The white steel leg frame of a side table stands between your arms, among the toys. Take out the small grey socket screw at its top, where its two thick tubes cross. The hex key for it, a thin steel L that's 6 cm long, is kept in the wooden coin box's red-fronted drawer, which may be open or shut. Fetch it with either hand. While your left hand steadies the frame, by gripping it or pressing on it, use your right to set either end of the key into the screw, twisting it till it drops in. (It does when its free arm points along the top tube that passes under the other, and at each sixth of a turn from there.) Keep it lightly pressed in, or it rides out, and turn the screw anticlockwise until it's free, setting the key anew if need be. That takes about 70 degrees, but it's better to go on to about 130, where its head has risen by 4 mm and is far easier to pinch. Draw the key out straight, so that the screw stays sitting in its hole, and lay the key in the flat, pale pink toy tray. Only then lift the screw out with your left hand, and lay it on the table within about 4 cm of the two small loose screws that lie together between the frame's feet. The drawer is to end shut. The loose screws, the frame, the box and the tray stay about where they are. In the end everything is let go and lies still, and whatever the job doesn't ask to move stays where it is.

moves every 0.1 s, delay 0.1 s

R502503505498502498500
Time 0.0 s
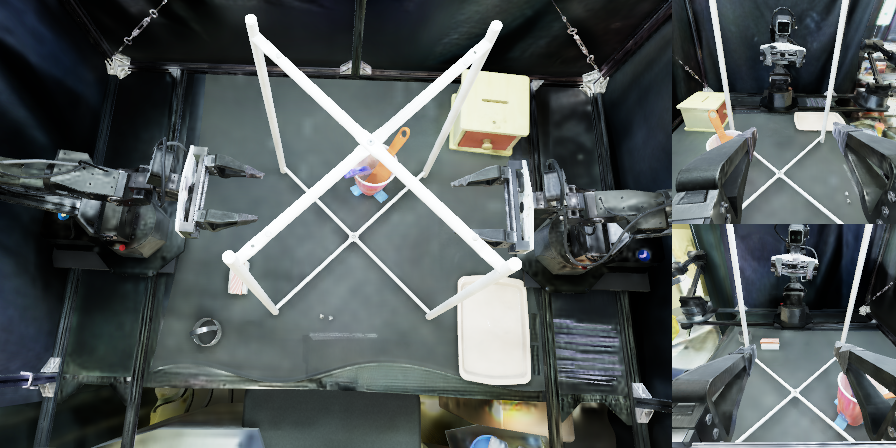C574 R548678307400499502502497600070 L470677312600498493492491401071

R503507510496504496500
R508514522493508493500
R511519530489512490500
R508514522492509493500
R509516522492510492495
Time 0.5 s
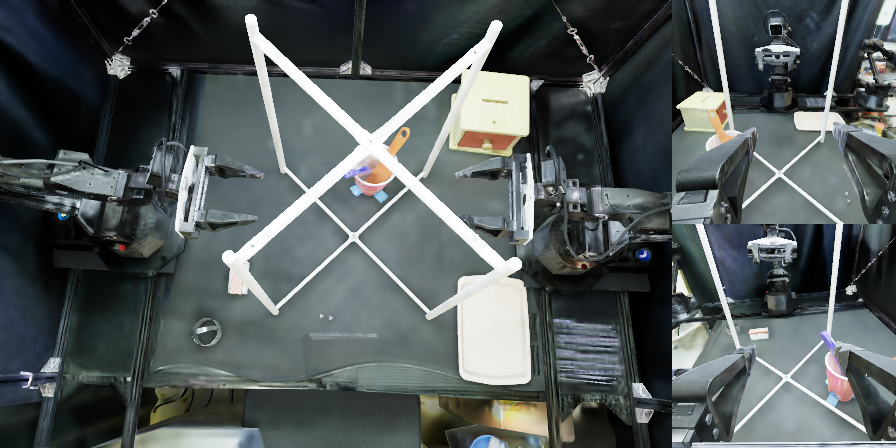C574 R551683315401508513513506599070 L470677312600498493492491401071

R512517524490512491495
R515521531488516489495
R516522532488517489500
R515520530489517489500
R515517528490517489500
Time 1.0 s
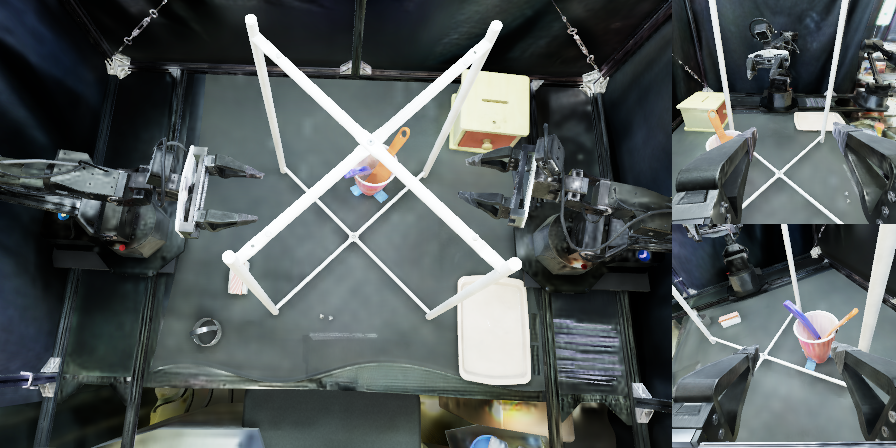C574 R557692327408526530535518592064 L470677312600498493492491401071

R515516526492518489500
R514515525493518489500
R514515523494517488494
R514515521494516489494
R514516519493517489494
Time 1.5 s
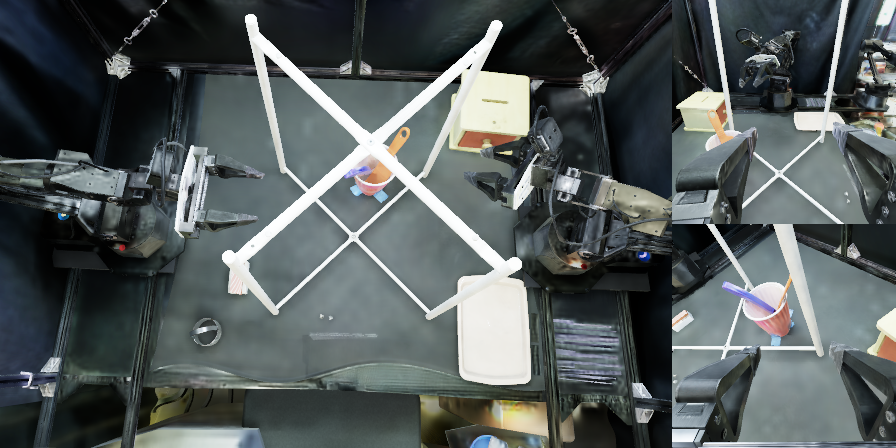C574 R566702338426547548563525573060 L470677312600498492492491401071

R514516517493517490500
R514516515493517490500
R513516514493517490500
R513517513493518490495
R513518512494518490500
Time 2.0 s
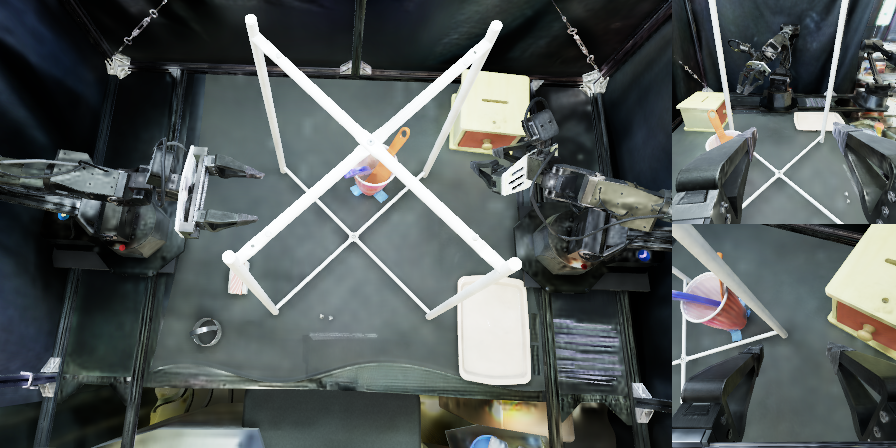C574 R574712345450564558585523548055 L470677312600498492492491401071

R513517513495518490500
R512517514496519490500
R512516516496519490500
R512516517497519491500
R507509513499513494500
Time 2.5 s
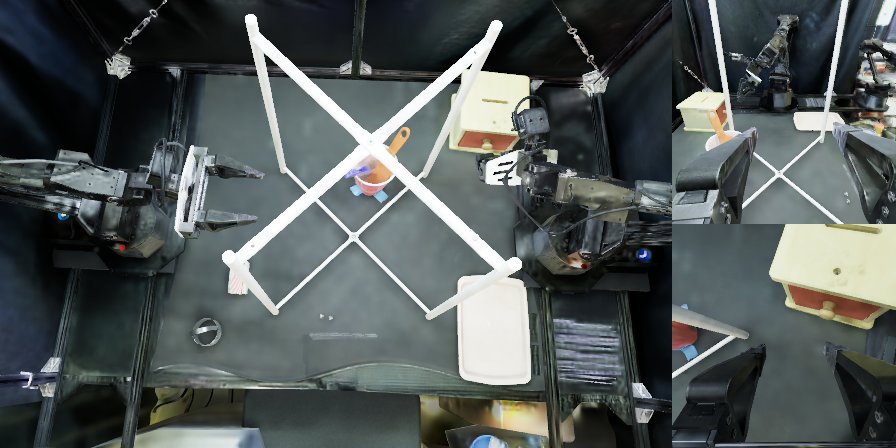C574 R582722350478576562597513518052 L470677312600498492492491401071

R505507512500511495494
R504506512500511496494
R505507513500511495500
R503504510500508496500
R502502509501506497500
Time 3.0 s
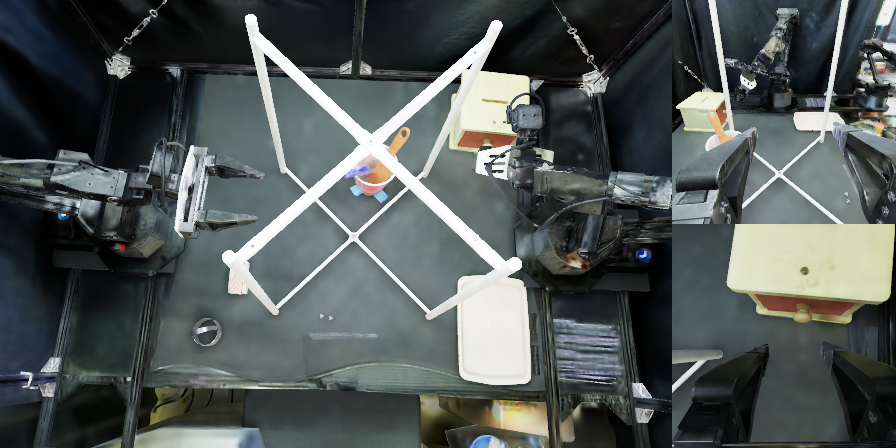C574 R585727354496579561600505500046 L470677312600498492492491401071

R501501508501506498500
R502501508501506499500
R502501508501506499500
R501500507501504499500
R500500506501504499500
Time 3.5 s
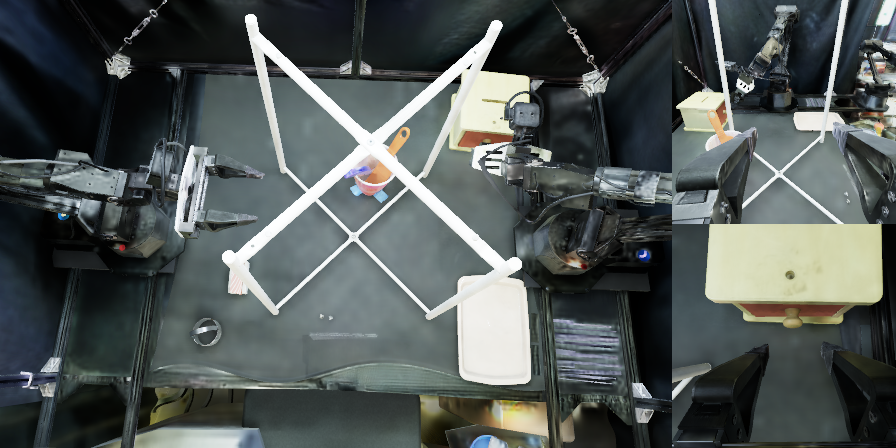C574 R587730356504580560600501491046 L470677312600498492492491401071

R500500506501504499500
R499498505502503499500
R499497504
R498496503
R496495503
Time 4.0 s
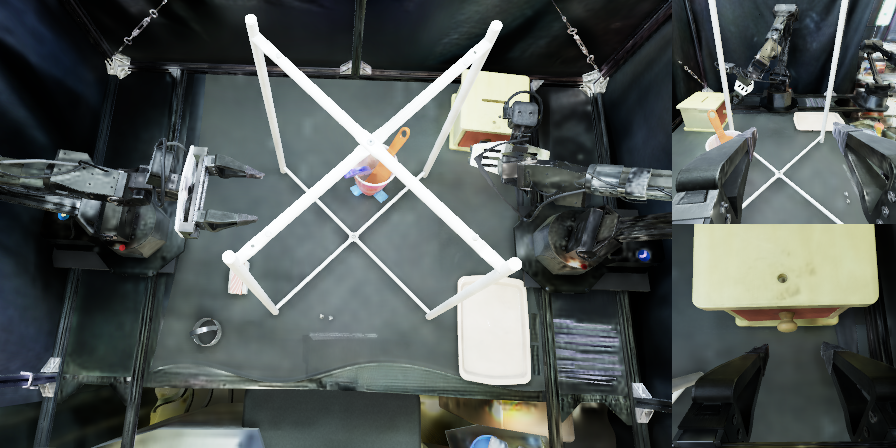C574 R589731357509580560599499487046 L470677312600498492492491401071

R496495503
R497497501
R498498501
hold
hold
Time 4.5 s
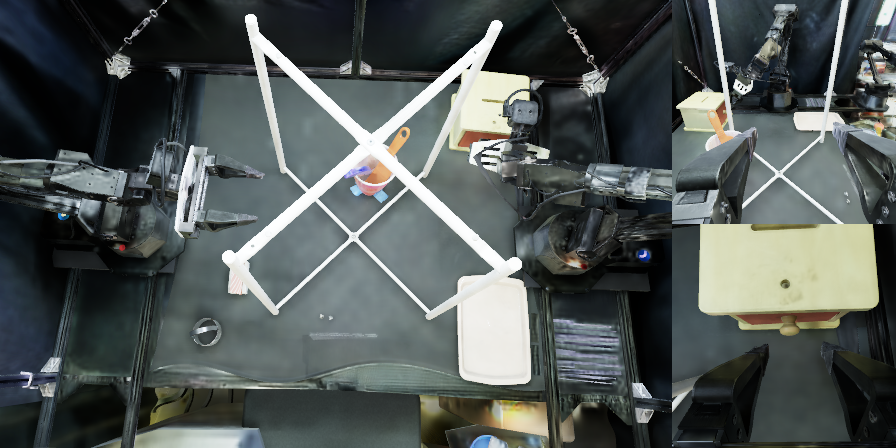C574 R588730358508579561599500487046 L470677312600498492492491401071

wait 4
R501506504
R500511508
R500516510499500500494
R503517510499501500494
R504515509
R505514507
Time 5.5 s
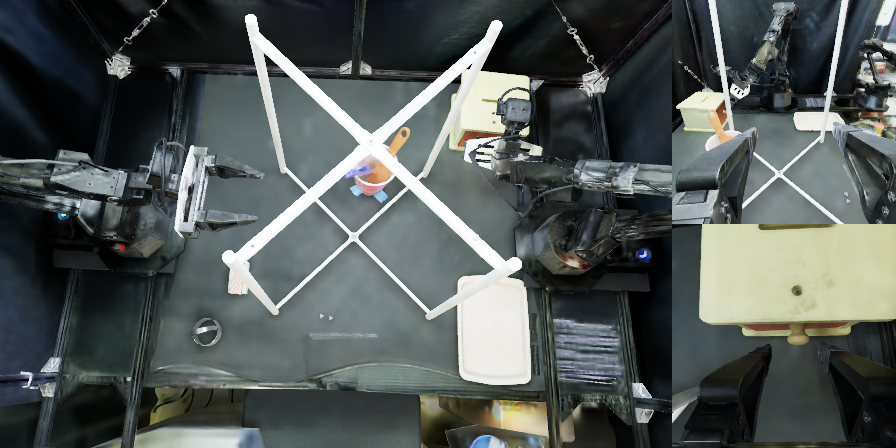C574 R586734362507579561599501487041 L470677312600498492492491401071

R506510504
R506509503
R506510503
R506511503
R506510503
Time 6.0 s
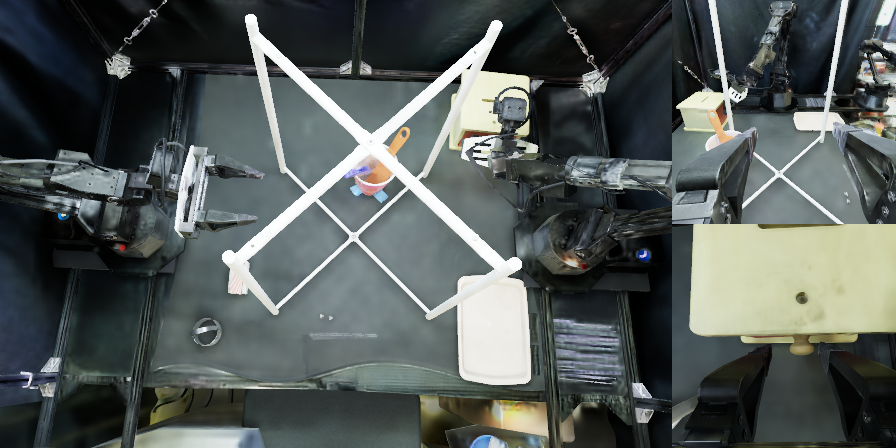C574 R586737364507579561599501488041 L470677312600498492492491401071

R507509502
R507506501
R506504500
R507504499
R506503499
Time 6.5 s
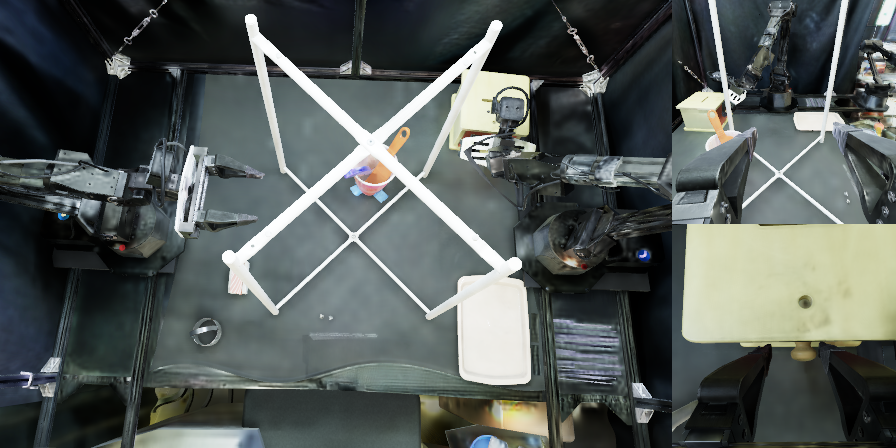C574 R586739366507579562599501488041 L470677312600498492492491401071

R507504499
R506504499
R505502499
R503501499
hold
hold
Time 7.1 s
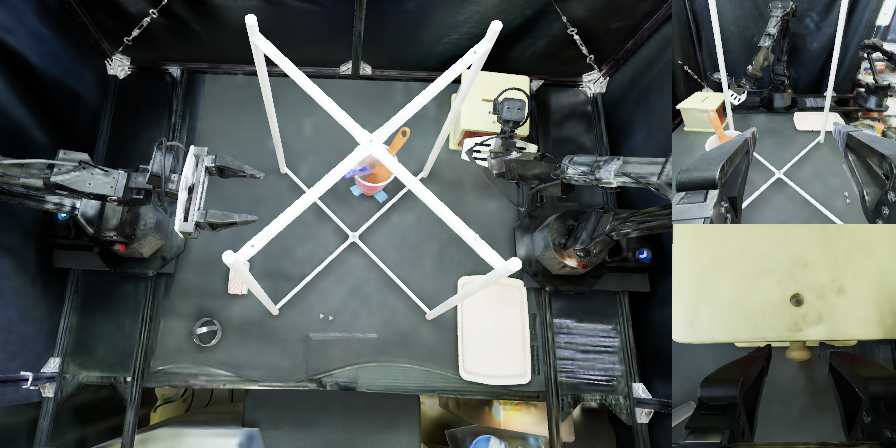C574 R587740365508579561599500487041 L470677312600498492492491401071

hold
R500499500500500500470
R500499500500500500470
R500500500500499500483
R499500500500499500488
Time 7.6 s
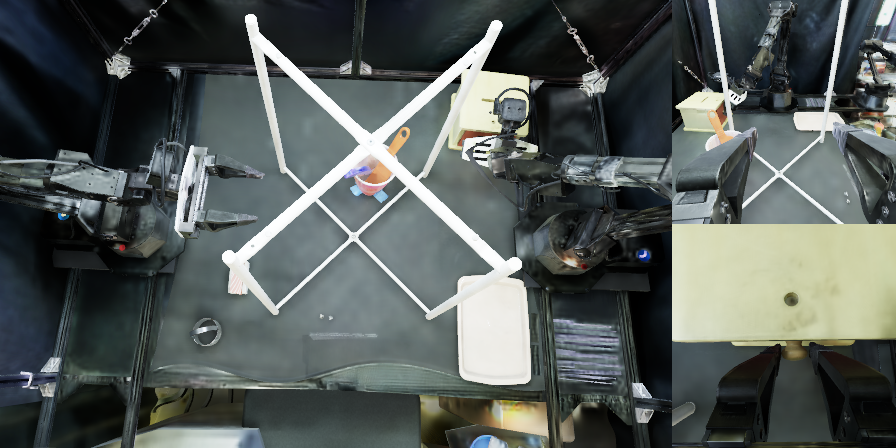C574 R588740365508579561599500487023 L470677312600498492492491401071

R500500500500499500488
R499500500500500500488
R499500494499500500490
R499500489498500500490
R497500477495500500490
R496501468493500501490
R497501464491500501490
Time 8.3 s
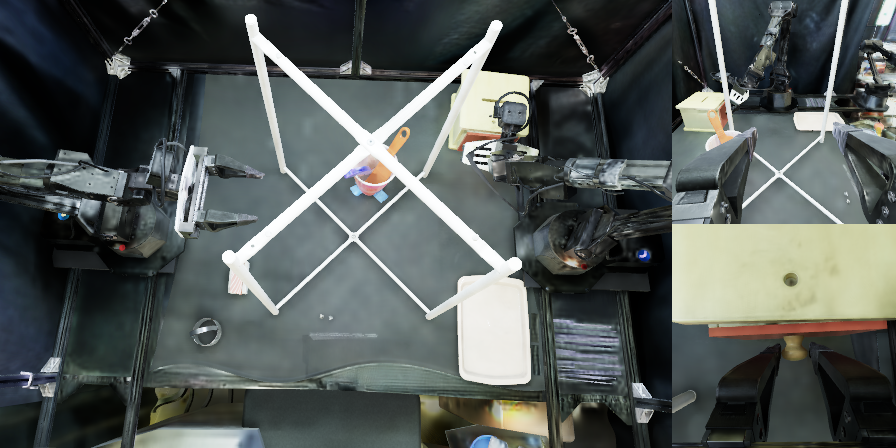C574 R587740361508581558599500486023 L470677312600498492492491401071

R496501462491500501490
R496501463491500501490
R496501467492500501490
R496501474494500500490
R497501478495500500490
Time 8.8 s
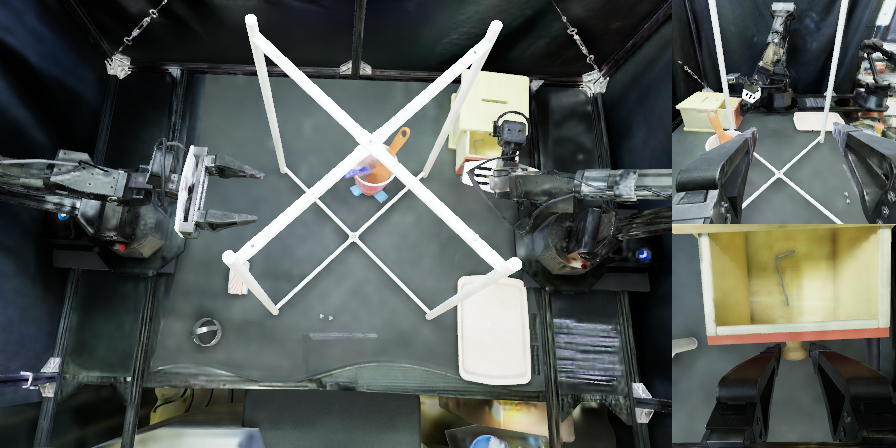C574 R585740346506588547599500486023 L470677312600498492492491401071

R497500482496500500490
R497500484496500500490
R498501487497500500490
R497500489
R498500491498500500490
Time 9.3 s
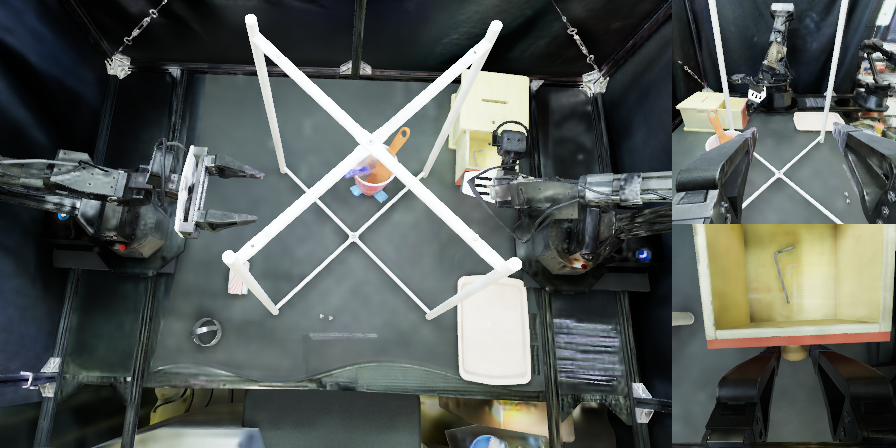C574 R584740340506590543599500487023 L470677312600498492492491401071

R498501490497500500490
R497501490497501500490
R497500491
R497500494
R497500496
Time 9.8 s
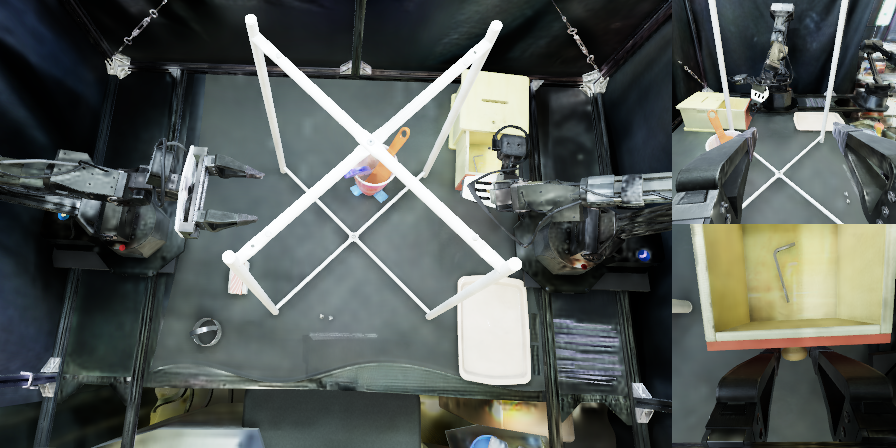C574 R584740337506591541599500487023 L470677312600498492492491401071

R497500497
R498500497
R497500497
R498500499
R497500499
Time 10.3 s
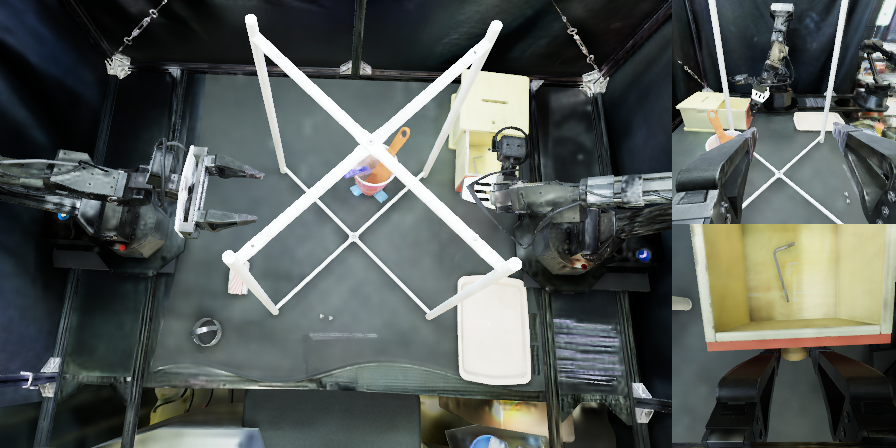C574 R584740336506591540599500486023 L470677312600498492492491401071

R498500500
hold
hold
hold
R500500500500499500514
R499500500500499501511
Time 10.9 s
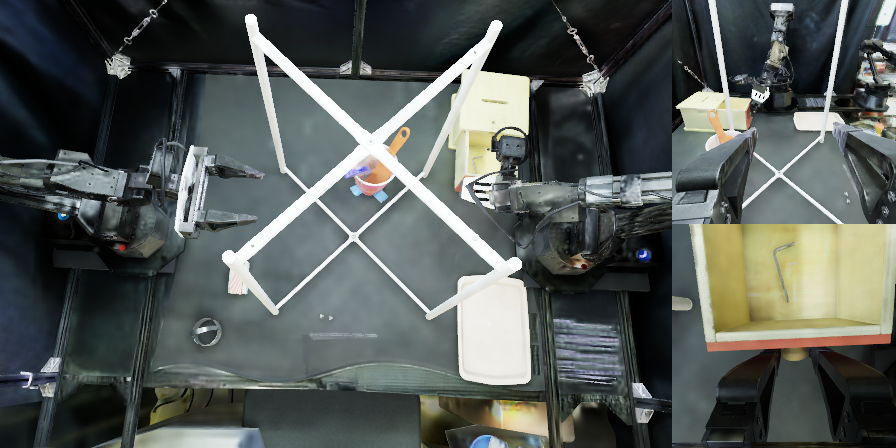C574 R584740336506591540599500486025 L470677312600498492492491401071

R499500500500499501508
hold
R502500501
R502500501
R502491500498499499500
R502483499496499499500
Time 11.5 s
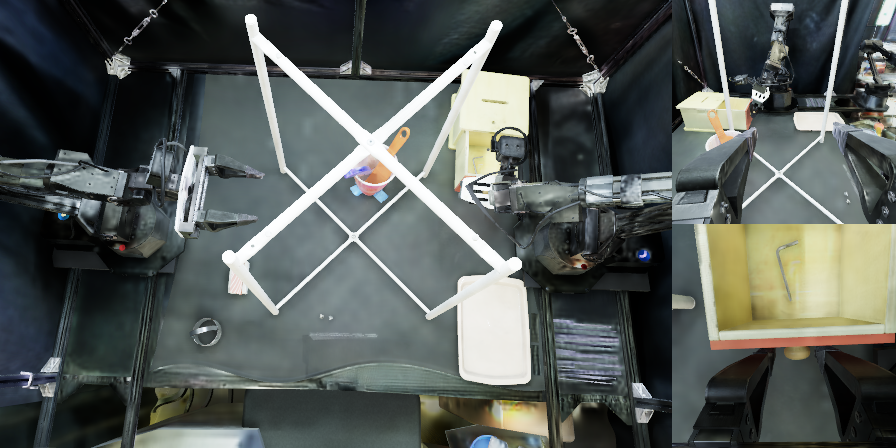C574 R583740336505592540599500487034 L470677312600498492492491401071

R500466500493499501496
R498453502489498501500
R496456515486498501493
R495465527485498502495
R495483537486499502493
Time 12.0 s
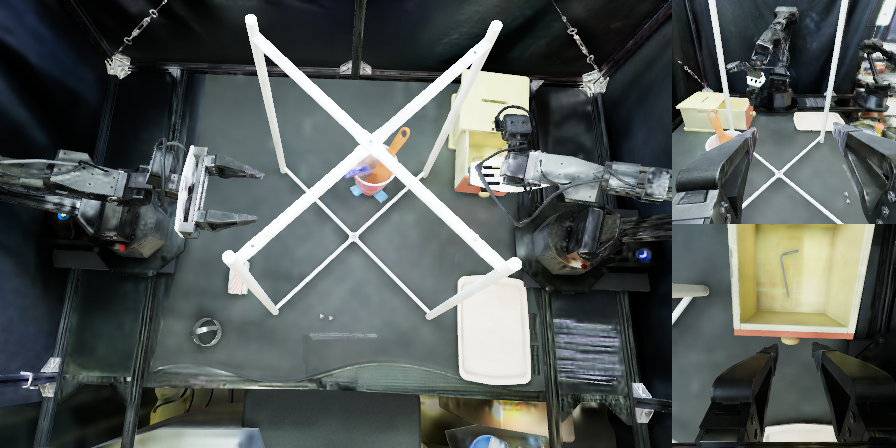C574 R584727336505596529600497495028 L470677312600498492492491401071

R495497540487499502495
R494503535490500502500
R494515527493500502500
R493525521495500503500
R494524516497500503500
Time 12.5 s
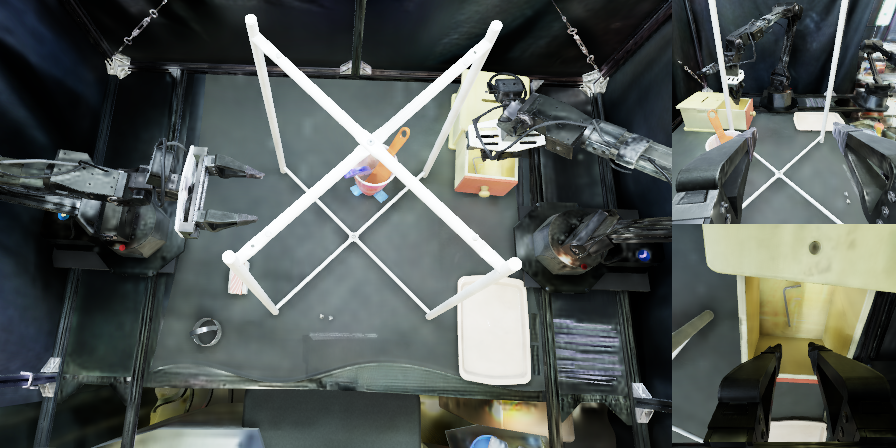C574 R584726351504599510600496500022 L470677312600498492492491401071

R497527510
R499529504
R500529502
R500525502
R501515501
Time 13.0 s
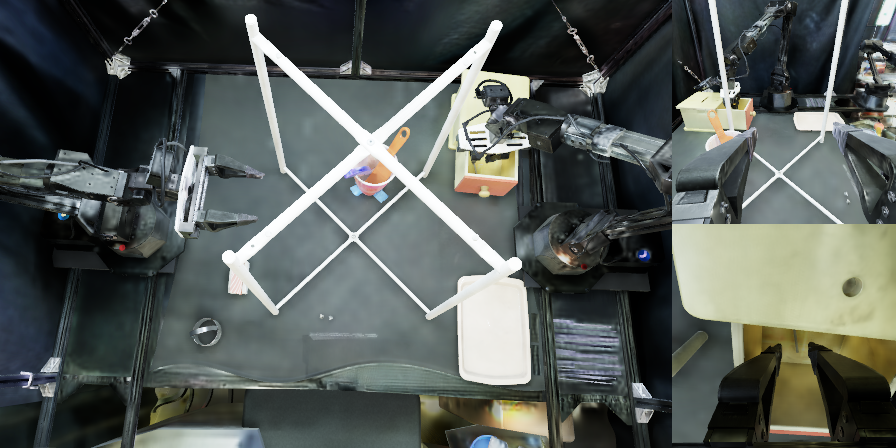C574 R582740355502600508600498501022 L470677312600498492492491401071

R501512500
R500512500
R500512500
R500510501
R500509500
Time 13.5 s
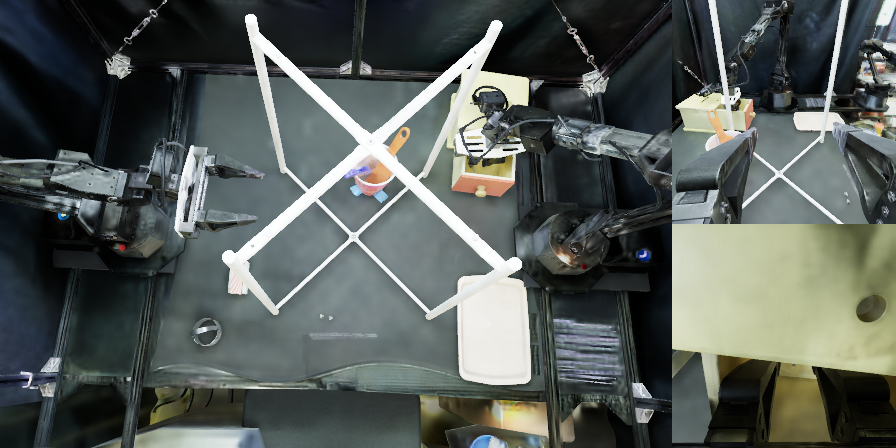C574 R583745355502600508600498502021 L470677312600498492492491401071

R500506500
R500506500
R501508499
R500506500
R501503500
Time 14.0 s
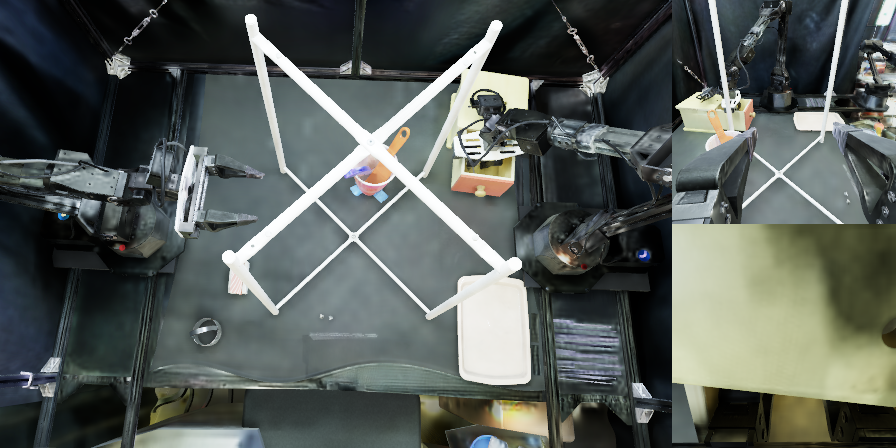C574 R582748355501600508600498502021 L470677312600498492492491401071

R500502499
R501502499
R501502499
R501502499
hold
R501502498
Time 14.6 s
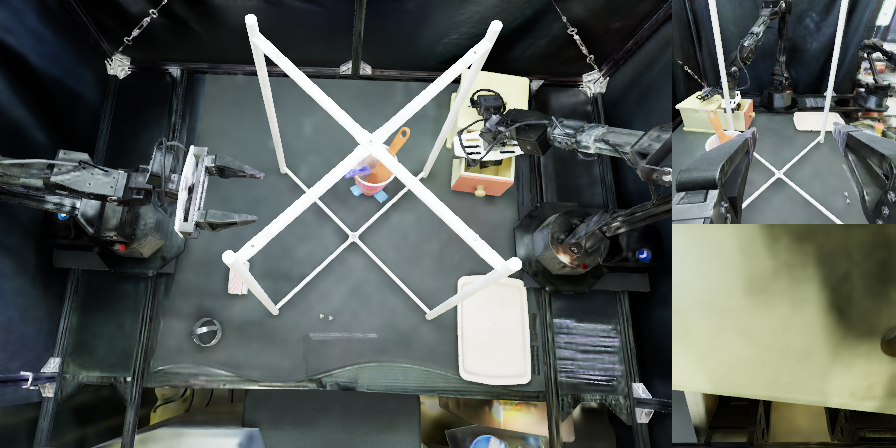C574 R582749356501600509600499501021 L470677312600498492492491401071

R500502499
hold
R501502498
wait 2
R501501499
hold
R501501499500501500479
R501501499500502500479
R503502498499501499491
R502502497
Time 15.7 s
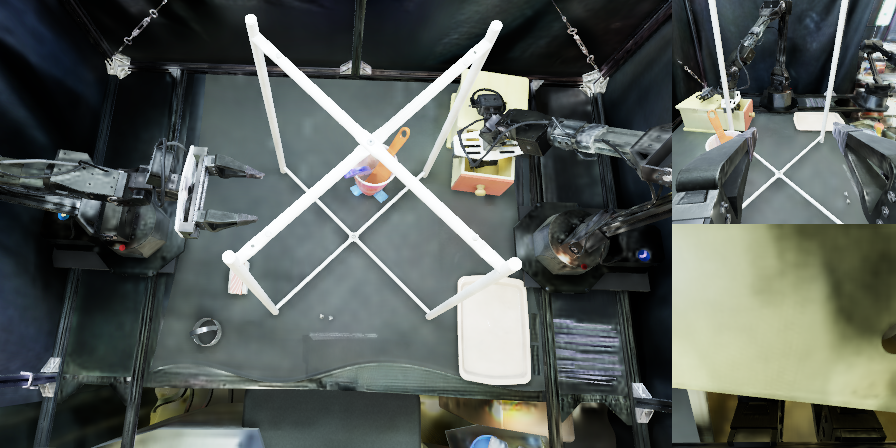C574 R582749356500600509600500500003 L470677312600498492492491401071

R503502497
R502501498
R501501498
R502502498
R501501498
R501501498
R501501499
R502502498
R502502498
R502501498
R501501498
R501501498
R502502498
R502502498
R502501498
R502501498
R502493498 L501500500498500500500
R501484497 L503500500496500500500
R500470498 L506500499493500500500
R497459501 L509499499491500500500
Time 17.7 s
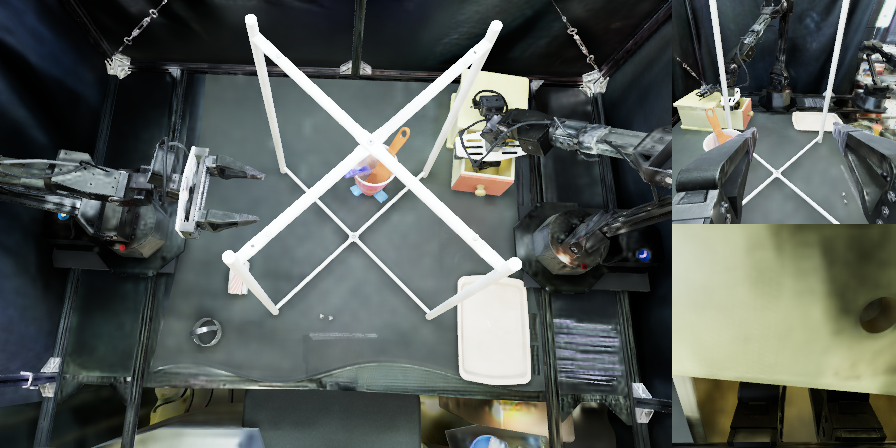C574 R584747354503600507600497500003 L470677312600498492492488401071

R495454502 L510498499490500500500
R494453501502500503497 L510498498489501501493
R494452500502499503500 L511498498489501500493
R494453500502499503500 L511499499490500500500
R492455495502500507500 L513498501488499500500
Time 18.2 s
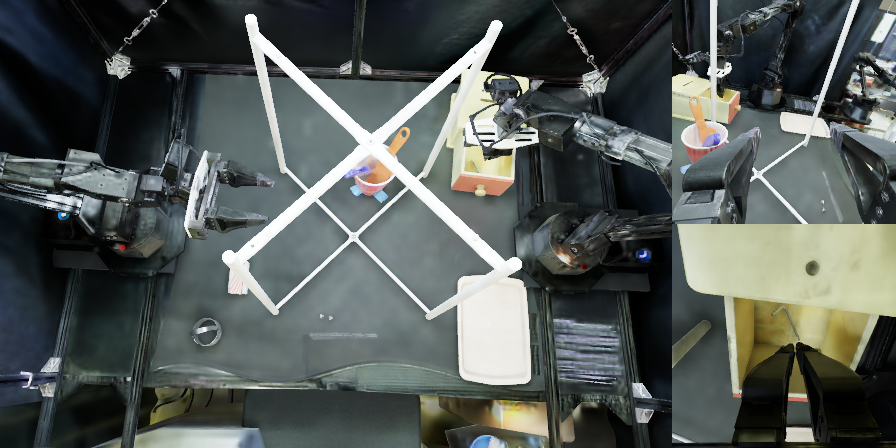C574 R584731353503600507600497499000 L474678310600499491491473404065

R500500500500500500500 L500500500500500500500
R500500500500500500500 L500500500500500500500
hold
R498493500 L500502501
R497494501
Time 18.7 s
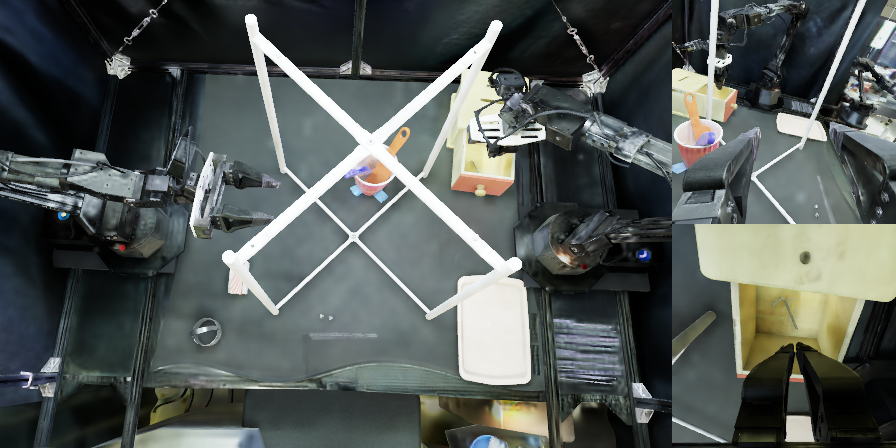C574 R584725352502600506600498499000 L476678310600499492492468406065

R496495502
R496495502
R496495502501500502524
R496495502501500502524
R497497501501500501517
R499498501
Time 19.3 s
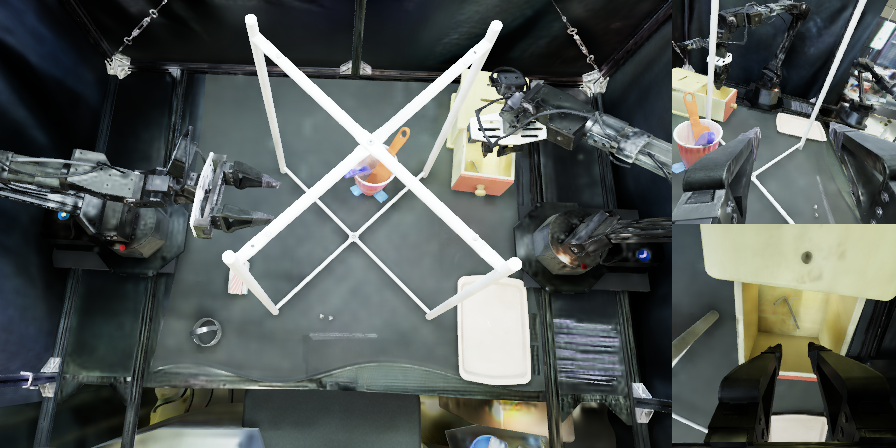C574 R584724352501600507600499499022 L476678310600499492492467406065

hold
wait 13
R500507499
R500514499499498500500
R502528498499496499500
R504539497498496498500
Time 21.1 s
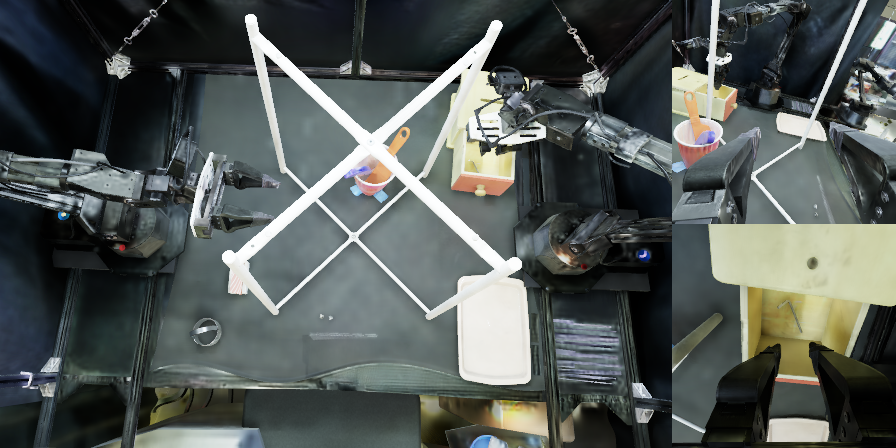C574 R583726353500600508600500500023 L476678310600499492492467406065

R504536497498496498500
R504532497498497499500
R504530497
R504528497
R505522497
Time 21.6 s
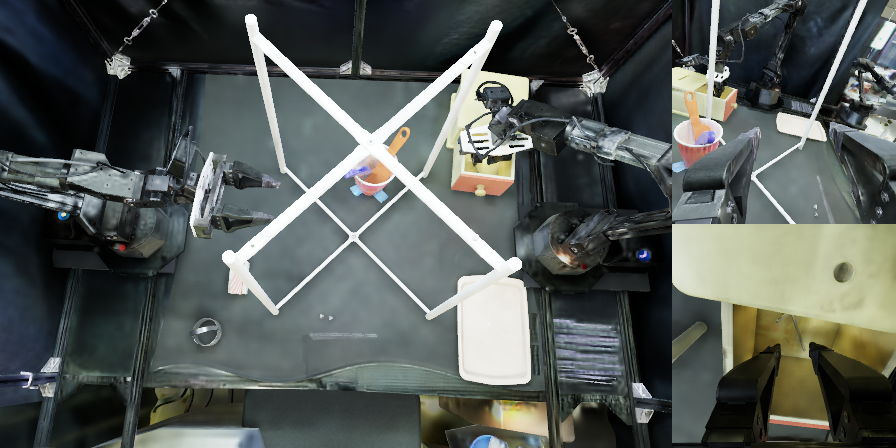C574 R583739353500600507600500505023 L476678310600499492492467406065

R505518497
R505516497
R506516496
R505514497
R506513496
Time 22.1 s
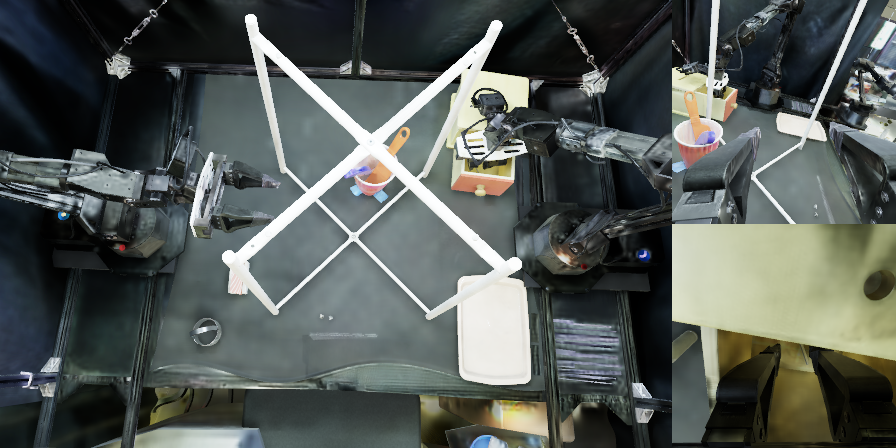C574 R582745353500600507600500505023 L476678310600499492492467406065

R506513496
R506513497
R505511497
R505507497
R506505496
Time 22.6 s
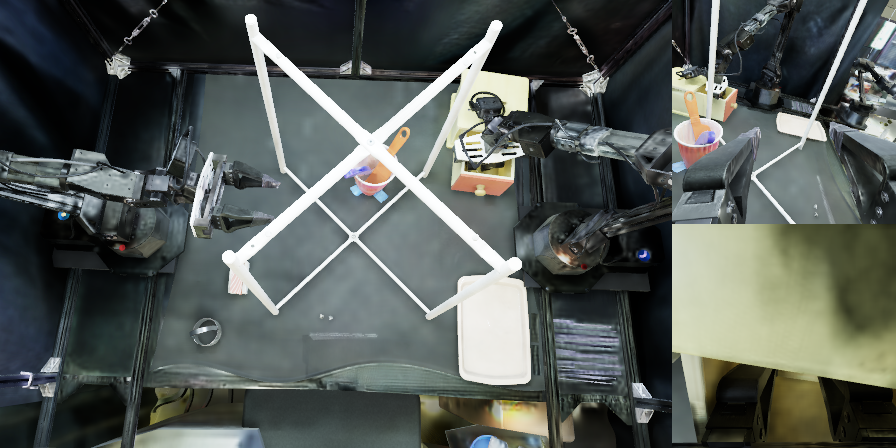C574 R582748353500600507600500506023 L476678310600499492492467406065

R506505496
R505504496
R506504496
R505503497
R504502498
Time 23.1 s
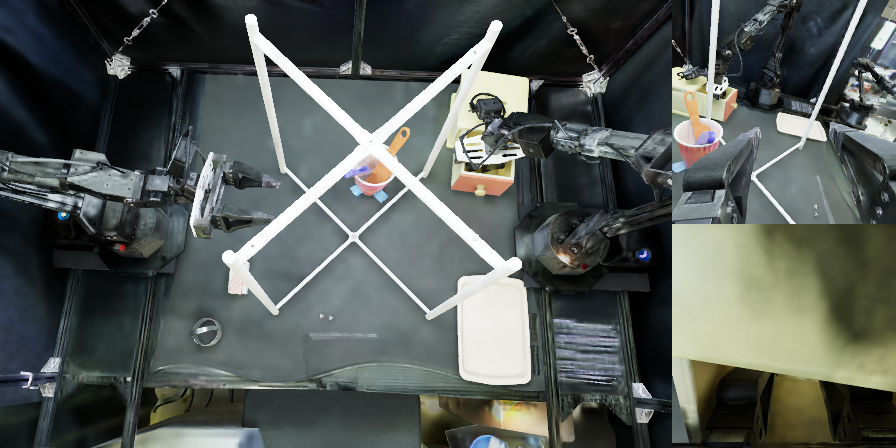C574 R583749353500600507600500506024 L476678310600499492492467406065

R503502498
R502502499
R503502499
R503501499
R502501498
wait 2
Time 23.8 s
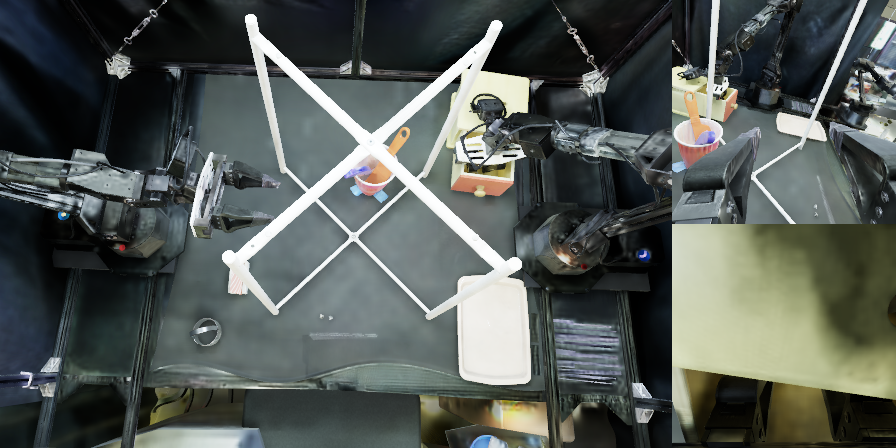C574 R583749353500600507600499505024 L476678310600499492492467406065

hold
R501501499500500499476
R501501500500500499476
R499500501500499500489
hold
hold
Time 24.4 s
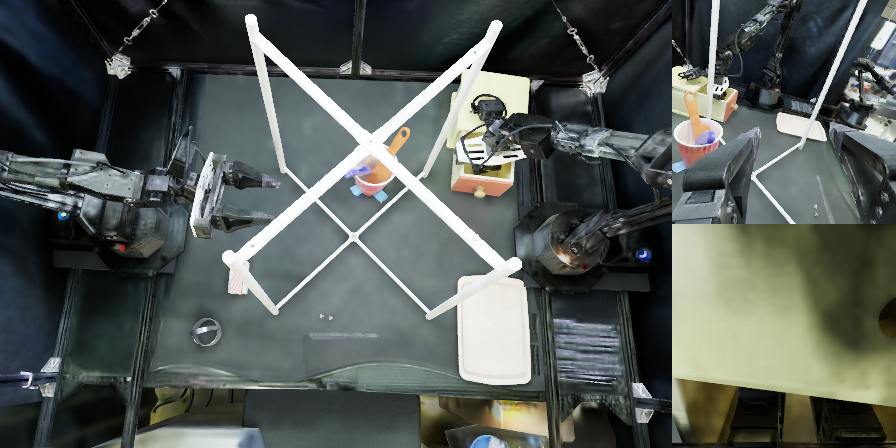C574 R584749352501600507600499504003 L476678310600499492492467406065

hold
hold
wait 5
R499498501
R500497500
R499494500
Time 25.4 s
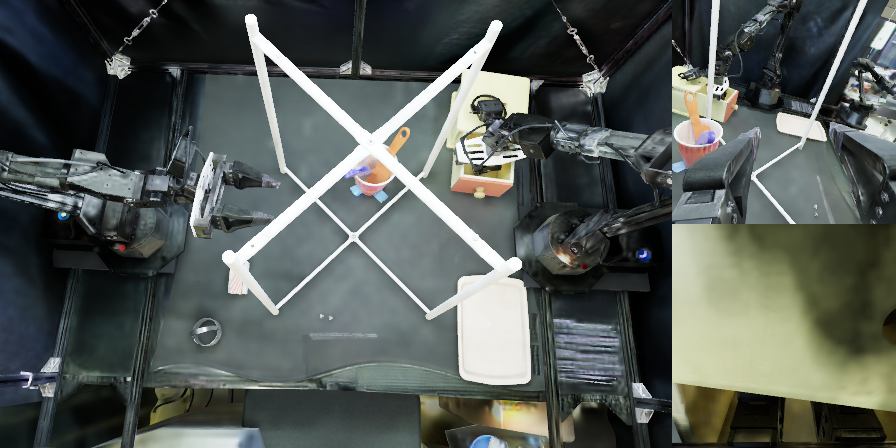C574 R584749352501600506600498505003 L476678310600499492492467406065

R499492501
R499486500
R498479501
R496466503
R495458503
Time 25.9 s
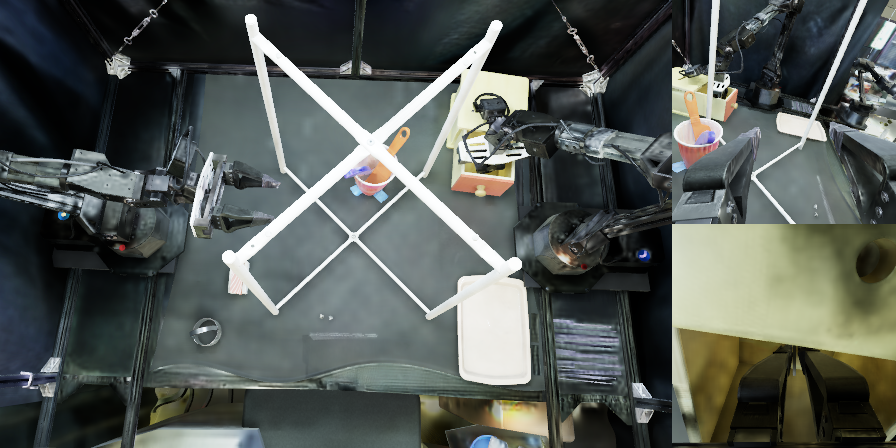C574 R585745351503600504600497505003 L476678310600499492492467406065

R495449502
R495445501
R496445500
R496447500
R496465500
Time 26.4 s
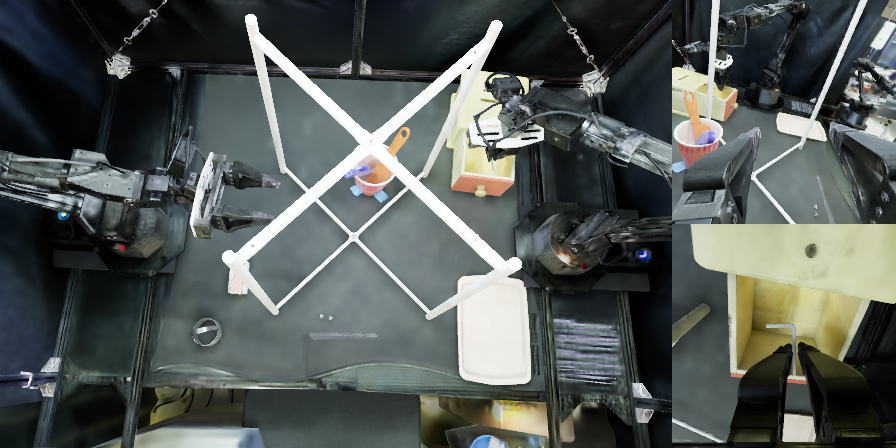C574 R585725351503600504600497504003 L476678310600499492492467406065

R496481501
R496491501
R496493502503500502497
R496493502
R496494501
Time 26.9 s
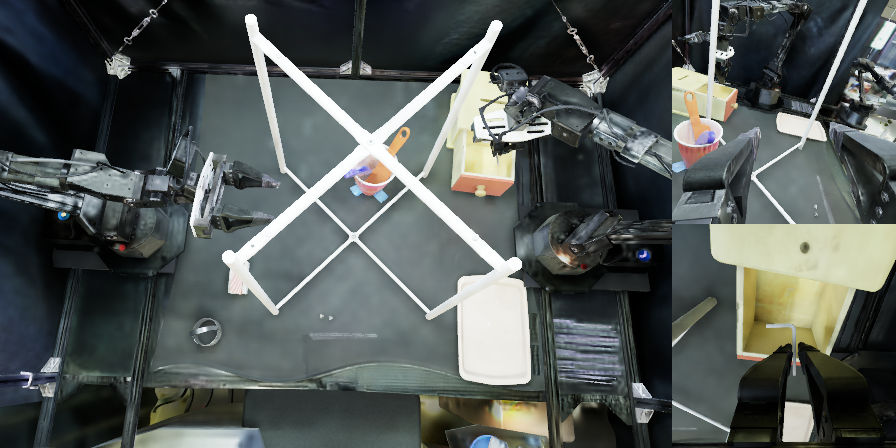C574 R585719351503600505600497505003 L476678310600499492492467406065

R497495502
R498498501
R499499501
hold
hold
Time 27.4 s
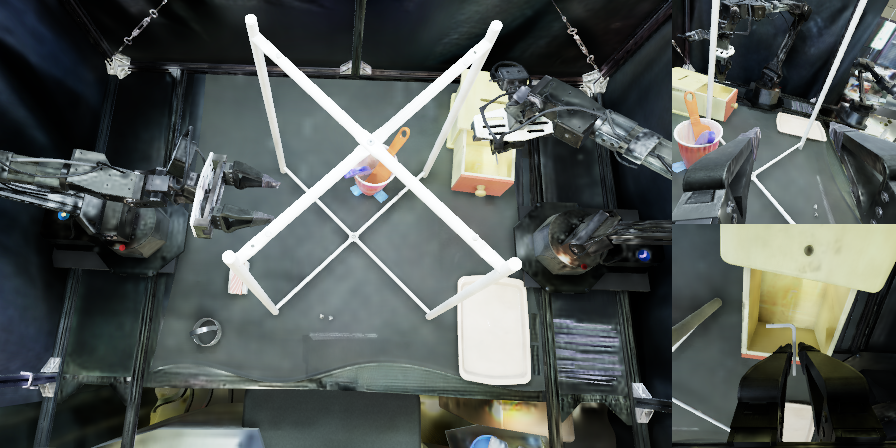C574 R584718351501600506600498505003 L476678310600499492492467406065

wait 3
R499498496500500501497 L504499501498500502500
R498495493500501503497 L506500501496499504500
R495491483501503507497 L514497505492498507494
R493488475501505511497 L520496506487497509494
R487487469501505512497 L523496508486496511493
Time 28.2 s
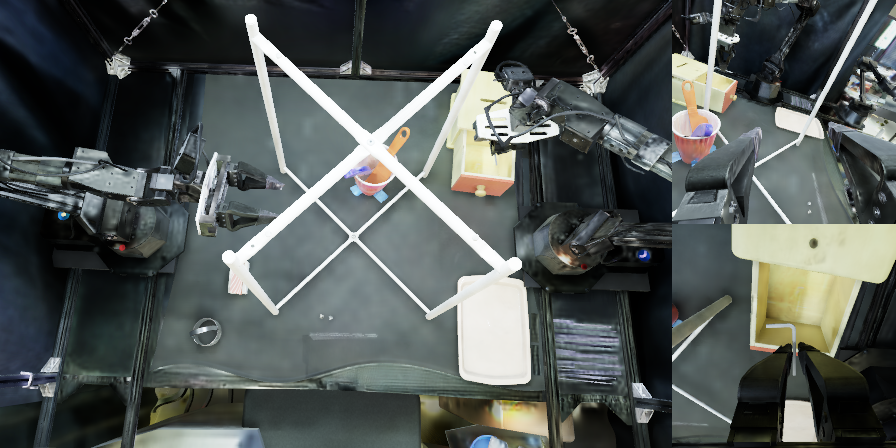C574 R582716349497600509600503503003 L478679311600504492495461408063

R481487468501504513497 L522495508486495511500
R485493476501502509497 L516495506490496508500
R482494478500502508497 L516495505491496507495
R477493479500503507497 L518495503489495508495
R478495481500501506497 L516495502490495507500
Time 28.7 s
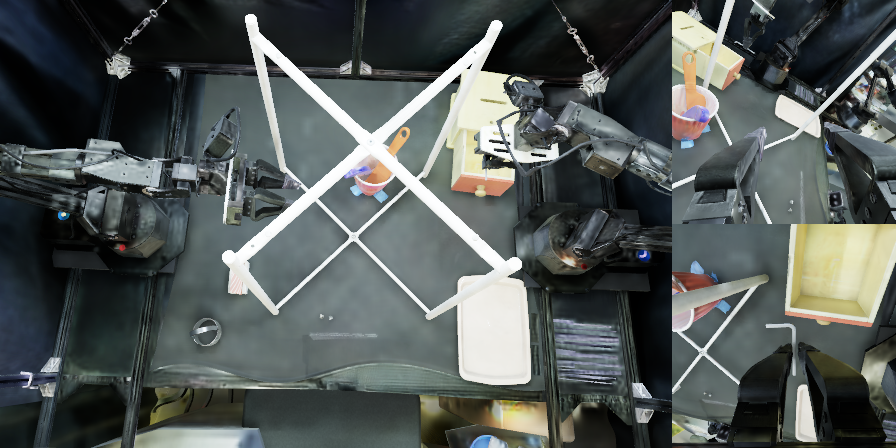C574 R574709339479597514598521496003 L486679313598520496508445417055

R475493481500500507497 L516494502490494507495
R471489482500502508497 L518494501490493508500
R475491484500501506497 L516494500494494507500
R474491483501500507497 L517494497497495506500
R471490483501502508497 L518496494494495507500
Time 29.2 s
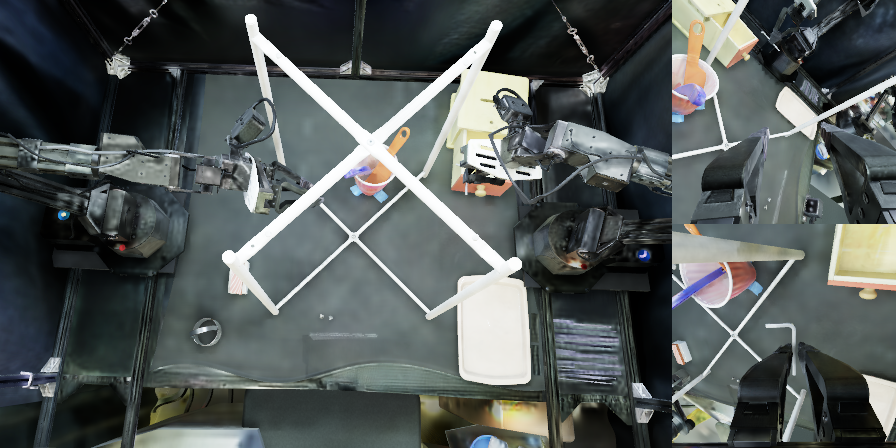C574 R562704329467593515594534493003 L494680314594535501526431432048

R474492484501501507497 L516494495494495505500
R472491483501500507497 L516495493493494506492
R470490483501501508497 L518495492491493506492
R473491485501501507497 L516496491493494505495
R472491485501501508497 L516495491493493505495
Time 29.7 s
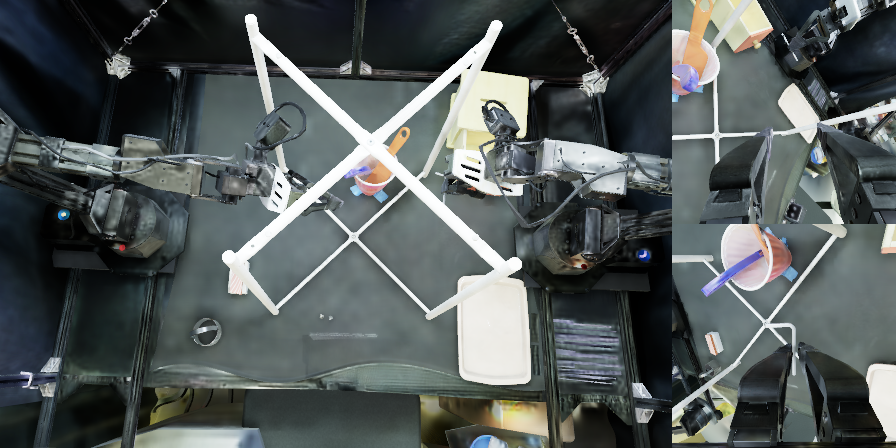C574 R549699322456588517588546490003 L501682312588546505541427445041

R468488486501502510497 L517496490492491506495
R472490488501501508497 L515496491494493505500
R471489488502500508497 L515496489493492504495
R469489489502501508497 L516496488492491504500
R472491489502500507497 L514496489494492504500
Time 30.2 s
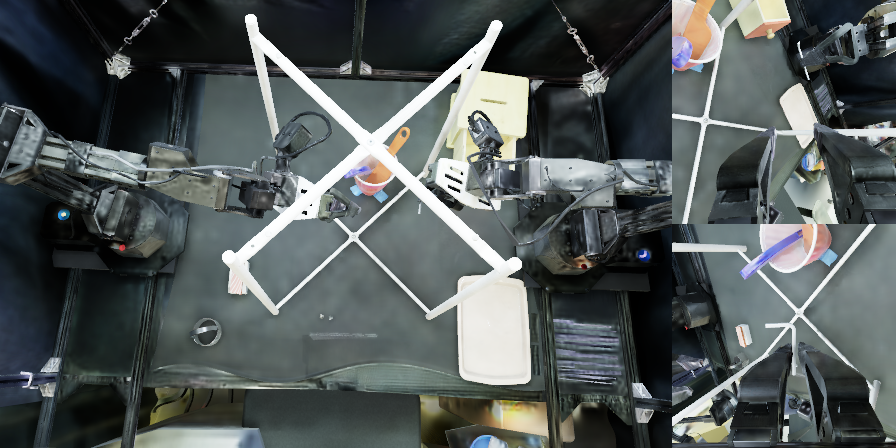C574 R537694317446582519581557486003 L508684308582557511556426462034

R475492490501500506497 L513496488495493503500
R478493492501500505497 L512495489495493503500
R481494493501500504497 L512495489495494502500
R485495495501500503497 L509494491496495501500
R488497496 L506493492497496501494
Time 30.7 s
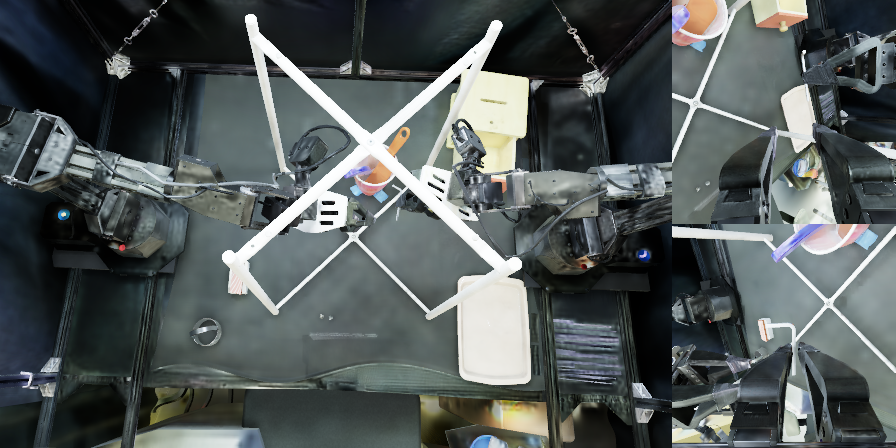C574 R527691313439576521575564485003 L513686304576564515565428477032

R489497496501499502497 L505492492497497500494
R491499497 L504494493498497500500
R491497497501500502497 L504493493498497500500
R492499498 L503492493498498500500
R492498497501499502497 L503492493498498500500
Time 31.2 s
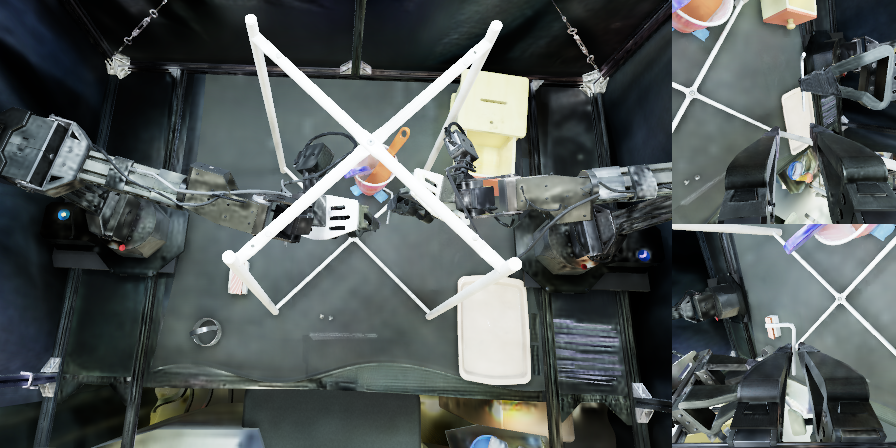C574 R523690311437575521574566485003 L515687302572567517569429484027

R492499498 L503492494498498499500
R495499498 L502491495
R497499499 L501490495
L500489497
L500489497
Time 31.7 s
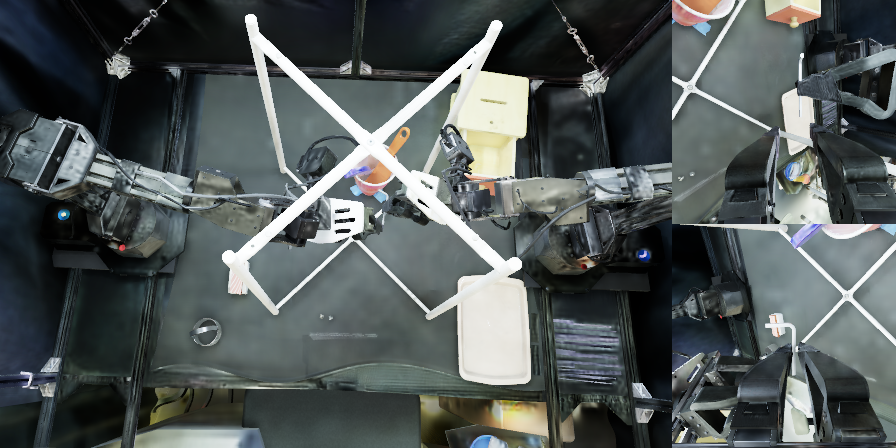C574 R521689310436574521572567485003 L517688301571568517570430488027

L499490497
L499490497
L500491497
L499491498
L499493501
L499496501
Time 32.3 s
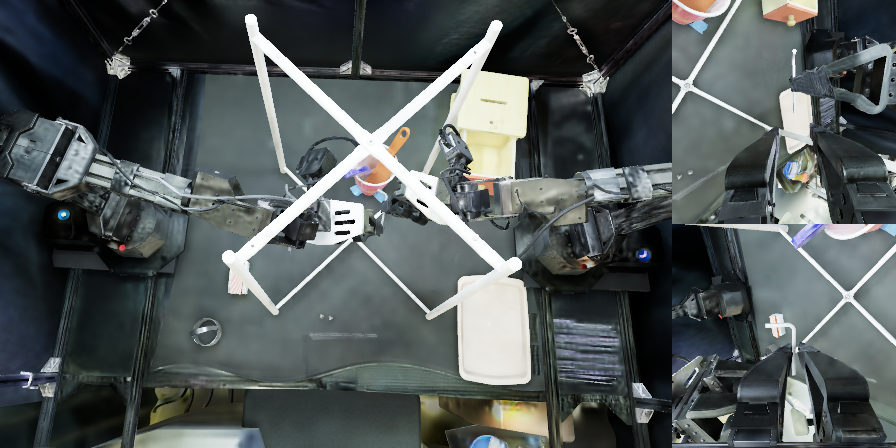C574 R521689310436574521572567485003 L517687300572568517570430487027

L499497500
hold
hold
hold
hold
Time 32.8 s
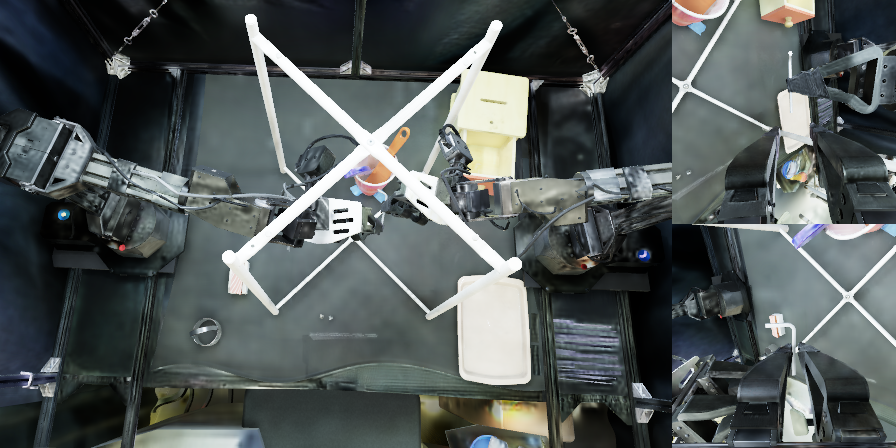C574 R521689310436574521573567486003 L516685300572567517569429487027

L503503504
L505507507
L506509509500500499500
L508511512
L507514512
L504515510
L504516508
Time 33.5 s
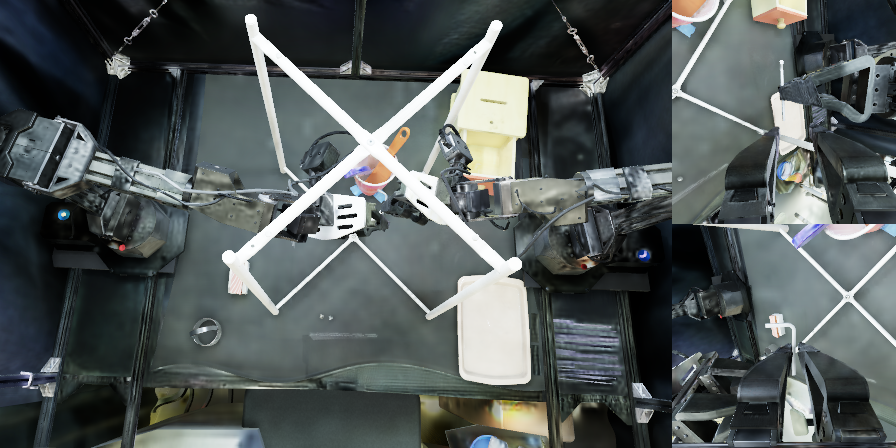C574 R521689310436574521573567486003 L519685302575565516566426487027

L505517507501499503500
L506517507
L505515507
L503511507
L503509505
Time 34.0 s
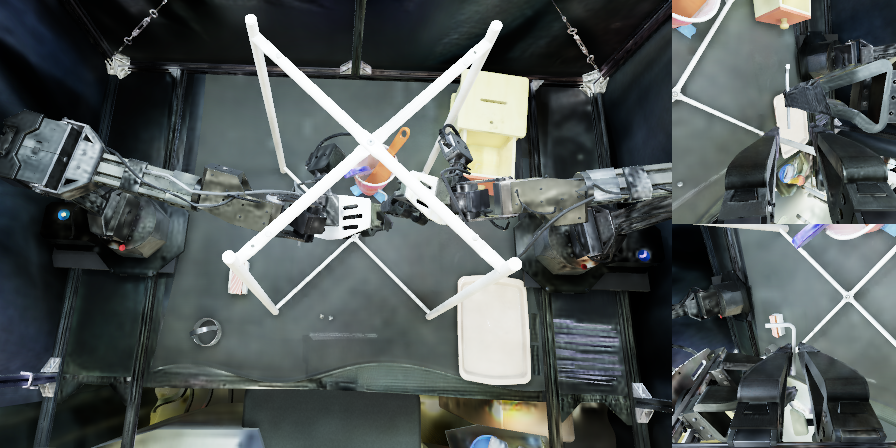C574 R521689310436574521573567486003 L521688302574565516567427487027

L502507506
L502507505
L502507506
L501507505
L501505505
L500503502
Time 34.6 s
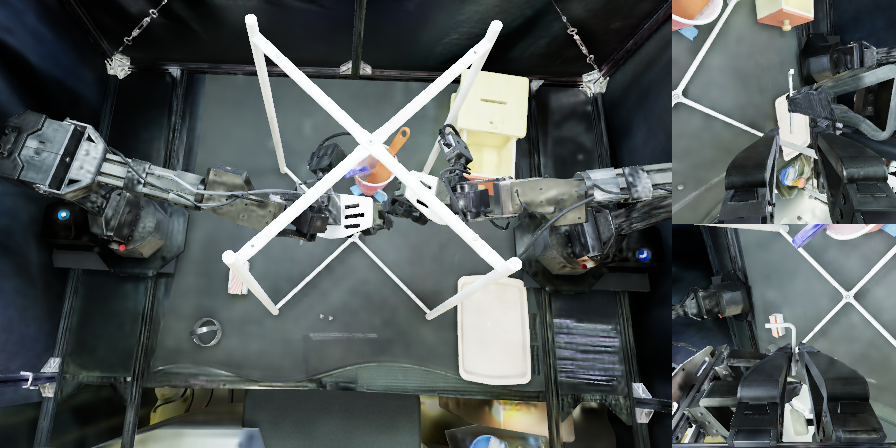C574 R521689310436574521572567486003 L521689303573566517568428487027

L500503502
hold
L499502500
hold
L499502499
hold
L499502499
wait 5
L500500500500500499473
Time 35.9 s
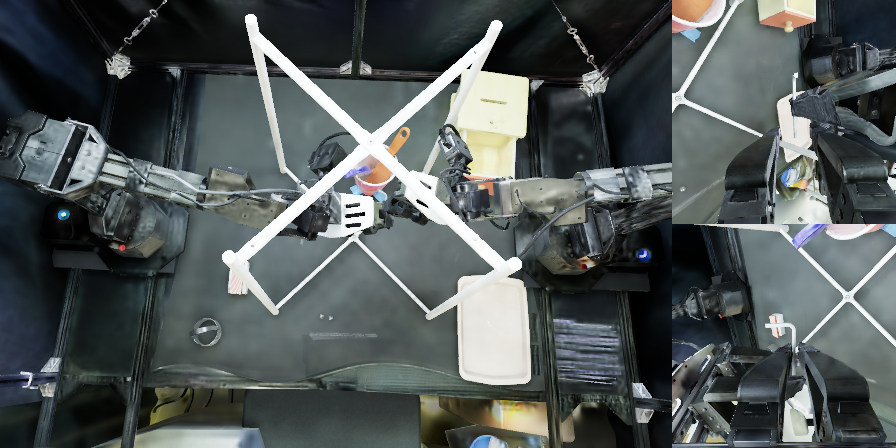C574 R521689310436574521572567486003 L521690304573566517568428487027

L500499499500501499473
L501498499500501499487
L500499499500500500496
L500499499500500500495
L500498499500501500495
hold
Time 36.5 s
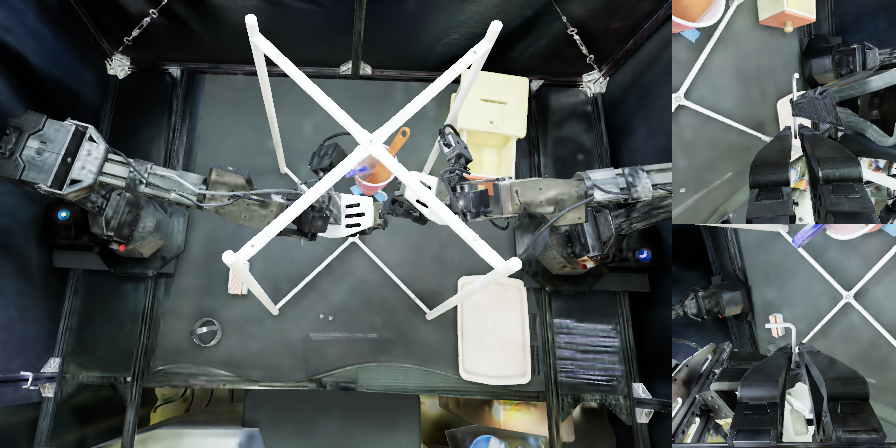C574 R521689310436574521573567486003 L521690304573566517568428487005

hold
hold
L501498499
L501498500
hold
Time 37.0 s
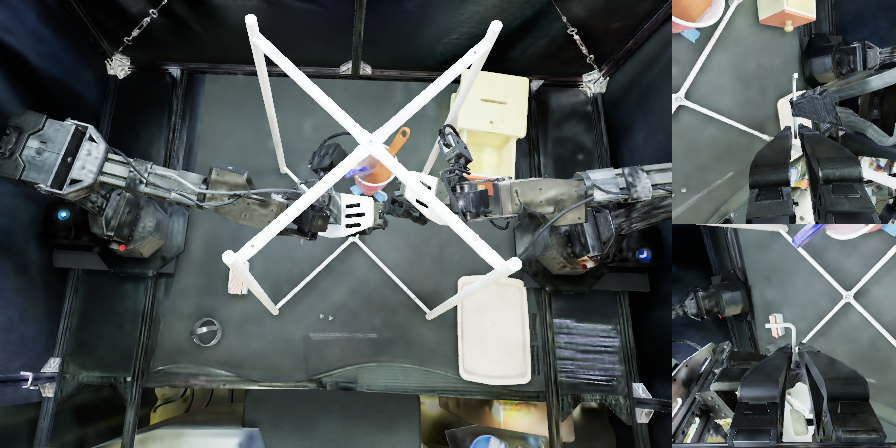C574 R521689310436574521573567486003 L521690304573566517568428486005

L501498499
L502497500
L502498500
L502498501
L502499500
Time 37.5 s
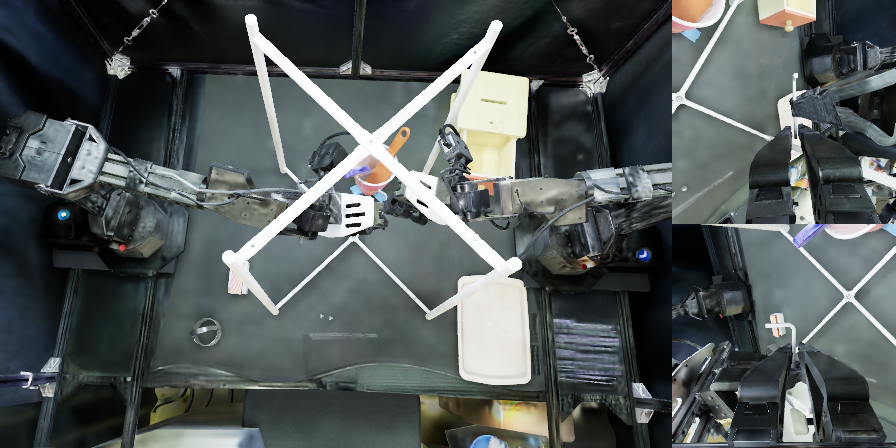C574 R521689310435573521572568486003 L521690304573567517569429486006

L502499500
L502499500
L501498500
hold
hold
L501498500
L501498500
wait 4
R500501500500500500516
R500501500500500500516
R500500499500500500511
L498504501
L498503501
L498503500
L498503500
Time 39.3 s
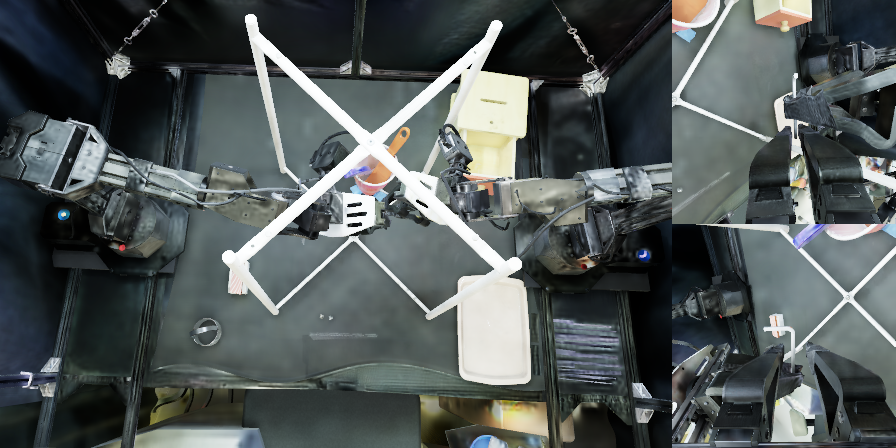C574 R521689311436573521573568486018 L522689304574566516568428486006

R501497500499499504500 L498501500497502498495
R502493498498496508500 L497496499495504495495
R504490498498494512500 L495491501493506492495
R504488500497494514500 L495485503492507489495
R504488499497494516500 L495485504491506487495
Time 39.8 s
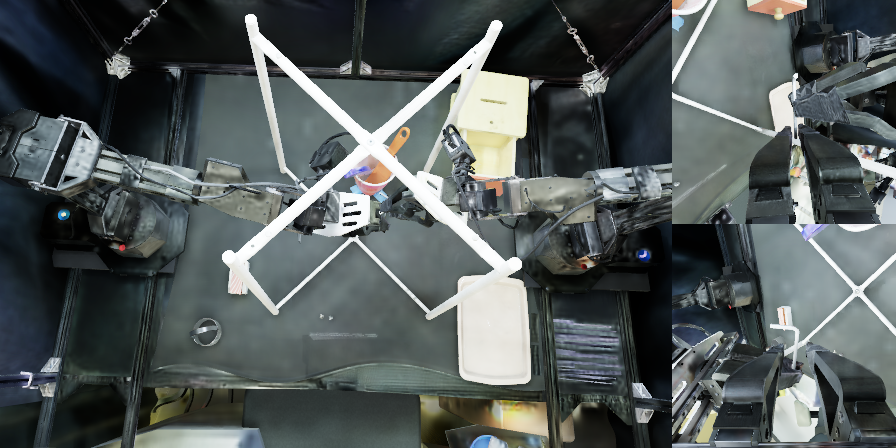C574 R521687309428567516566574489018 L522688302578562508563423486006

R504487498498493517500 L495485503491506485495
R504487499499493519506 L495486502491505484495
R504488501499494519506 L496484502491504482495
R503488503499496520505 L497484501492502481495
R502489505500497520500 L497485502493500481495
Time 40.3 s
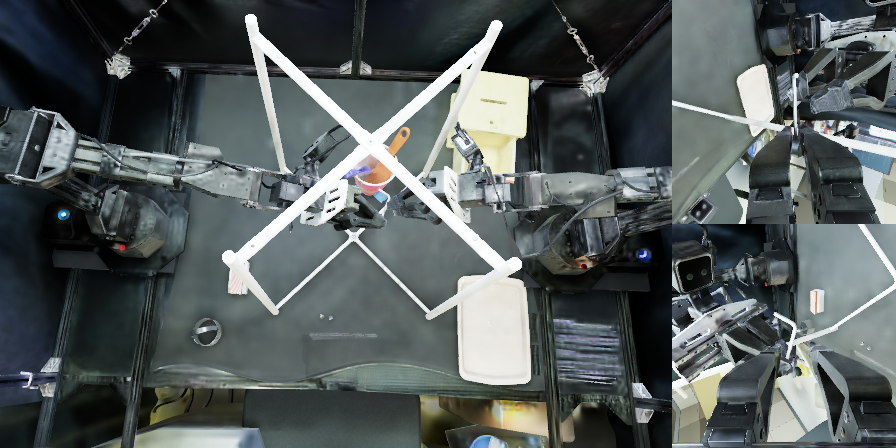C574 R523681309411545508545589493023 L520683301590544492543410492006

R499489507501498519500 L498486501495498481495
R496490508502499518500 L498486501497497481495
R494491507502500517500 L499488502497494483495
R493493506502501515500 L499489500496493484495
R493493504501501514506 L500490497497493486495
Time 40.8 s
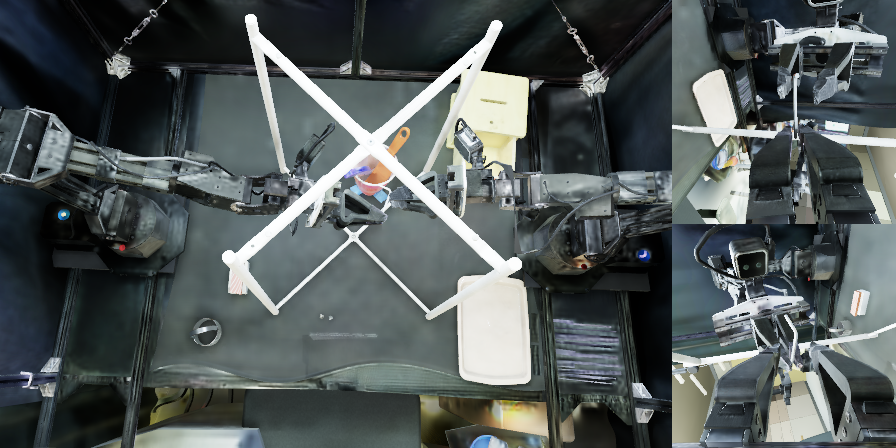C574 R522676311402518505518598498025 L520677302598517493517401499005

R494494504501501513506 L501494498500493488495
R495493503502501511505 L502499498501493491495
R496496502502501509500 L502500498501493493495
R498497502501501506500 L501502500500495496495
L500505500
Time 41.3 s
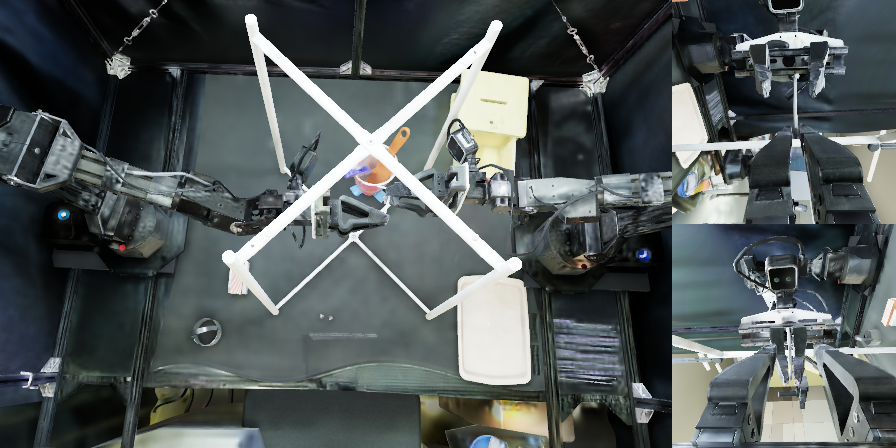C574 R519673311400502506502600500032 L521673300600501502501400500005

L500506501
R499502500 L499506501
R499502500 L499506501
L499506499
L500505500
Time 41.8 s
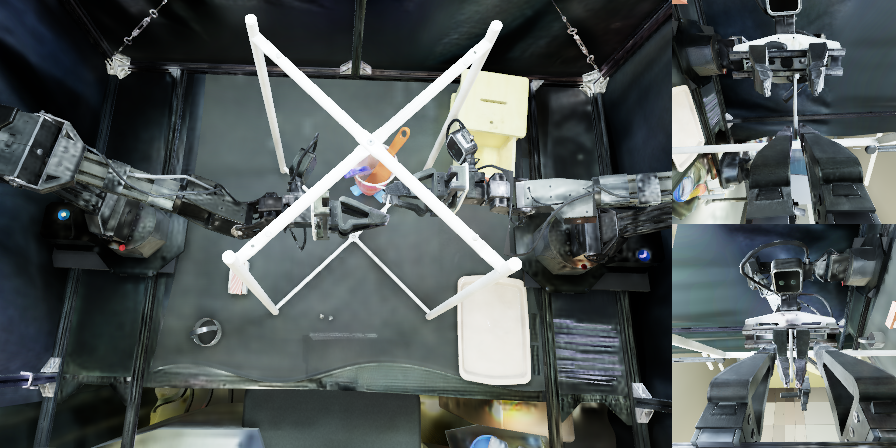C574 R519673312400500507500600500032 L521673301600499504499400501005

hold
hold
hold
hold
hold
R500501500500500500468
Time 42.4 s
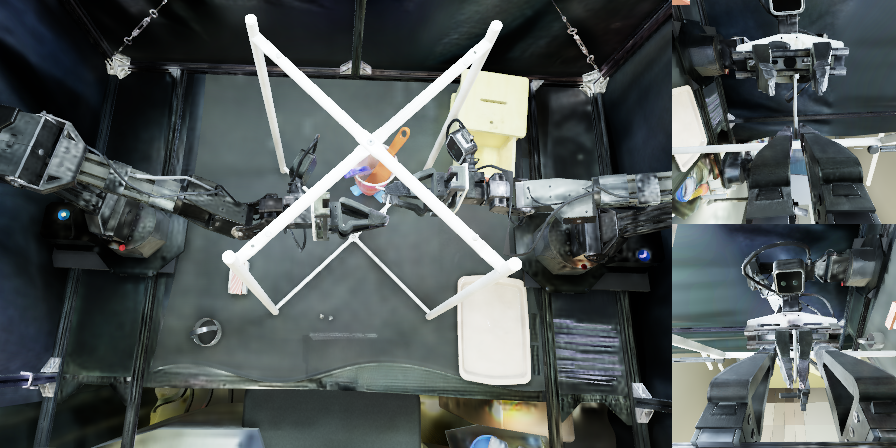C574 R519673312400500507500600500032 L521674301600500504500400501005

R501500500500500500468
R501500500500500500482
hold
hold
hold
R500498500
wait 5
L500499500500500500524
L499500500500500500524
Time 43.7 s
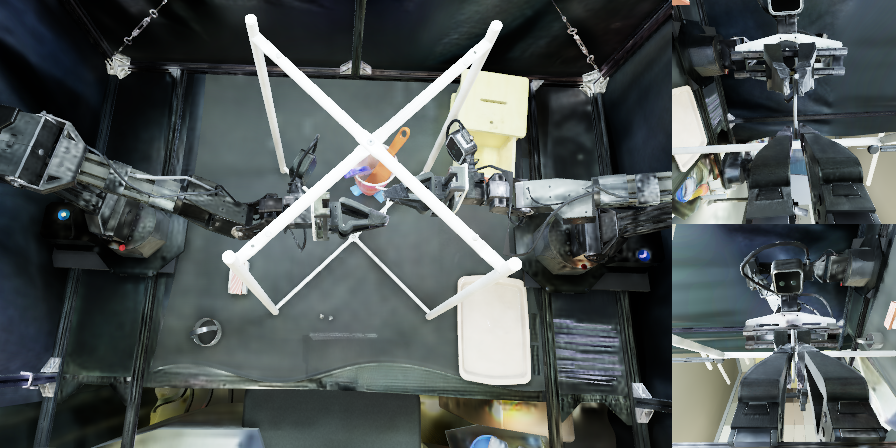C574 R519673312400500507500600500003 L521674301600500504500400501006

L499500500500500500517
hold
hold
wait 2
R500501500 L494498500
R501501500 L488499499
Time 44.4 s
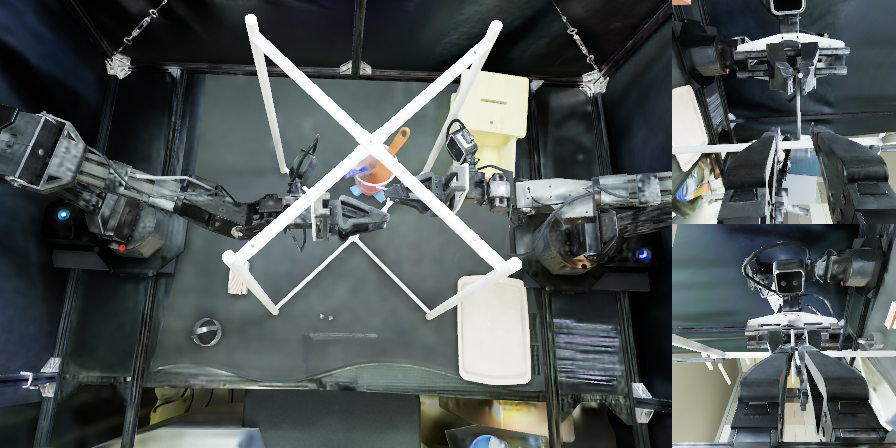C574 R519673312400500507500600500003 L521674301600500504500400500028

R510499499 L479494500501501500500
R518499499502500499498 L474489501502502500500
R518489499508499498498 L473479507508505502500
R515481498514499497498 L473470513513507504500
R511472500519499496498 L473468521516506507500
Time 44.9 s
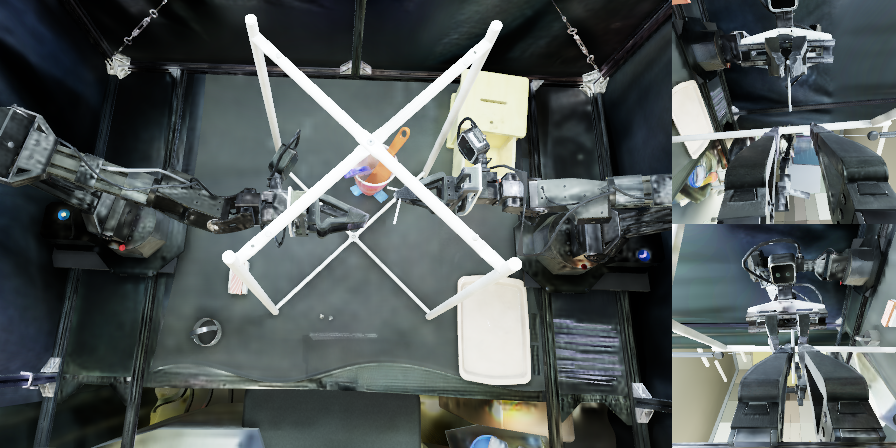C574 R523672311400500506501600503003 L513671300600501500501400496028

R509462501522500496498 L472469525518504508500
R509458503523501496498 L473467522518502509500
R510457505523501496498 L474468521518501509500
R510457506522501495498 L477466519518498510500
R511456505523501495498 L478465518519496510500
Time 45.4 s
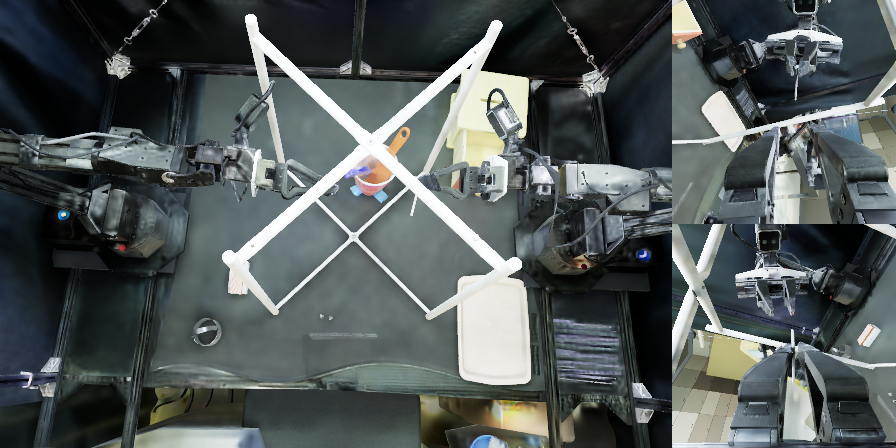C574 R529657311401508507511592538003 L499658309599515493512406468028

R510457504522501494498 L481463516521495510505
R509456504522501495498 L483461513519495510505
R507457504522501495498 L487458508518495510500
R505458504522501495498 L491457504518495509500
R500461503522501494498 L496458501518494508500
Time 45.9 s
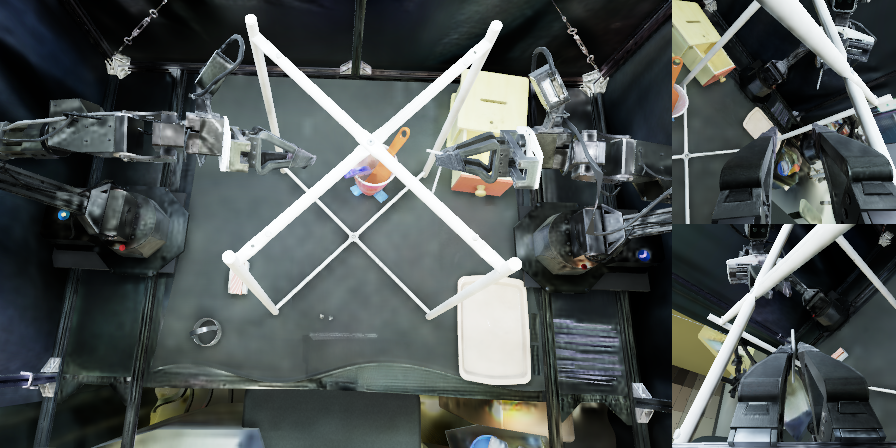C574 R533639313402515513520572566003 L491642314595530506528423443032

R498462502523501494498 L499460500518493508500
R493464502523501494498 L503461496518492508500
R490466501522501494498 L505463494518492507500
R486466501522501495498 L507469490518491507500
R484467501522501495498 L509475488518491508500
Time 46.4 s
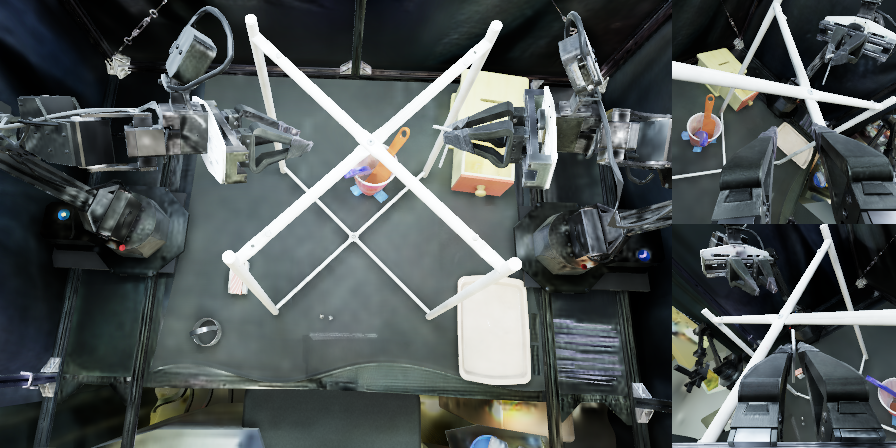C574 R531623313404520520526543587003 L491626312590536525542446427032

R481467501522502495498 L510483486517491509505
R479469500521503495498 L511489485517491509505
R479472501519503496498 L511495485516490509500
R478477501517502497498 L510500484516490510500
R478485502512502498498 L509505487515490510500
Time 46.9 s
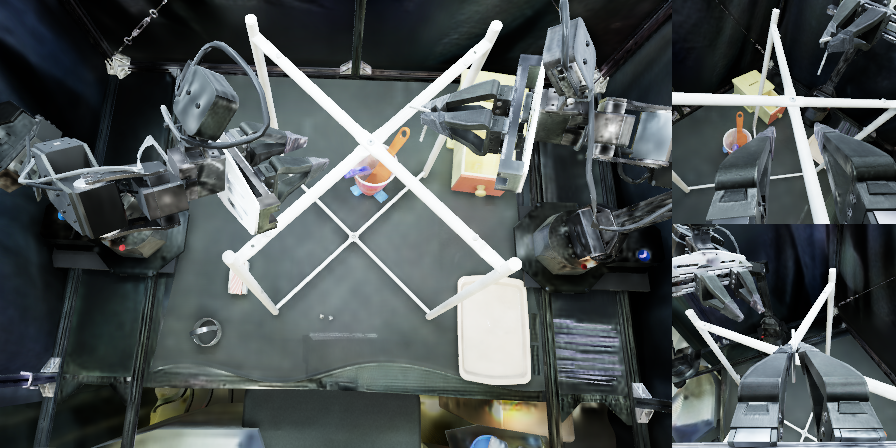C574 R522611313407522528531509595003 L494620305581538545556474421036

R479492502507502499498 L506506488512491509500
R486495502503501500498 L505505492508494506500
R490498502 L502503496505495504500
R491499502 L501501498503496502500
R491500503 L501501498503496502500
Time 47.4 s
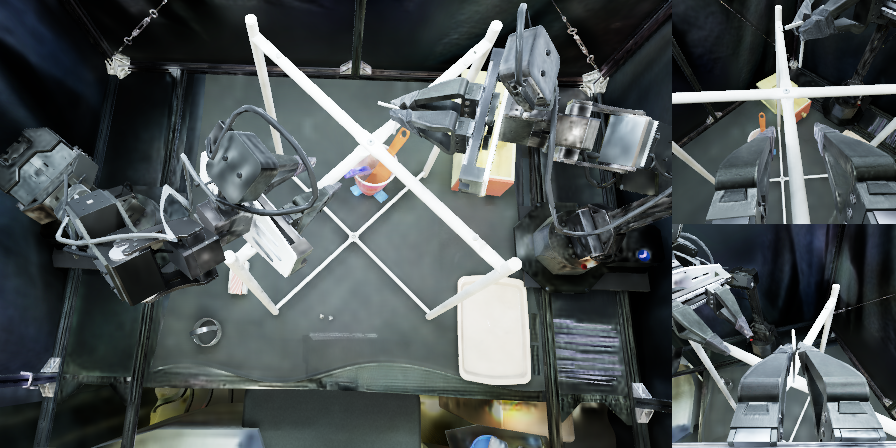C574 R514610313407522531532499595003 L497623300572538558565493424036

R493499504 L500501497503497502500
R494498505 L500501498502497501500
R494498505 L500501498502498501500
R494497505 L500500499
R495498505 L500500499501498501500
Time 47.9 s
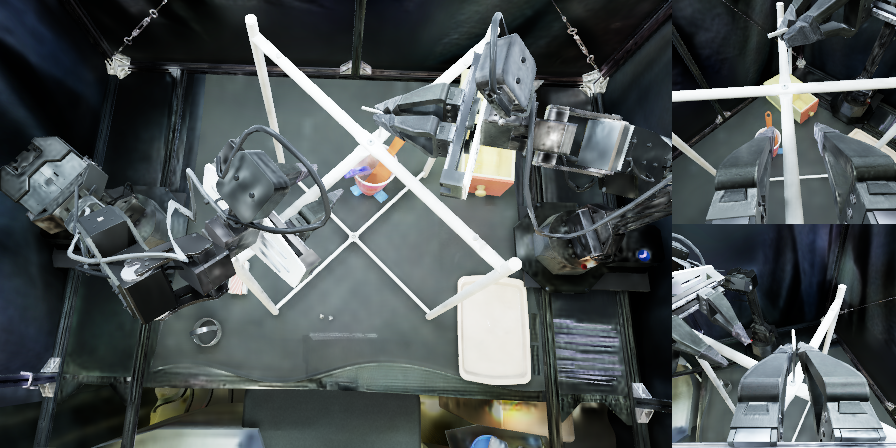C574 R510612313407522531531498595003 L497625299569538561567499425036

R499496505
R501495505 L499498501
R502494505 L499497502
R502495504 L499498501
R503494505 L499498501
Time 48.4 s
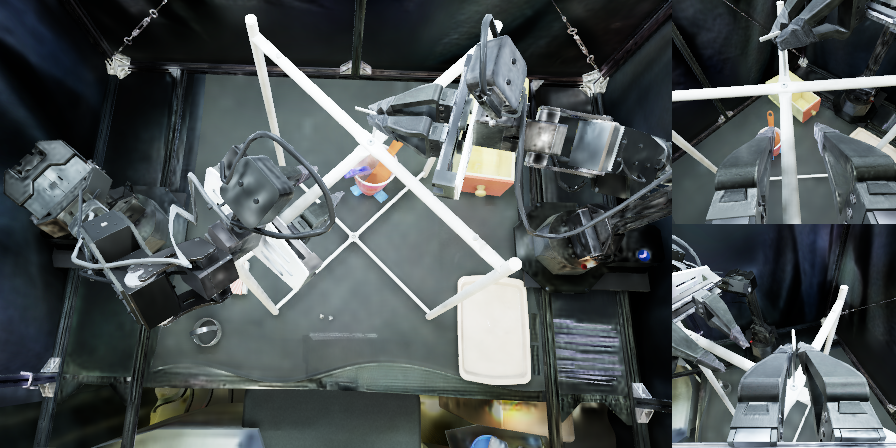C574 R508613313407522531531498595003 L497625299568538562567501426036

R503494504
R502495504
R502496503
R501498501
R501498501
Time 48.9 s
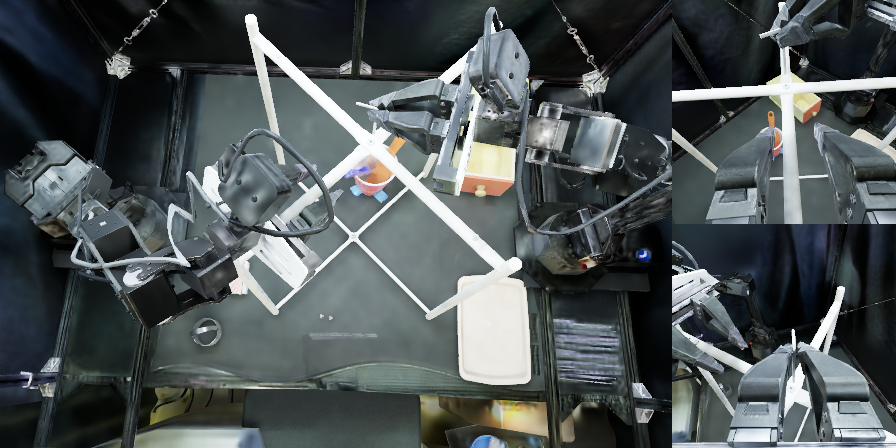C574 R509612314407521532532499595003 L497624299568538563568500427036

hold
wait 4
R500500500 L500504502499500501500
R499503499 L500509503497500502500
R499503499 L500512505497500503493
R499503499 L499511507497499503493
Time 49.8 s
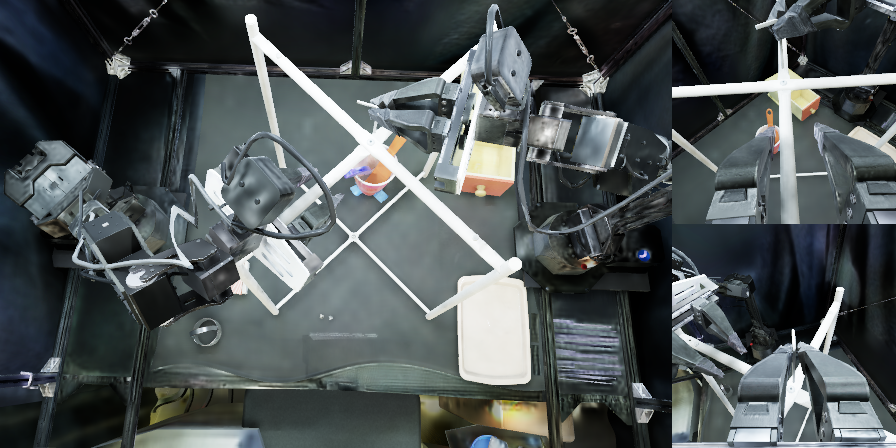C574 R509611314407521532533500595003 L497626298568540562567500426035

R498506498 L498508510497499503500
R498506497 L497505510497499502500
R498506497 L499507509497499502500
R498507497 L498507509497499502500
R498508496 L497506509497499502500
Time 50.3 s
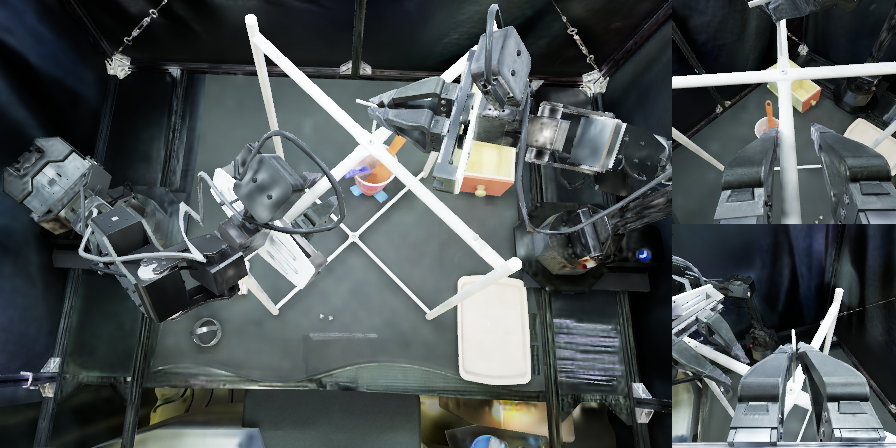C574 R509611315407520532533501594003 L498630299566544561567500426030

R498506496 L497504508
R499505497 L497501507
R499505497 L498499506
R499505497 L498499506
R500503498 L497498507
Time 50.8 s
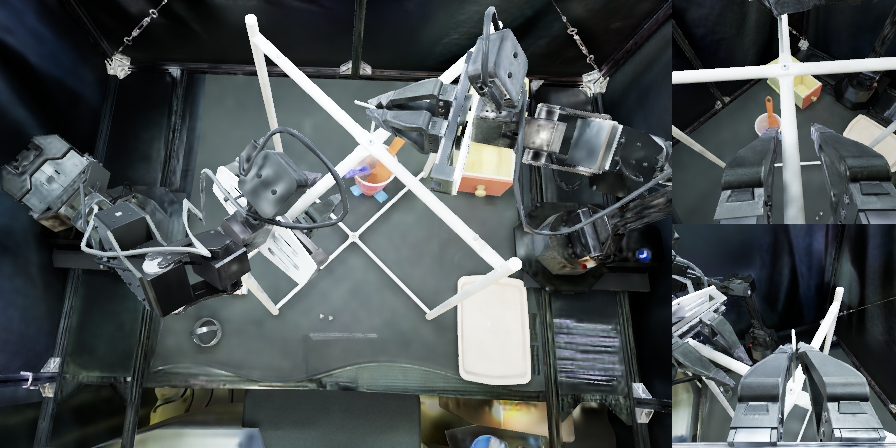C574 R508612315408520532533501594003 L498632300565547560568500426030

R500503497 L498498506
R500502497 L498499505
R499501498 L499499502
hold
hold
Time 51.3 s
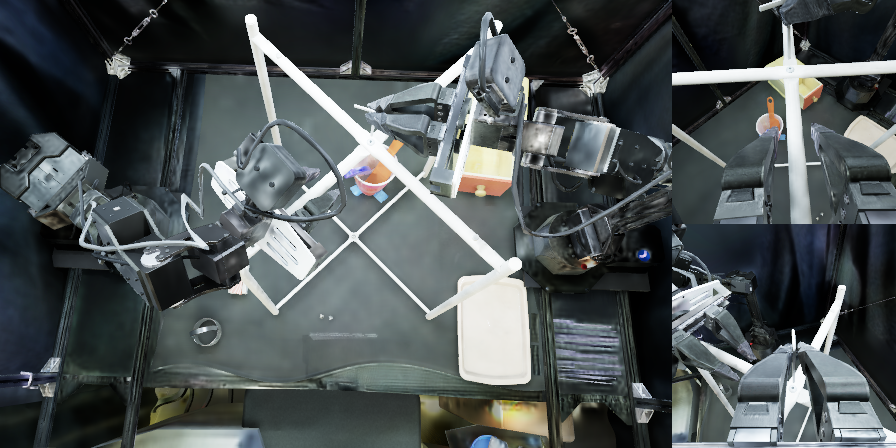C574 R508613314408521532533500595003 L497631301565547560568499427030

hold
L500500500500500500470
L500500500500500500470
L500501500500500501484
L499500501500500500487
L500500500500500500487
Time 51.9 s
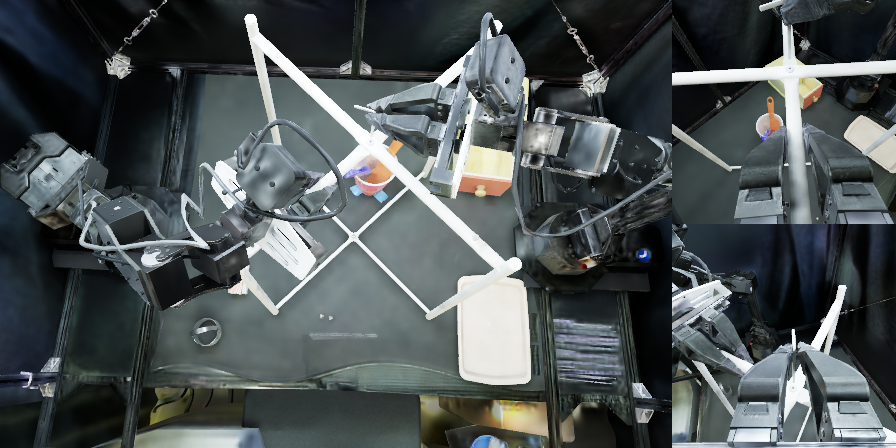C574 R508613314408521532533500595003 L497631301565547560568499427014

L500500500500500500487
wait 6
R500501500
R501502500
R501503499
R501504500
R501504501
R502503501
R502503501
R503502501
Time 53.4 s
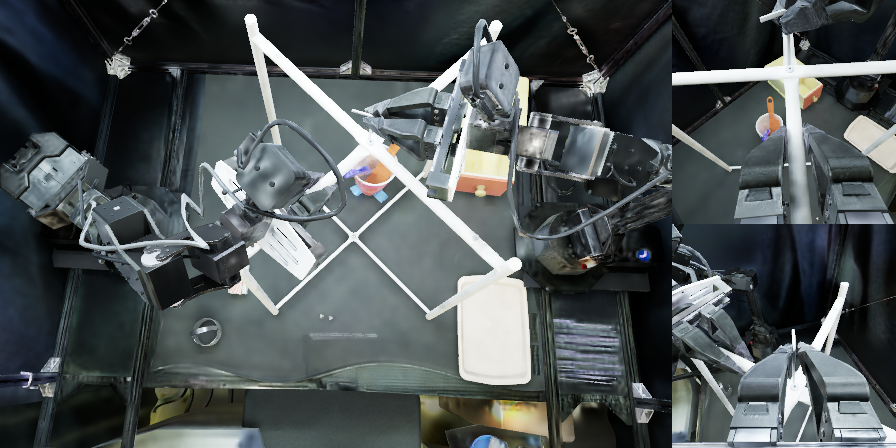C574 R507614314408521532532500595003 L497631301565547560568499427014

R503502501
R502502501
R502503501
R503502501
R502503501
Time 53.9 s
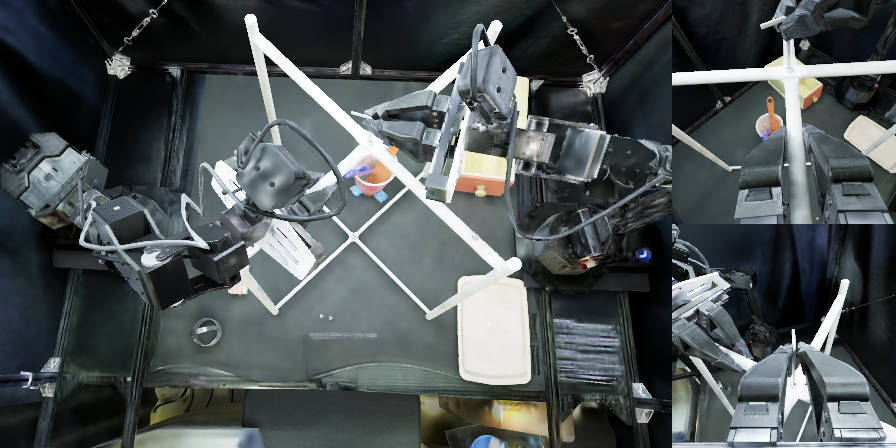C574 R507616314408521532532500595003 L497631301565547560568499427014

R502504500
R501504500
R501505500
R500504500501498499497
R500504500500496499497
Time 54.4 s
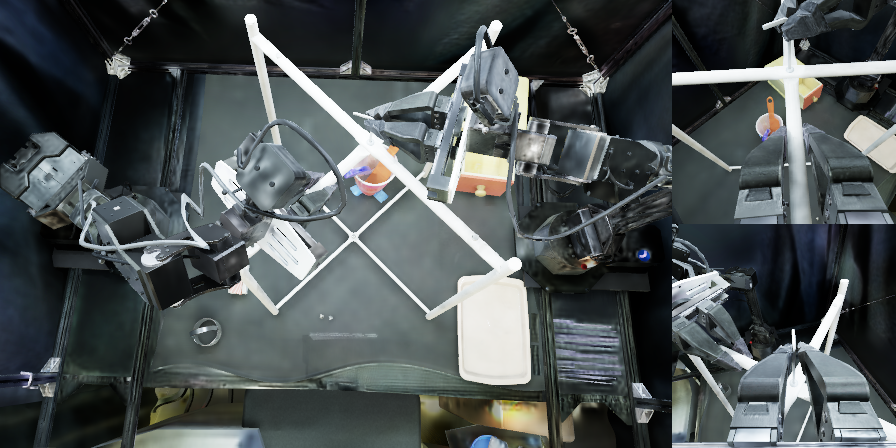C574 R508616314407520532532500595003 L497631301565547560568499427014

R500504500500495499497
R501504500499495500497
R500505501499496499497
R500503501
R500504501
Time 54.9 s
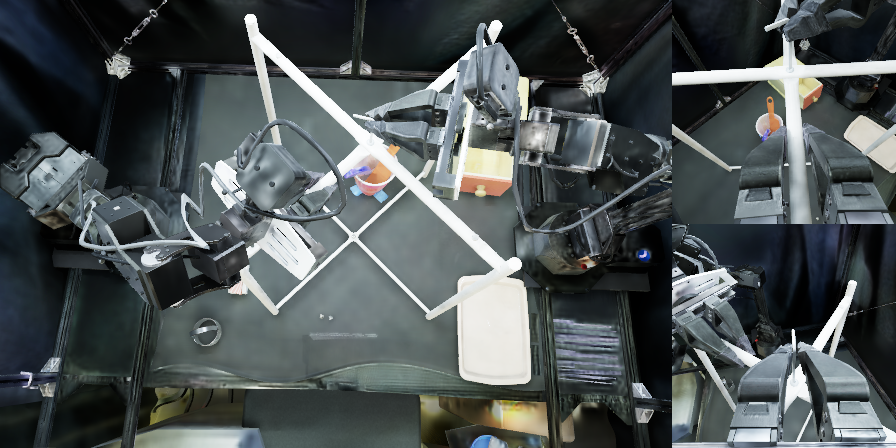C574 R508616313405520526526499597003 L497631301565547560568499427014

R500503500
R501502500
R500502500
hold
hold
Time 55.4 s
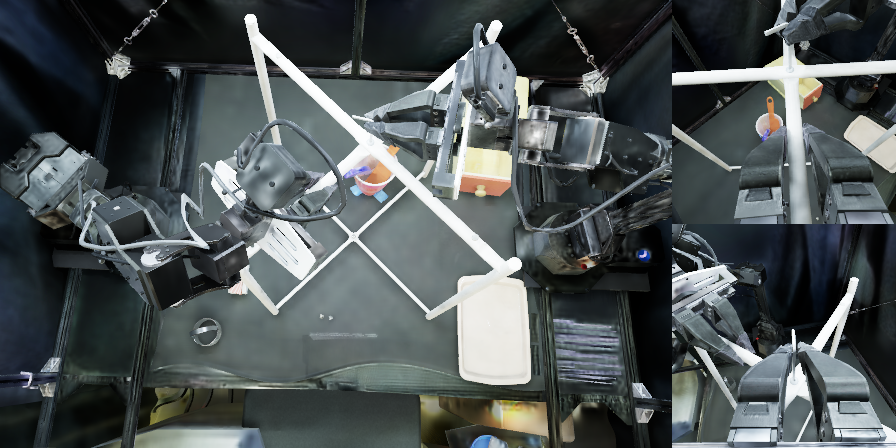C574 R508617313405521525525499597003 L497631301565547560568499427014

hold
R501500500500494500497
R500500499500488500497
R501500499499484500497
R501500499498484500497
R501499499497483500497
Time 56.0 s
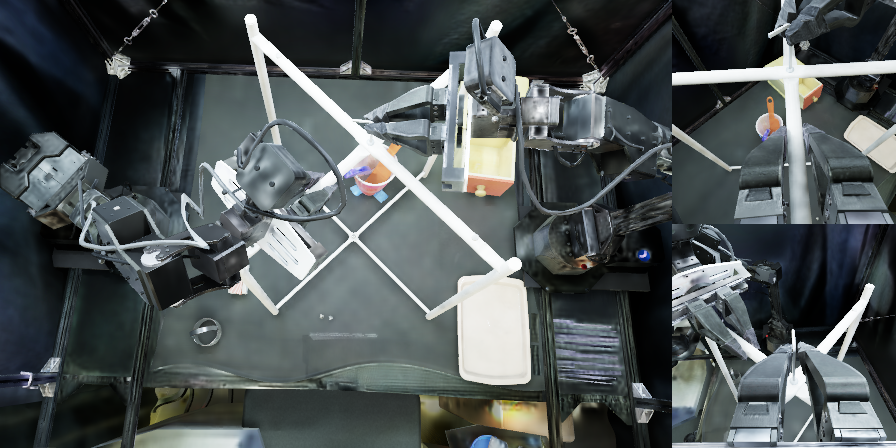C574 R508617313403521511510496599003 L497631301565547560568499427014

R500501499497483500497
R500500498497483500497
R500499498497483499497
R500499499497483499497
R500499497497482499497
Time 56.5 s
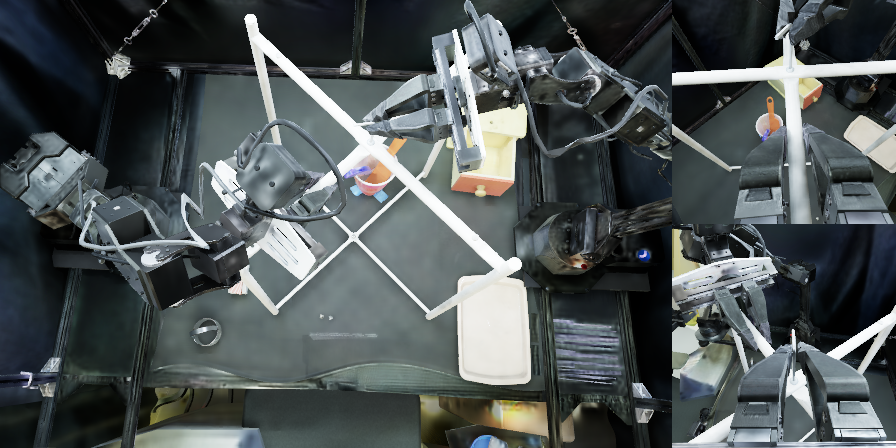C574 R508617312403521485484496599003 L497631301565547560568499427014

R500499497497482499497
R500499497498482499497
R500499497498481499497
R501500497499481499497
R501499497499481500497
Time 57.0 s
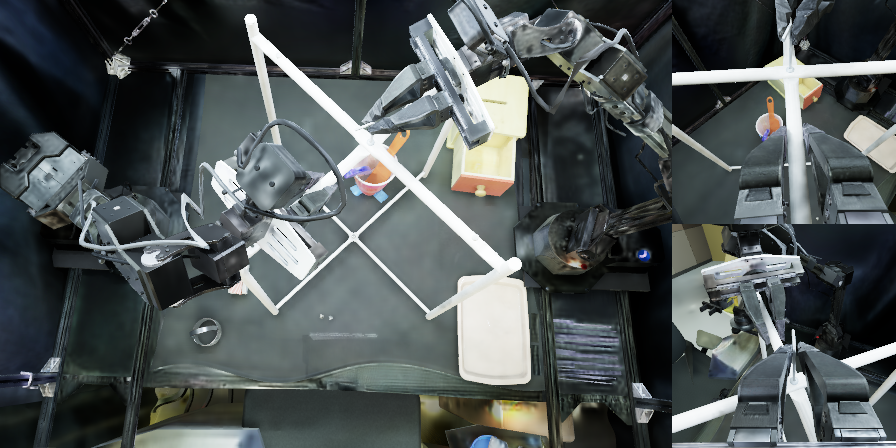C574 R508617311411521460458497591003 L497631301565547560568499427014

R501499497499481500497
R501499496499481499497
R502499496499481499497
R502499496500481500497
R502499497500481500497
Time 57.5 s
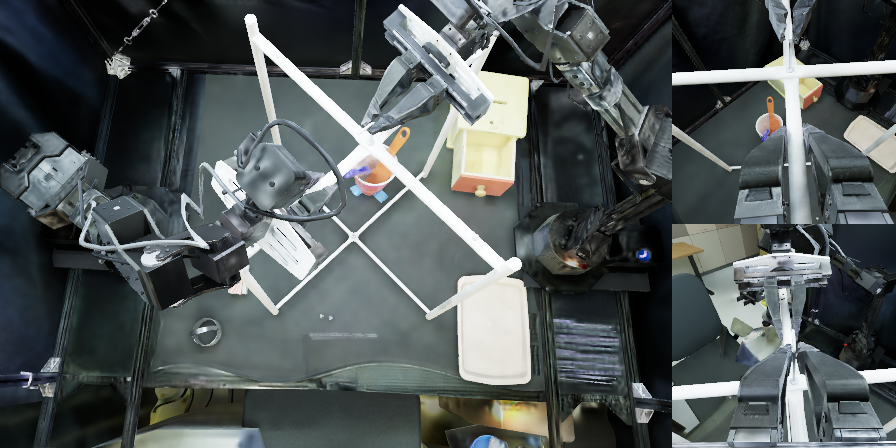C574 R508617310425522438436499577003 L497631301565547560568499427014

R502499497500487500497
R503498497500493501497
R501499498500501500497
R501498498500505500497
R501499498500507500497
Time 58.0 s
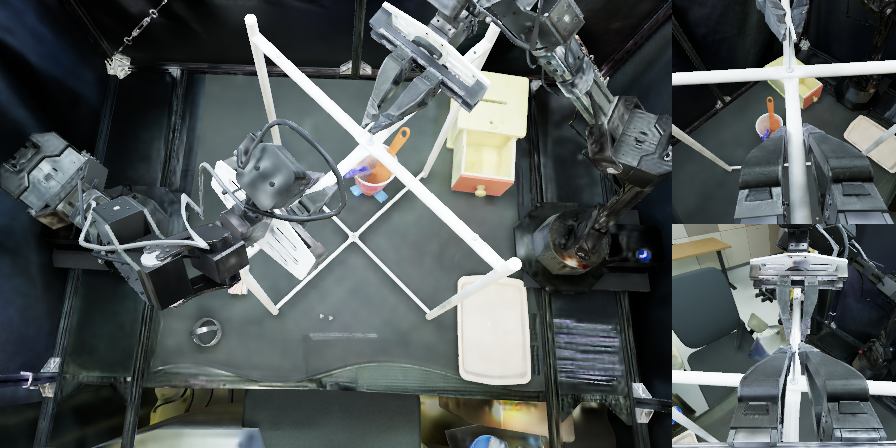C574 R508617310432522430428498569003 L497631301565547560568499427014

R501498498500507500497
R502497498500504501497
R501498498
R502496497
R502494498
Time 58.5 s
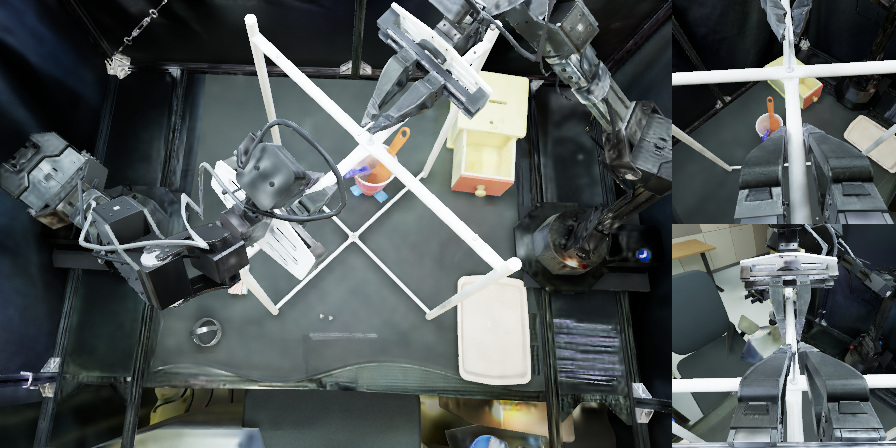C574 R508617310427522435433498574003 L497631301565547560568499427014

R502491498
R502489498
R501488498
R502487497
R502490497
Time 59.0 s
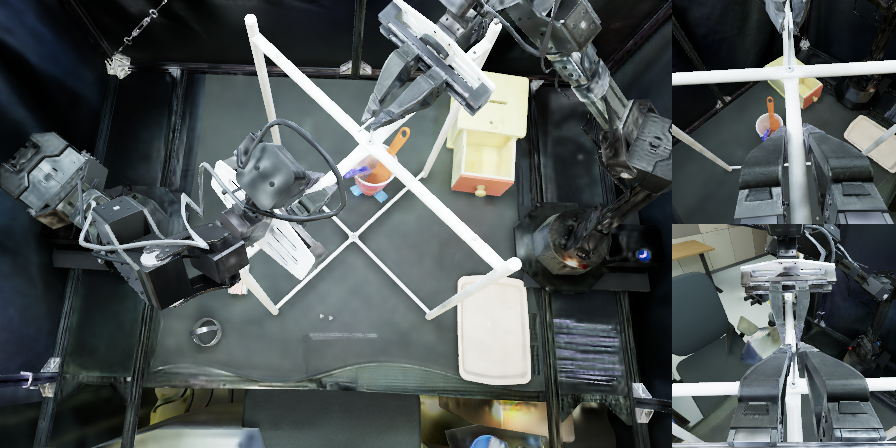C574 R508614311427522435433498575003 L497631301565547560568499427014

R502494497
R501497498
R502496497
R502497497
R502496497
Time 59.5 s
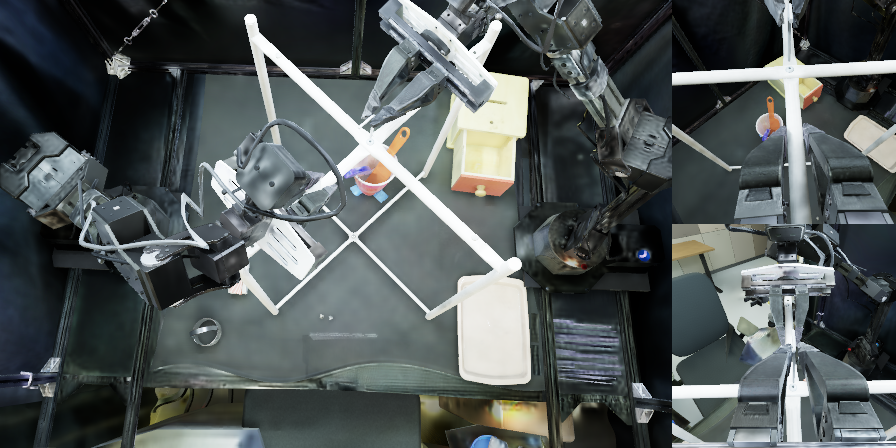C574 R508613311427522435433498575003 L497631301565547560568499427014

R502498497
R502498498
R500498498
R500499499
hold
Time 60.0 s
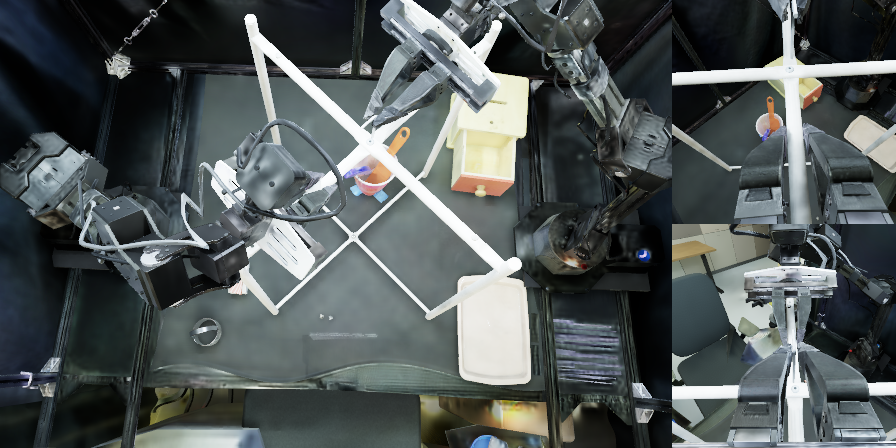C574 R509612310427522435433498574003 L497631301565547560568499427014

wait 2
R499501501500504499497
R499501502500507499497
R500499502500514500497
R501497502500520501497
R501497502500523501497
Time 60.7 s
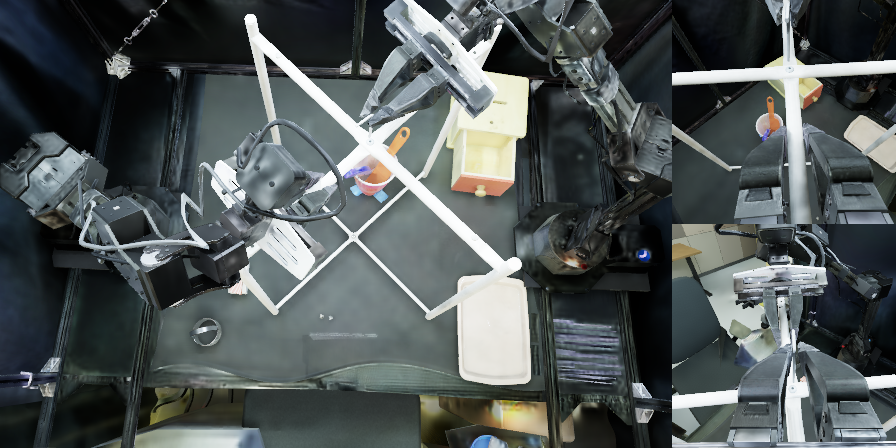C574 R508613311421522443442499581003 L497631301565547560568499427014

R501498502501524500497
R500500504501524500497
R500501503501524500497
R500501504502524500497
R500501504502524501497
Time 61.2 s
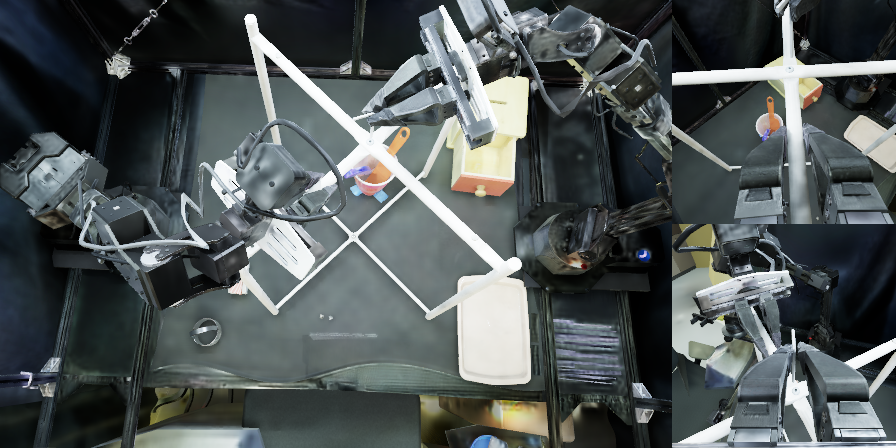C574 R507612311406521475474500597003 L497631301565547560568499427014

R501500505503524501498
R500500505504524501498
R501499506504524500498
R500500506505524500498
R501500507505524500498
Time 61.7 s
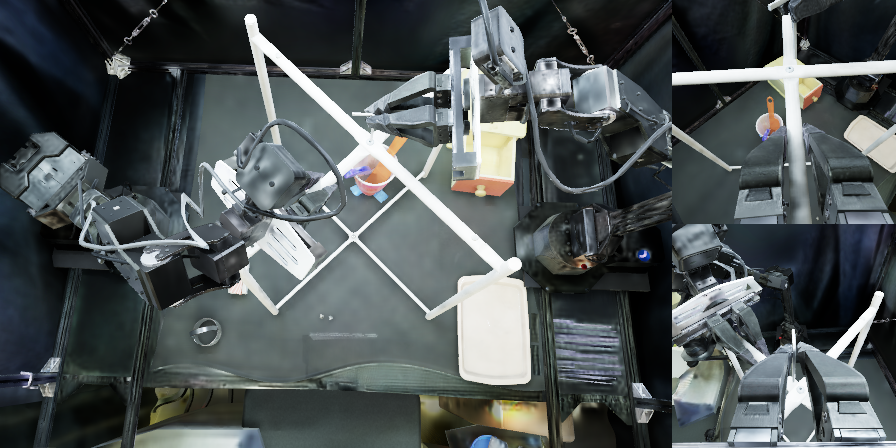C574 R508612312403522509510503599003 L497631301565547560568499427014

R499500508505524500498
R500500508505521500498
R500501508505518500498
R499501508504513501498
R499500507504509501498
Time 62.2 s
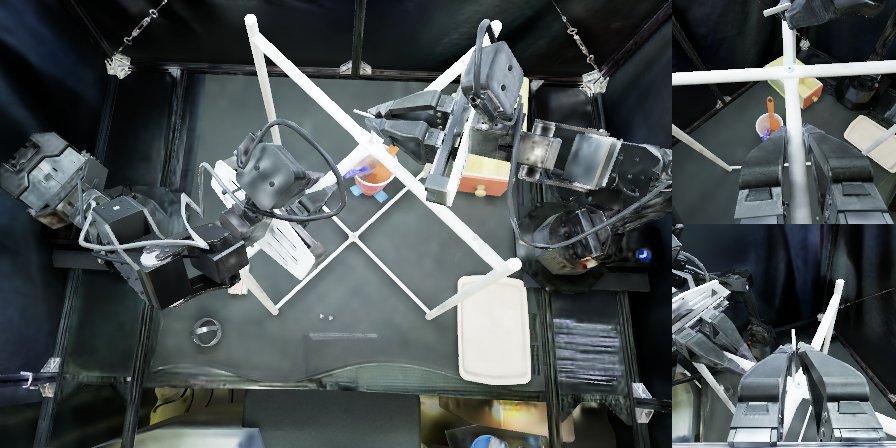C574 R508613313410523538539502592003 L497631301565547560568499427014

R500499505503505501498
R500498504502503500498
R499499503
R499498504
R500497503
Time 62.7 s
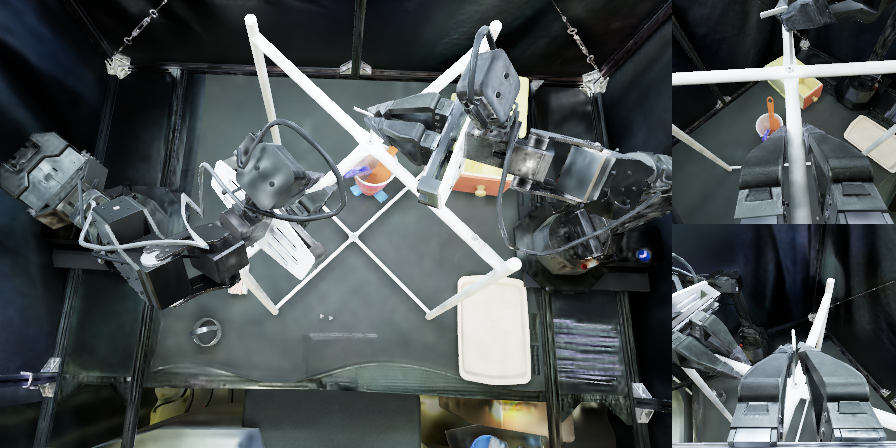C574 R508614314412522543544501590003 L497631301565547560568499427014

R500498502
R500498502
hold
hold
hold
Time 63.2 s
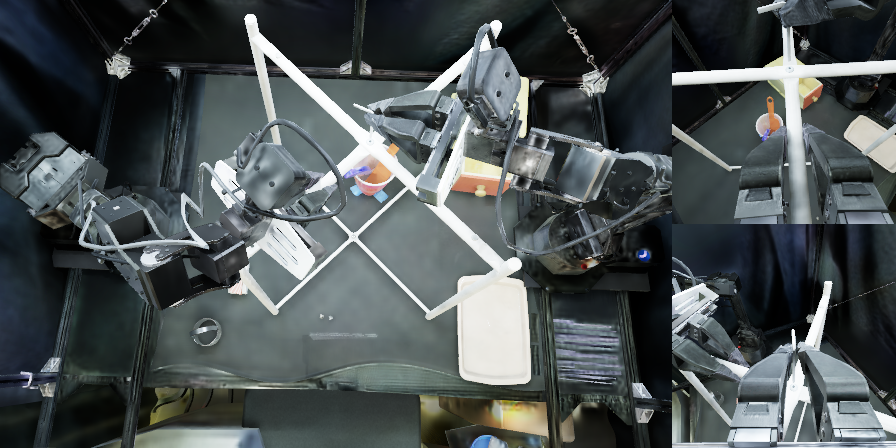C574 R508613314413522544545500589003 L497631301565547560568499427014

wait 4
R500502500
R500502500
R500503499
R500504500
R500506500
R501506500
R501506500
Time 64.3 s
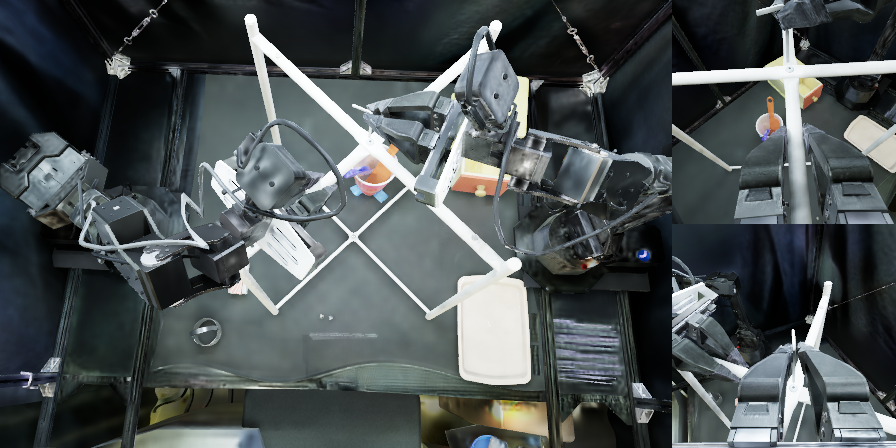C574 R508614314413521544545499589003 L497631301565547560568499427014

R502504500
R502504500
R502505500
R502505500
R503504500
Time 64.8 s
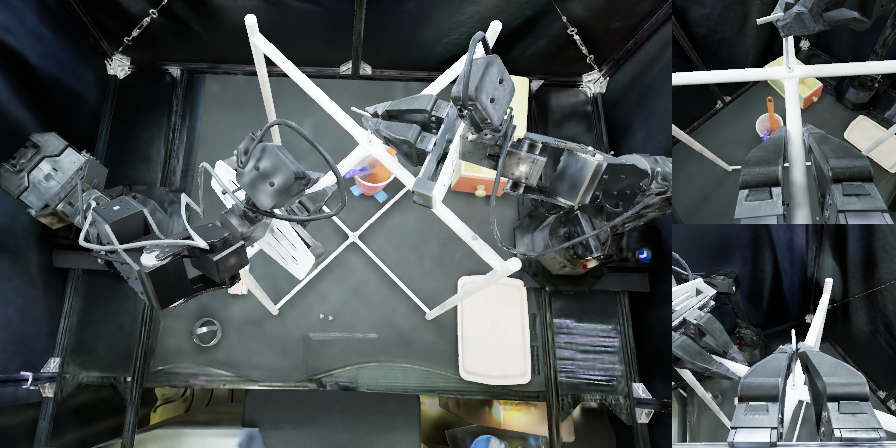C574 R507615314413521544545499589003 L497631301565547560568499427014

R502505500
R503504500
R502505500
R501506500
R501506500500498500497
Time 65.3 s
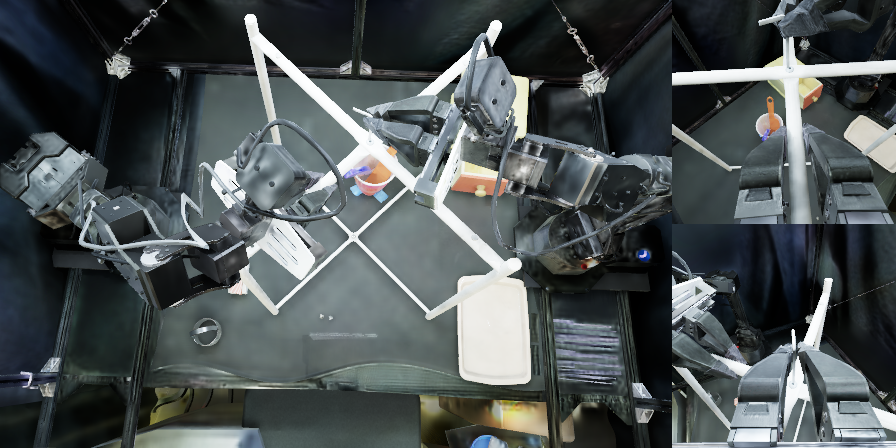C574 R508616314413521544545499589003 L497631301565547560568499427014

R501506499500496500497
R500506499499495499497
R500505501499495499497
R500506501499496499497
R501505501
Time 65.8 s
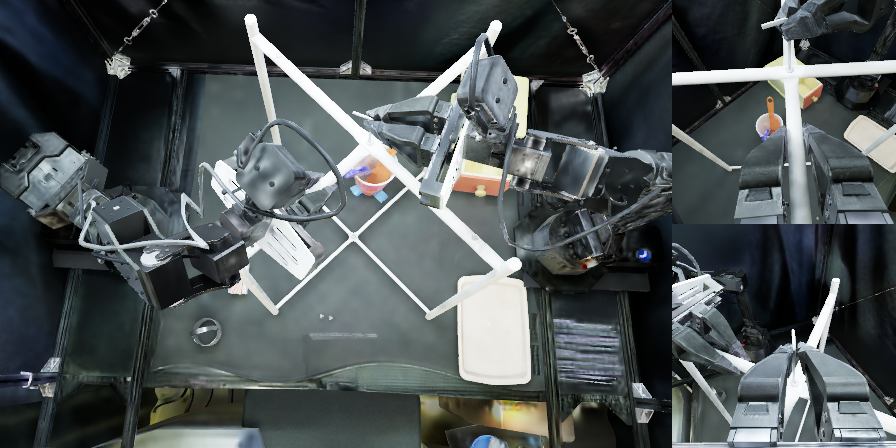C574 R508616314410520538539499592003 L497631301565547560568499427014

R500505501
R501504501
R500505501
R500504501
R499503501
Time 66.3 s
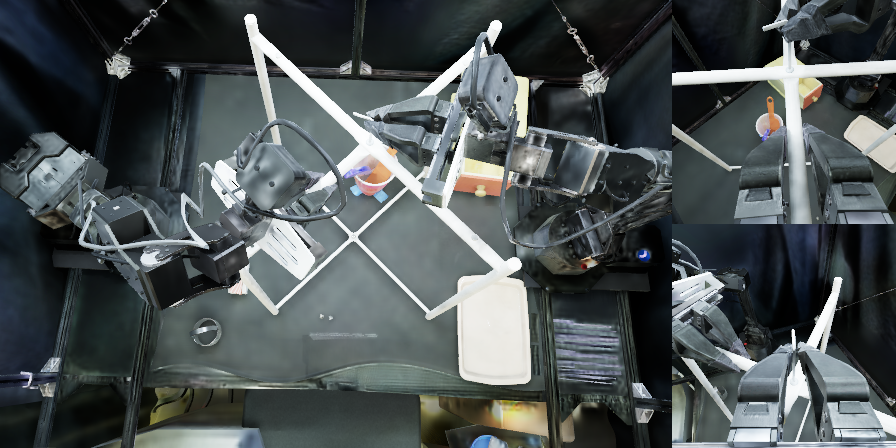C574 R508617314409520537538500593003 L497631301565547560568499427014

hold
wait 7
R500500500500494500497
R500500499500488500497
R500501499500484500497
R499501499499483500497
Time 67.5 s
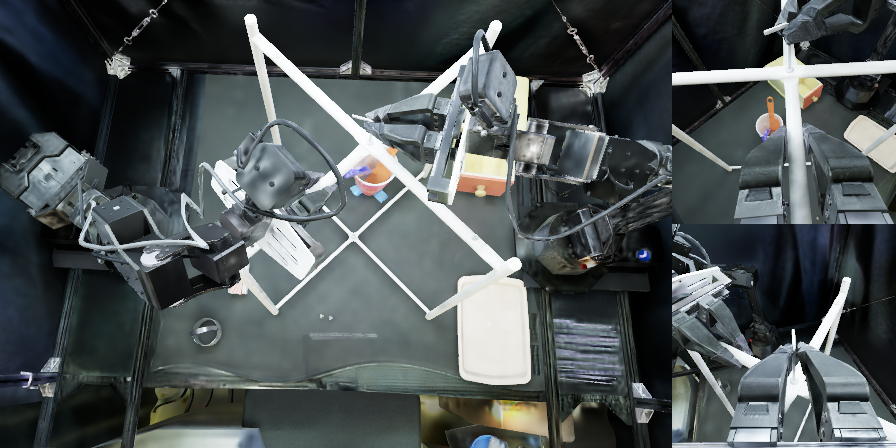C574 R508617313406521528529498596003 L497631301565547560568499427014

R499501499498483500497
R500500500497483500497
R500500500497483500497
R500500499497483500497
R500499499497483500497
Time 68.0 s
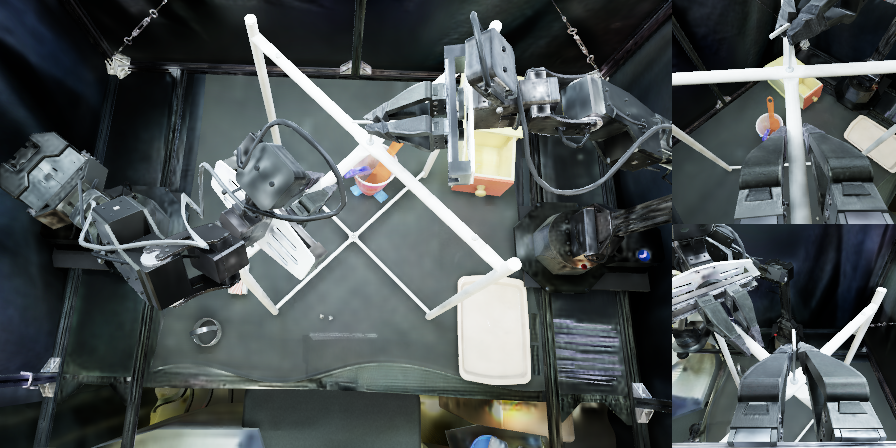C574 R508617312402521504504496600003 L497631301565547560568499427014

R500498498497482500497
R500499498497482499498
R500498498497482499498
R500499498498482499498
R500498497498481499498
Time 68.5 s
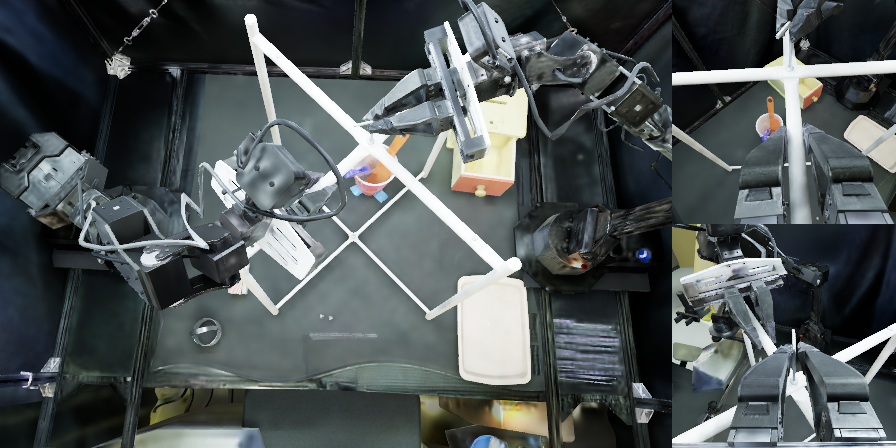C574 R508617312405521478477497597003 L497631301565547560568499427014

R500499497498481499498
R501497497499481500498
R502498497499481500498
R502498496499481500498
R501500497499481499498
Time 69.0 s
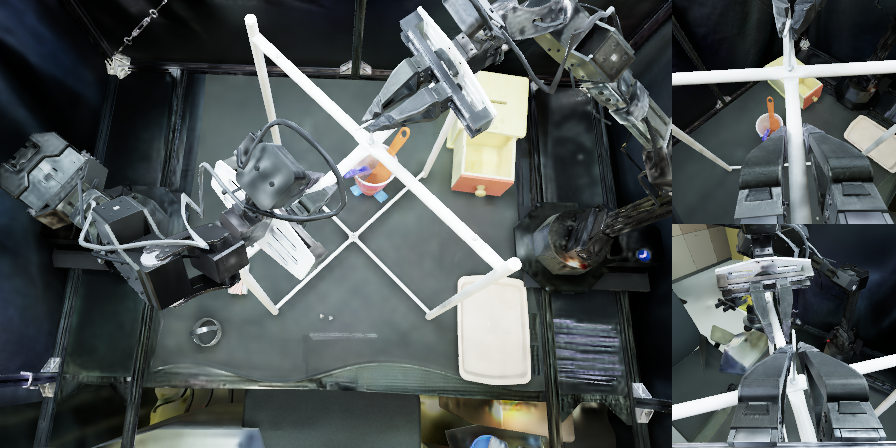C574 R508616311416521451449498586003 L497631301565547560568499427014

R501500497500481500498
R502500496500480500498
R502501497500481500498
R502501497500487500498
R501501498501494500498
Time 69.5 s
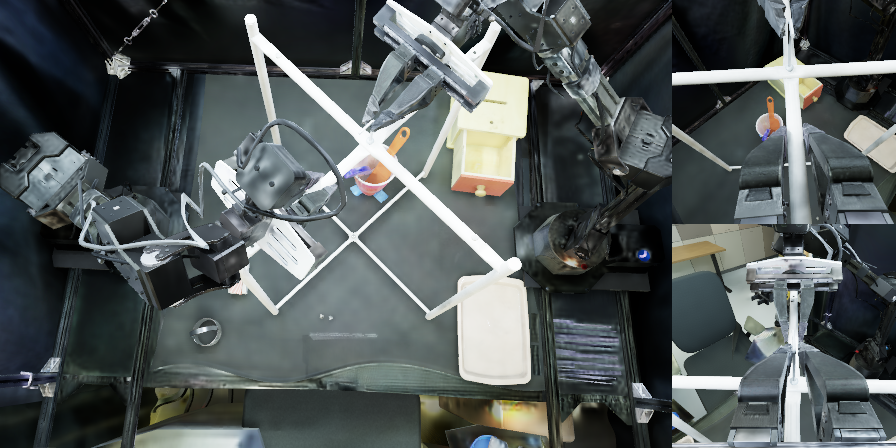C574 R508616310432521430428499570003 L497631301565547560568499427014

R501500498
R501500498
hold
R500499499
R501498498
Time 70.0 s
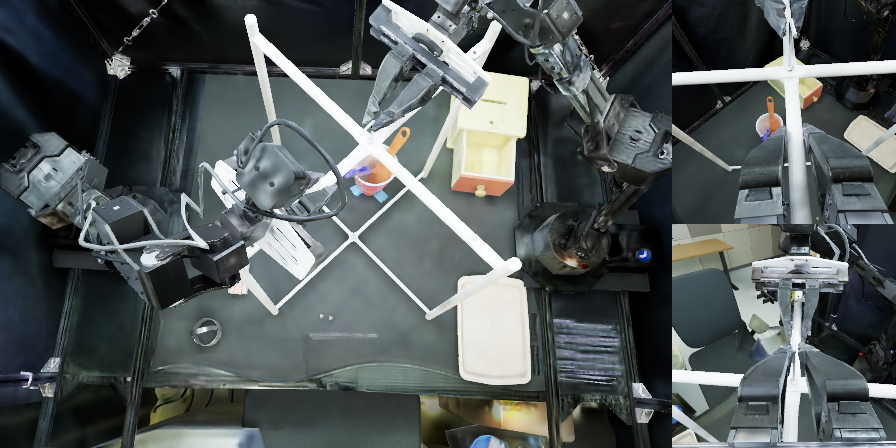C574 R509616310434521428426498567003 L497631301565547560568499427014

R500498498
R500497498
R501496499
R501496499
R501496498
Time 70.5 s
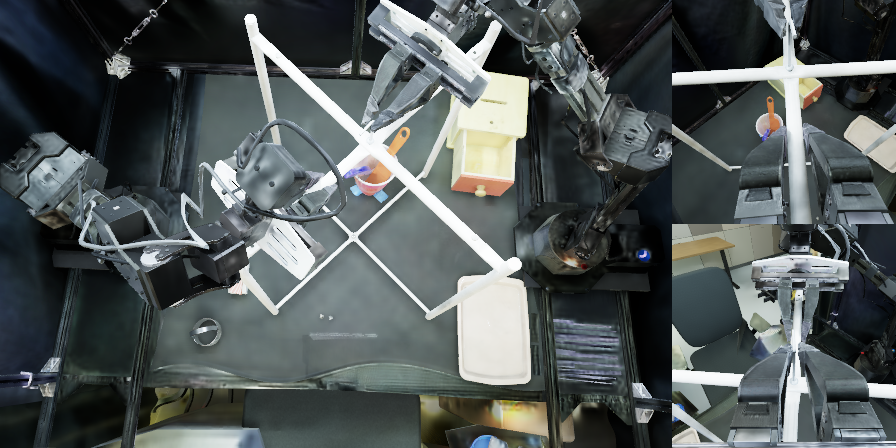C574 R508616310435522428426499567003 L497631301565547560568499427014

R501497499
R502496499
R502496499
R501497499
R501497499
R501498499
R501497499
R501498499
R501497499
R501498499
R501498499
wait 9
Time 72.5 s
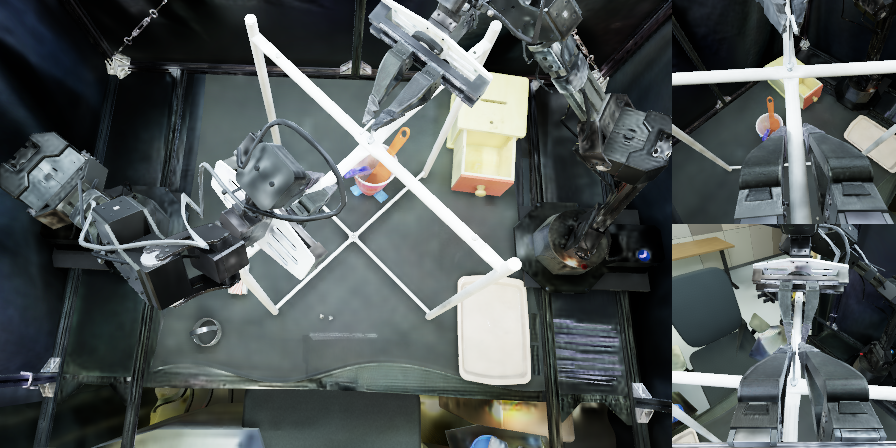C574 R509615310434522428426498567003 L497631301565547560568499427014

hold
hold
hold
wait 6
R500498500
R500494500
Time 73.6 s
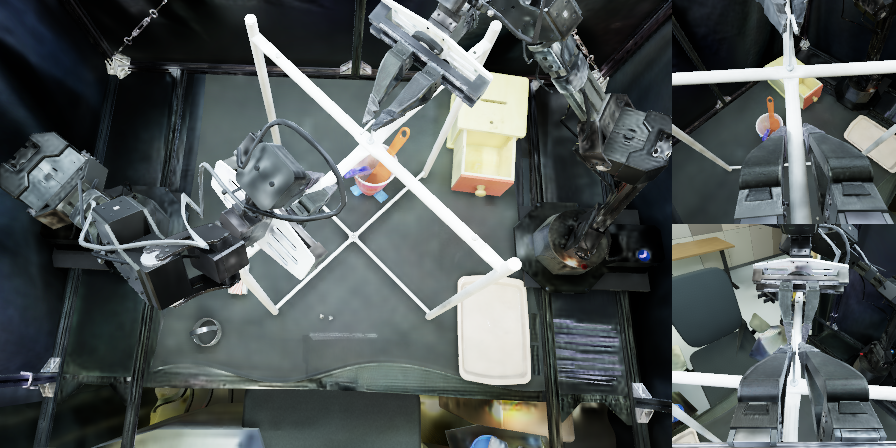C574 R509615310434522428426498567003 L497631301565547560568499427014

R499490500498500501497
R498489501497500502497
R503487502496500503497
R508486503496500503497
R519486504497501502497
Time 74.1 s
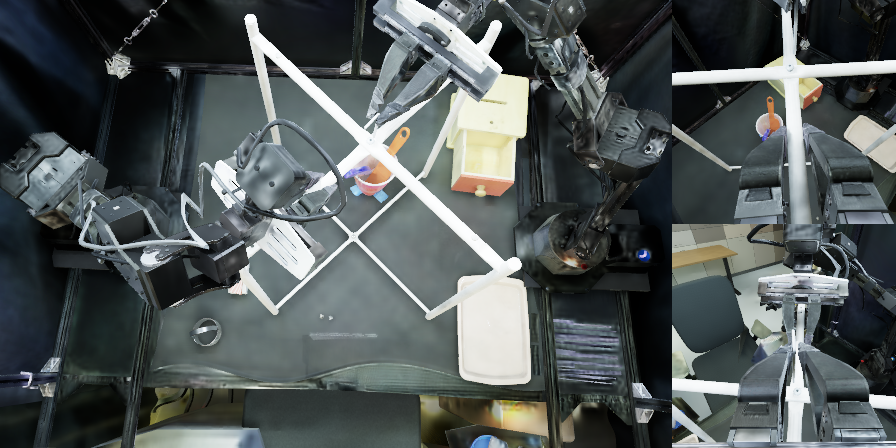C574 R510610310434518427425498566003 L497631301565547560568499427014

R529485502
R536496498501500499497
R537508494503499496497
R524511495502499496497
R521518493504500494497 L500500500500500500514
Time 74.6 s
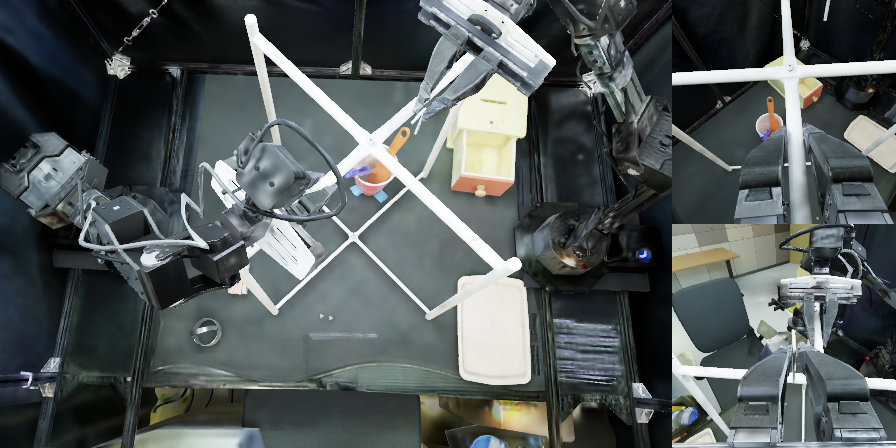C574 R523607308435519427425499566003 L497631301565547560568499427014

R521527492505500492497
R526531490507500491497 L500501500500500500496
R518523493505499494497 L500502499500500501487
R517524493504499494497 L501503499
R518531492505499492497 L500502500500500501505
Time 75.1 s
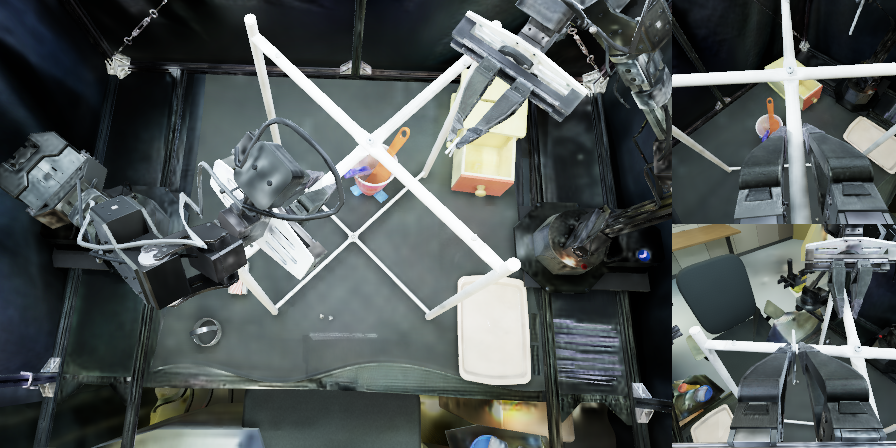C574 R532615304437529428425501566003 L497631301566546560568499426015

R523535489506499491497 L500502501500500501505
R516528491504499493497 L501502500
R515529489504498493497 L501501500500500500506
R517534488505498492497 L501500500501500500506
R521537486506498492497 L501499500
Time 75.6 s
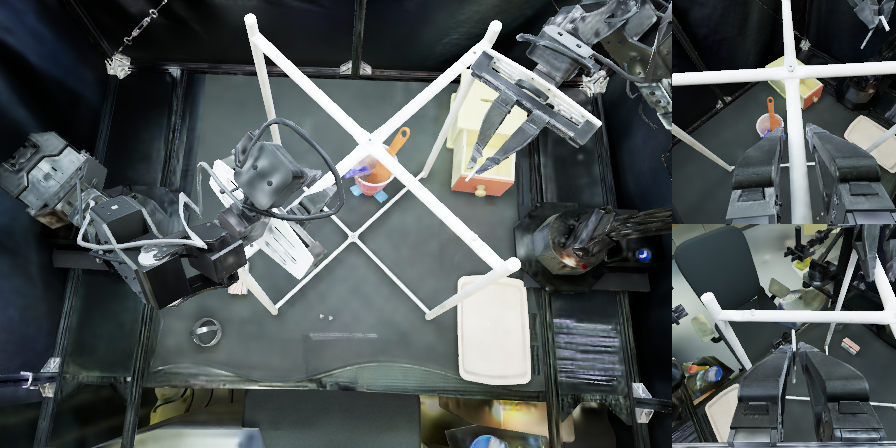C574 R541627300440541431426504567003 L497631301565547560568499427022

R514529490504498493497
R513530490504498493497 L502498500
R515535488505498492497 L501495500501500498500
R518539484505498492497 L501495499
R511530489504498494497 L502496499501500498500
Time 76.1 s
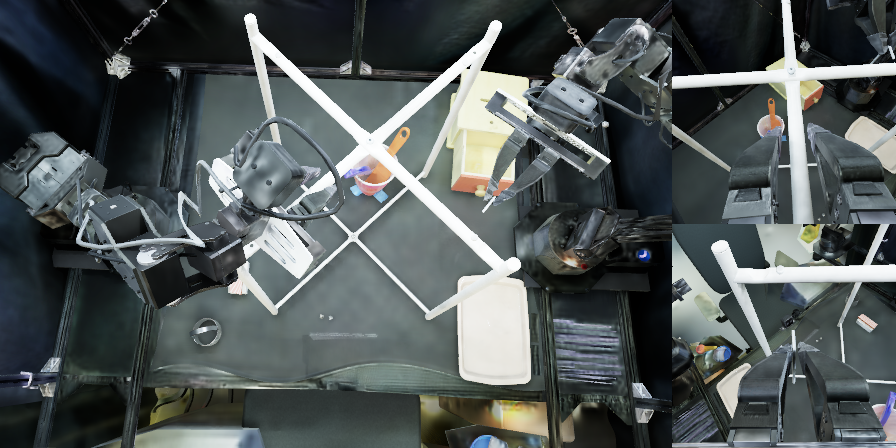C574 R549639294446552434425506566003 L497630302565546560568500426024

R511531488504498493497 L501495499502500498500
R512535487504498492497 L501494498502500498500
R516539483505498491497 L501493498502500497500
R511531488503499493497 L501495497
R511532488504498493497 L502495497
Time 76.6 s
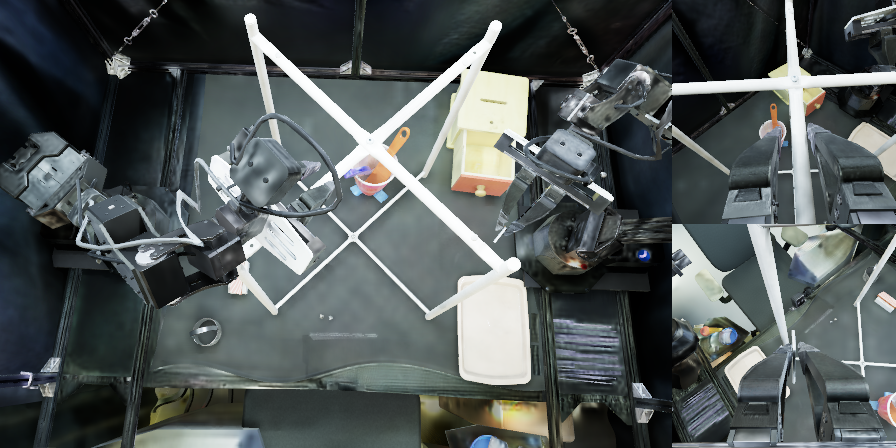C574 R555649288451560437425508565003 L497629303566543562569500427024

R512536487504498492497 L502495496
R516540483505497491497 L503495496502501498500
R511531487503498492497 L502496497
R511532488504498492497 L503497497
R513537488504498492497 L503498497501502499500
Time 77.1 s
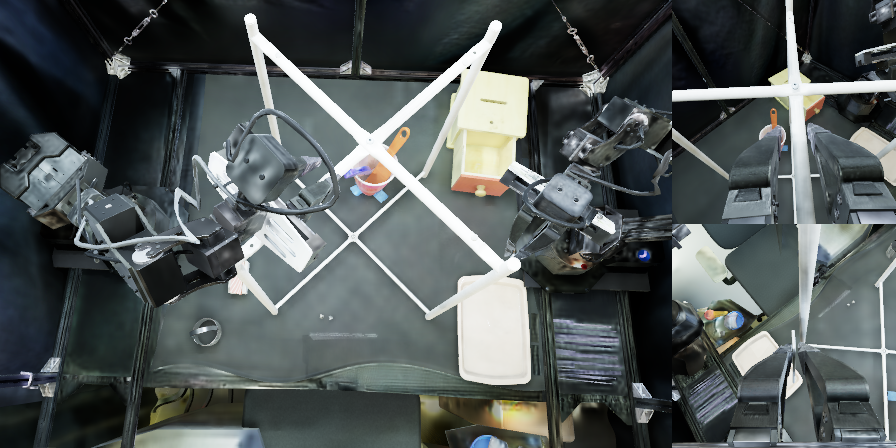C574 R562662281458568440424510564003 L497626303567541562569499427024

R516541485505497491497 L503497498
R511532488504498493497 L503498498
R511533488504497493497 L503498500500502500500
R513538488504497492497 L504498501
R516542486505497491497 L504497502500502499500
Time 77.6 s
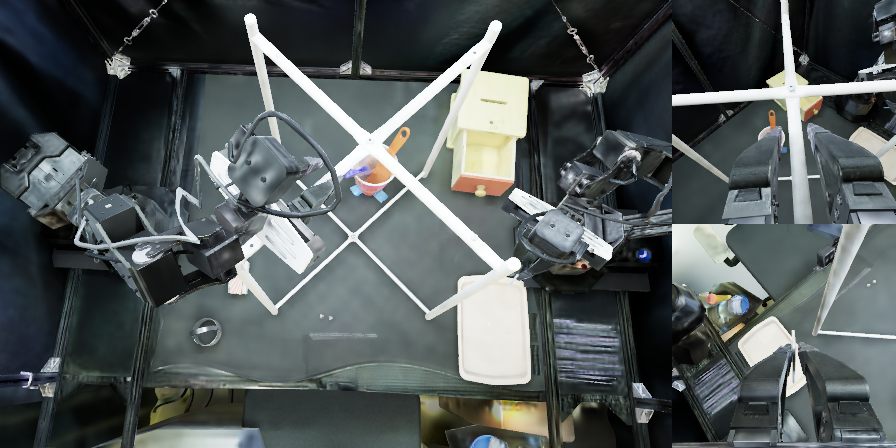C574 R568674276465574443424513564003 L498626303568540561567500426024

R512533489504497493497 L503498503
R511535490505497492497 L503498503500502499500
R512539489505497491497 L503498505
R514543487506496491497 L504498506499502500500
R511534490505497493497 L503499505
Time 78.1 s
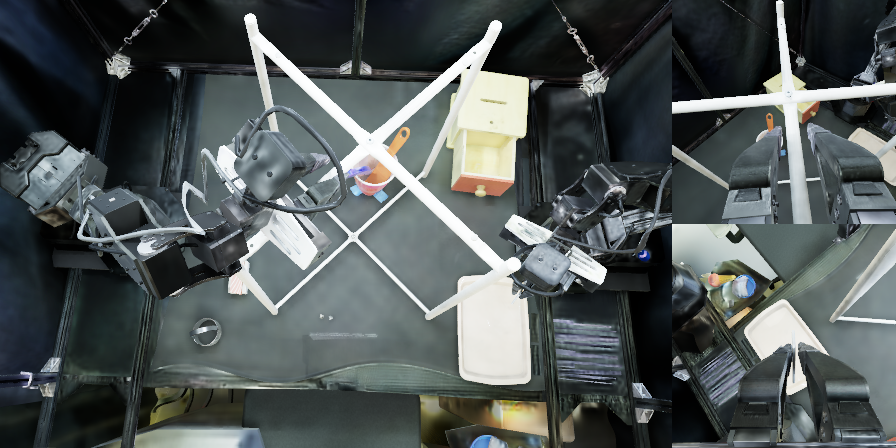C574 R574688271474580446423517562003 L500626304570540560565500424024

R509535491505497492497 L503498505500502500500
R509541491506498490497 L502497505499503499500
R511547489507497489497 L503497506499503499500
R509537491505497492497 L502498505
R507538492506497491497 L502499505
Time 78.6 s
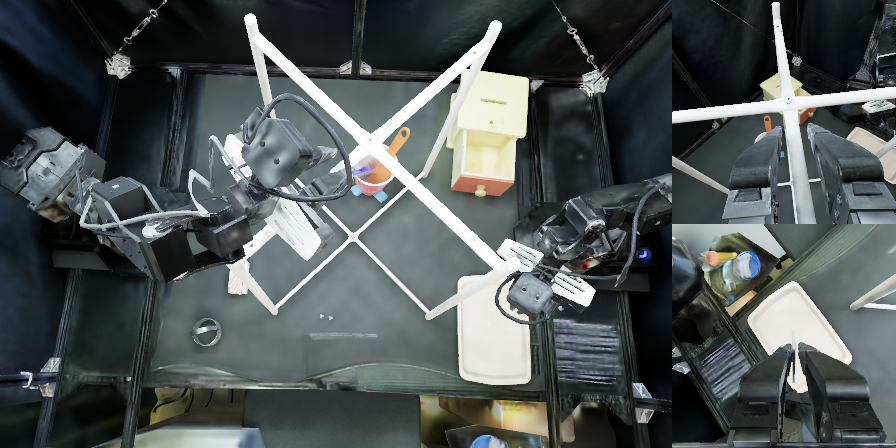C574 R578701266484585450424521561003 L502625306571540557562500422024

R505542492507498489497 L503500505500502500500
R507548491508498488497 L504499505
R506537493506498491497 L502499505
R505537495506499491497 L503499504499502500500
R503542496507499489497 L503499504499503500500
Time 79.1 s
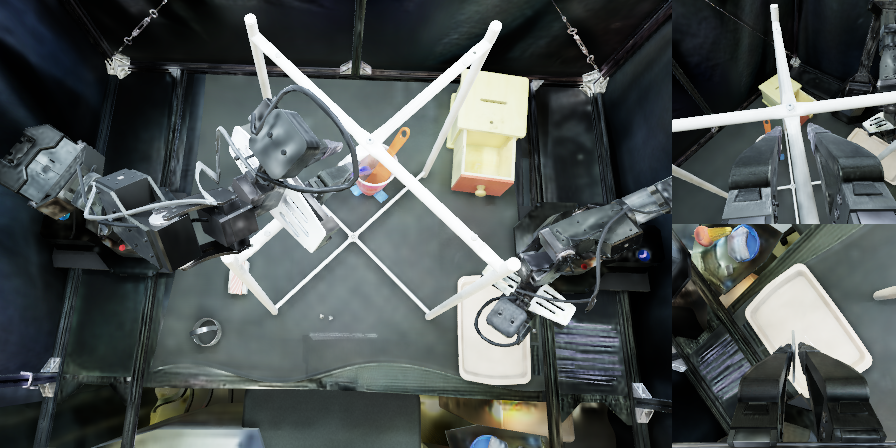C574 R579715262495589455426527562003 L504626307573541556561500421024

R503547496507499488497 L504499506
R504536497506499491497 L502498505
R505536499505499493497 L502499504500502500500
R505537499504499493497 L503498505499503500500
R506537500504499493497 L503498506
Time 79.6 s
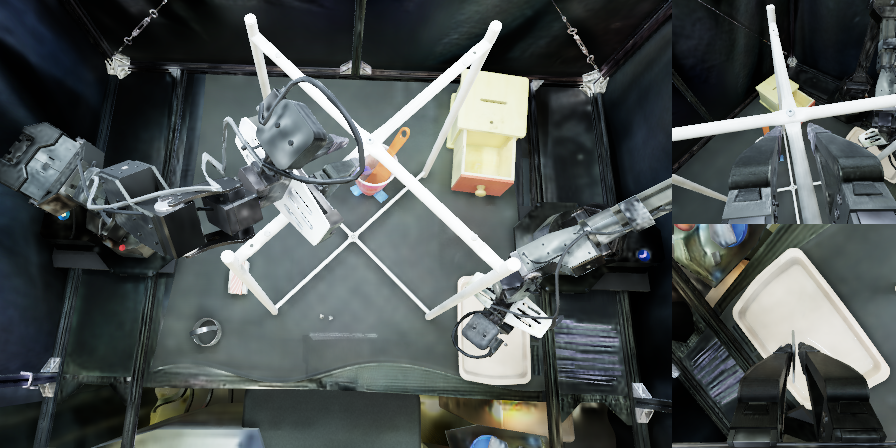C574 R578730260506592461430532564003 L505626309574541553558500419024

R506529501503498495497 L502499505
R506525501503498497497 L502498504500502499500
R506522501502498498497 L502497503
R507521502502498498497 L502498504499502500500
R508519503501497498497 L501499503
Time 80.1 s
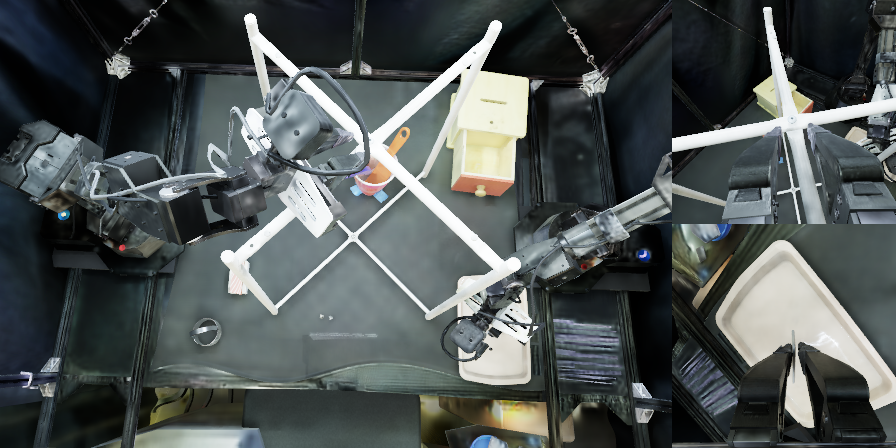C574 R577740260509592463432533566003 L507626311575542551556500417024

R508516503501497498497 L501498503
R507514503502498498497 L501496503
R507514503502498498497 L502496502500502499500
R507515503501498498497 L503496503
R508514503501497498497 L502497503
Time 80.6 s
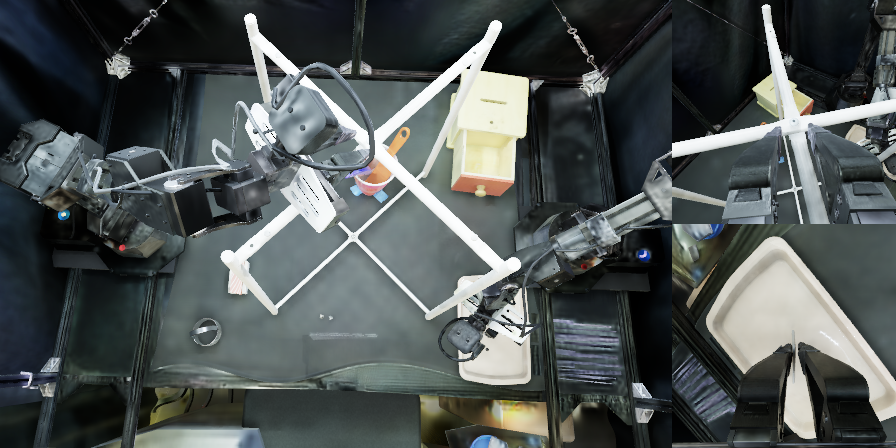C574 R577744259509592463432533566003 L508626312575543550555501417024

R507511503502498498497 L500497502
R507508503502498498497 L500498500
R507506503502498498497 L499497500
R507506503502498498497 L499497500
R507506503502497498497 L499497500
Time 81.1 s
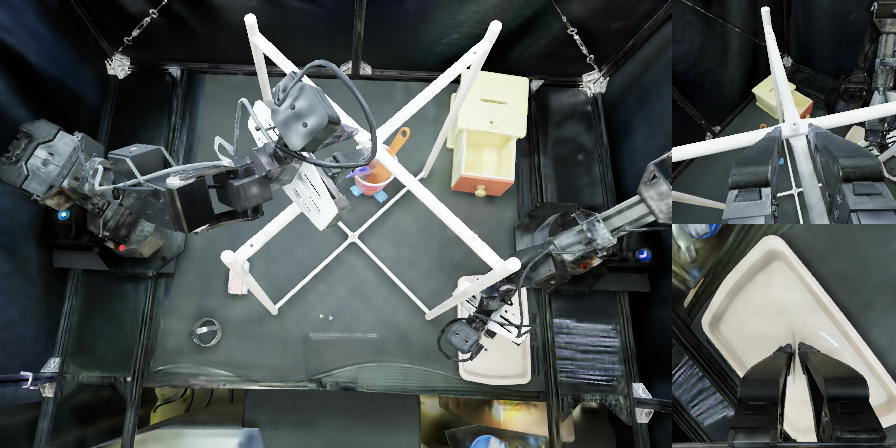C574 R577745259509592463432533565003 L508626312576542550555501416024

R507505503501498498497 L499497500
R504503502
R502501501
hold
hold
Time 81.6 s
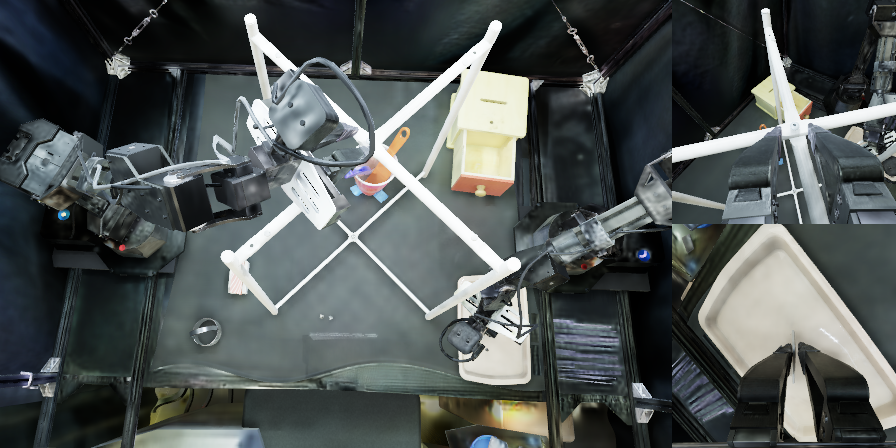C574 R579747260511593464432534565003 L508625312576542549554500416024

hold
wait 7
R500500500500500500529
R500500500500500500529
R500500500500500500521
hold
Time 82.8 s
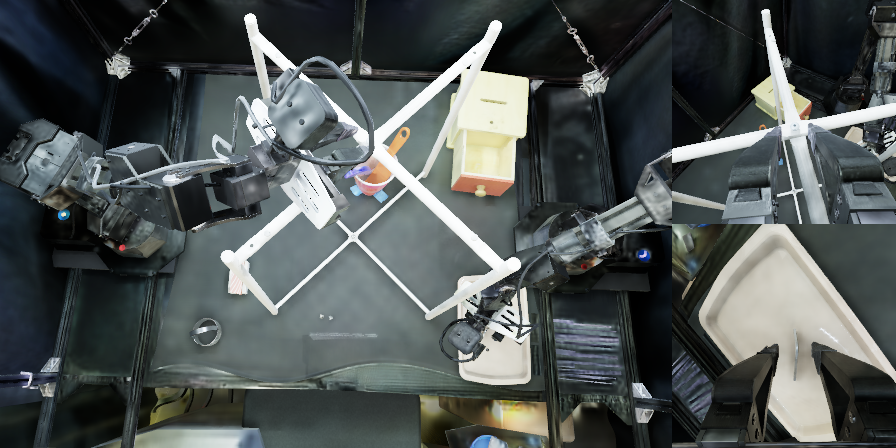C574 R579747260511592464431534565029 L508625312576542549554500416024

hold
hold
hold
R499493501 L502501502
R499486501 L505503503
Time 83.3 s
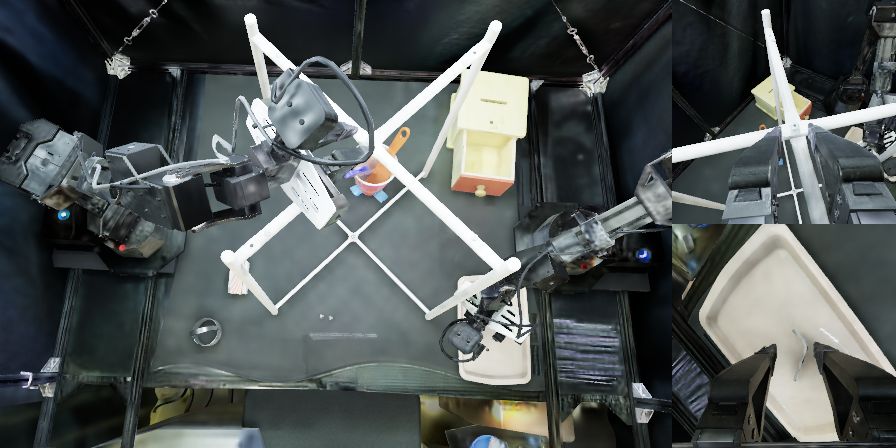C574 R580747260512592464431534564031 L508625312576542549554500416024

R497473502 L508503505
R494464503 L509505504
R493466502 L509505503
R493469502 L508505501
R494472501 L507505500
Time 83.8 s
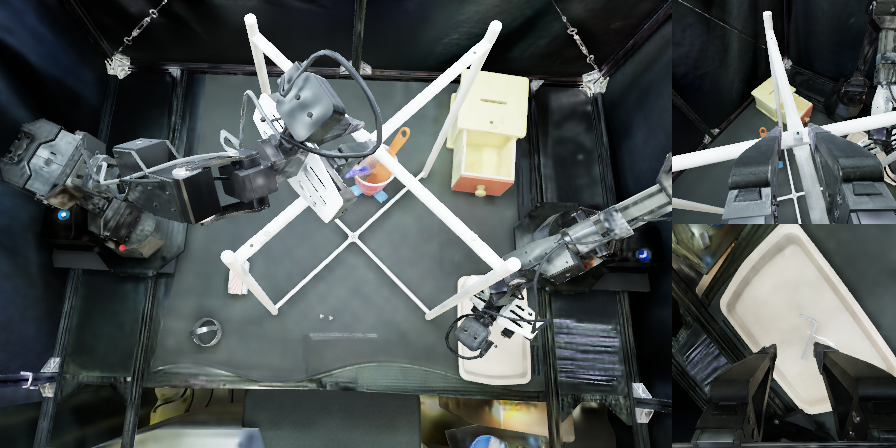C574 R580736262513592464432535564031 L510626314576542550555499416024

R494474501 L506504500
R493478501 L505504501
R493482501 L504504501
R493485500 L504504500
R494487499 L504505499
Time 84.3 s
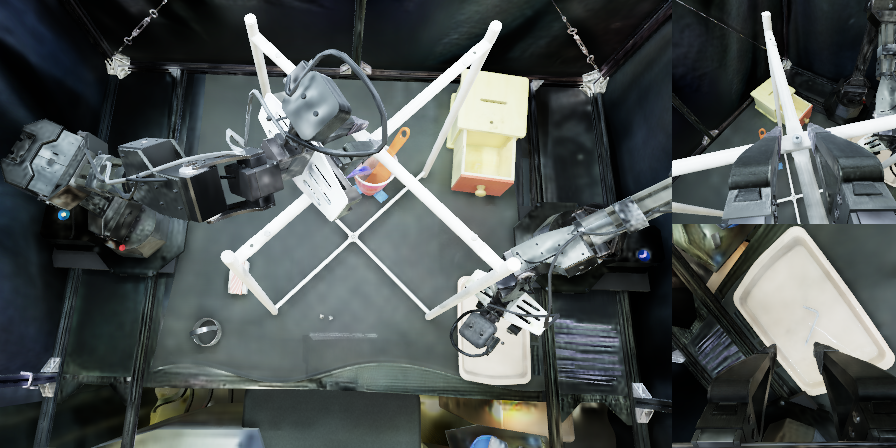C574 R580728263513592464431535564031 L511626315576542549555499416024

R494488499 L504506499
R494487499 L503507500
R493487499 L503506499
R494488499 L502506499
R494491499 L502505500
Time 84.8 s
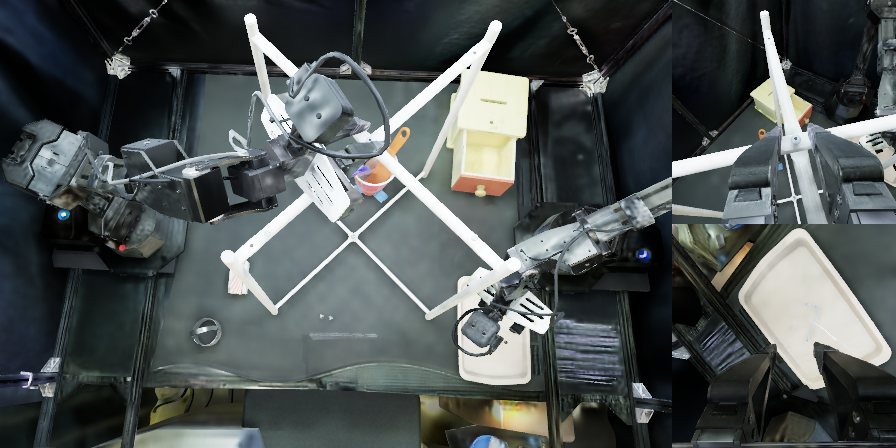C574 R580724263513593464431534564031 L512627315576542549554500416024

R494494499 L501504500
R494495499 L501504500
R494496499 L501503500
R494495499
R494496498
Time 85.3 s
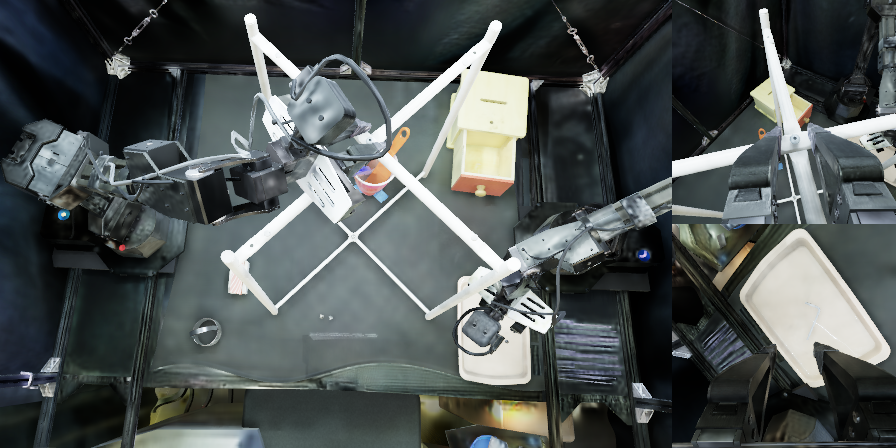C574 R580723263513593464431534564031 L512628315576542549554500416024

R496497499
R497498500
R498499500
hold
hold
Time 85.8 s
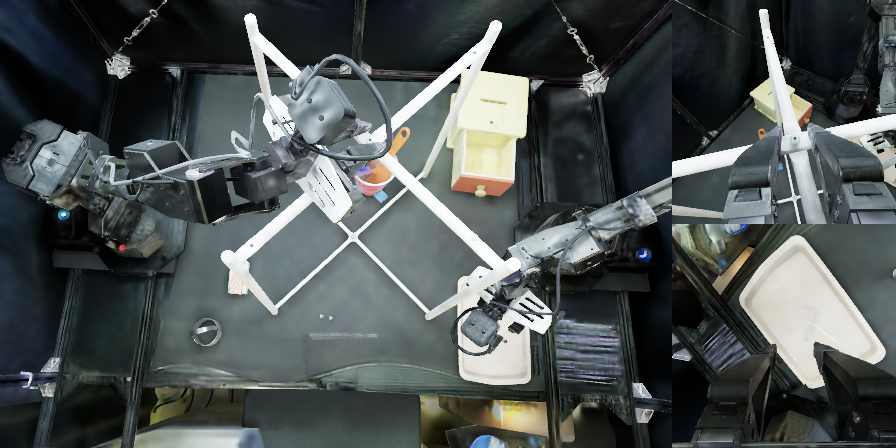C574 R579722263512593464431534564031 L512628315576542549554500416024

hold
hold
hold
hold
L500502499500500500476
L500501499499500500476
L499500500499500500489
L499500499499500500490
L499499501500500500490
L499500500500500500490
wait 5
L500499500
L499497500
L499495500
L500494500
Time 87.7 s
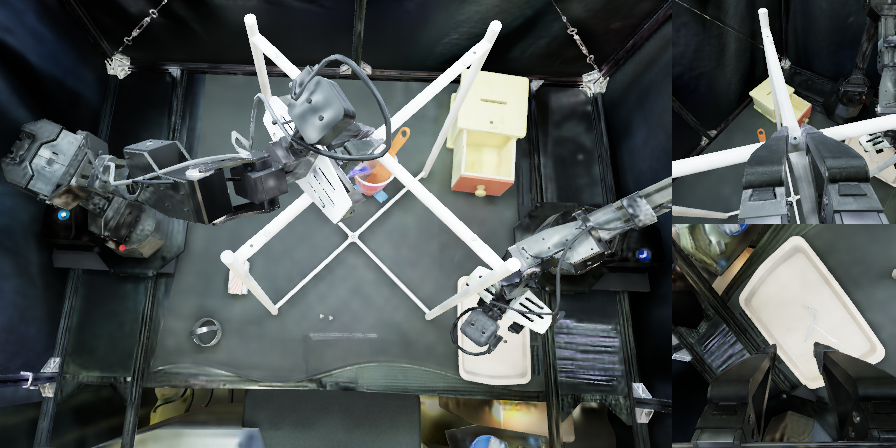C574 R579722263512593464431534565031 L512628315576542549554499416011

L501493500
L501491499
L501489500
L501488500
L500485500501500497490
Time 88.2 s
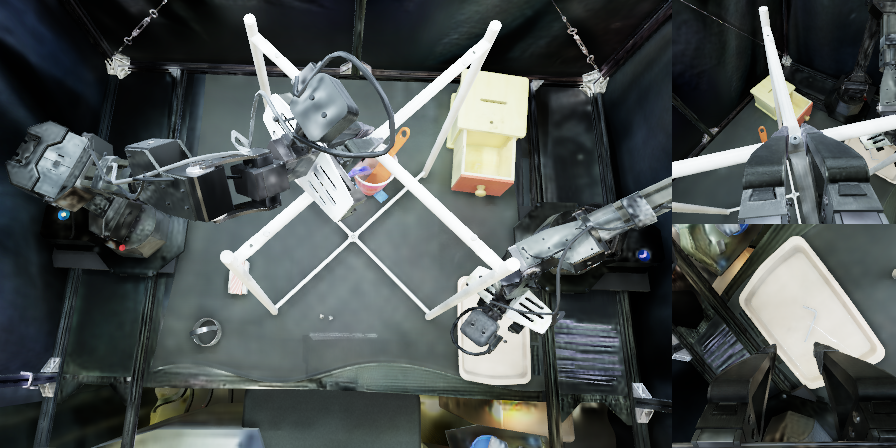C574 R579722263512593464431534565031 L512627315575544549555500416011

L501484499502501496490
L502483499504501495490
L502482499504501494490
L501485498503501495490
L501487497502501496490
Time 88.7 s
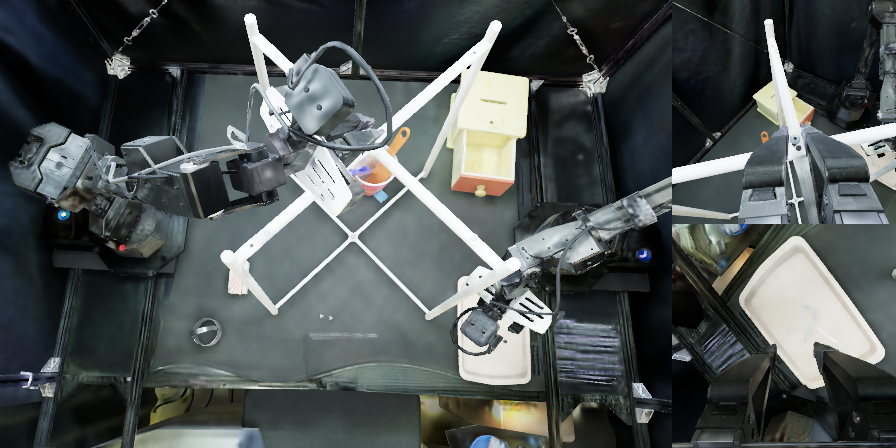C574 R579722263512593464431534565031 L512624316576541551555500417011

L501490497501501497490
L501490496501501497490
L502492496501501498490
L502493496502501498490
L501495496
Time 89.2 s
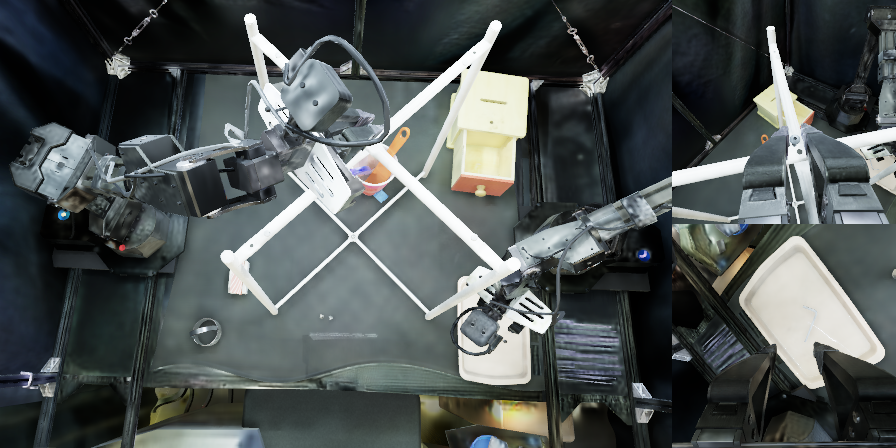C574 R579722263512593464431534565031 L512622316577539551556499417011

L501497497
hold
hold
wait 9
R504499501502503501500 L495498499
R508500503503506501500 L490496500500500499490
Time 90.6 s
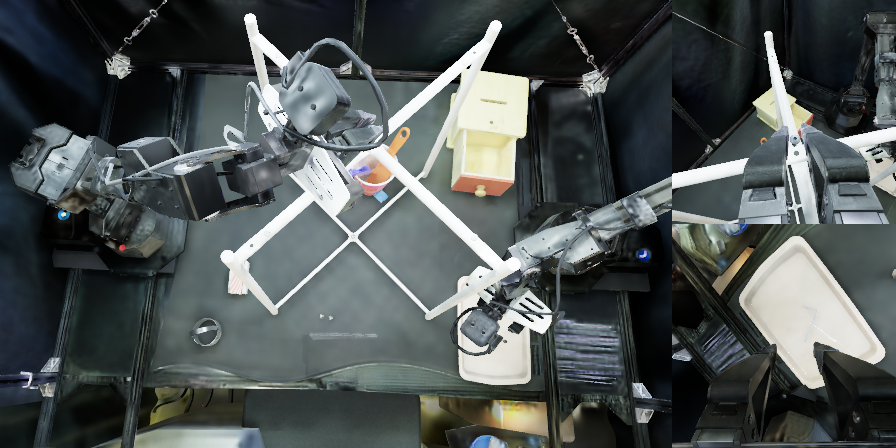C574 R579722263512593464431534565031 L512621315578537551555500416011

R516501507506511502500 L481492499
R522503512507516502500 L473488501501501498490
R522504515507518503500 L468490502500502499490
R518506516507519504500 L466494502500504500490
R512508518507520504500 L465502503499508503490
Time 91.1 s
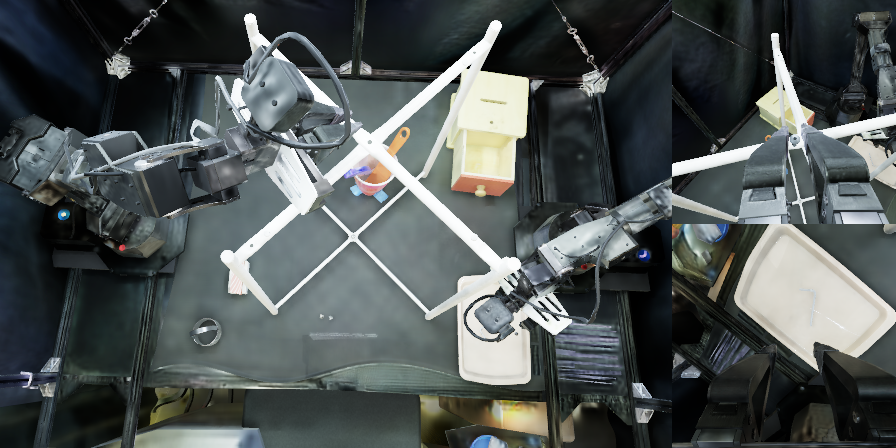C574 R586722266501595470450526582031 L504618315579536550553501415011

R508508518506520504500 L466509502498512506490
R501509520506520503500 L466519502498514508490
R497509520505520503500 L468527503498515510490
R498507515504513502500 L480523503499509507490
R496507515504512501500 L484527502499508507490
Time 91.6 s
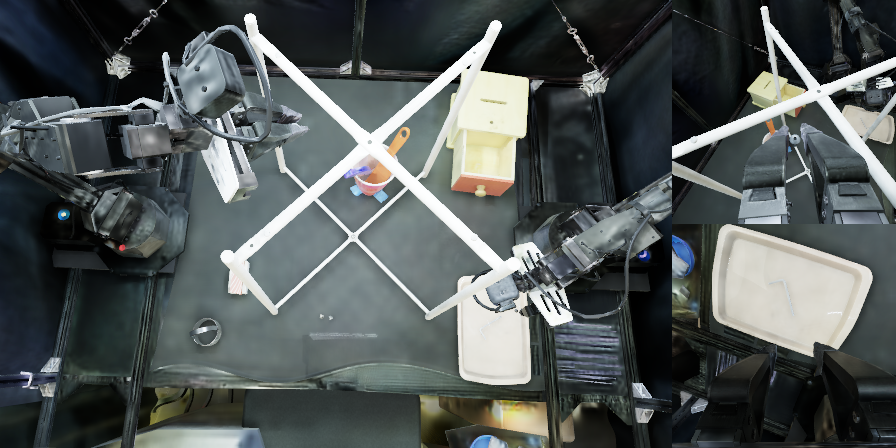C574 R588724273490597478476519595031 L490621315583543534536504407011

R494507516505515501500 L485536500499510508490
R494507516504514501500 L487534501499509508490
R494507516504514501505 L489536502499508507490
R492507519505516501505 L492542500500509508490
R492507518505515500500 L493540500500508507490
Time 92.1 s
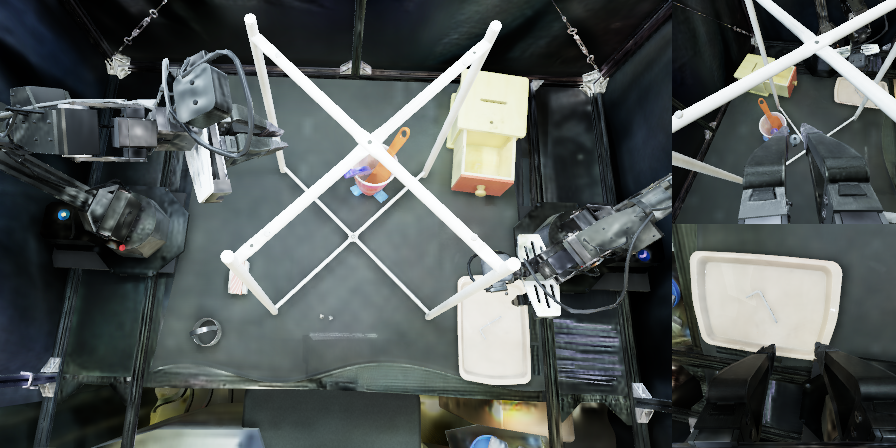C574 R586726279484598486499514599034 L483634316583552521520508402011

R492507519505514500500 L495541500499508508490
R492508520505516500500 L497545500499508508490
R493507519505515500500 L498542501499506507490
R493507520505515500500 L500543500498506507490
R494508521506515499500 L501545500498506508490
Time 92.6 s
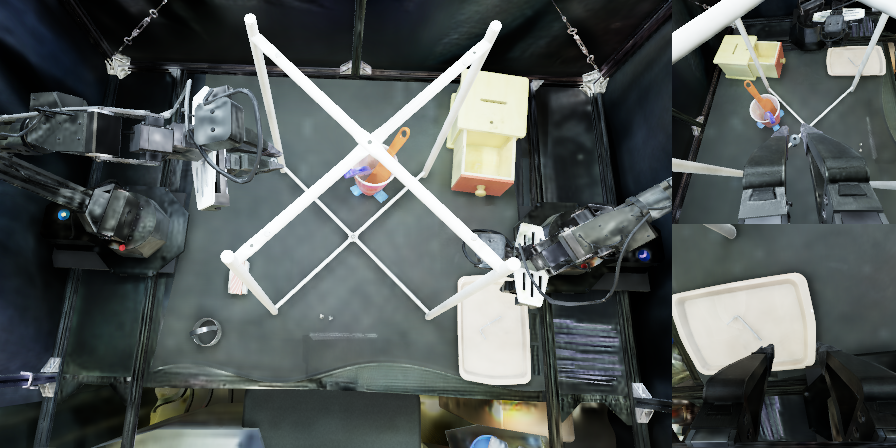C574 R583727286481598494522510597036 L481651315580559512506511401011

R494507520506514499500 L502543501498505508490
R496508520506514499500 L503541500498505507490
R496507521506516500500 L505544500498506507490
R497507520505515499500 L506542500498505507490
R497507520505515499500 L508542500498505508490
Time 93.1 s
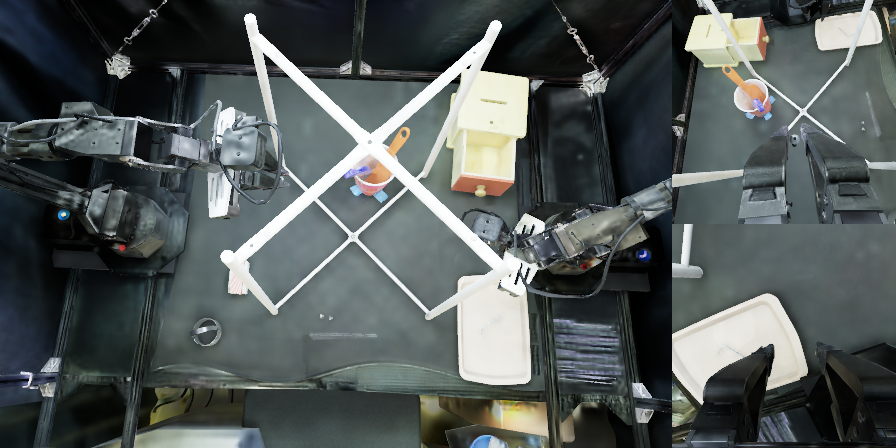C574 R580729293481598504544505589036 L482667315575566504494512401011

R498506521506516500500 L510544498498506509490
R499506519506514500500 L510541499498505508490
R499506519506514499500 L512541497498506508490
R499507521506515499500 L514542495498507509490
R499506520505514500500 L514539495498507508490
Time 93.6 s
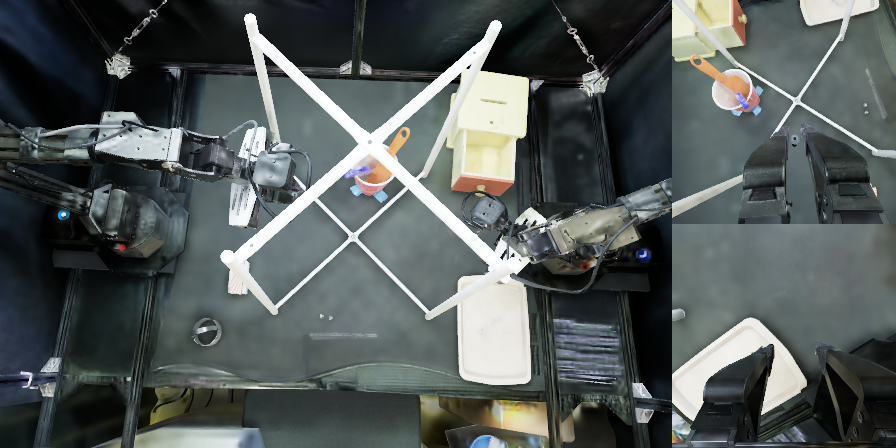C574 R579730300483598514564501577036 L486683313567574497481512403011

R500506519505515500500 L515538493498507508490
R501506520506516500500 L517538490499508508490
R501506518506514500500 L516535490499507508490
R501506518506514500505 L515534486499508508490
R501506518506515501505 L517531481498509507490
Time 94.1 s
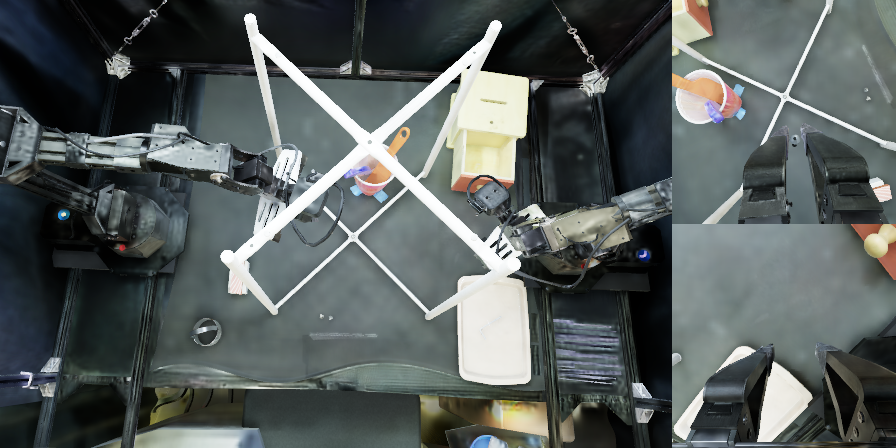C574 R579731306485596522581498559037 L493699310557582490467511406011

R501506518505514500500 L517527480498509506490
R501505518505514500500 L516527478499509505490
R501506519506516500500 L515529476499510506490
R501505518506514501500 L513526476499509505490
R501505518506514501500 L510527475499509505490
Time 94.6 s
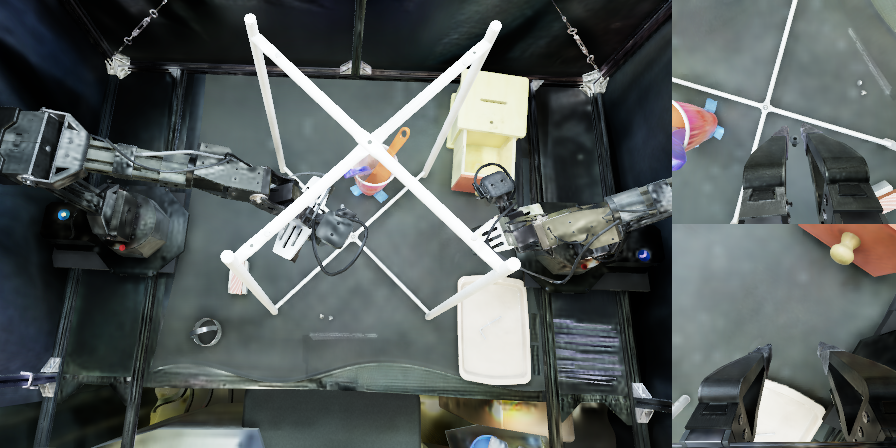C574 R579733311489595529592498540040 L498712302547587484453509412011

R501505519506515501500 L509527472499509505490
R501505518505514500500 L508525474499508505490
R501505519505514500500 L506526473499508505490
R500505520506516500500 L504527473499508505490
R499504519506515500500 L503525474499508504490
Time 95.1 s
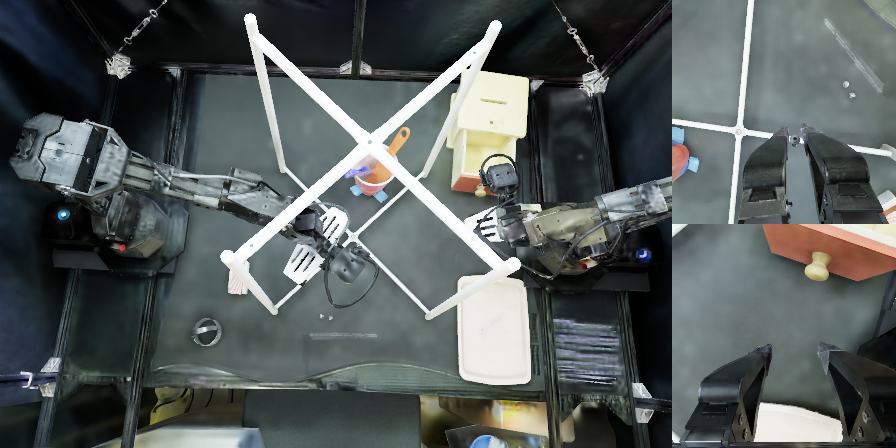C574 R579735318495593537599499516040 L501726291536591479439506421011

R498503518506513501500 L501523475499507504490
R498502517505513501500 L500520478499506504490
R498502516505511500500 L499517480499505503490
R498501513504509500500 L499512485499503502490
R498500512504507500500 L499509488499502502490
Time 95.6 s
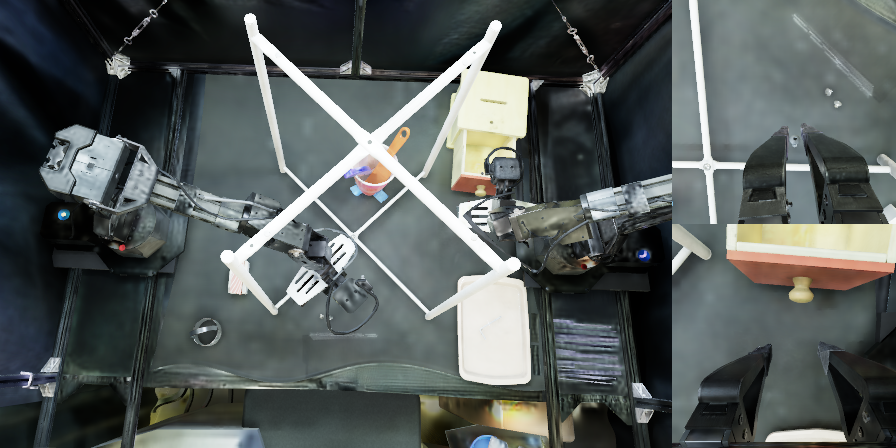C574 R579736324503591542600499495040 L500736282528593477430503429011

R498500511503506501500 L499507489499502502490
R499500510503505501500 L499507490
R499500509503505501500 L499505491498501501490
R499500508503504500500 L499505491498501501490
R499500507503503500500 L499503493
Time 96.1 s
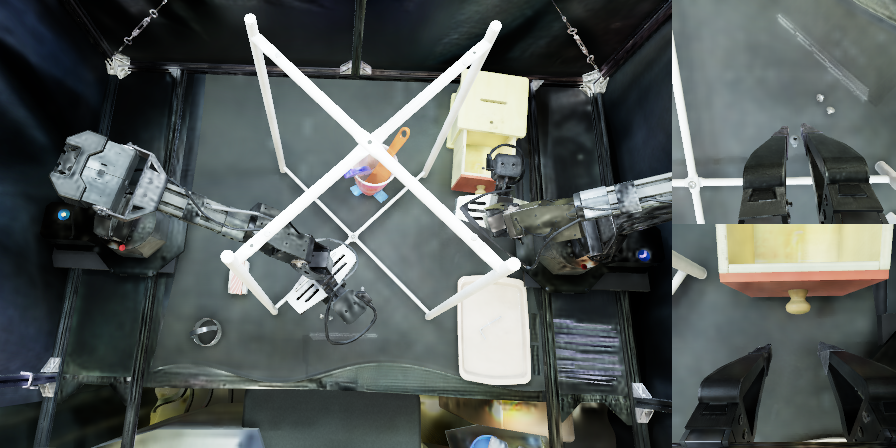C574 R579737326506590544599500486040 L499740279525594476427502432011

R499499507503503500500 L499503493499500501490
R499499508503504500500 L500502492499501501490
R499499507502503500500 L500502493
R500499506 L500500495
R499499505 L500498497
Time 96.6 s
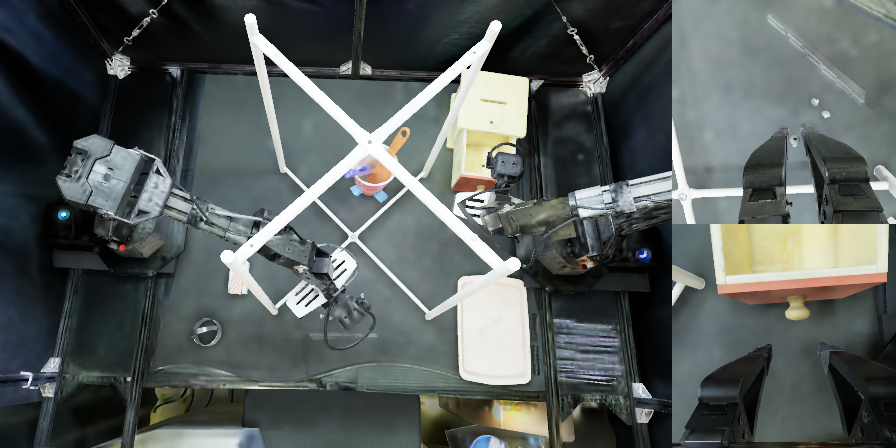C574 R579737328508589545598500481040 L499743277523594476426501433011

R499499504 L501497498
R499499504 L500498498
R499499503 L500497498
R500499502 L500498498
L500498498
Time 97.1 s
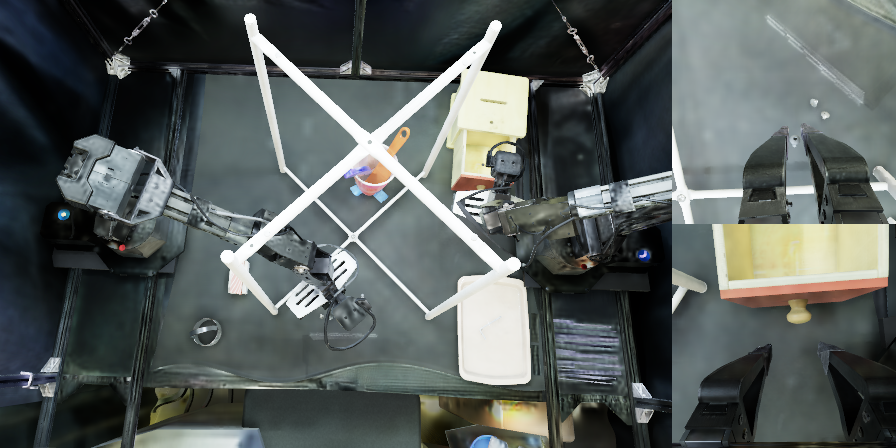C574 R579737329508589545598500481040 L499743276523594476426501433011

hold
L500498500
L501498500
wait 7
R502503507 L500500499
R504506513501499500500 L500501500
R507508523502499499500 L500504499
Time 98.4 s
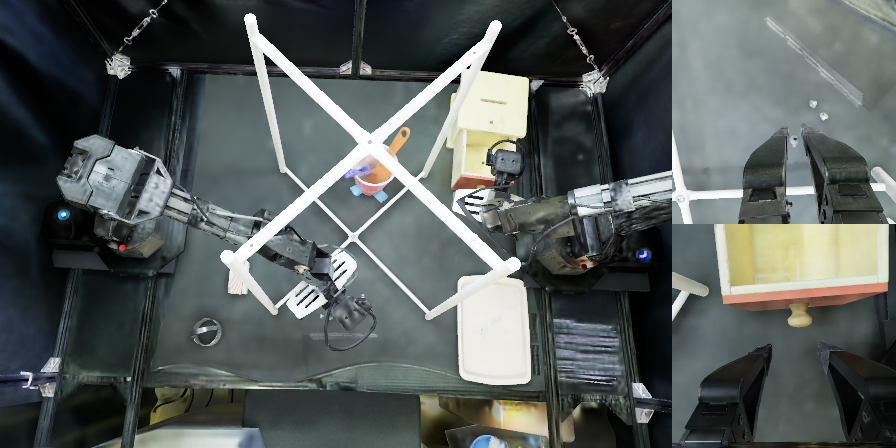C574 R578737330508588546598501481040 L499742276523594475426500433011

R511511530503499498500 L499506498
R511508536504499498500 L499509498
R511506538505499498500 L498511498
R510504539505499498500 L496515499
R510503539505500498500 L495517498
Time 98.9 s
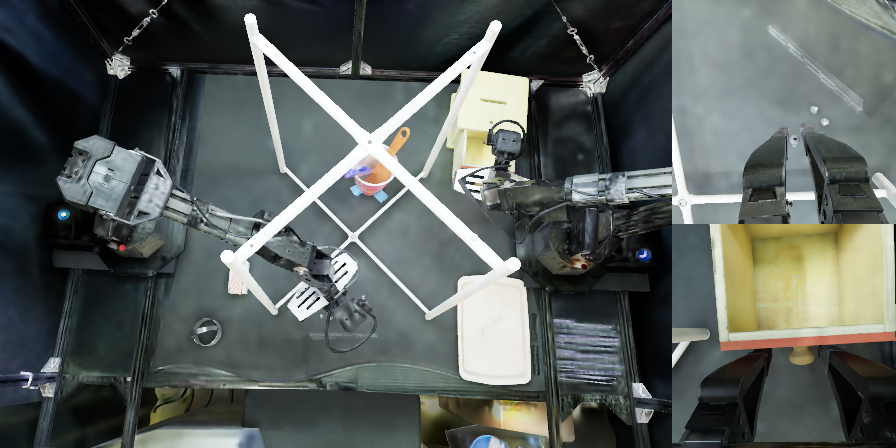C574 R581739345508585551598501482040 L500742275525593474426501433011

R510502536505500498500 L493517499
R508502531505499498500 L493517499
R506502525504499498500 L493517500
R504502514 L494515500
R502500512502499499500 L494514501
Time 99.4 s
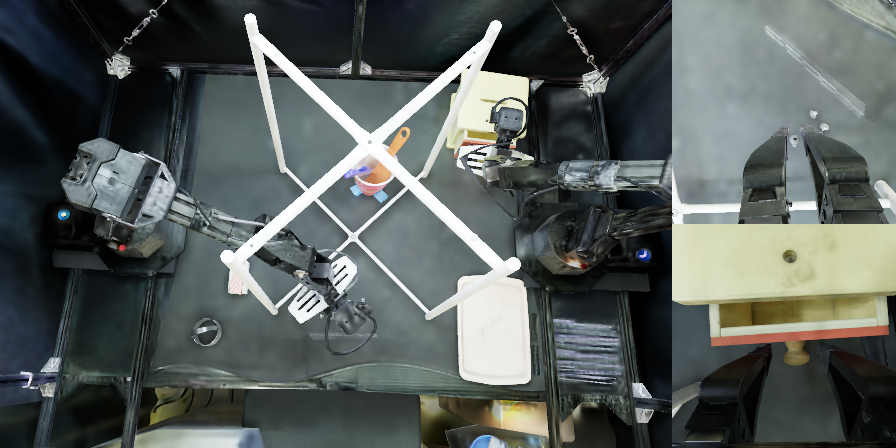C574 R585740359511581557598500481040 L500745274525593474426501433011

R501499512 L494513501
R501499513502499500500 L493514501
R501500511 L493514501
R500500509 L493513501
R499499508 L494513501
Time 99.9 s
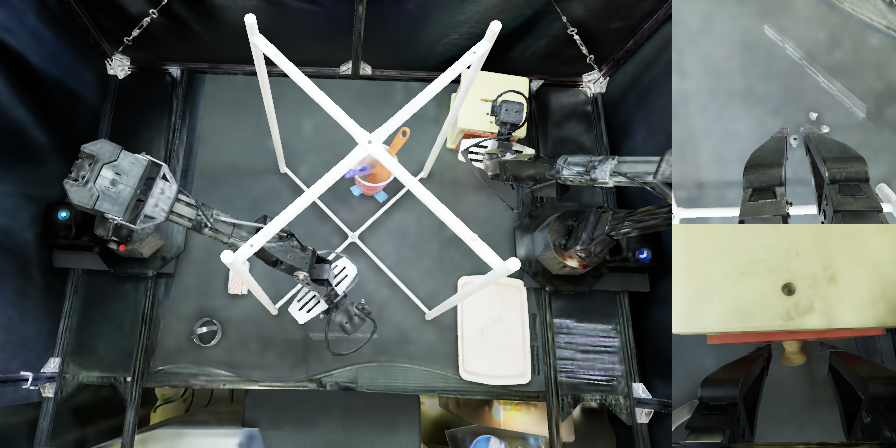C574 R586740363512580559598499482040 L500746274525593474426501432011

R499499508502500500500 L494512501
R499498508 L494513501
R500499507 L494513501
R500499505 L494512502
R499499503 L494511502
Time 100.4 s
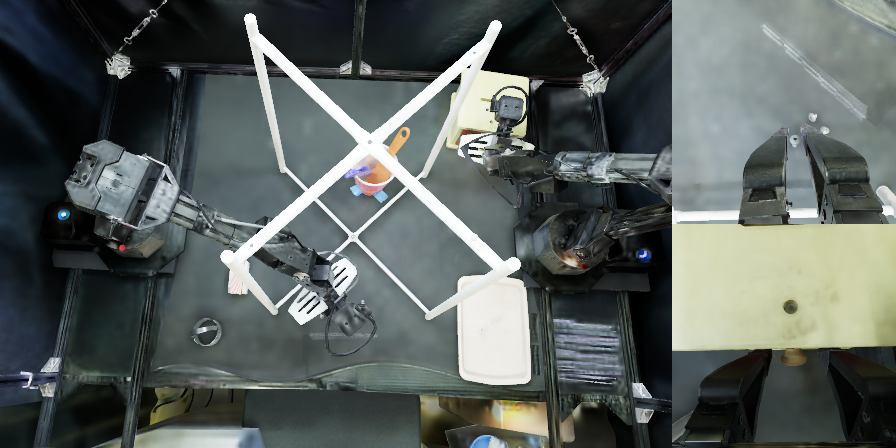C574 R587740367512579560598499482040 L500747273525593474426501432011

L494510502
L494511502
L495508501
R499498501 L497505501
L498503500
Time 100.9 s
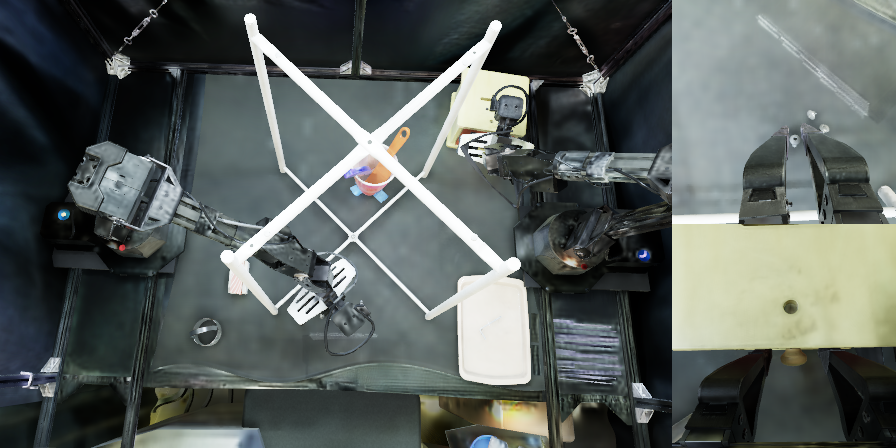C574 R587740367512579560598499482040 L499749274523594475426500433011

hold
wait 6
L500501500
L500503500
L500503500
hold
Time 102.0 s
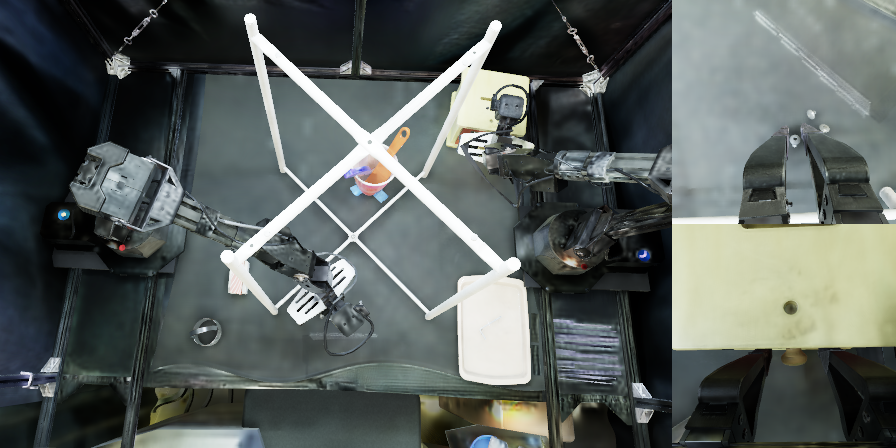C574 R586740367512579561598500482040 L499750274523594475426500433011

L500501500499500500514
L499501500499500500505
hold
hold
hold
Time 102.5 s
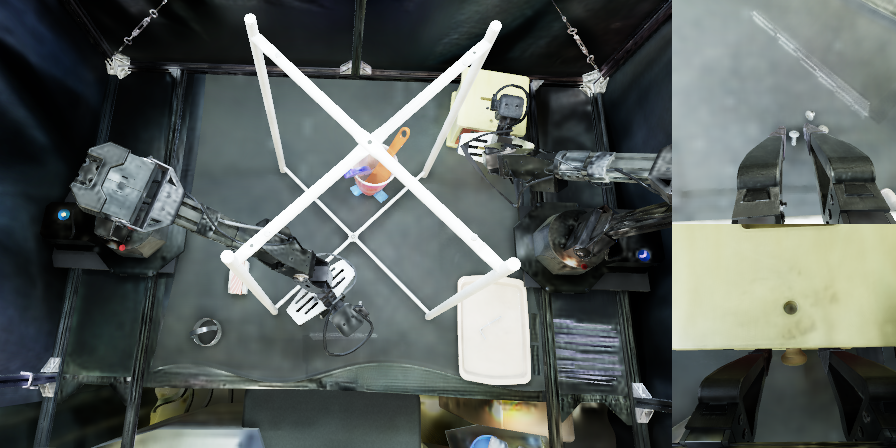C574 R586740367512579561598500482040 L498750273523594474426500433016

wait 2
R500500493 L500491501
R499499486 L500482502
R497494479 L500468503
R496492475 L503458504
R499492476 L505457505500499497500
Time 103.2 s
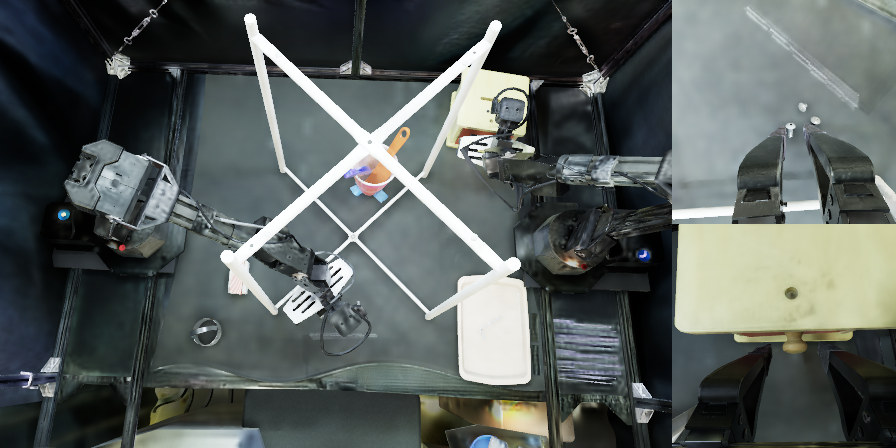C574 R586738364512578561598500481040 L496748274520595475425498434016

R500495481 L506466505500499497500
R500490480 L506460508500499496500
R499484477 L505453510499499497500
R498487483 L505462508499499497500
R497494491 L506477505499498497500
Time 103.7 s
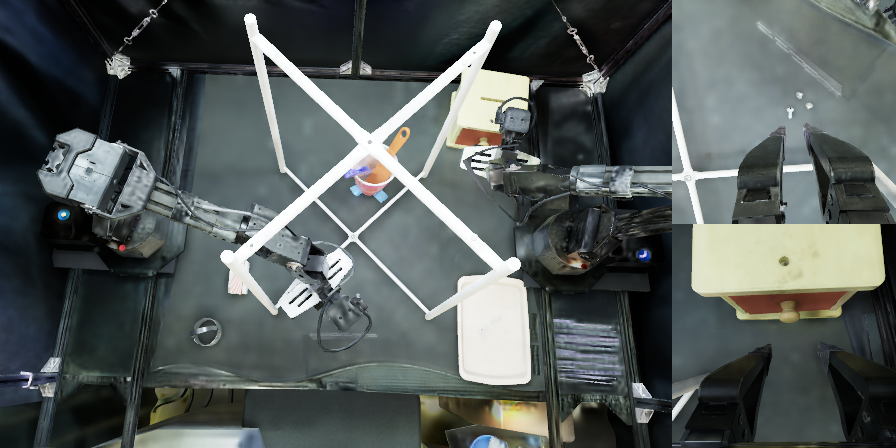C574 R585733356512579561598500480040 L496734275520595475425499434016

R498500497 L506487503500498498500
R498501498 L506488501
R498501498 L506490502
R498501498 L506490500499500497500
R498501499 L504492501
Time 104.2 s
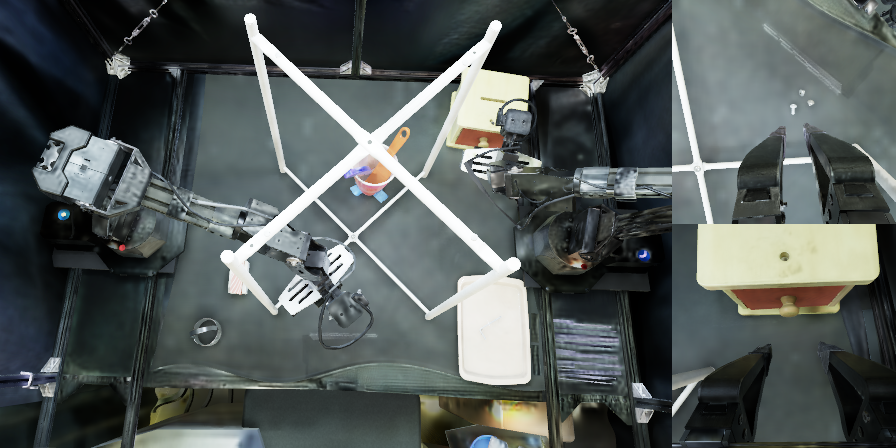C574 R585731354512579560598500481040 L496730276521595475425499434016

L503494501
L503497502
hold
hold
hold
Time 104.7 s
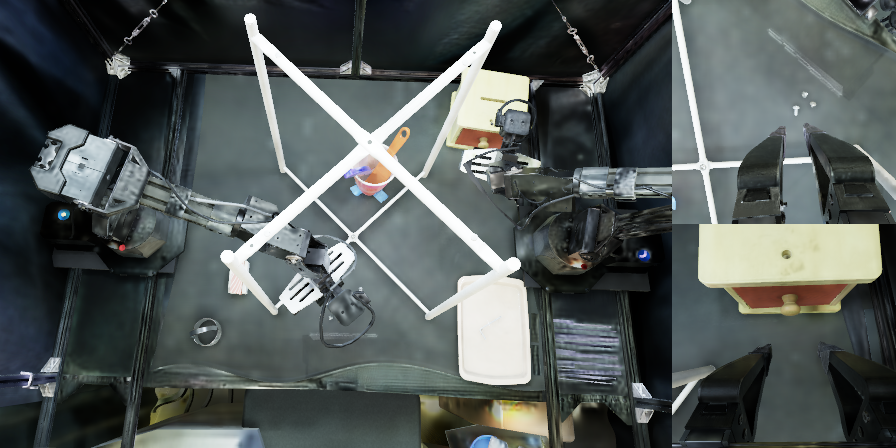C574 R584731354512579560598500481040 L497729277523594474426500433016

hold
hold
hold
hold
hold
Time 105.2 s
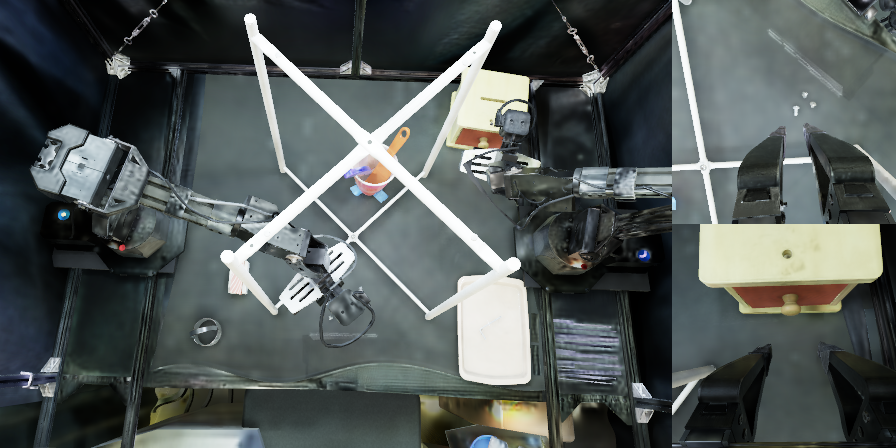C574 R584731354512579560598500481040 L497728277523594474426500433016

hold
hold
hold
hold
hold
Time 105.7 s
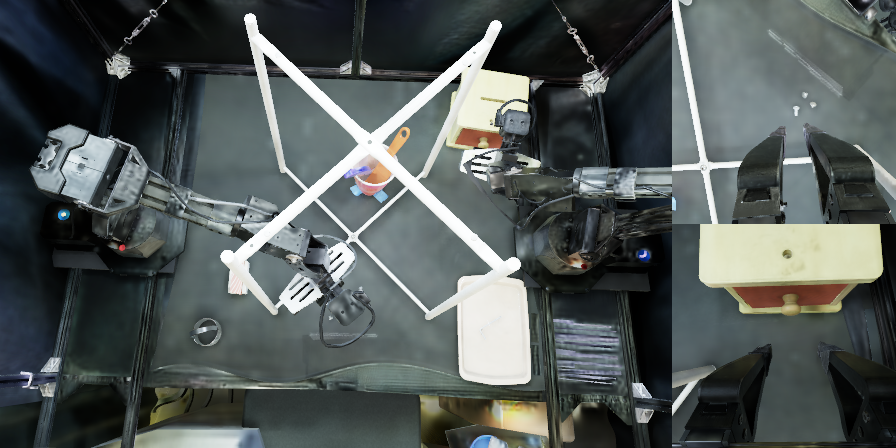C574 R584731354512579560598500481040 L497728277523594474425500433016

hold
hold
hold
hold
hold
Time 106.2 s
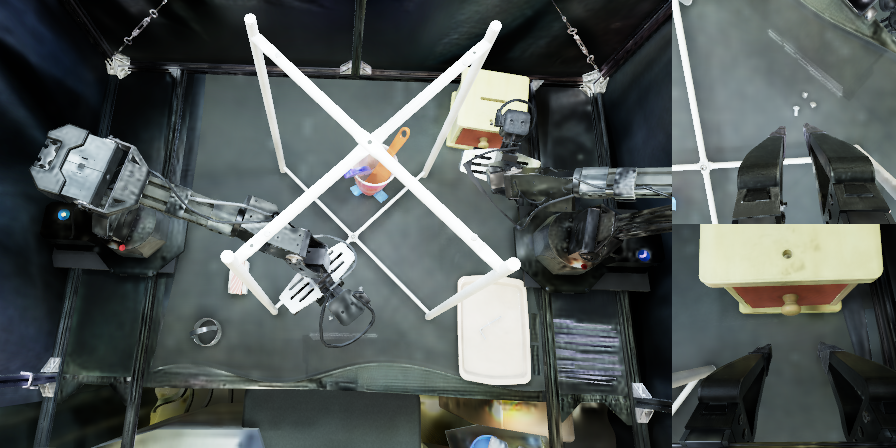C574 R584731354512579560598500481040 L497728277523594474425500433016

done
